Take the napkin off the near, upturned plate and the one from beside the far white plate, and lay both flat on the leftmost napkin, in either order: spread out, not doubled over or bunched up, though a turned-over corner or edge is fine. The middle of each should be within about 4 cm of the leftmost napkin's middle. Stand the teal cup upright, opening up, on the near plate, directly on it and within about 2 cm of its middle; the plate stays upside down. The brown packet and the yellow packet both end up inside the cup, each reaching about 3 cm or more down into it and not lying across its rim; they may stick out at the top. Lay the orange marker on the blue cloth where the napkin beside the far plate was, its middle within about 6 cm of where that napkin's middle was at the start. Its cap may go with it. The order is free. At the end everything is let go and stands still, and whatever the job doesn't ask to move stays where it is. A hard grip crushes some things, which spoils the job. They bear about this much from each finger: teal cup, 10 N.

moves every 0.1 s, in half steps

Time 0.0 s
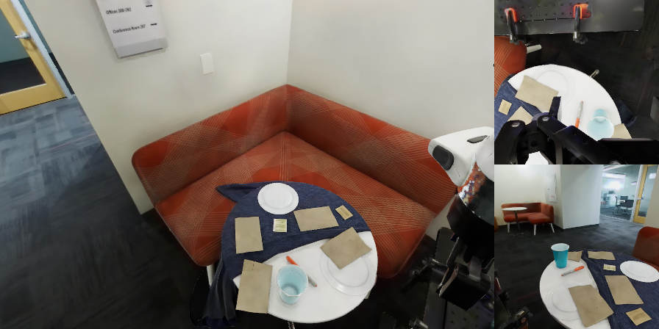C542 R573598287519598504438515423088e677522261

R498524514500502502460
R498546530500506502460
R497586556502510504460
R497616578501514506466
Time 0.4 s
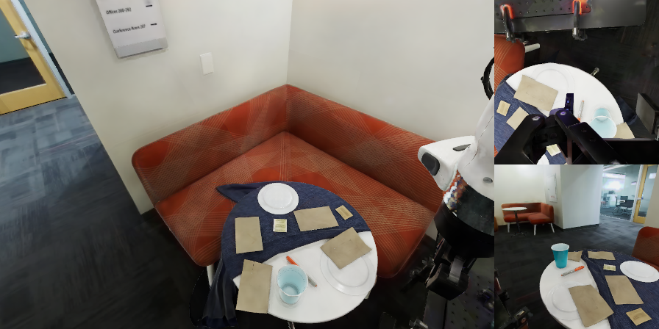C542 R572605291518598503436514425060e676521261

R496640596501516508475
R497652604501516508485
R499656609501516508494
R497656606501516508500
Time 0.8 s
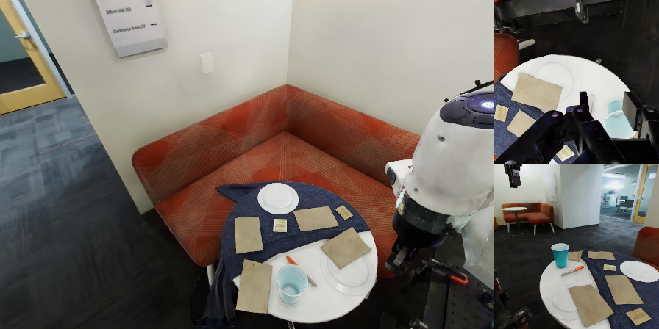C542 R571625303514599502429511430040e670520264

R495656606501516506500
R495656606501516506500
R493658606501518508500
R491660604501520508500
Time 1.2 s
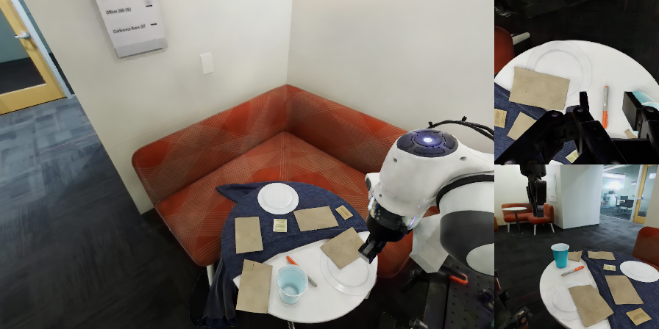C542 R571651321508600502422508438040e654518277

R489660603499520508500
R487662603499520506500
R485664603499520506500
R479666606499520506500
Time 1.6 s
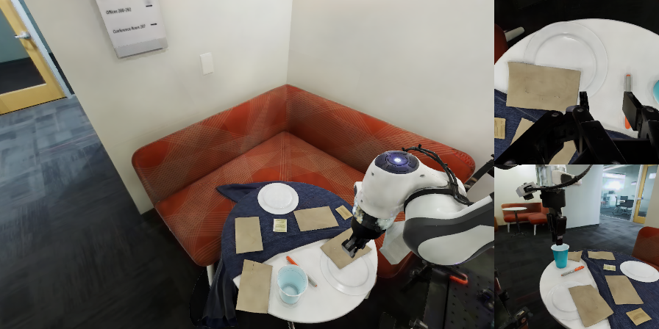C542 R571674335504600502417504445040e637523296

R475664606497518506500
R475664608497516506500
R476646598499514506500
R477628586500512504500
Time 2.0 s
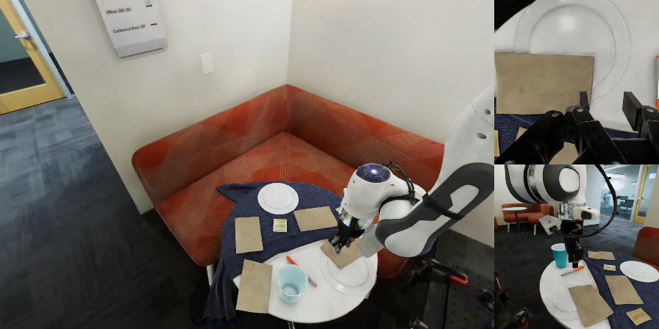C542 R570696349501600499412501452040e623535315

R481584558502508502500
R481546538
R483516524
R488498517
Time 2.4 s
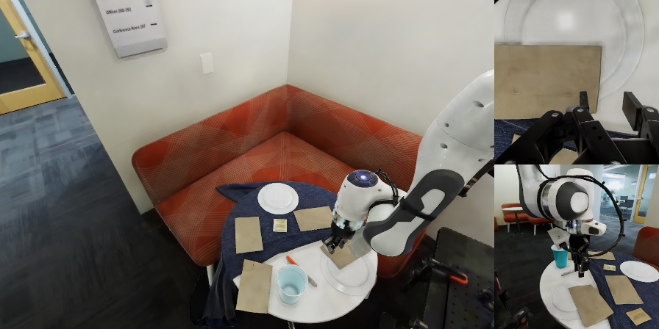C542 R569705353501600499411500453040e618543322

R490494513
R495494511
R497496510
R499498506
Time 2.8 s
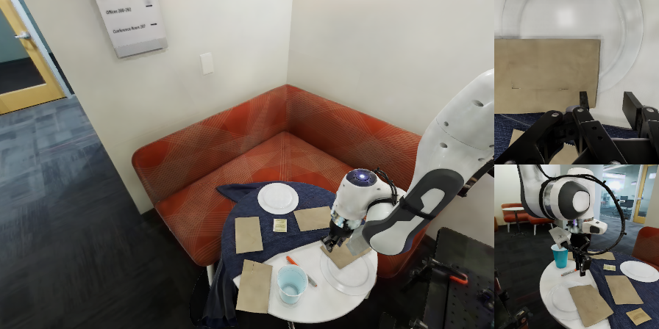C542 R568704354500600500411500454040e618543322

hold
hold
hold
hold
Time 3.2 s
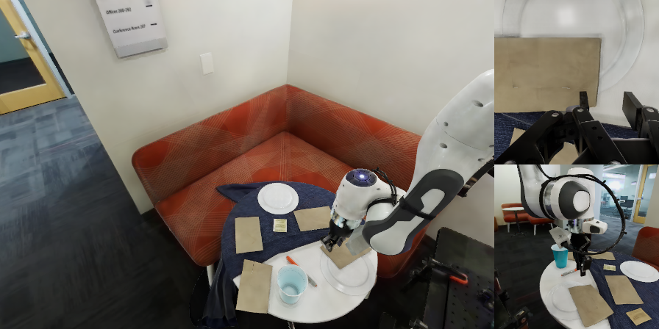C542 R568704355500600500411501454040e618543321

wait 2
R502528496498498500500
R505556493498494500500
R505580493
R500596496
R496582500
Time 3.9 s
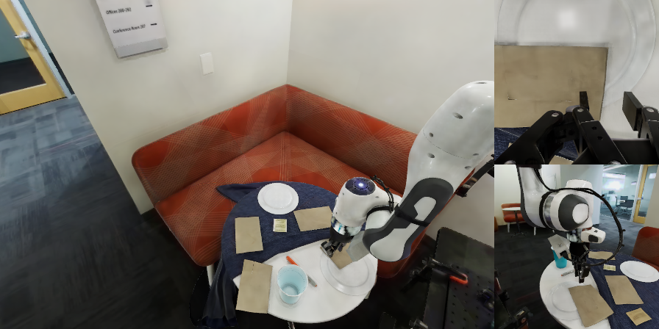C542 R570713353501600500412501452040e614549324

R492564503
R491544505
R491530505
R493520505
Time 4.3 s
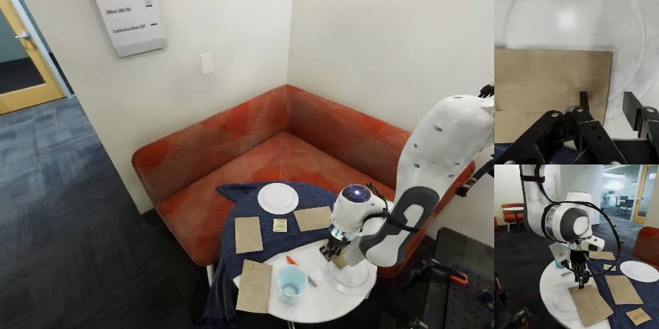C542 R569719353501600499412501452040e610554326

R494512503
R496510503
R496508502
R498508502
R498508500
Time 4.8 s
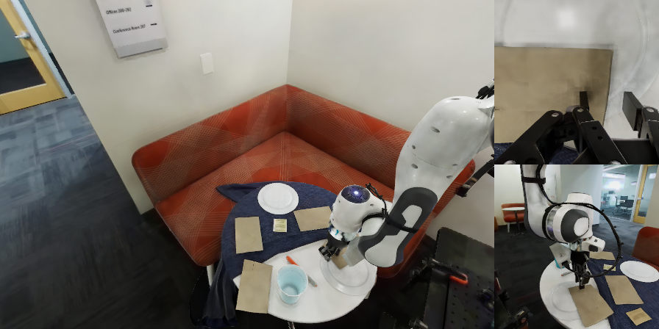C542 R569720354501600500412501452040e610555327

R498508500502500502460
R498506500500500502460
R500502500500500500464
R500500500500500500473
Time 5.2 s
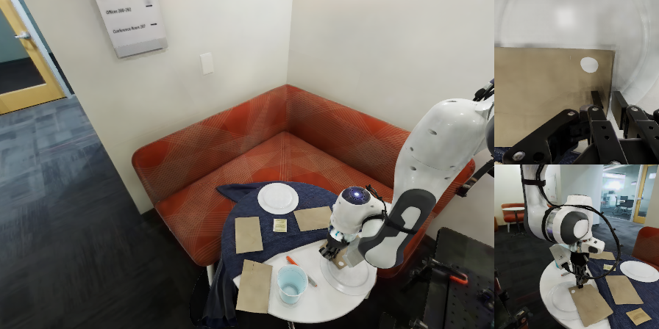C542 R569721354500600500412500452017e609556327

R500498500500500500483
R500498500500500500492
R500498500500500500491
R500498500500500500491
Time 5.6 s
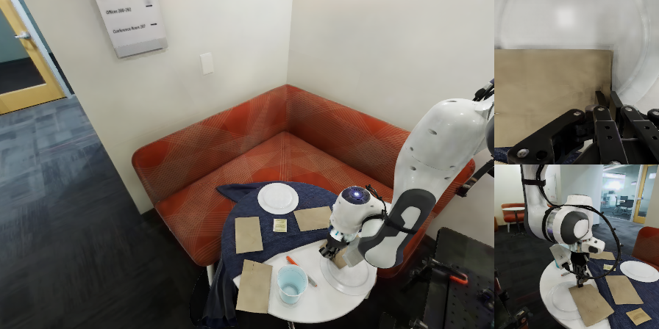C542 R569720354500600500412500452009e609556327

hold
hold
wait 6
R500474500
R498450500
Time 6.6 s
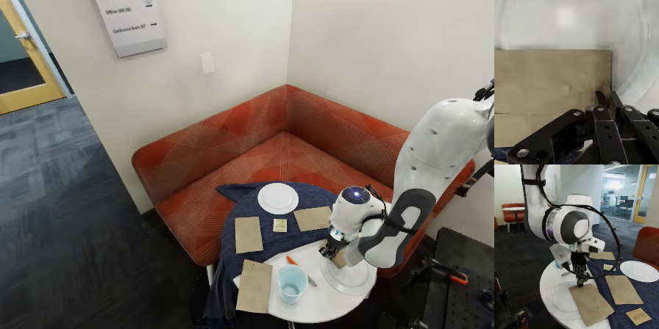C542 R568720354500600500412500452009e610555326

R492414503500494500491
R490388501498488498491
R484358502496478498491
R483340504496472498491
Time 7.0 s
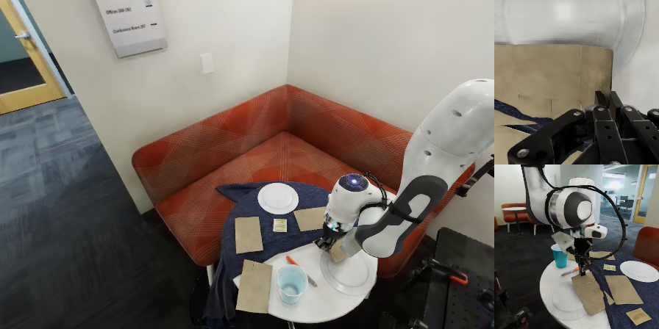C542 R562706356499600501415500447009e615547323

R476332511498466496491
R470336514498464496491
R449356518497456496491
R428376526496450498491
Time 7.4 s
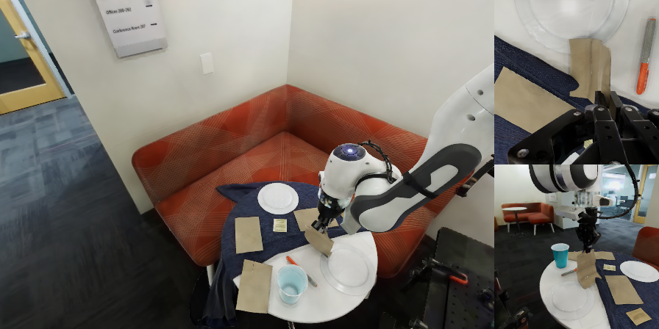C542 R555683361500600503427502432009e625536317

R405410535494444497491
R388440543492442497491
R374468545492440499491
R361490548490438499491
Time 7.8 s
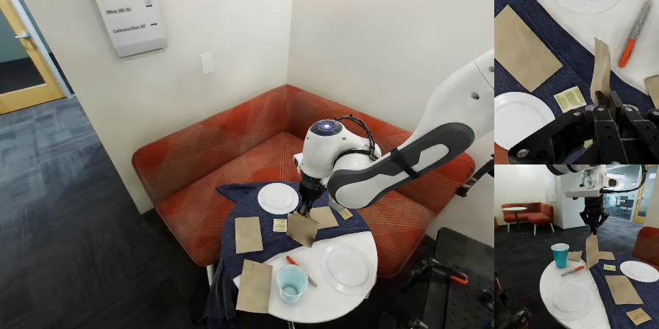C542 R542671366500600504446504416009e625536316

R357518531490442499491
R355538515492446497491
R365558484494456497491
R372568456494462497491
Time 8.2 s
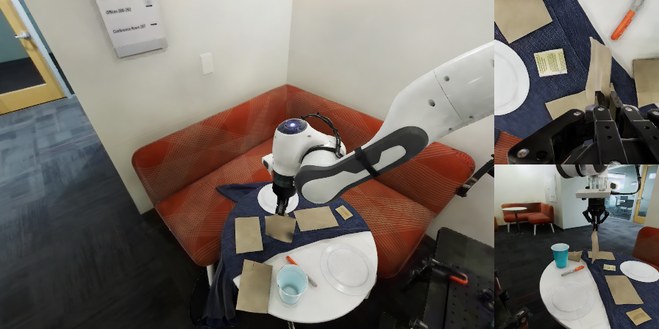C542 R520673368499600503472502404009e614547323

R385566432494472497491
R395558419494480497491
R406546410496488498491
R415538403496494498491
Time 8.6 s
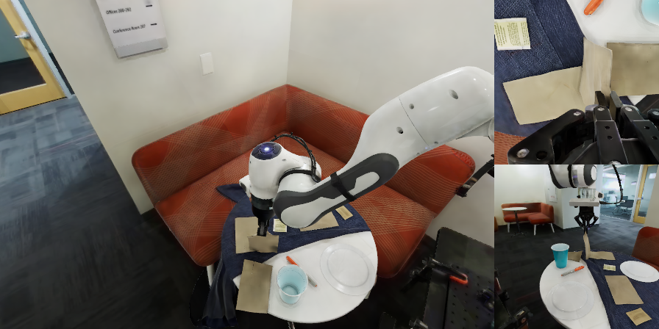C542 R505682355499600501482501402009e604557322

R431546403502498496491
R443558402509500495491
R459578408515502494491
R466592411521502494491
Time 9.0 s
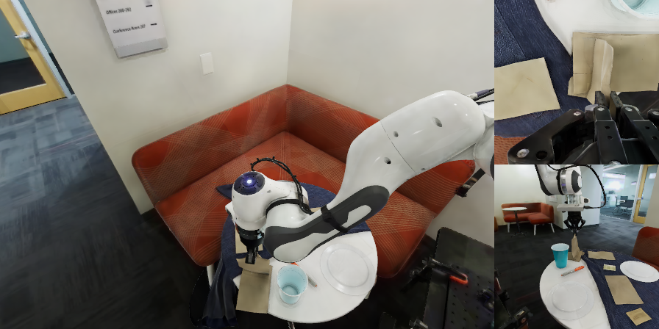C542 R498690339502600505483506402009e596562315

R472602416523502497491
R474604418523502497491
R473604420524502499491
R473604422524502499491
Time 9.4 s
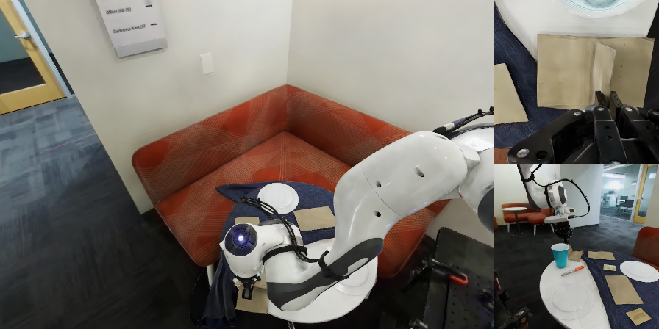C542 R496703326504599516483516403009e589568307

R474596430522500499491
R474588436520500498492
R476560463514502500492
R481536488508502501492
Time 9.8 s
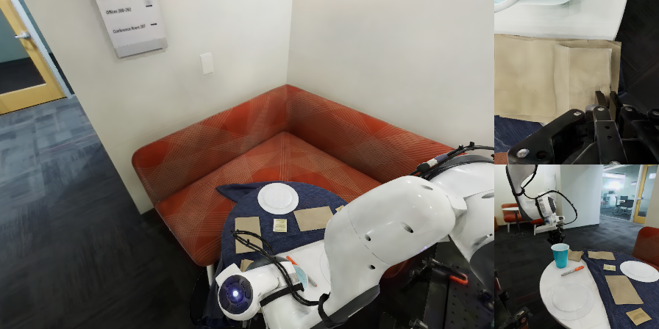C542 R493716313505596526484527405009e582577296

R487516506
R492506515
R497504512500502500522
R497508506500502500522
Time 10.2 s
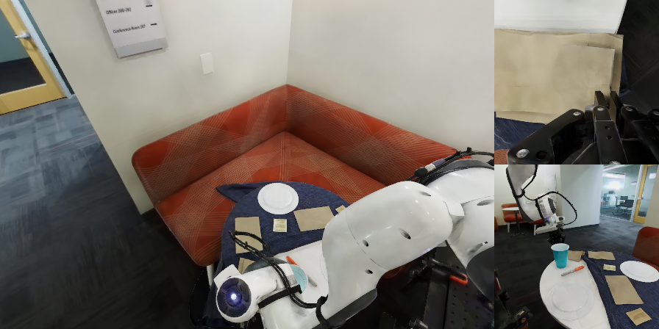C542 R492716315505596528484528405009e581579295

R500508502500500500521
R500508500500500498511
R500506498
hold
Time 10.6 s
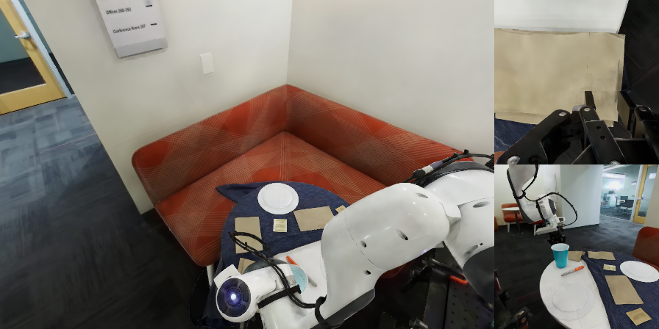C542 R492718315505596528484528405030e581580295

hold
R502498496
R502496496
R502498496
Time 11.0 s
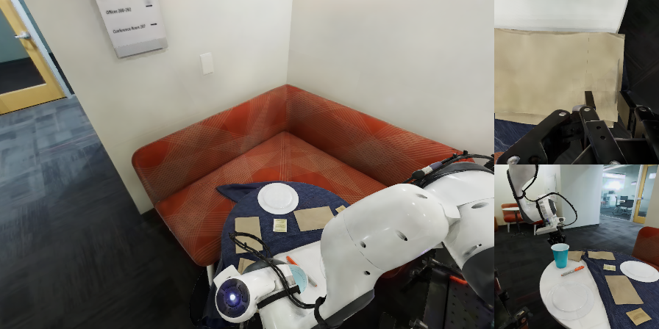C542 R492718315505596528484528405030e581580295

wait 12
R499472492
R498446484
R507398479498504502500
R517360476496506503500
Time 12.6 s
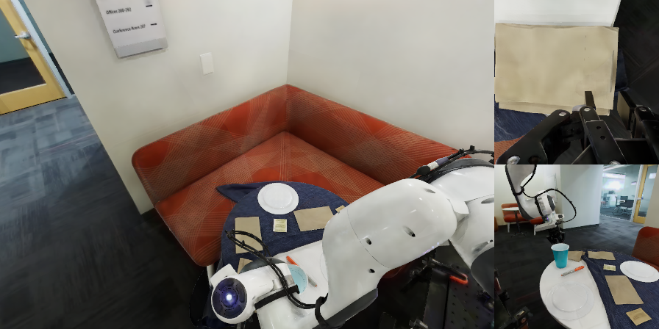C542 R490713314505596528483528405030e582578295

R551336492489518507500
R582328508482528512500
R619350529474542515500
R642376541468550518500
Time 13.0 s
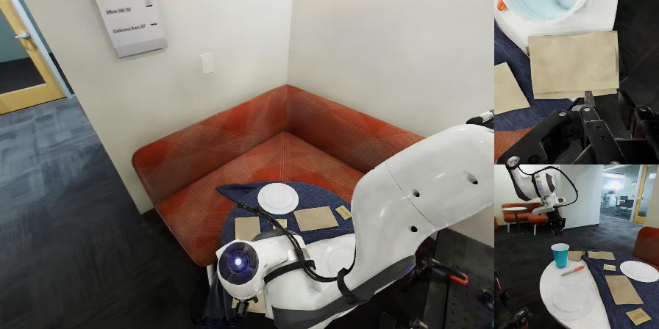C542 R494690315502597523472523407030e591558297

R661422548461560523500
R669458549457568525500
R671496549457570525500
R667518551459568523500
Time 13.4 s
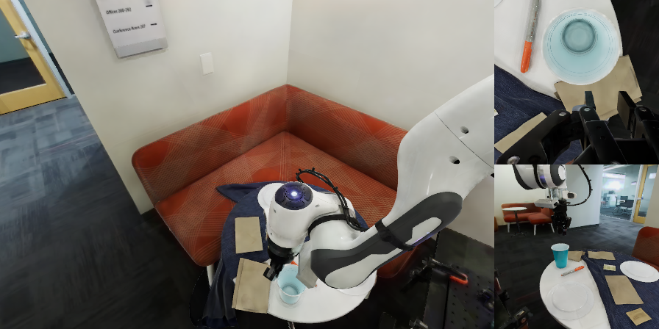C542 R515681325496600503442501418030e607542306

R642530541465554520500
R616534536474542515500
R570520521484526512500
R532504506493514509500
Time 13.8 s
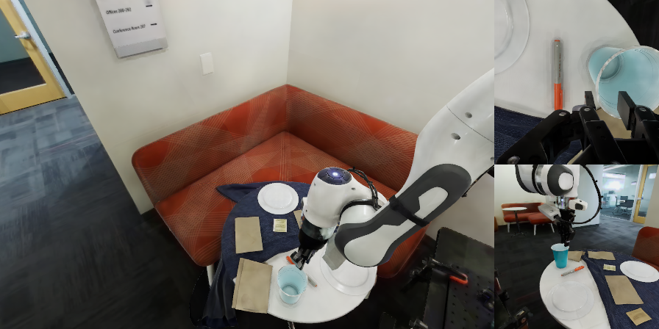C542 R536688332490599489424485436030e618539315

R504492497497506508500
R495488495499504506500
R494488499499502506500
R498490504501504506500
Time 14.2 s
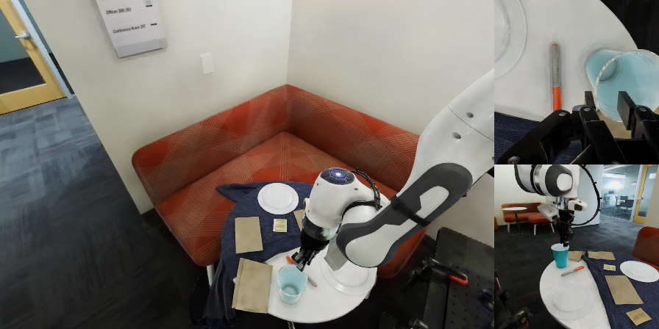C542 R536687331488599488424483438030e618539315

R501492506
R503494504
R504498502
hold
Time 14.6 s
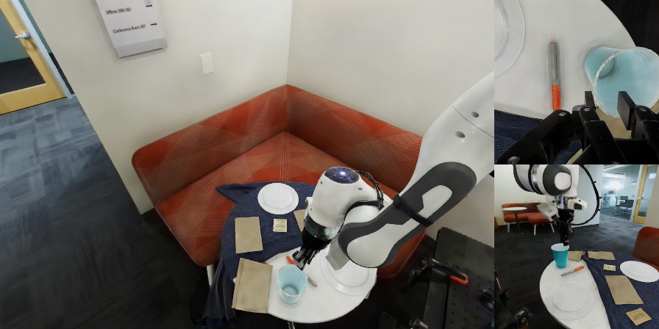C542 R536686331486598489423482438030e619538314

hold
hold
hold
hold
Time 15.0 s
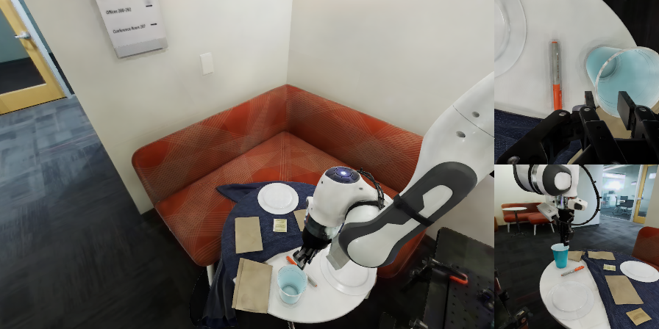C542 R536686331486598489423482438030e619538314

hold
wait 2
R498524498
R498546496
R495568493
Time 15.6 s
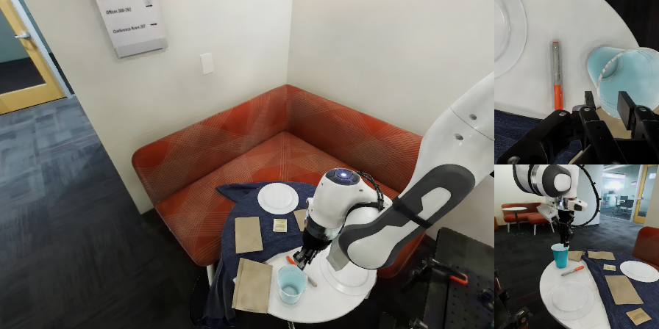C542 R536688331486598489423482438030e618539315

R491586489
R485590490
R479590493
R474588497
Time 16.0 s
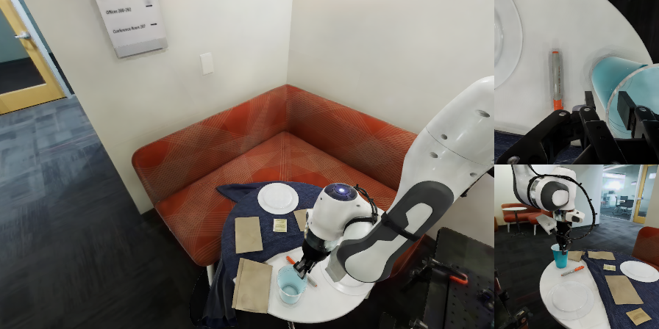C542 R537699329486598489423482438030e612545317

R472586499
R476566501
R480546502
R481526504
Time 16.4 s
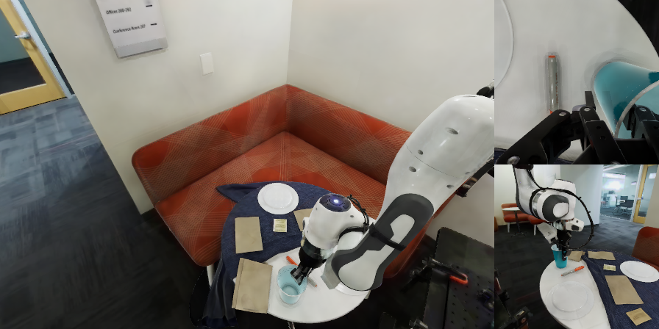C542 R535707328486598489423482438030e607551319

R485516504
R487510505
R490512503
R492512501498500500477
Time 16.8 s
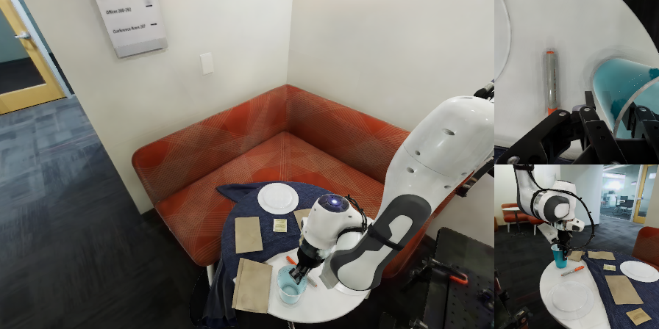C542 R534707329486598489424482438028e606552319

R494510501498502500477
R496506500498502500481
R500502500498502500491
hold
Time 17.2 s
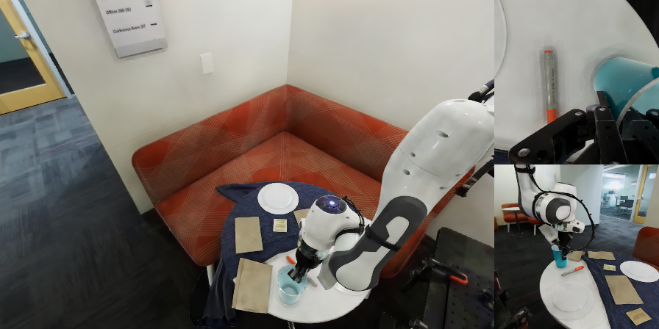C542 R534709329486598489423482438007e606554320

hold
R500496498
R500496496
R500496496
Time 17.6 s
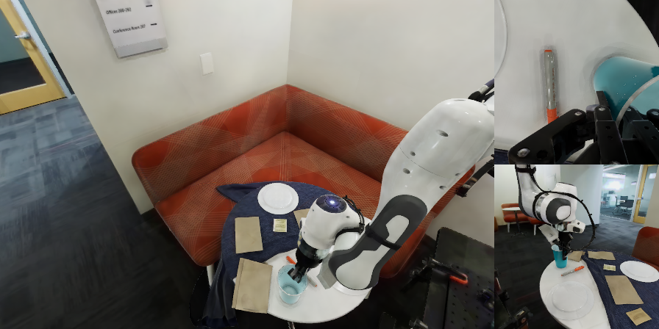C542 R533709329486598489423482439007e606554321

R502498496
hold
hold
R504498498
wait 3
R502478500
R502460500
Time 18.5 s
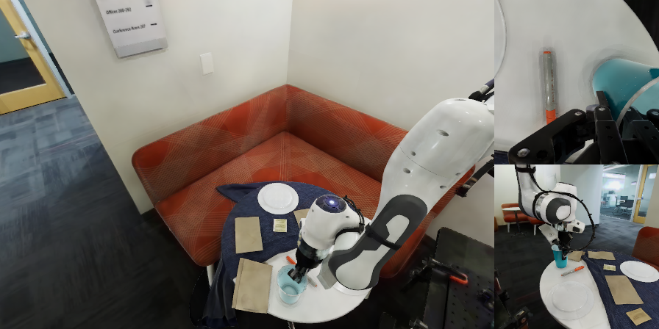C542 R533708329486598488423481439007e607553321

R502432500
R504412500
R508404499
R512404497
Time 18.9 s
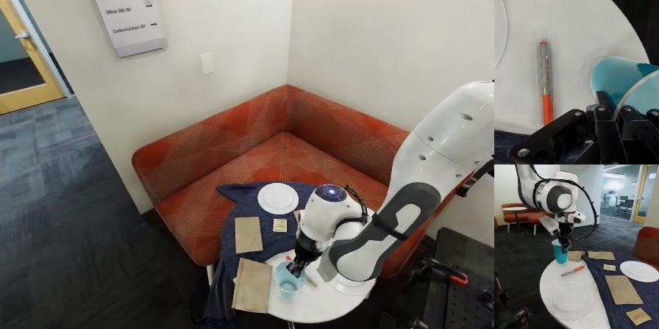C542 R532698330486598488424481438007e611547319

R515432496
R515458494
R515482492
R511494491
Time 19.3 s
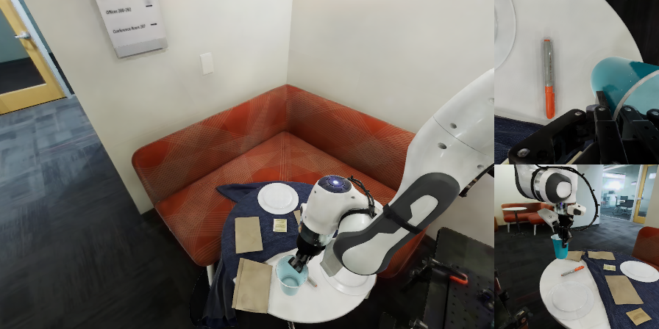C542 R533692330486598489424482437007e615542316

R507496491
R503494494
R500492498
R498494500
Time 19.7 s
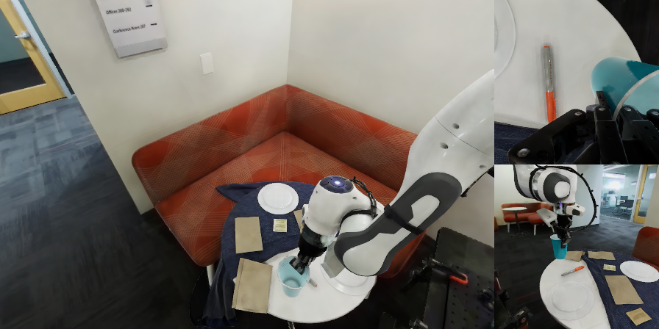C542 R534692329486598488423482439007e615542316

R498496502
hold
hold
hold
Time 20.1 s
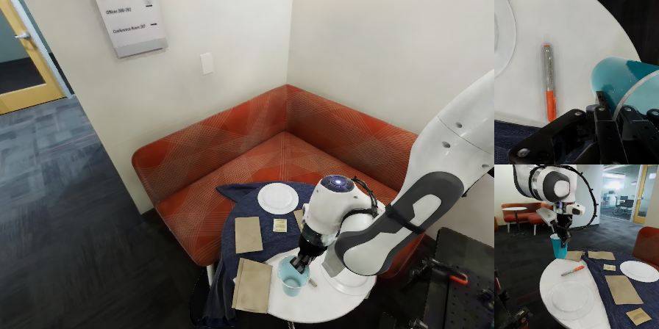C542 R534691329486598488423482439007e615541316

hold
hold
hold
hold
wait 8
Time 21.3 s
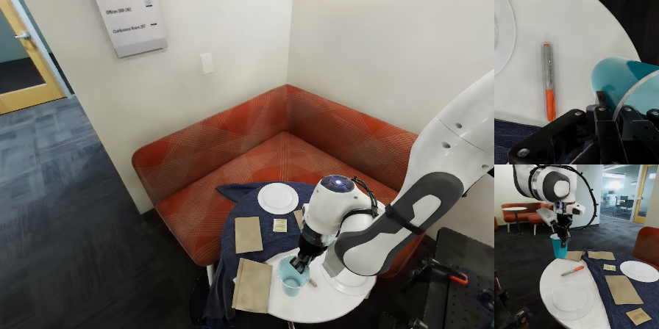C542 R534691329486598489423482438007e615541315

hold
R521502509
R542502517
R575502531
R602496543
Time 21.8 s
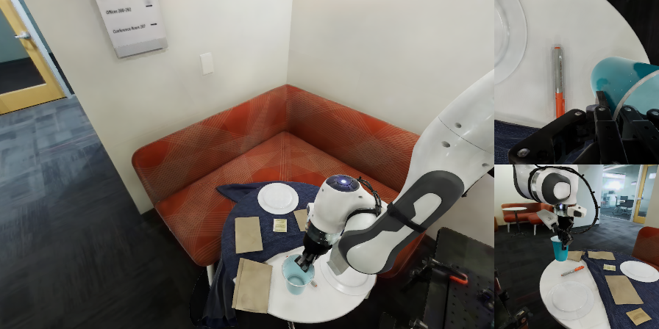C542 R537693331486598488423482438007e616541316

R623490549
R633482548
R637480547
R640478543
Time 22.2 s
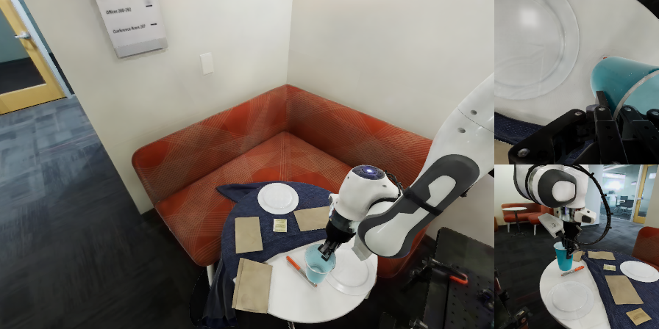C542 R558694341486598488423482439007e627538321

R638478543
R636480543
R626482540
R614486536
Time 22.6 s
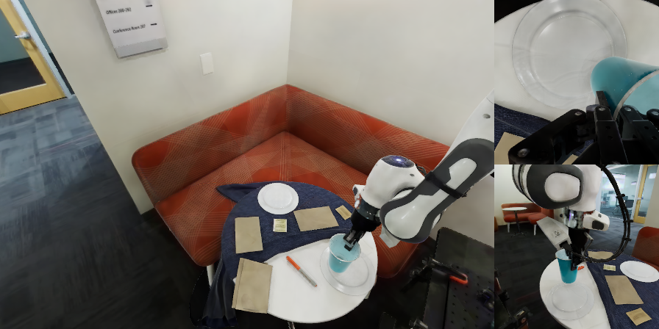C542 R579694349486598488423482439007e638535324

R586502525
R560518517
R530534506
R510548501
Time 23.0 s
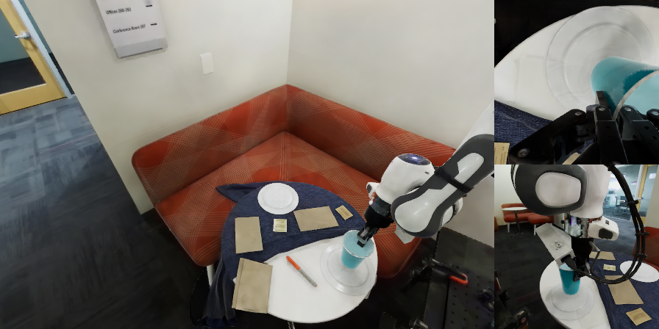C542 R589696352486598489422482439007e642535326

R498550498
R492546497
R490540503
R487536508
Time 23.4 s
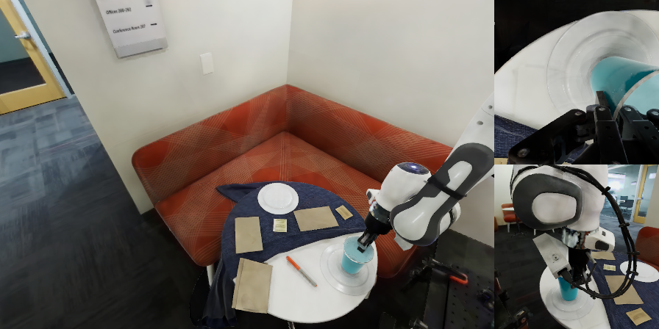C542 R590702350486598488422482440007e640539330

R489526511
R489516511
R489510509
R489506509
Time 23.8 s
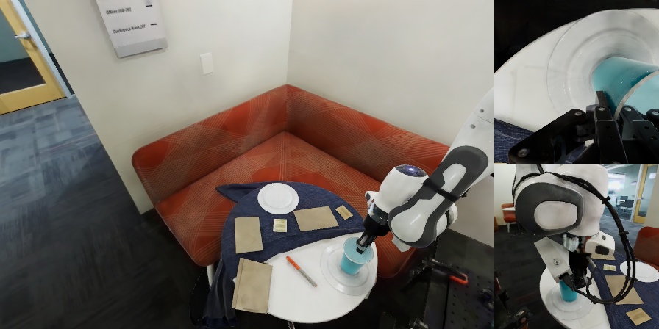C542 R590705351486598488422482440007e639541332

R489504509
R489504509
R491504507500498500521
R496502503500500500521
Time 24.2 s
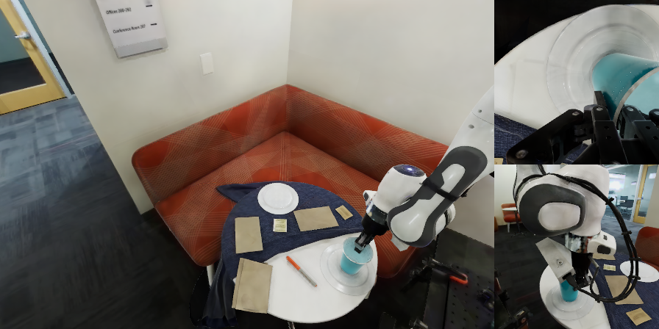C542 R589705352486598489424482438011e639542332

R498502500500500500517
R498500498498502498508
hold
hold
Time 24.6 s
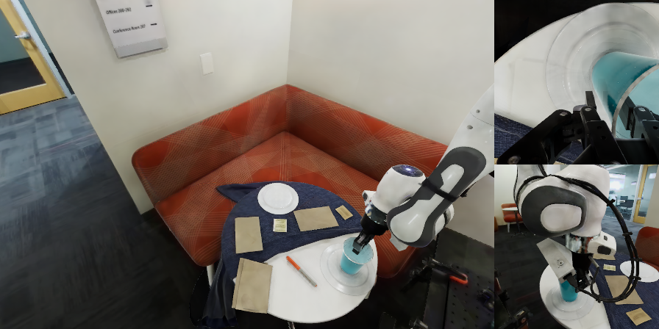C542 R589705352486598489424482438028e638542333

hold
R502498498
R504498498
hold
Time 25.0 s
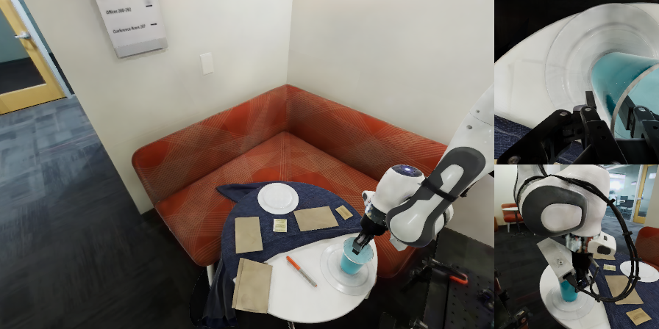C542 R589705352486598488423482438028e638542333

hold
hold
hold
hold
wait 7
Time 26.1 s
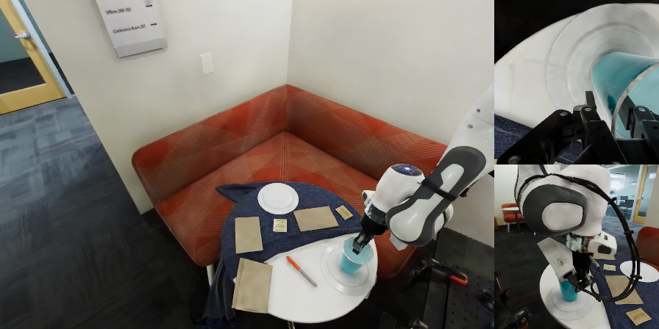C542 R589705352487598488423482438028e638541332

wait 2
R502472498
R506444501
R508402503
R513372506
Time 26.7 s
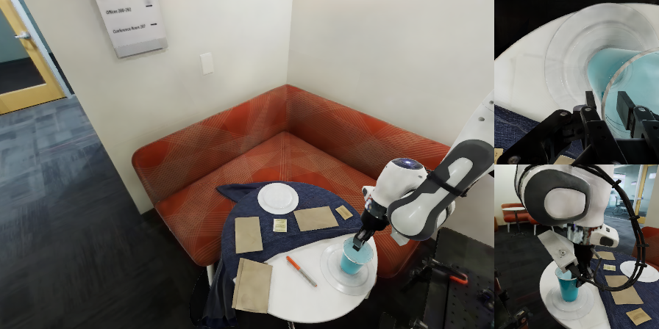C542 R588698353487598487424482438028e641537328

R522366517500504498500
R527370527498504496500
R523432573490504487500
R516490615482508482500
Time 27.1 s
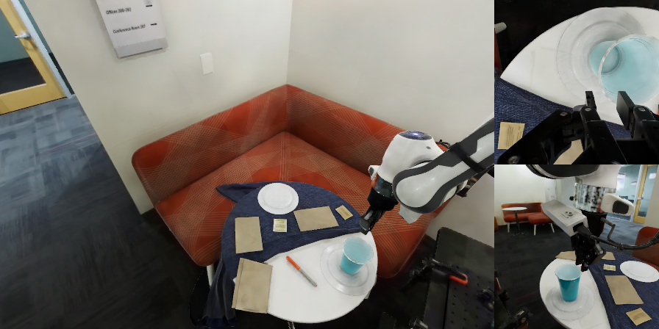C542 R592681359492599486422485440028e647528316

R501526657471514472500
R488546678462520465500
R477552638467516474500
R469574637469516474533
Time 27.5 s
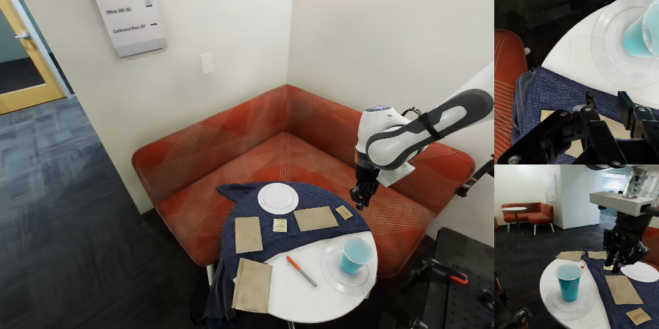C542 R595680380507596473415491448030e645537328

R471572593476510483533
R473578606476512479530
R475568586480510483521
R477596604482510484512
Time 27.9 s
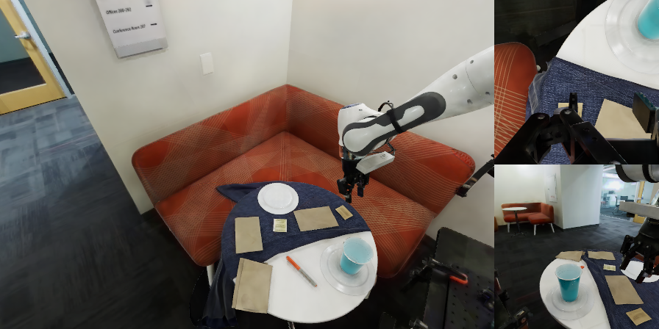C542 R594685392515592463412496452059e640549340

R478622614482508484500
R479614590485506488500
R478622580487506490500
R479622570489506493500
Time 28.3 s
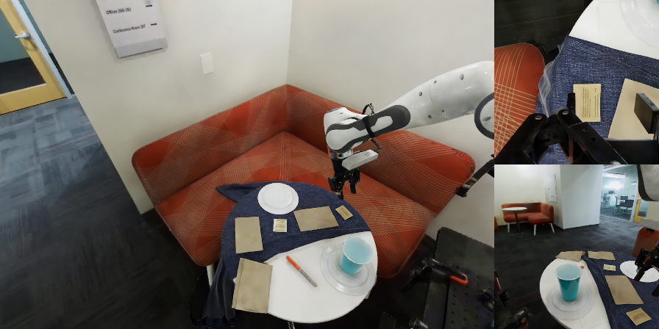C542 R594697405522587456411501455062e633571350

R480594552493504495500
R482572536
R483550520
R487534510
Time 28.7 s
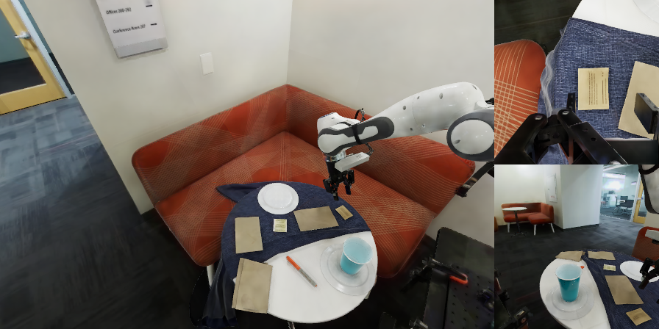C542 R593704410524586455410502456062e630584353

R489528507
R492528503
R492528499
R494522499
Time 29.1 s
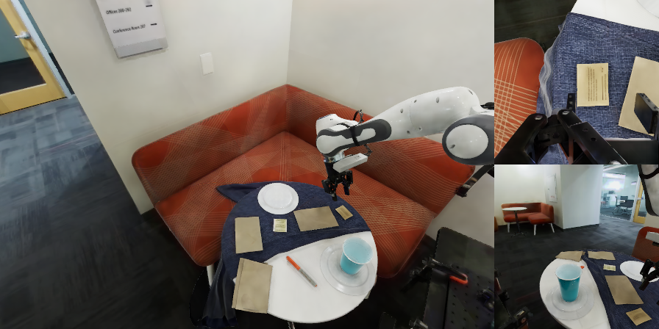C542 R592707411524586454410502457062e629587353

R496512500
R496502500
R496494500
R498492500
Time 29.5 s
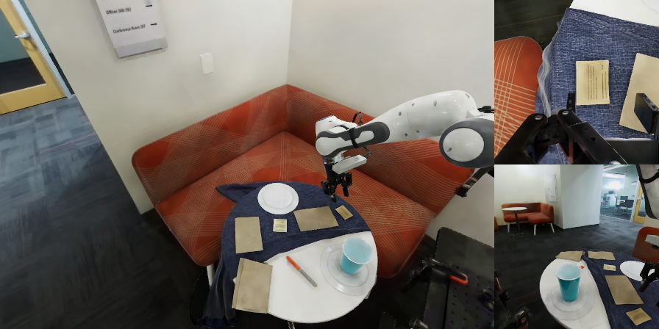C542 R592709411524586454410502457062e629589353

R498494498
R498494496
R499496494
R499496494
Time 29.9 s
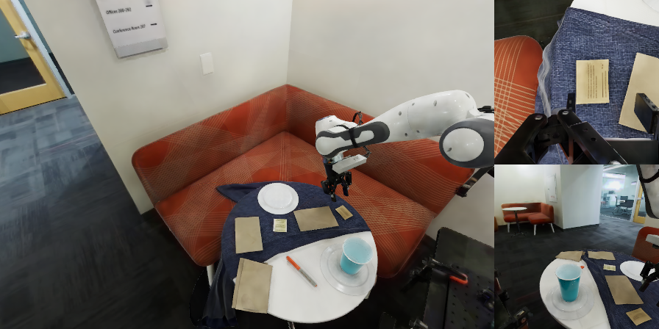C542 R592708411524586454410501456062e629589353

R499496494
R499496494
R500496496
R502496496
R502496496
R502496496
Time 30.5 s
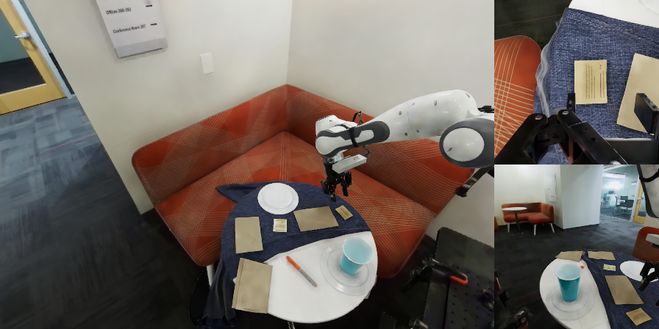C542 R591708411523586454410501456062e629588353

R502498496
hold
hold
hold
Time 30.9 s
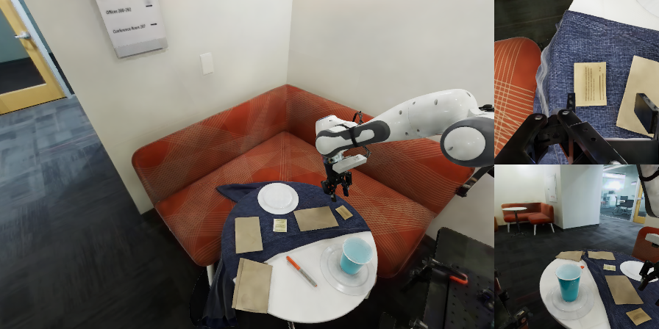C542 R591708410523585454410501456062e629588353

hold
hold
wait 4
R498506498500490502500
R498512496500478502500
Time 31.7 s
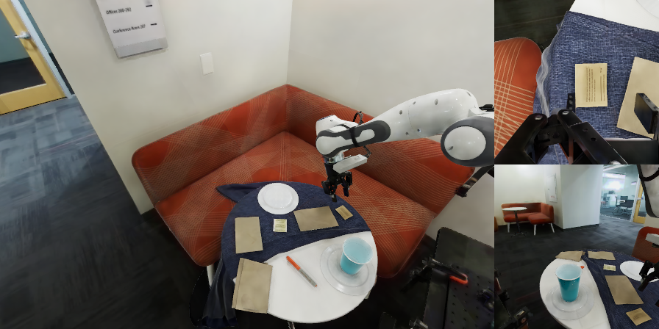C542 R592708410523585453411500455062e629588353

R497520490502458500500
R499528488504442498500
R506538483504442497500
R513544477504450497500
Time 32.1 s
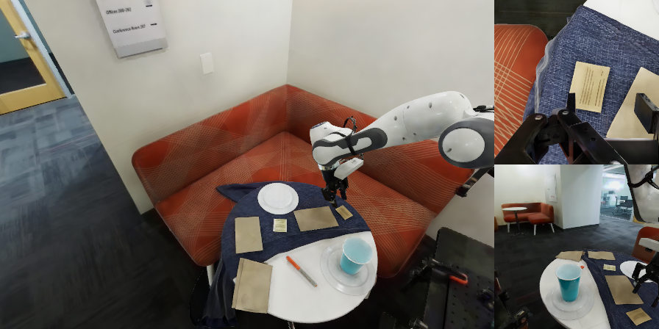C542 R591712407532586459423498436062e627587352

R527554475504466497500
R541560477504480497500
R540542489504488497500
R530524500504490497500
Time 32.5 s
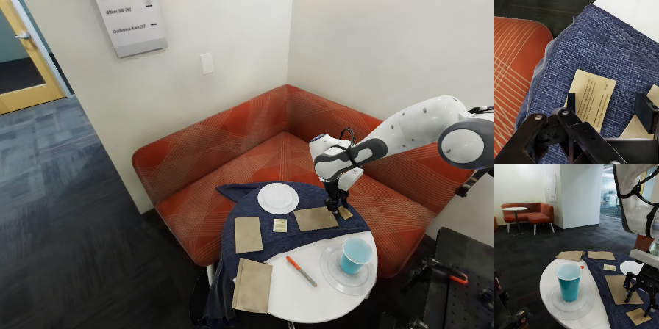C542 R594720402535585462429498430062e626587352

R517506508504492497500
R508498513504492497500
R506502513504494497500
R506508513504494497500
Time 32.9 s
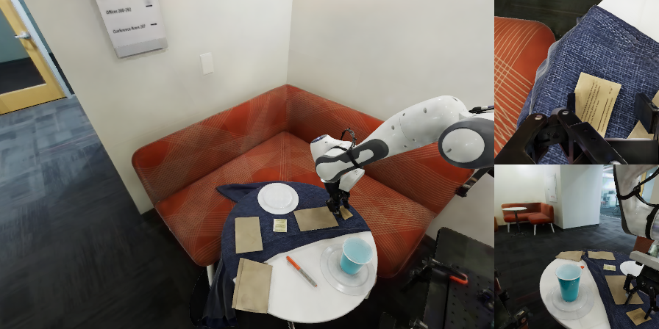C542 R595721402536585462430498429062e626587352

R505516509504494498500
R503520508504496498500
R503524508504496498500
R503526508
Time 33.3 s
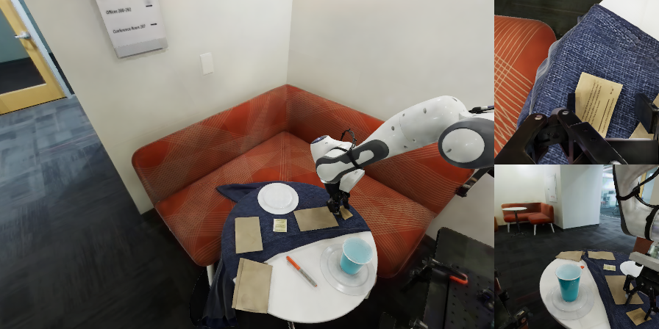C542 R596721402536586463430499428062e626587352

R503524508
R503524510
R501520510
R501520510
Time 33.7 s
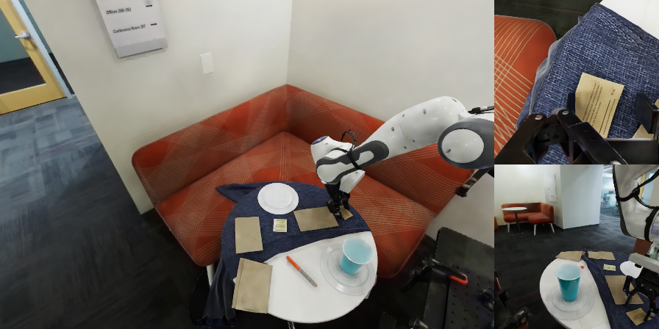C542 R596722402536586463430499428062e626587352

R501518510
R501518510
R499516510
R497512508
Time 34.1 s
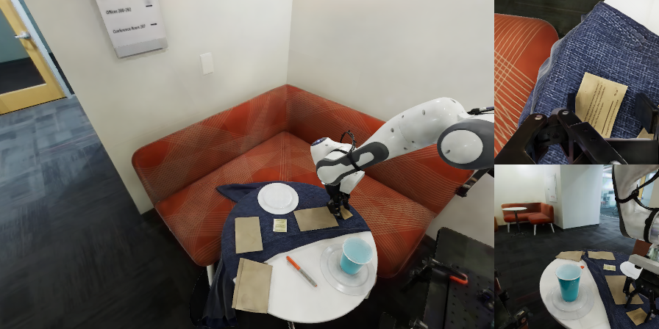C542 R596723402537586464431500427062e626588352

R495510507
R495510507
R495508505
R498508504
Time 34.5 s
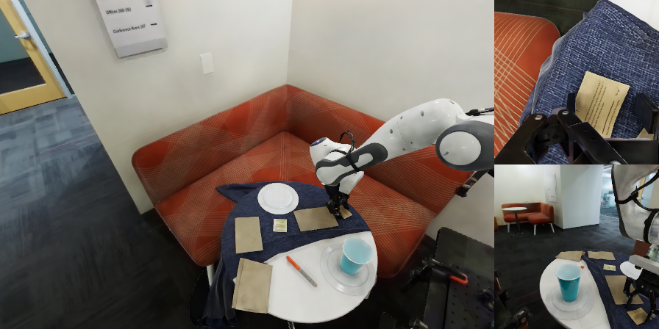C542 R596724403538586465432500427062e626588352

R498506502
R498506502
R500504500
R500502496
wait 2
R500502496500500500470
R500502496500500500470
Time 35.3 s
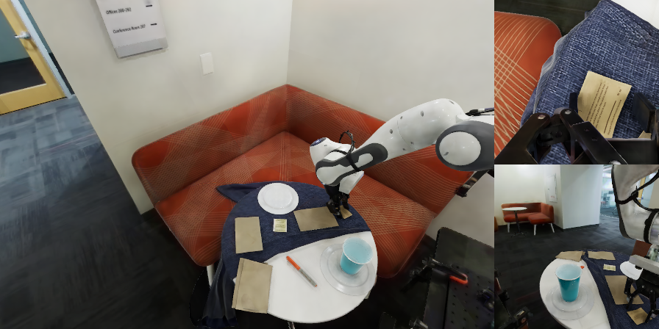C542 R597723404538586466432501427054e626588352

R499502494498502500474
R494506487498502502484
R496510483496502502489
R500514482496504502493
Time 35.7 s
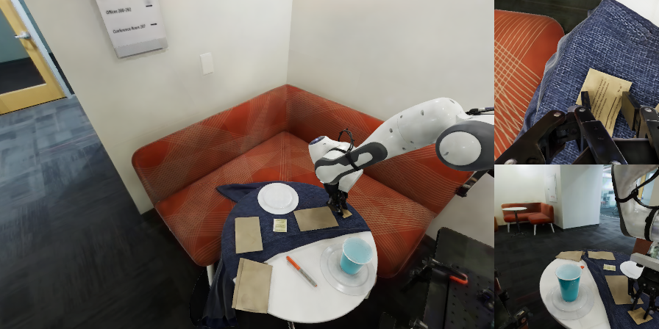C542 R596722405539586467433502426034e625588352

R504514482496504502495
R504516480
R504516480
R504516480
R504516480
R504516480
R504516480
R504516482
R504516480
R504516480
R504516480
R504516480
R504516480
R504516482
R504516480
R504516480
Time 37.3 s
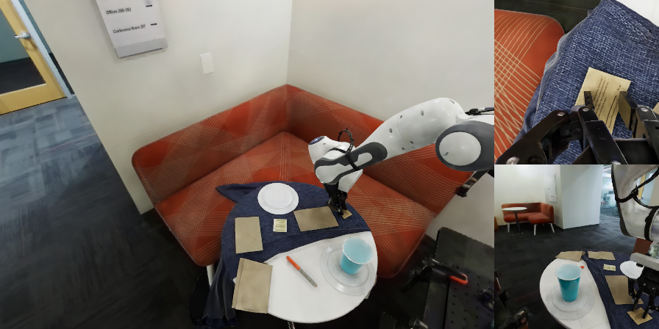C542 R595722405539586467433502426032e625588352

R504512480496504502532
R504508480496504502532
R506508483496504502528
R506506487496504502519
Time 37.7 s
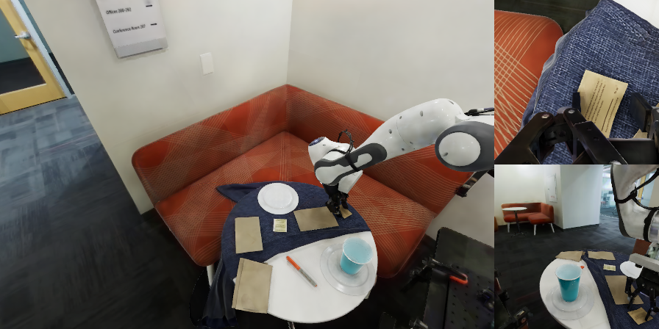C542 R596723404539586466433502426053e625588352

R505502489498504502510
R503498492
R496482498
R489466505
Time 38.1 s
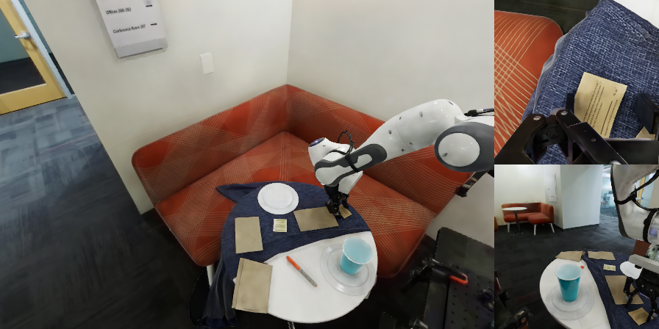C542 R596723404539586466433502426064e625589352

R478442515
R467420522
R465408520496504502500
R464406516494504501500
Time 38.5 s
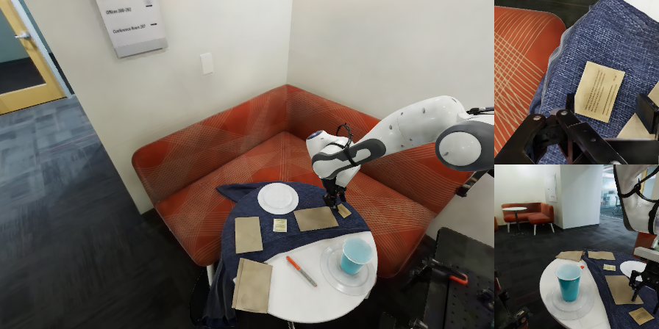C542 R592716409538587468432503427064e624588351

R473428503492502501500
R483450492492502501500
R492470485492502501500
R496478481492502501500
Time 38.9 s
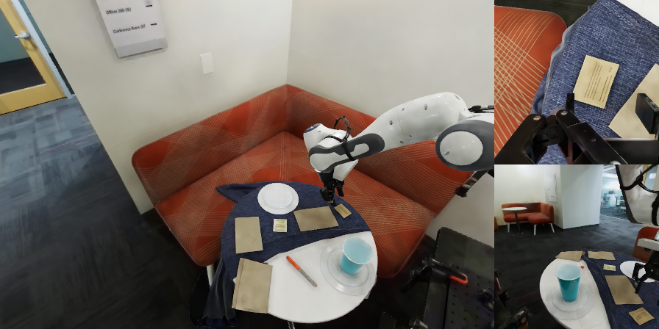C542 R590712411538587469432503427064e624587351

R498478482492502501500
R498478482492502501500
R498478486492502501500
R497480492
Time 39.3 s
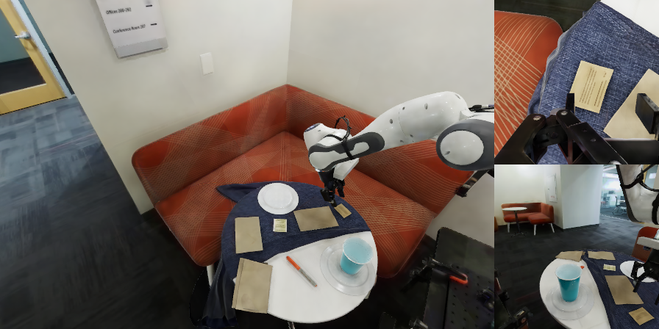C542 R590710409538586465432501427064e624586351

R498486496
R498494498
hold
hold
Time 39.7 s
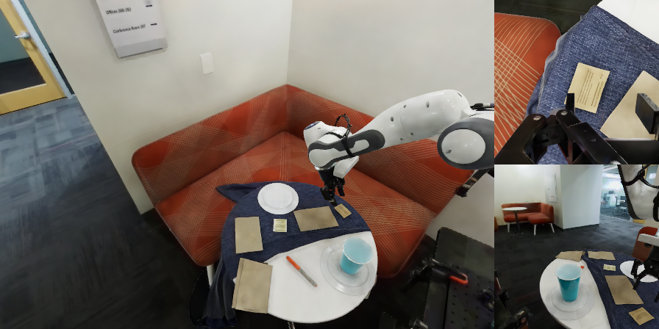C542 R590708409538586464431500427064e624586351

R502504498
R502504498
R502504498
R502504500
R502504498
R502504500
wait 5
R502500504502512500500
R505500509502524500500
R510498515504544500500
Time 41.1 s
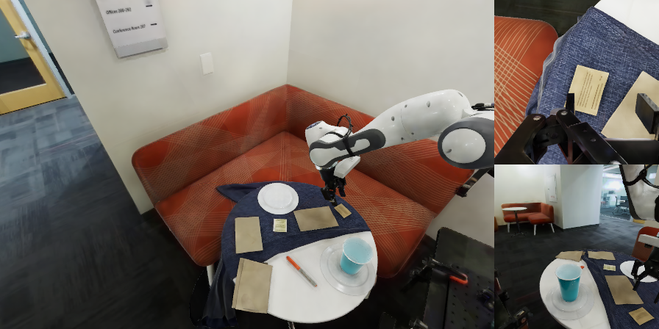C542 R590709408535586462427499431064e625586351

R515496524504560500500
R517494528502562498500
R516494530500558496500
R508498521500540496500
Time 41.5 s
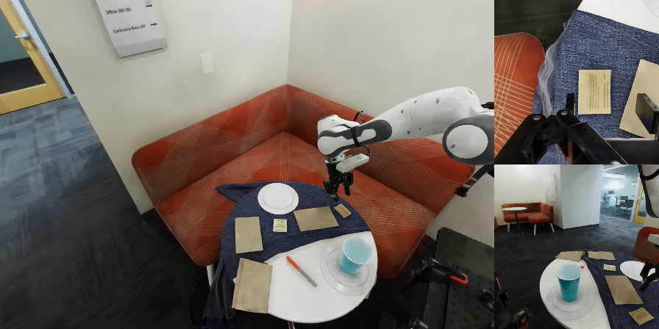C542 R594707411522586454411498454064e630586353

R498502514501524494500
R491504507501514494500
R489502505503508494500
R489502505503506494500
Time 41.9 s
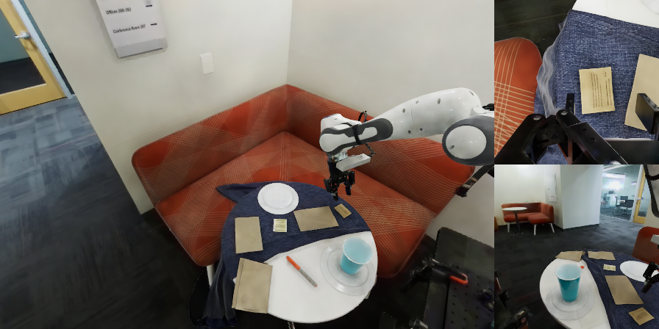C542 R594708412520586452409498459064e631588354

R491500505502504496500
R495500505
R500500504
R503500504
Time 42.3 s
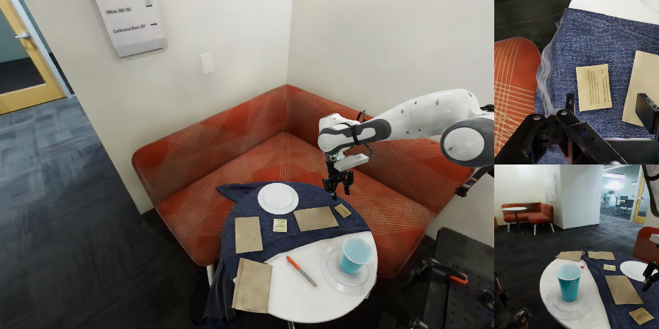C542 R593708412520586453408500461064e630588354

R504500502
hold
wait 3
R501514494500492500500
R501526488500482500500
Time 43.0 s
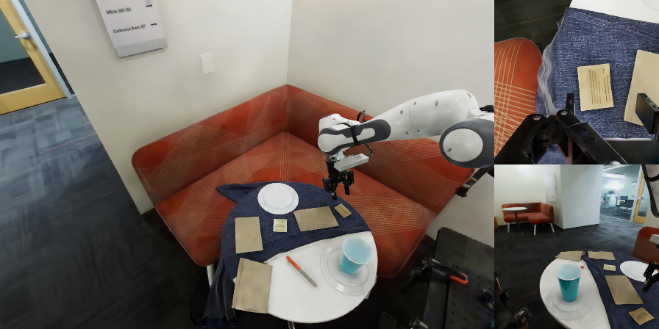C542 R593708412521586453408500460064e630589354

R509546479500478500500
R516562472500478500500
R524568471502482500500
R530568469504486500500
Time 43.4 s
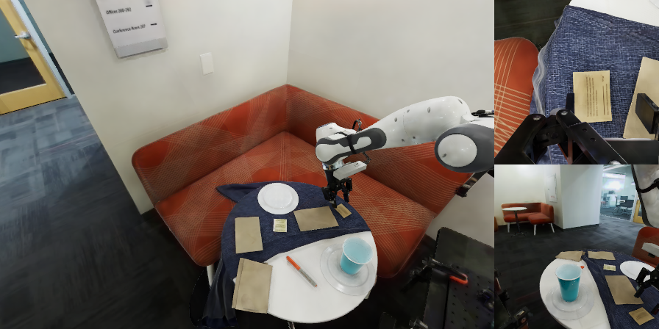C542 R593716407524585452411500455064e628592353

R527546479504488500500
R521524491504490500500
R514506500504490500500
R511500505506490503500
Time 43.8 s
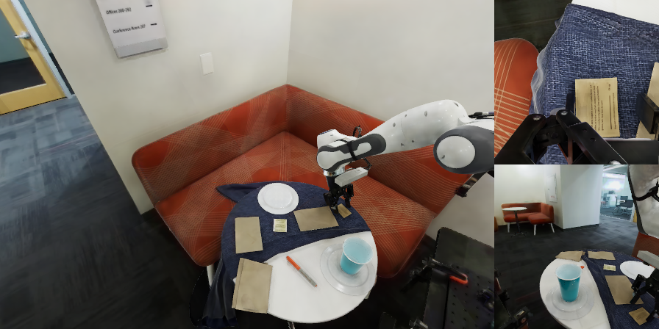C542 R595721405524584452411500455064e628592354

R509504505506490503500
R510508503506490503500
R510510499502494500500
R508512497
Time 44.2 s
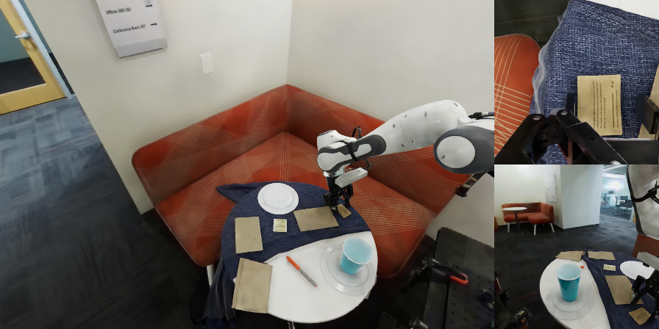C542 R595722406525585454412500453064e628593354

R508516499
R508520499
R506518501
R506516503502494502500
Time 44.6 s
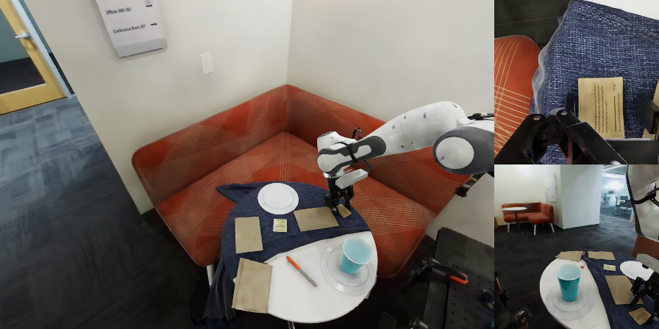C542 R596723405525585453412500453064e628593354

R503512506504494502500
R503508506504494502500
R503508506
R503506504
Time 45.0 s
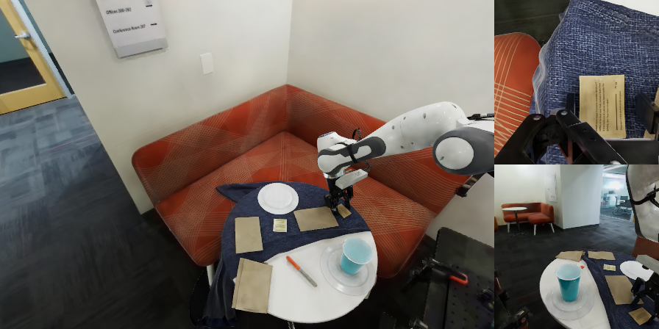C542 R596724405525585454412500452064e628593354

R504506500
R502506500
R502506498
R500506498
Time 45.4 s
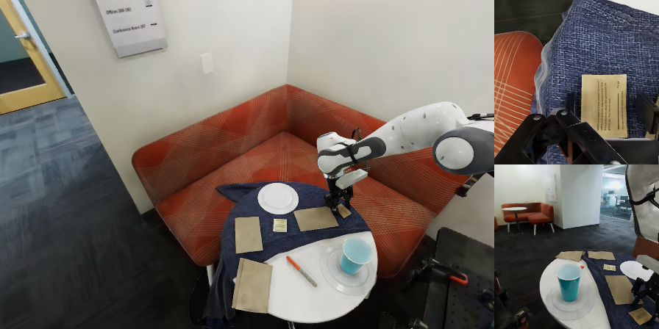C542 R596724406526585455413501451064e628593354

R500506498
R500506498
R502504496
R503500492
R503500492
R503500492
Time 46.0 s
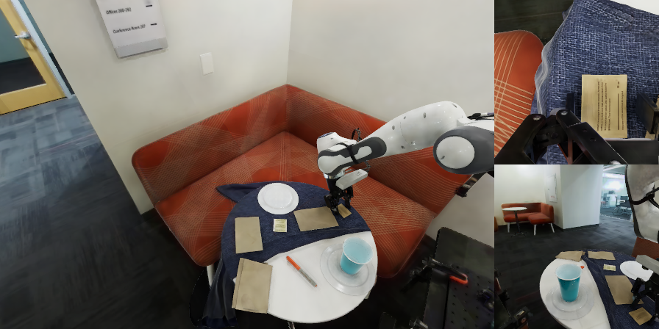C542 R596724406526586456413501450064e628593354

R503500492500502502468
R503500492498502502468
R501502490498502502472
R499506488498502502482
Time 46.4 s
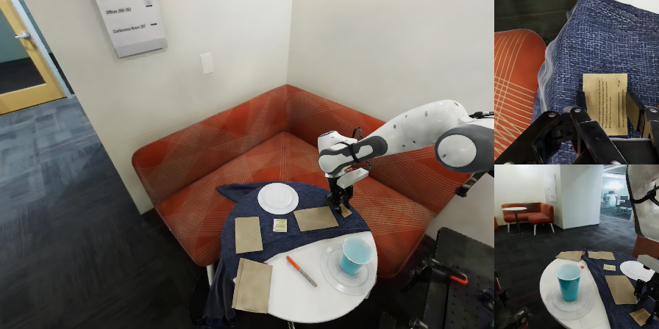C542 R597723407526586456413501450044e629592354

R498506486498502502488
R496506485498502502489
R496508485498502500489
R496508485
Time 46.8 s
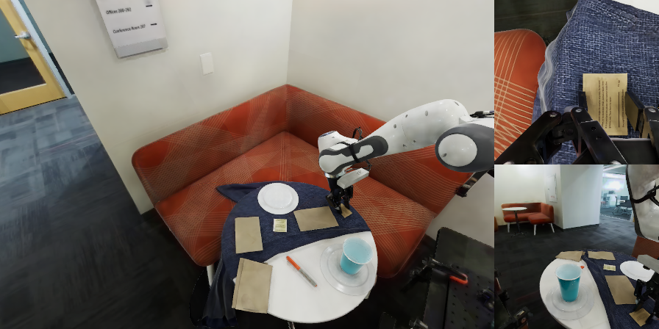C542 R597723407526586457413501450043e629591354

R495508487
R495506487
R495506487
R495506487
R495506487
R495506487
R495506487
R495506487
R495506487
R495506487
R495506487
R496480485
R496452485
R493404475502506500490
R492356469510508501490
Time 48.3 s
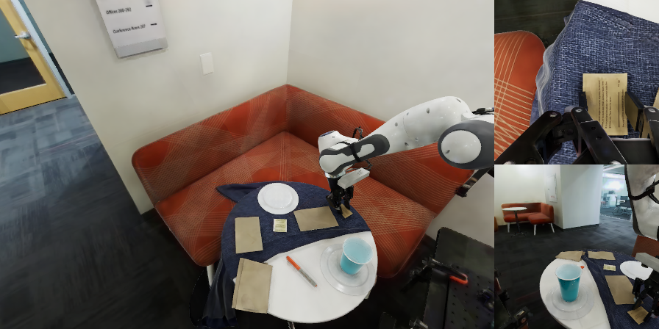C542 R596720405526587457414501449042e629586353

R490316450520514500490
R491296428526520501490
R491300394532526500490
R494314368538528501490
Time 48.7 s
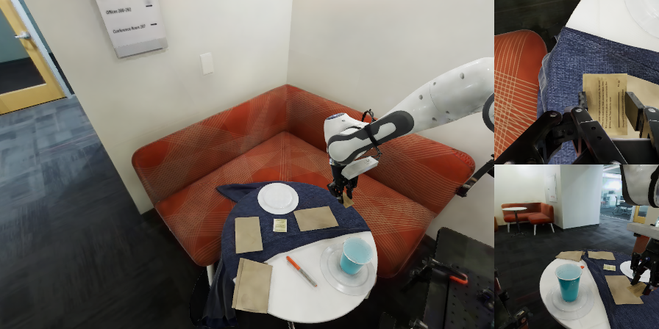C542 R591696401521593469411506455042e632560344

R497356342550536506490
R499394323557544509490
R509440296561548511490
R528476290558546507490
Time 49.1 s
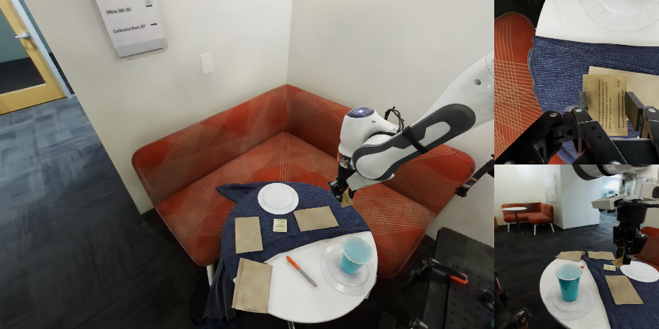C542 R583680385510600499403509475042e635535323

R541498316542536505490
R530496355535532508490
R511480409531528512490
R496472437533528512490
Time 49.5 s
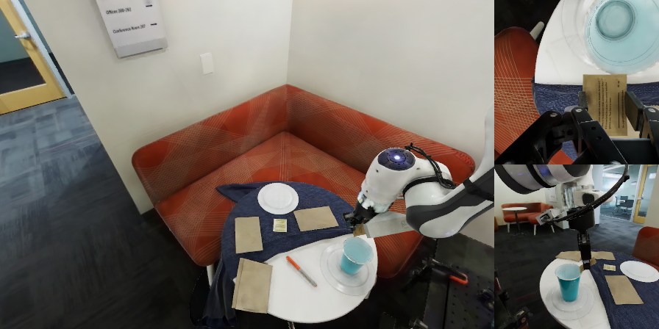C542 R586683359507599515401509489042e635527309

R489472444533526514490
R481476439535526514490
R478480433536528517490
R481480459529522512490
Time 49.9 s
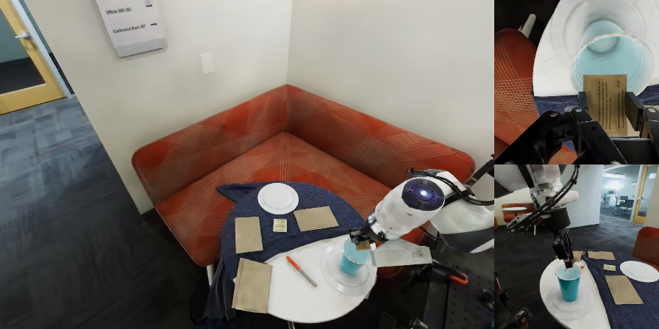C542 R585683346503596527400503498042e634526303

R485478490521518509490
R492476519516514504490
R495474538514512502490
R499474544514510502490
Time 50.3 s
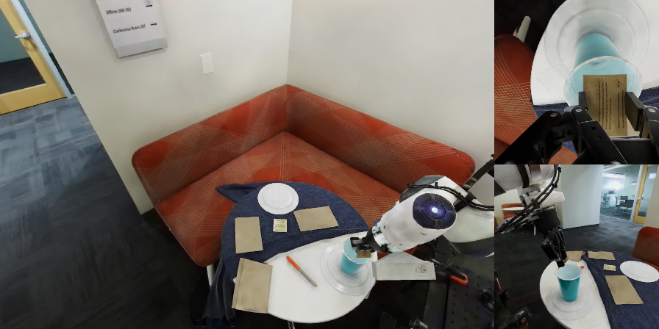C542 R584684341501596529400501502042e634525301

R497474542514508500490
R495476540512508499490
R492478533510506501490
R491484523508504501490
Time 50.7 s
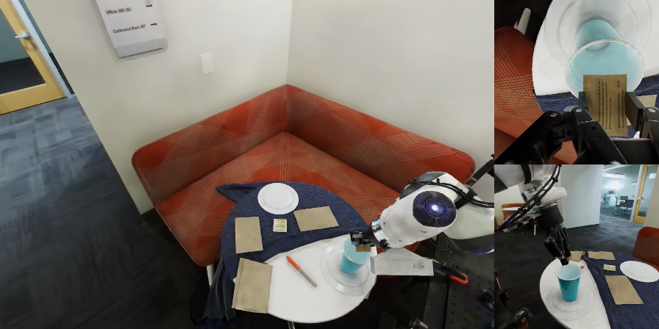C542 R584681345502594533400500505042e635524300

R494494513
R497500506
R498504502
R500506500
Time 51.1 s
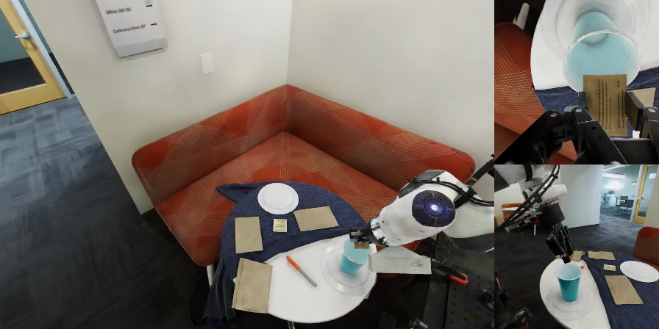C542 R583680347502594535400500506042e636524299

R500506500
R500506500
R500506498
R500506498
R500506498
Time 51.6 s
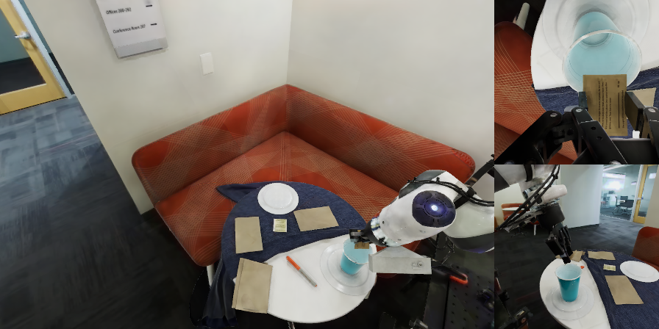C542 R584680347502594535400500506042e635524300

R498504500
hold
hold
hold
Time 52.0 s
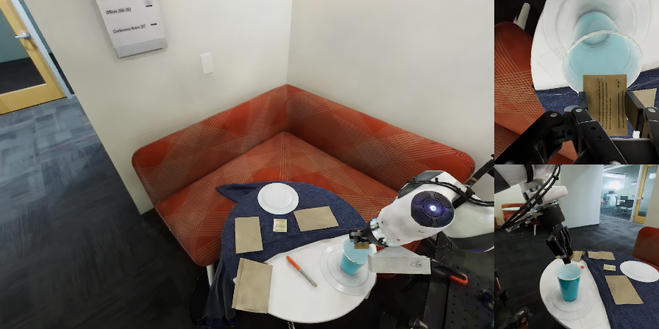C542 R584680347502594535400500506042e635524300

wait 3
R497516496
R493530495
R493548495
R491560495
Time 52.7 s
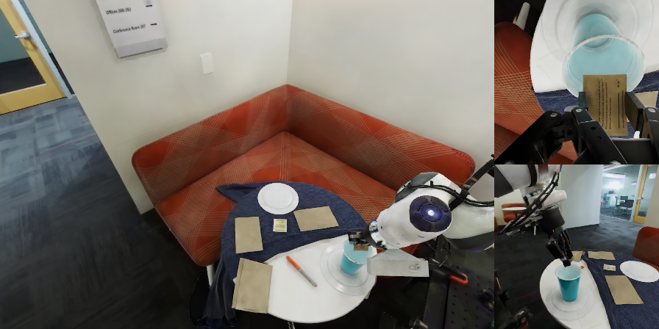C542 R584684346503594535400501506042e632526302

R492568497
R492570499
R492570499
R492568499
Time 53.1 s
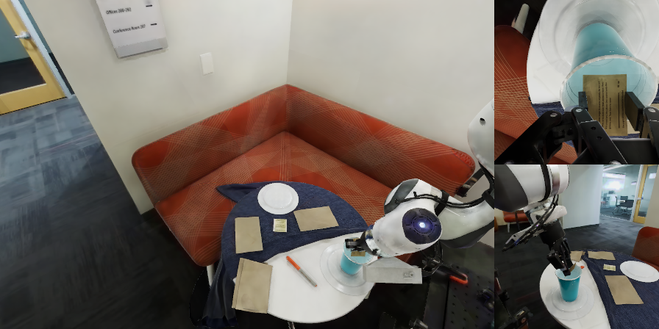C542 R584693346503593536400501506042e624531307

R492550499
R490532497
R490514497
R491504495
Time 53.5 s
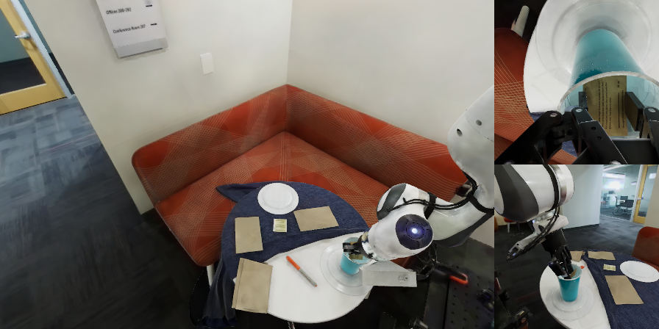C542 R583698347504594535400501506042e619535310

R493498495498498504514
R495498493498498502508
R497498496498498502507
hold
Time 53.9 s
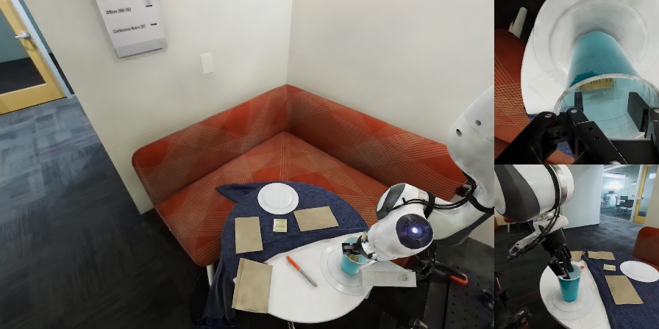C542 R583698346502594535400501505050e619535310

hold
hold
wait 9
R500470500
R500440500
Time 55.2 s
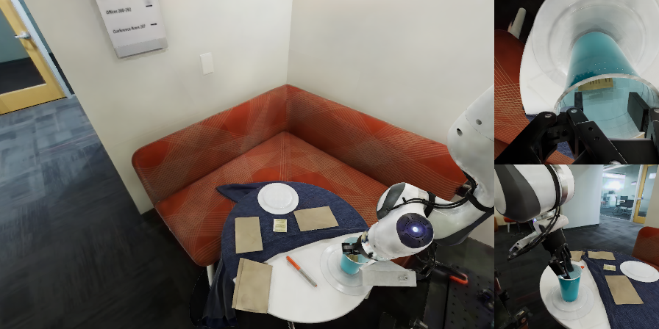C542 R582697346502594534400500505050e620534309

R502398500
R509366495
R476394515504502498500
R446434534508504497500
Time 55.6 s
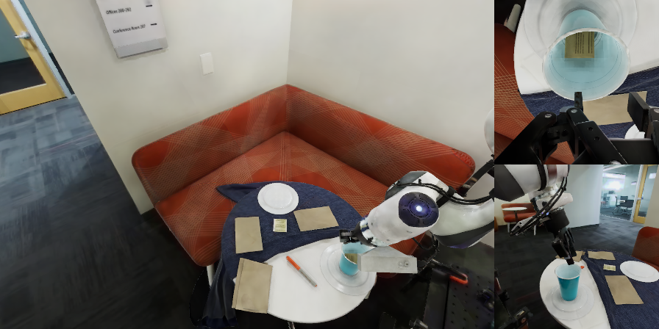C542 R578684349500594534400498505050e629528304

R409492555513506494500
R379540568513508490500
R353572579513508490528
R339592585513508490528
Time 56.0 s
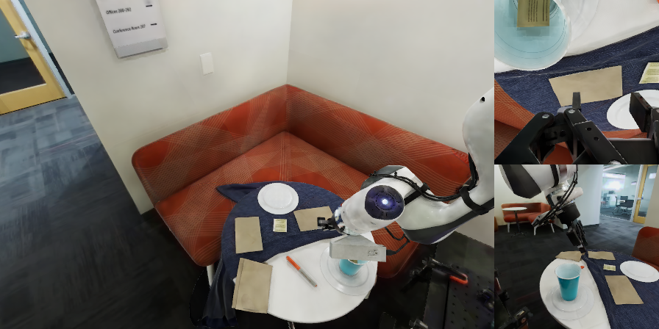C542 R560681360500591542400497508057e622532305

R332602588513508490524
R332604590515510490515
R338608591513508490507
R344612592511508491500
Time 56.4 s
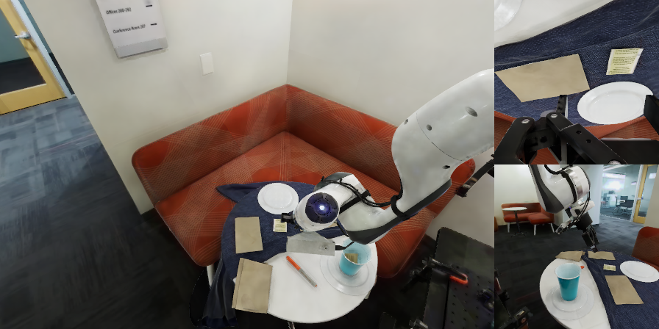C542 R540690372503588548401497512077e607546312

R385620583507506493500
R427624574503504492500
R462598546501502492500
R483566524499502492500
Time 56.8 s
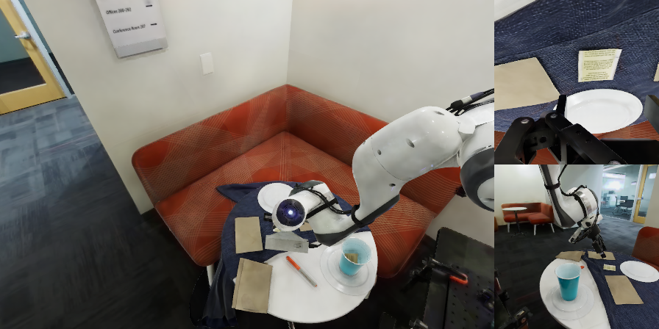C542 R526704384505586551401498513078e596565318

R491536509499502494500
R492516497
R497510494499502494500
R501512490499502494500
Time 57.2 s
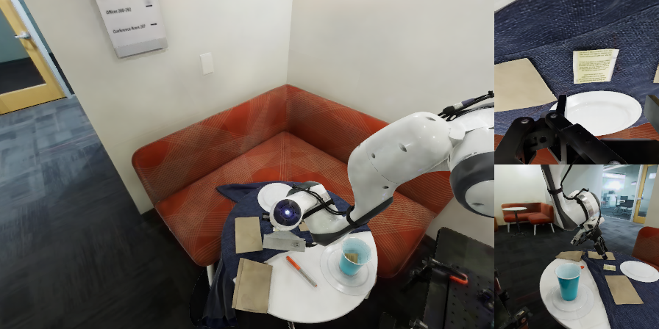C542 R525707386505586551401498514078e595569319

R503514488499502494500
R501512490
R501508494
hold
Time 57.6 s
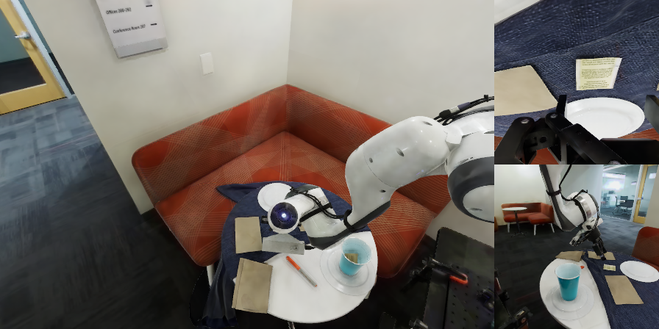C542 R525709385508586551401500514078e594570318

hold
R502496504
R502496502
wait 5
R505522511500496500500
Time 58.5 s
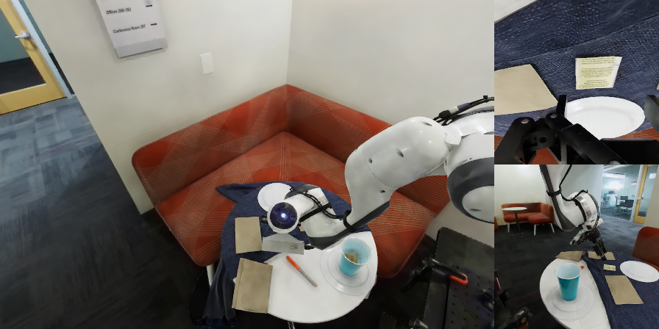C542 R525709385508586551401501514078e594570318

R507544523
R507566539
R502582551500494502500
R494576546500494504500
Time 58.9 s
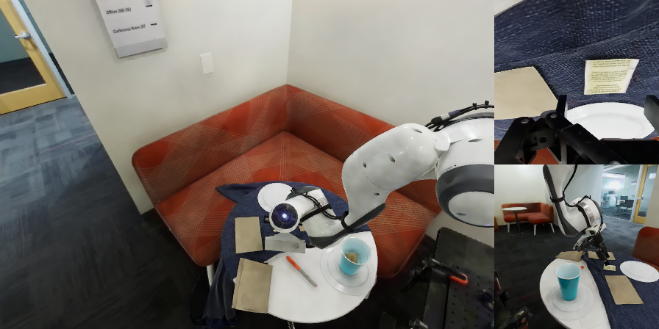C542 R528715390509585551401502514078e593575320

R487562537500494504500
R483544522499494506500
R480532512499494506500
R481526506500496504500
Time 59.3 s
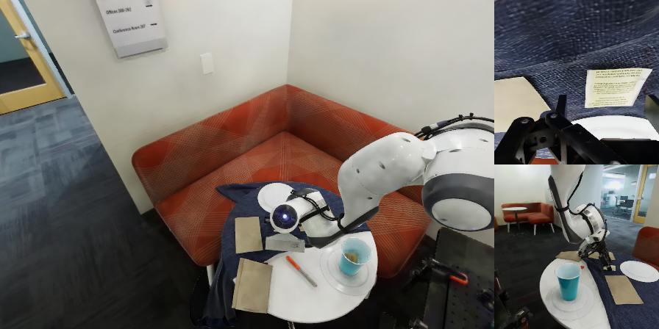C542 R528722393509586551401502514078e592582322

R483524504
R486524502
R488526503
R490522501
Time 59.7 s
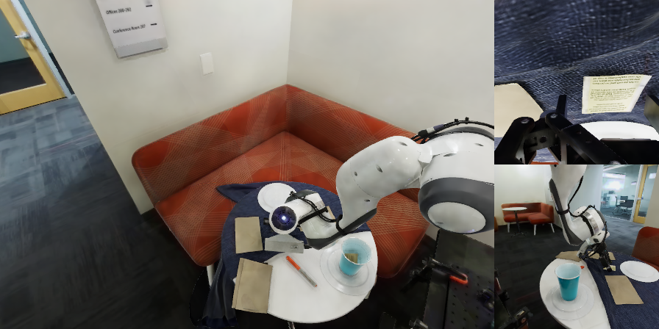C542 R527724393509586551401502513078e592584323

R490518501
R492512501
R492512501
R492512501
R492512499
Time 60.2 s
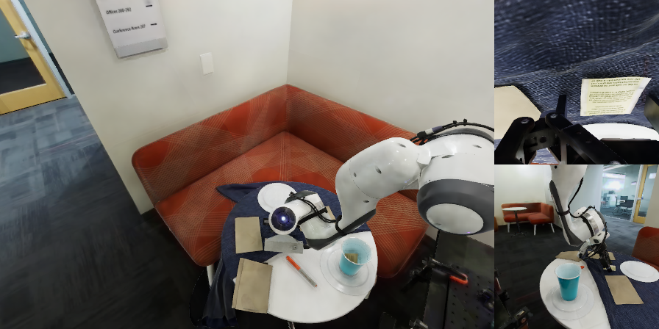C542 R527724393508586551401502513078e592585323

R494512499
R496510500
R498510498
R500510498
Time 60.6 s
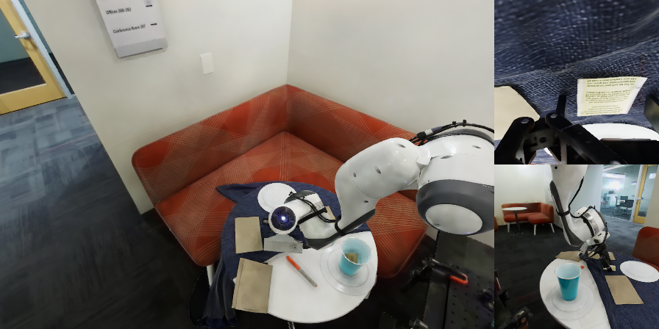C542 R526724394507586551401501513078e592585323

R500510498
R500510498
R503502494
R505496493
R507496493
R507496493
R507496493500498500465
R507496493500498500465
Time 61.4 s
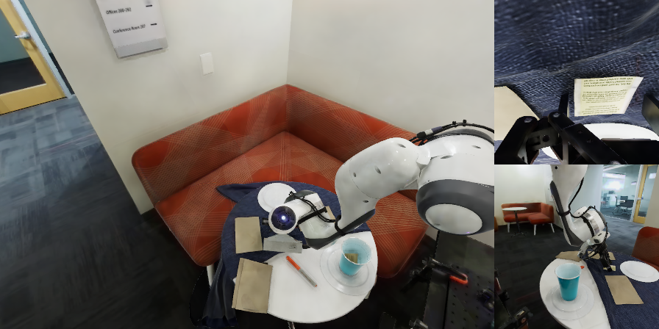C542 R525724394506586551401500512070e592585323

R511498493500498500469
R513502492500500500478
R512502487500500500488
R510502487498500500490
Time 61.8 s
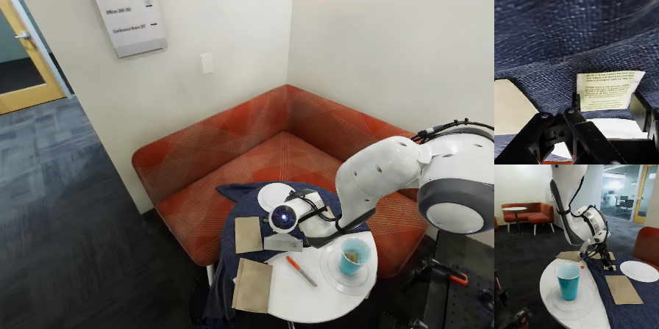C542 R526723394506586551401500512054e592584323

R510504487498500500490
R510504487498500500490
R510504487
R510502487
R510502487
R510504487
R510504487
R510502487
R510502487
R510504487
R510504487
R510502487
R510502487
R510504487
R512476485
R512448485
R536410468488500503490
R556372452477502503490
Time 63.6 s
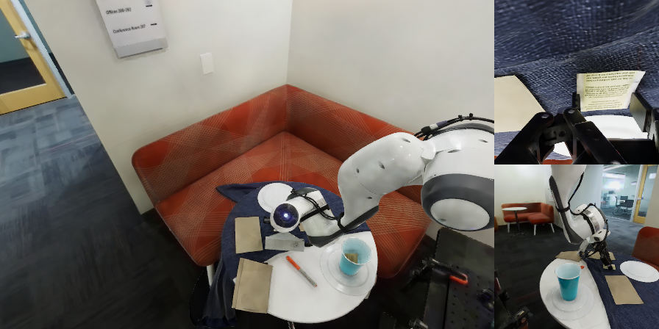C542 R527720393506587550401500511054e594579323

R594358427465502504490
R624356404455502505490
R645364385443502505490
R657372372433502506490
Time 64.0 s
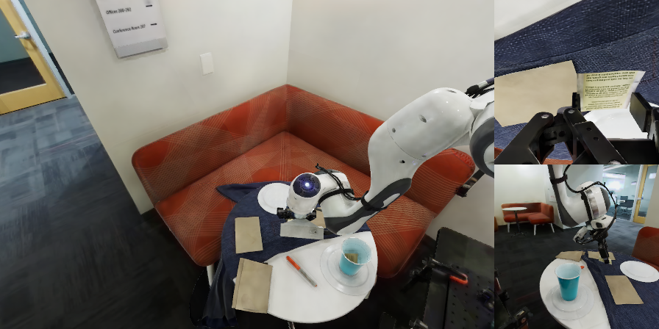C542 R540704383503596529401500513054e609559327

R657374370429500507490
R659376372431500508490
R660378374435498506490
R658382374439498505490
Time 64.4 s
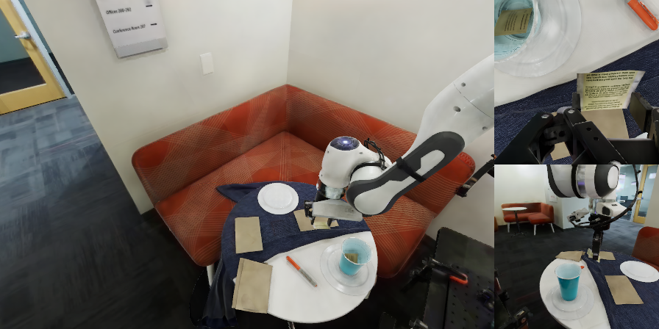C542 R557690370497600496401498515054e631543331

R653394372445496503490
R649406371449496502490
R615460385466496498490
R582506403482498496490
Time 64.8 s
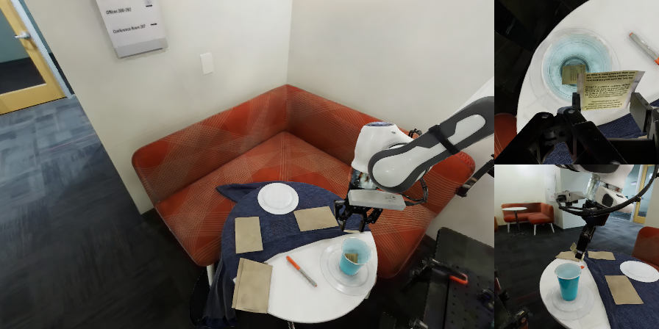C542 R577678354493595469401498515054e648532323

R547520431493498495490
R520512454
R507498477
R501492490
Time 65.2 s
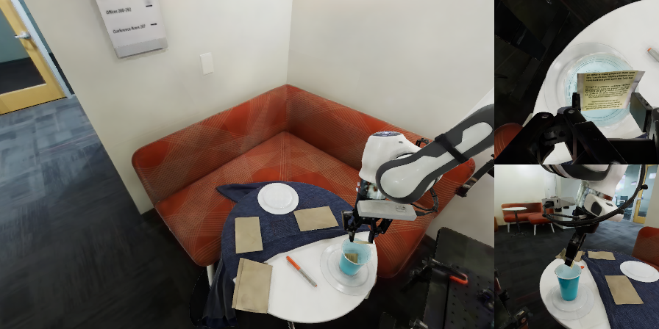C542 R583682347495594466401500514054e649531322

R501490492
R501492494
R504492497
R504492497
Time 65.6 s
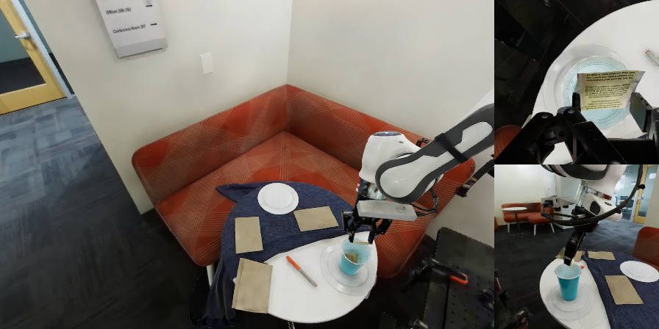C542 R582681346495594465401500514054e649531322

R504494498
R504496498
hold
hold
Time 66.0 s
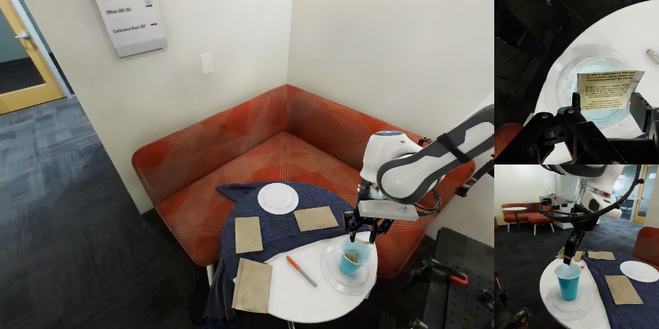C542 R583680346495594466401500514054e648530320

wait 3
R502516500
R504530498
R504546498
R502560500
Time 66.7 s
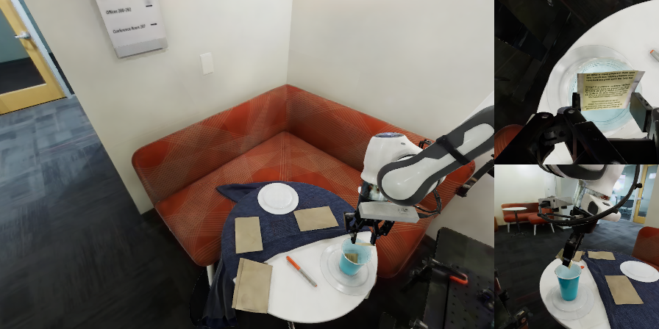C542 R584683345496594466401501514054e648531321

R498568504
R496574503
R493558505
R491542507
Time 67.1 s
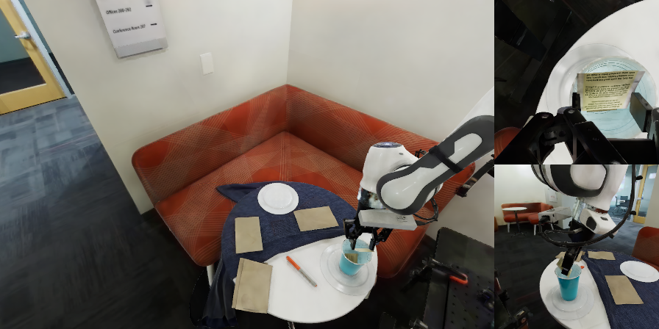C542 R585690344495594465401500513054e647535326

R491526511
R490518513
R490514513502502498514
R493514509502502498507
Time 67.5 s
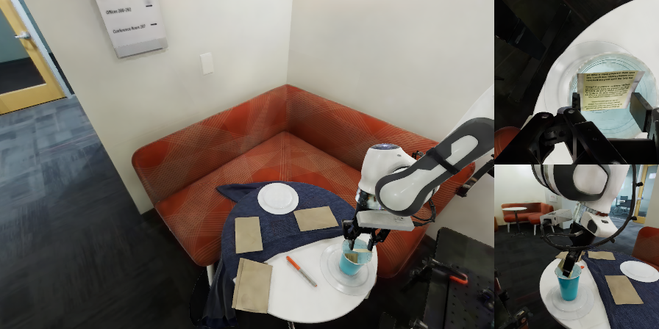C542 R584691345495594466401500513058e646536328

R493510505500502500506
R498508502
hold
hold
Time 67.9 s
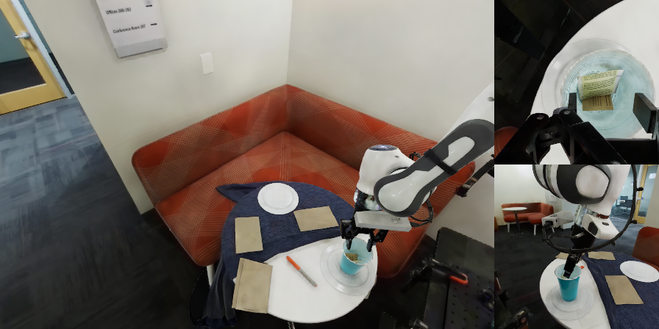C542 R583693345495594466401500514060e646537330

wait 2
R502496500
R502496500
R502496500
R502496500
R502496500
R502496500
R502496500
R502496500
R502496500
R502496500
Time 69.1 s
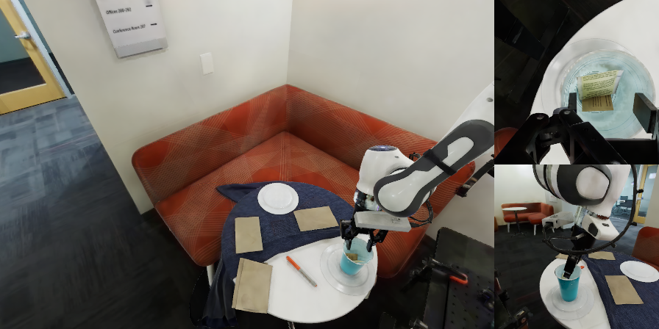C542 R583693346495594466401500514060e646538330

R500496500
R500496498
R500498496
R502498496
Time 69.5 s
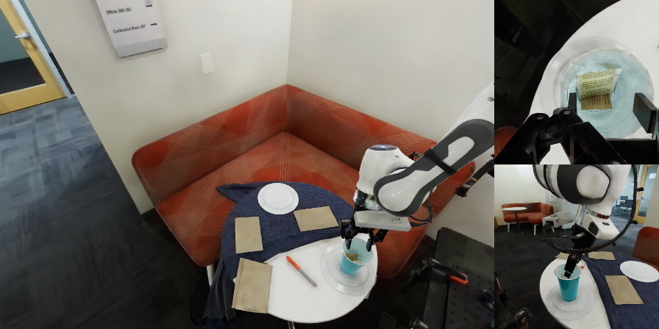C542 R583693346495594466401500514060e646538330

R502500496
R504500497
R502500496
R502500496
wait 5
R500470500
R500442500
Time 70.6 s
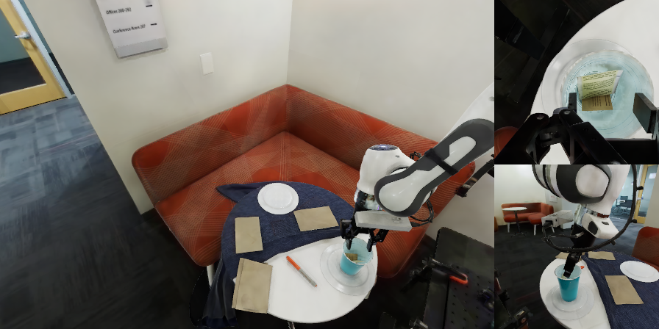C542 R583691345495594466401500514060e647536329

R492416513502498498500
R485402524506496499500
R456448563512490499500
R428500598518486502500
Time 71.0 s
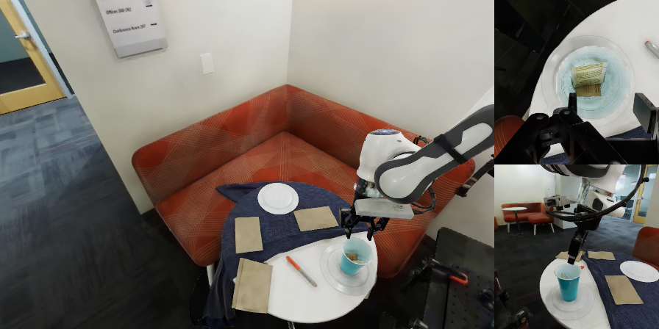C542 R580680351497596471401500511060e646532322

R402548625522482503480
R389582638524480501480
R378604644524480501484
R373616648524480501494
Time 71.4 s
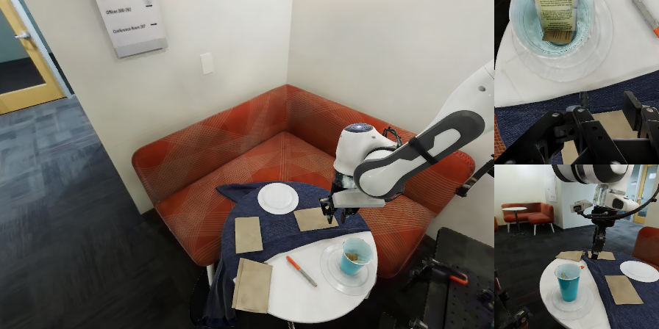C542 R567685369499599485400499499040e638540329

R375620650524482501500
R377620652524482501500
R391608636520486498500
R405598621516488498500
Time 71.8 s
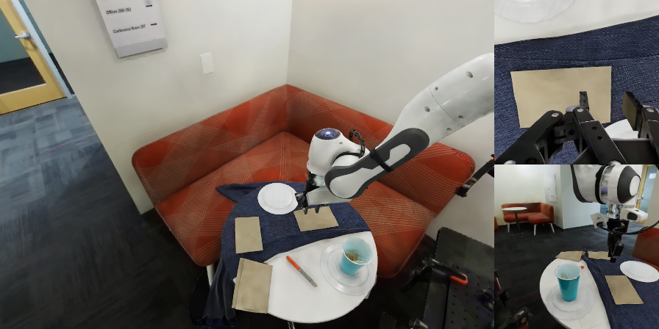C542 R553695386499600495400499491040e627554338

R436578583510492497500
R463558552506496497500
R484544530502496496500
R494532517503496494500
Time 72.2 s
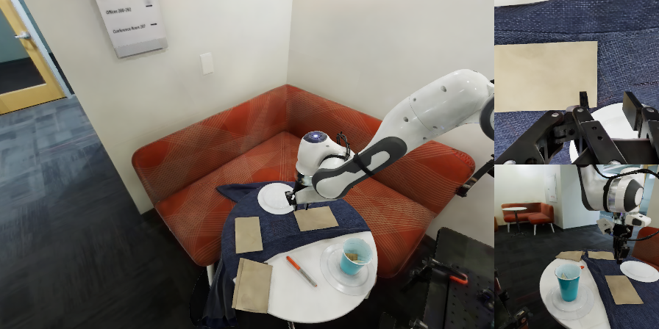C542 R545701395498600499401498490040e622563342

R499528512503496494500
R499528508501496494500
R499526506
R498522504
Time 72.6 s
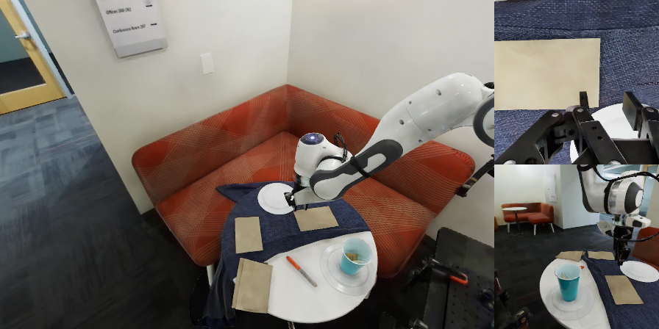C542 R545704396500600500401500488040e620565342

R500512504
R500504502
hold
R502494500
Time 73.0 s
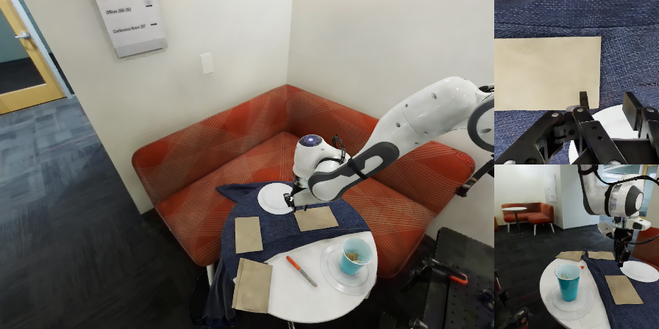C542 R545706397501600500401501488040e620567342

R502494498
R502496496
R502496496
R502496496
R502496496
R502496496
R502496496
R502496496
R502496496
R502496496
R502496496
R502498496
R502498496
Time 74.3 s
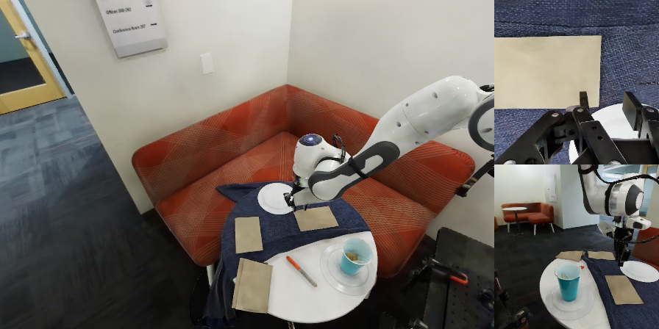C542 R545705397501600500401501488040e620567342

hold
hold
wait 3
R498520496500498502500
R499538490500494502500
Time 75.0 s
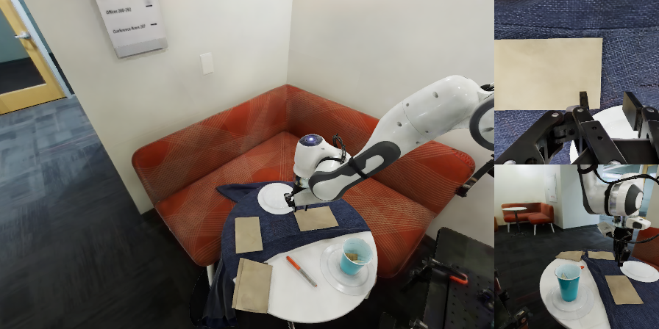C542 R546705396501600499401501487040e620567342

R497564490500494502500
R493586495502496502500
R490590503503496504500
R487586510506496503500
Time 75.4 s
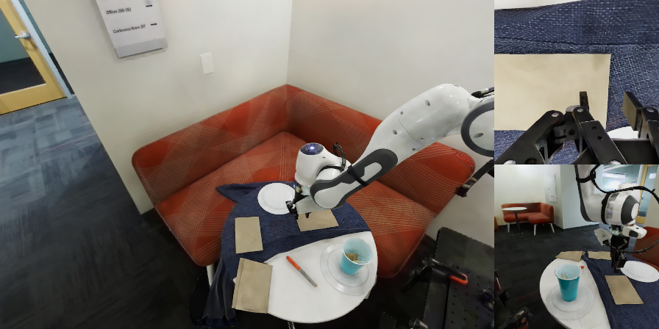C542 R547712393502600497401501486040e619570343

R482566518506496503500
R479550522506498503500
R477538523506498503500
R479534524508498503500
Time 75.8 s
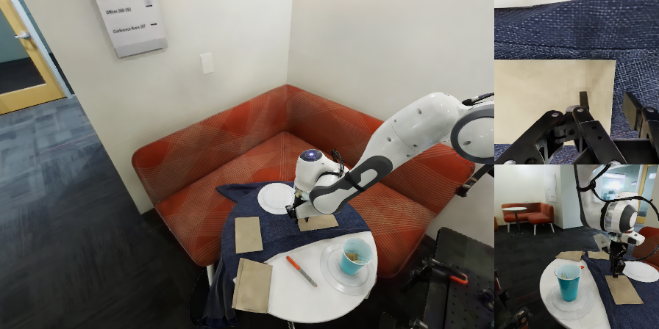C542 R547719392502600497401501486040e618574344

R481530522508498503500
R481526520506498503500
R482524518506498503500
R482522518506498503500
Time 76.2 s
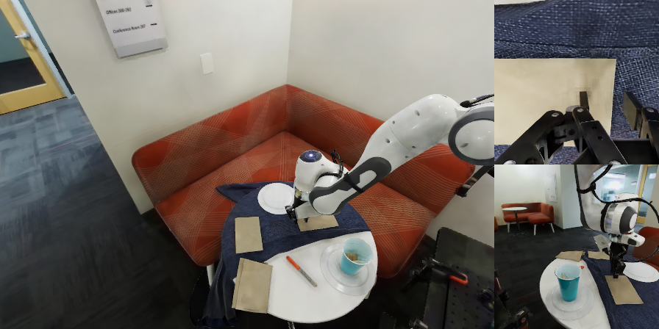C542 R547720393501600497401501486040e617576344

R484520518506498503500
R484520516506498503500
R486520514506498503460
R491516511504498500460
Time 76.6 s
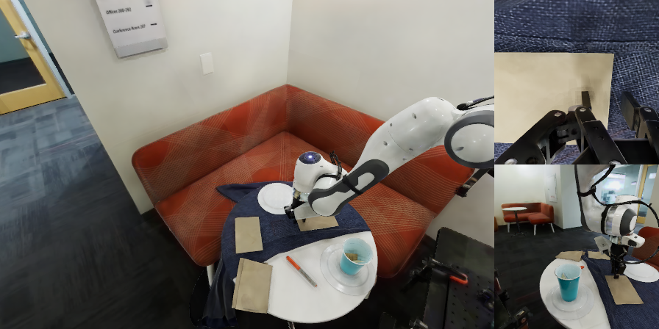C542 R546722394500600499401500485032e616577344

R493508505502500500464
R498502504500500500473
R500498502500502500483
R502498498500502500491
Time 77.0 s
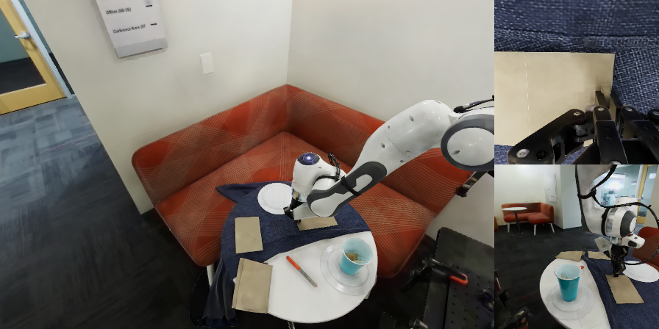C542 R545723395500600500401500484009e616579344

R504498497500500500491
R504498497500500500491
R504498497
R504498497
R502498496
R502498496
R502498496
R502498496
R502498496
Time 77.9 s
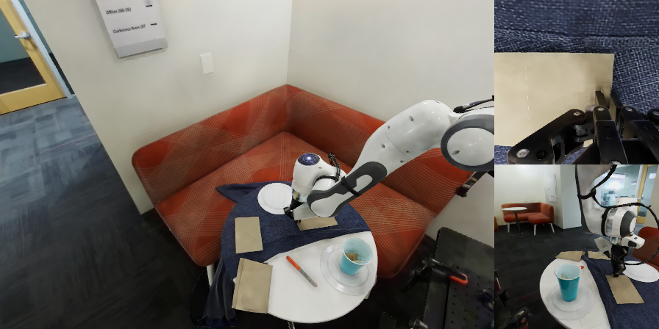C542 R545723395500600500401500484009e616579344

R502498496
R502496498
R502496498
R504496498
R502496498
R502496498
R502496500
hold
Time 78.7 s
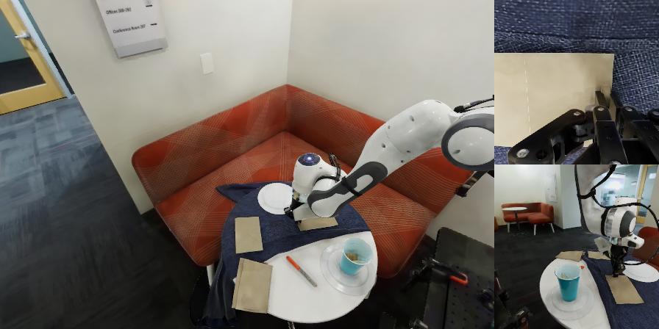C542 R545723395500600500401500484009e616579344

hold
hold
hold
hold
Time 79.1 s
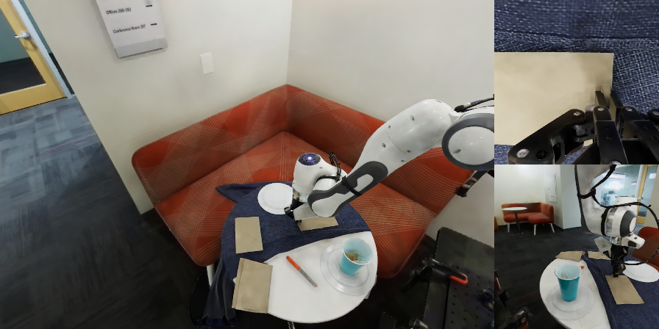C542 R545722395500600500401500485009e616578344

R498474500
R498448500
R495412495498492500491
R491384489498484498491
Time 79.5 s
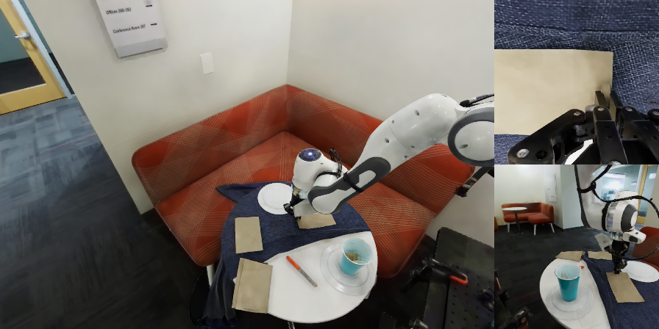C542 R544718396499600501401500484009e617575344

R488356480496474498491
R489340474496466498491
R484332466496458498491
R479332461494454497491
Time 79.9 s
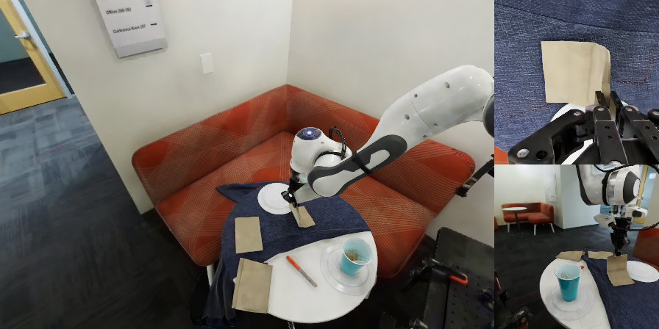C542 R540696395499600503404500471009e621562340

R466354451494440497491
R450376444492426497491
R436418434492416497491
R422448430492410497491
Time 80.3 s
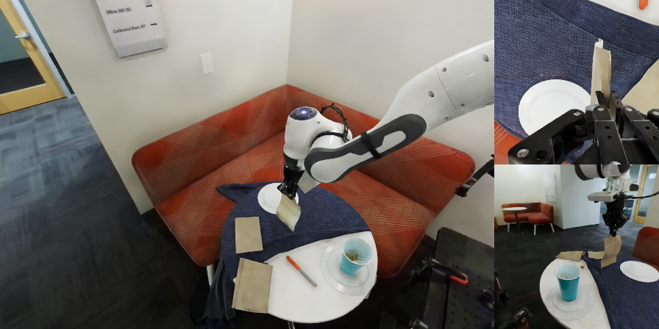C542 R532674387500600503423502437009e623551333

R418480430492414499491
R413498433494420499491
R412524427496434500491
R411546419496446500491
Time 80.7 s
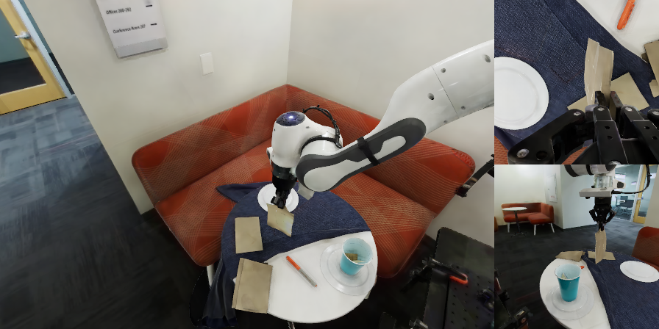C542 R522672374500600502451502413009e620551331

R413556407496460500491
R411558401496470500491
R410550396496482502491
R410542396498490504491
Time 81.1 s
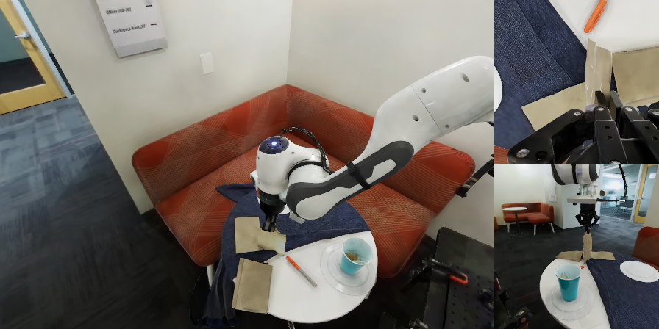C542 R512679356502600501465501406009e612555329

R416548399502496502491
R421558402506500501491
R428578411514500498491
R434596415519500496491
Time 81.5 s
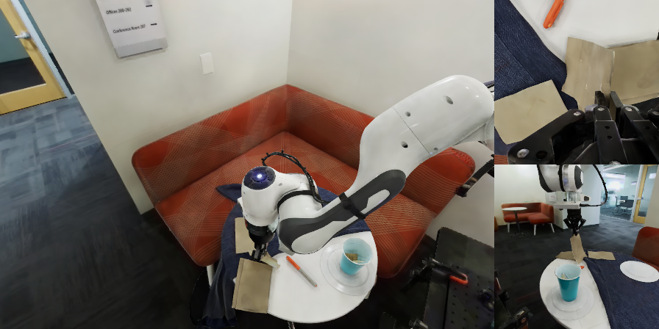C542 R505685341503600503466504406009e605558324

R437608420521502496491
R437614422523502497491
R437616426523502495491
R437616426523502495491
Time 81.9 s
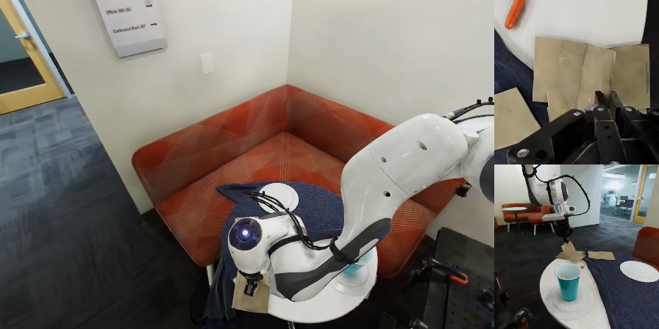C542 R500701325507598516467517407009e592568313

R440608434523502495491
R445600441521502494491
R455570468515502496491
R465544490510502497491
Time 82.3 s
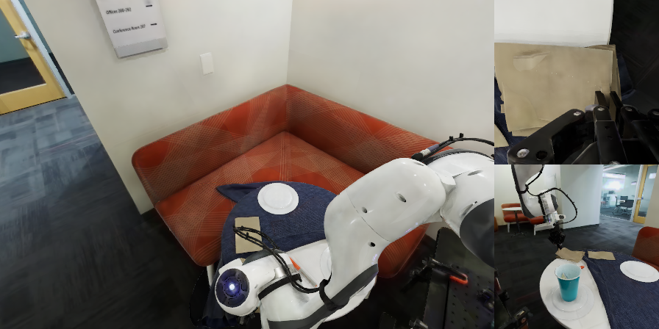C542 R495713314509597524468525409009e584578304

R473524509506502499491
R480514518
R484512514502502498522
R489512509502500498522
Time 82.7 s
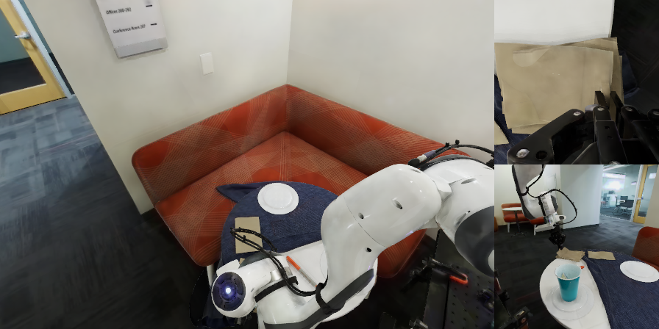C542 R493715316509596526467528410011e583581303

R488512503500500498521
R488510501500500498518
R490504499500498500509
R492500497
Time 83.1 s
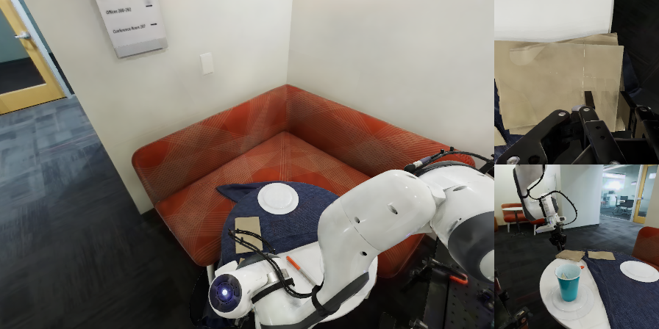C542 R492717316510596526466528410031e582583303

R498496498
R500496500
R502496500
R504496500
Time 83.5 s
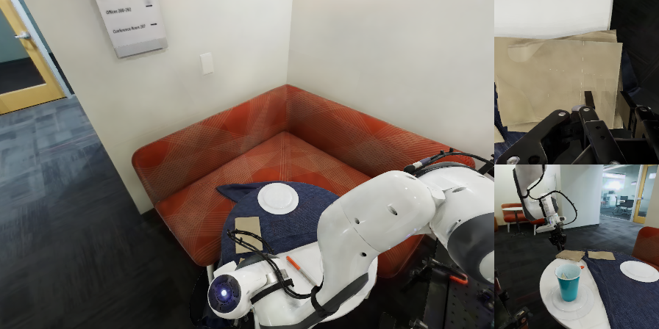C542 R491716316509596527467528410031e582584302

R504498500
R504498500
R504498500
R504498500
R504498500
R504498500
R504498498
R504498498
R504498498
R504498498
R502496498
R502496498
R500496498
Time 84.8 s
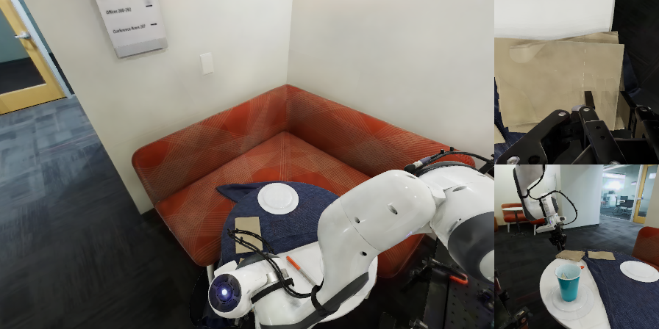C542 R492716316510596527467528410031e582583303

hold
hold
hold
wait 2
R495474489
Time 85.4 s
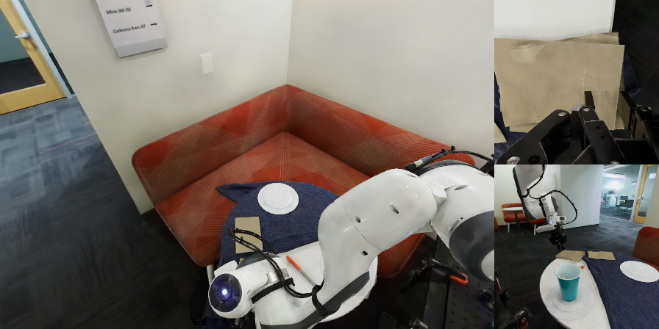C542 R492716316510596527468528410031e583583303

R492448481
R520420488496508503500
R550402500491514505500
R604428537487526508500
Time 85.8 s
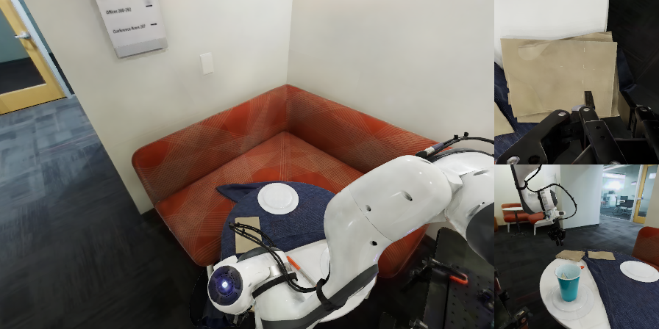C542 R493706315508597524464525410031e586574304

R643458568482534512500
R673490586478542513506
R685504587476546513506
R681506583476544513500
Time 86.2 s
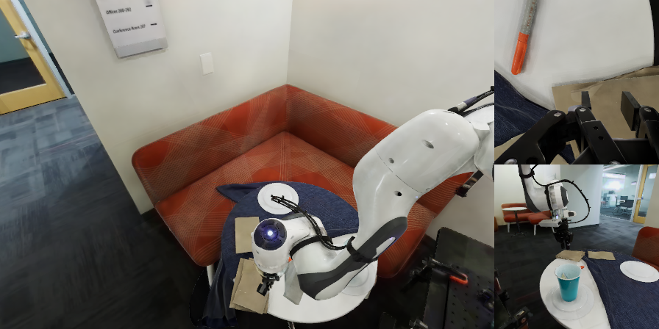C542 R515705330505599511446512417037e598560316

R670502575478542513500
R642496560483534510500
R615494546487528506500
R566490522491516505500
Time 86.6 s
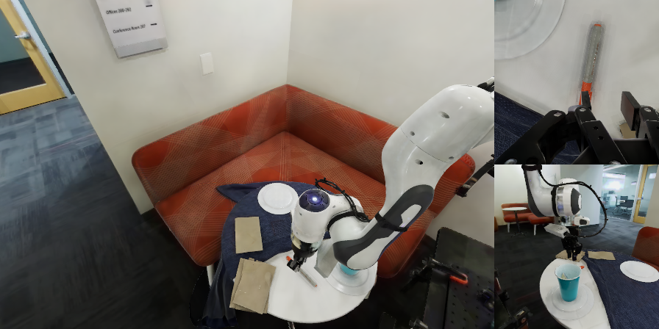C542 R538707341501600501431502427037e610554325

R526488503496506503500
R499490492
R487490488
R485492492
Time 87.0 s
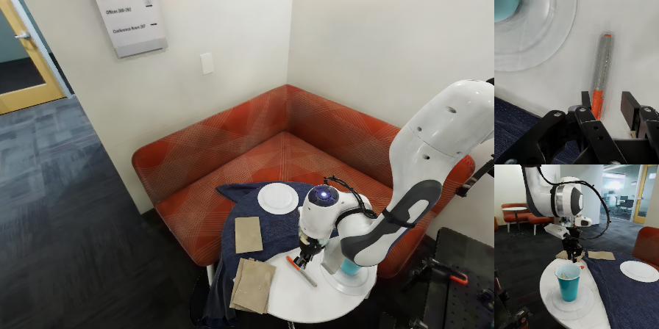C542 R542706342501600500430500429037e613552326

R485494494
R488496499
R490498501
R494500501
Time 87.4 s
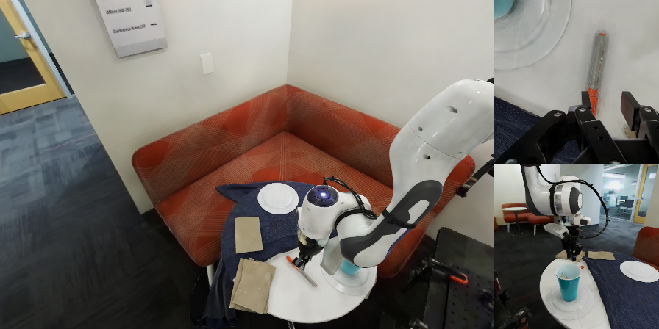C542 R540705341500600500430500428036e613552326

R496500503
R496502503
R498502504
R498502504
R498504502
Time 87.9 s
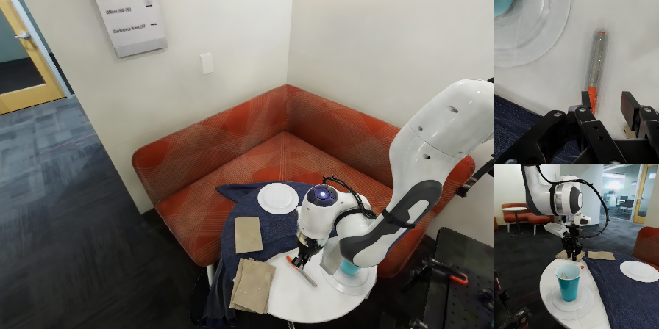C542 R540705341500600500430500428036e612552326

R500504502
R500504500
R502504500
R502504500
R502504500
R500504500
R500504500
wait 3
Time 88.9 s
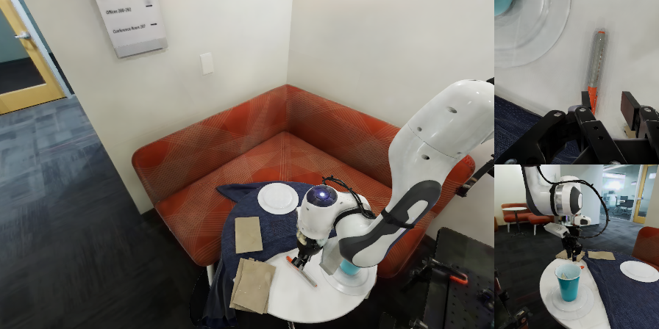C542 R540705341500600500430500428036e612552326

hold
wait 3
R504520498500512500500
R507540495500522500500
R505566493500522500500
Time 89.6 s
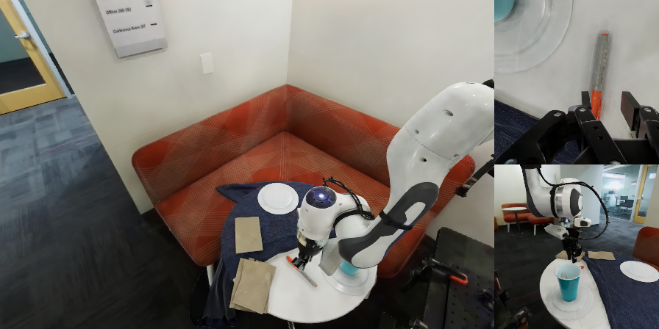C542 R541707341501600500428501430036e611553325

R497584492500516502500
R491578493500510504500
R488568497501508506500
R488548501501506506500
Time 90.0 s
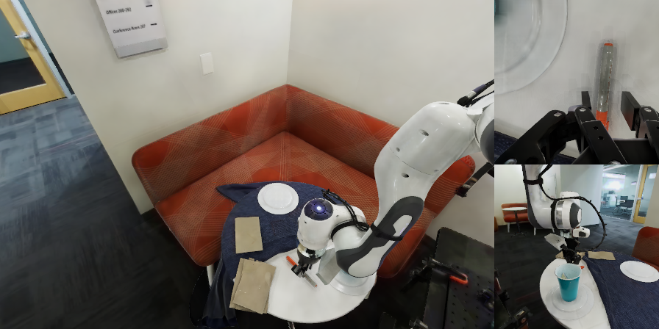C542 R542719340503600499425502434036e605560326

R488530503501504506500
R488520503501504506500
R488514501501504506500
R490510501502504504500
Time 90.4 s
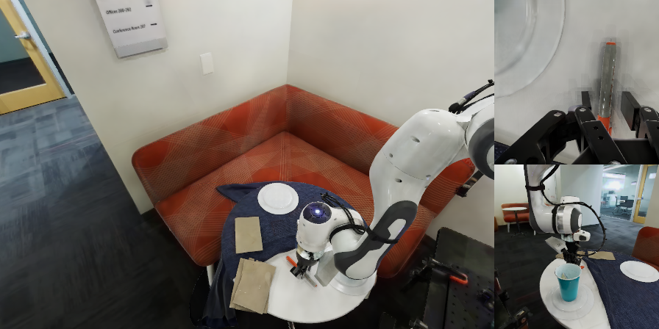C542 R542722340502600499424501435036e604563327

R492506499502504504500
R492504499502504504500
R494502499502504504500
R494502497502504504500
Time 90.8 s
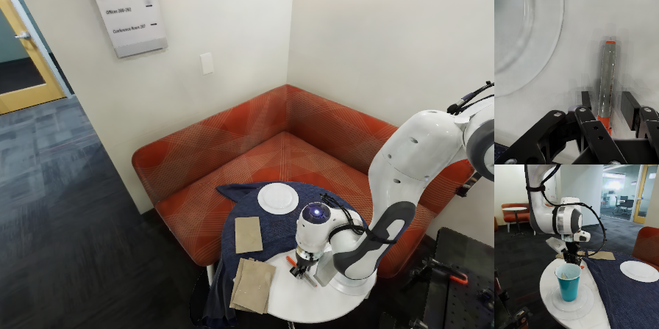C542 R541723341502600499424501435036e603564327

R494502497502504504500
R494502497502502504464
R498500498502500504464
R500500500502500502468
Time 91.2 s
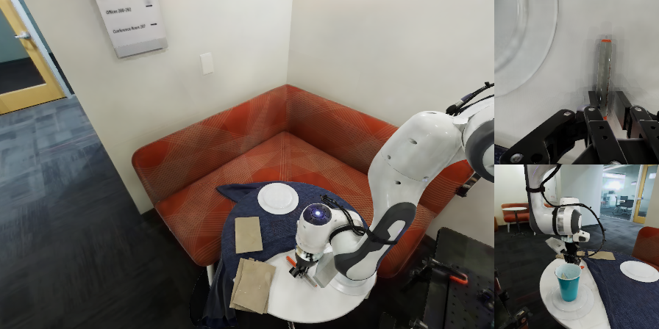C542 R541723340501600500423500436023e603564327

R502500500502500500477
R502498498500500500487
R502498498500500500490
R502498498500500500490
R502498498500500500490
R502498498
R502498498
R502498498
R502498498
R502498498
R502498498
R502498498
R502498498
R502498498
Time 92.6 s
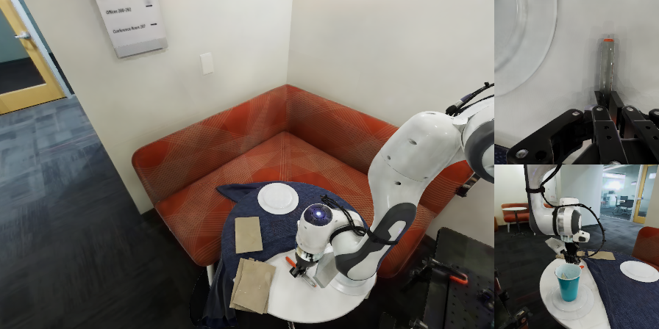C542 R540723340500600500423500436011e603564327

R502498498
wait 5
R502470502
R502442502
R509404523500496500490
R521376543498492498490
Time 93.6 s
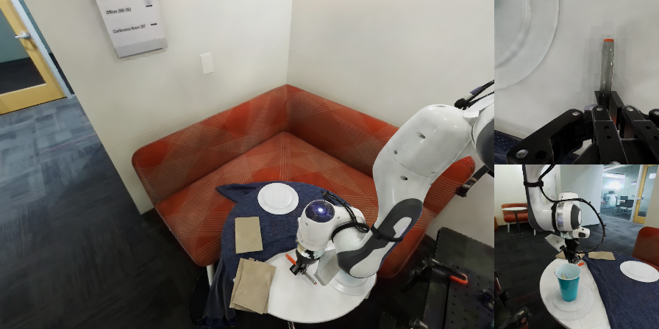C542 R540716342499600501424500436011e606560326

R544396588498482498490
R564426623496474498490
R575464644496470498490
R577490648494468499490
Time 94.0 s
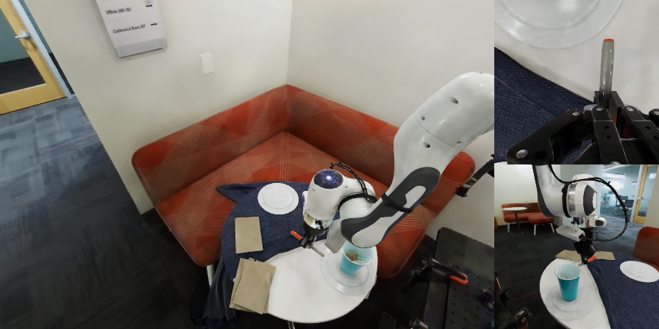C542 R549705360500600503431503428011e618552331

R566504649492466499490
R554510650492466499490
R542516650492464501490
R536524651492464503490
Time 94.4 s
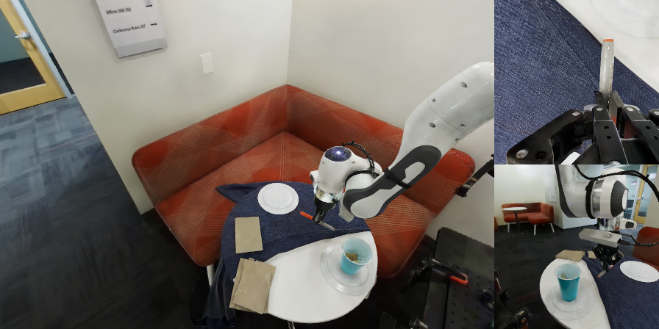C542 R561704381502600503442504419011e627554338

R523550624492472503490
R512574600492478503490
R493588558492486503490
R482594530494490503490
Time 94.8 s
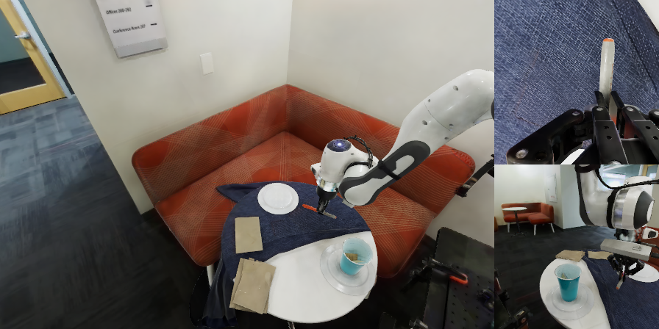C542 R568710396502600502452503413011e632562345

R480578518496494503490
R480560518498496504490
R479544522
R483534524502496504490
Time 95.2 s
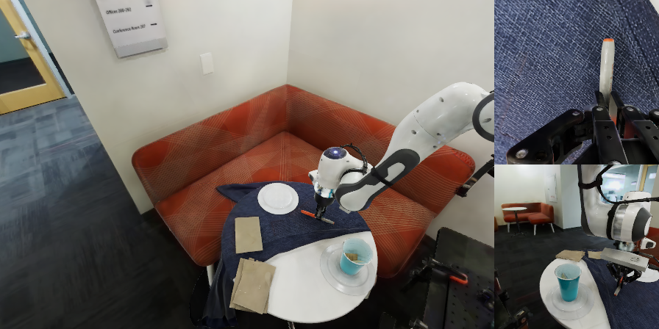C542 R567719396502600499452500412011e630569348

R483526524502496504490
R485520522502494504490
R485516520502494504490
R487514521502494504490
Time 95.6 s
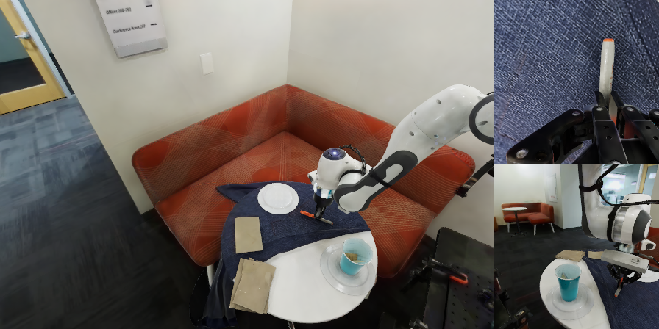C542 R567720396502600500452500412011e630571349

R488514519
R488514519
R490514515500496502520
R493512511500498502520
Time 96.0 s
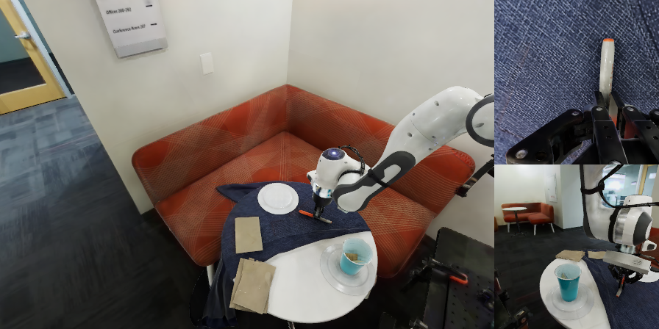C542 R566721398500600500454500411016e629572349

R495506505500500500519
R498502502500500500509
hold
R500496498
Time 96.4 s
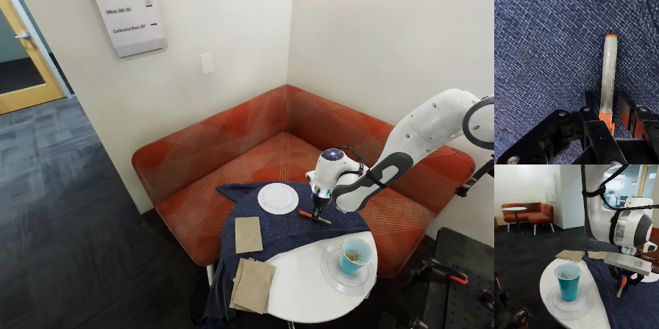C542 R565723399500600500454500411030e629574350

R500496498
R502496496
R502496496
R502496498
R502496498
R502496498
R502496498
R502496498
R502496498
R502496498
R502496498
R502496496
R502498496
R502498496
R503500494
R502500496
R502500496
hold
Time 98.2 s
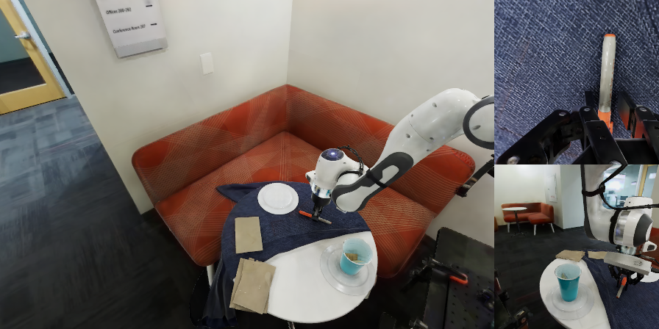C542 R565722399500600500454500411030e629573349

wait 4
R500476500
R500452500
R502410500
R500378496
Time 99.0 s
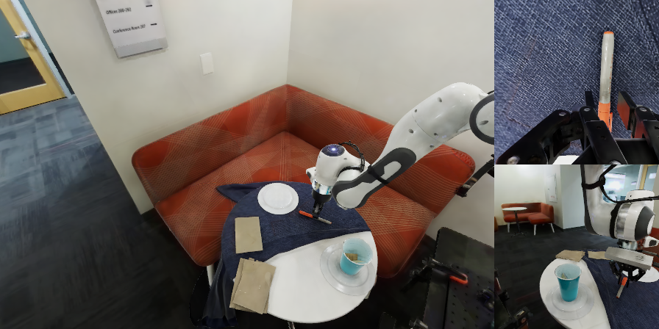C542 R565716399501600501453501412030e630568348

R503354492
R507342491
R511360489
R513380490
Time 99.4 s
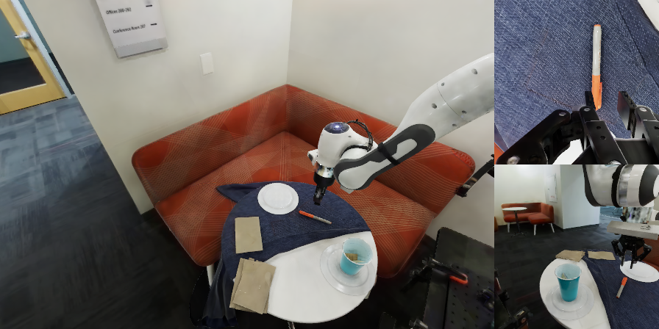C542 R564694400501600501452502412030e634555342

R511426489
R509464491
R507492493
R502504496496496503500
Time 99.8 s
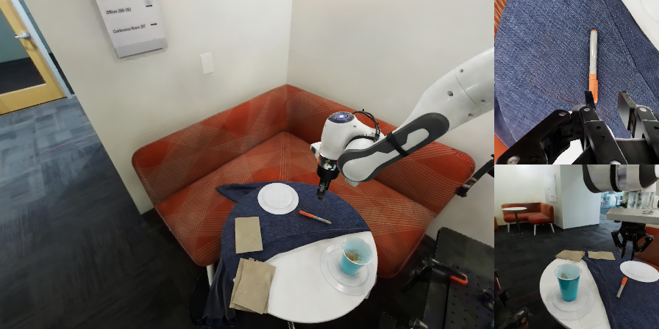C542 R565687398502600501453502412030e636549338

hold
R495502505
R493502505
R492502503
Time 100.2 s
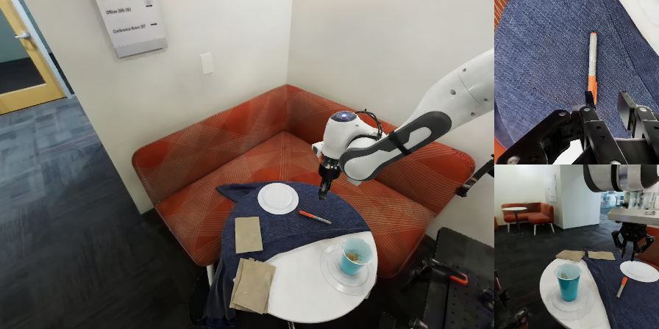C542 R566686398501600500454500411030e638549339

R492504503
R493504505
R495502507
R495502507
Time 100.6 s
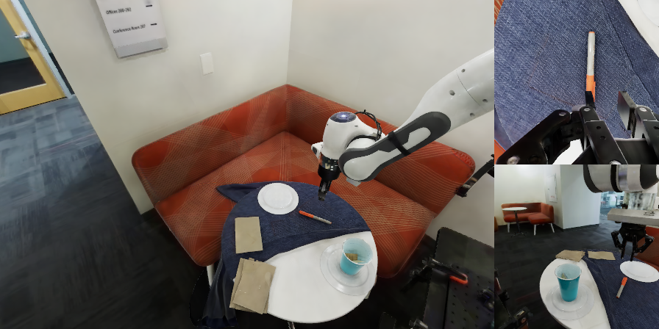C542 R566687398500600499454500411030e638549339

R495500505
R498500504
hold
hold
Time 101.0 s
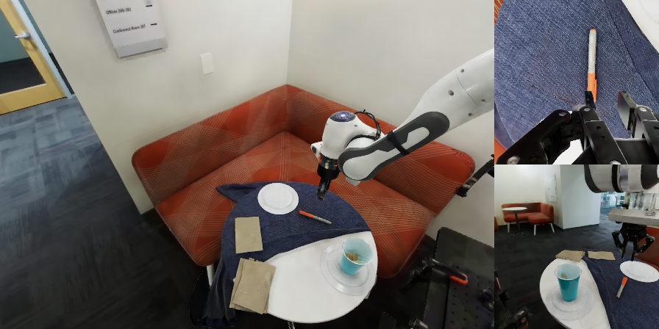C542 R565687399500600500454500411030e637550339

hold
hold
hold
hold
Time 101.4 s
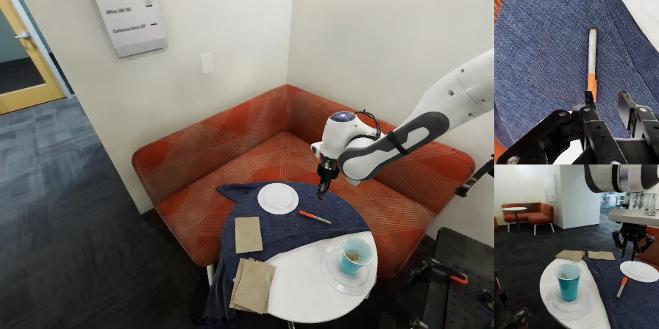C542 R565687399500600500454500411030e637550339

hold
hold
hold
hold
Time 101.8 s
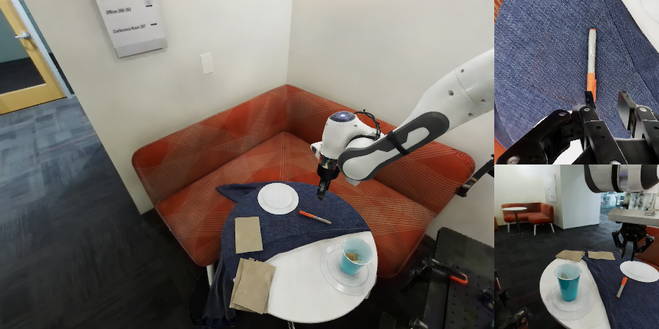C542 R565687399500600500454500411030e637550339

hold
hold
hold
hold
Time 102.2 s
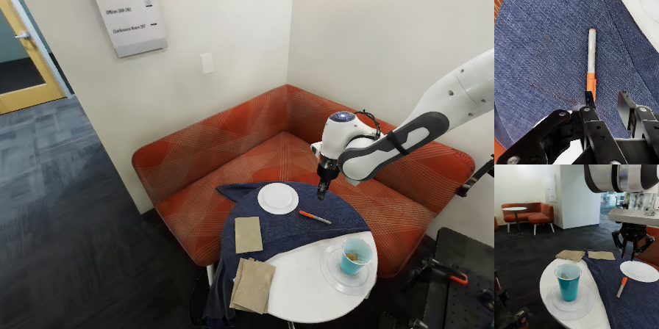C542 R565687399500600500454500411030e637550339

done
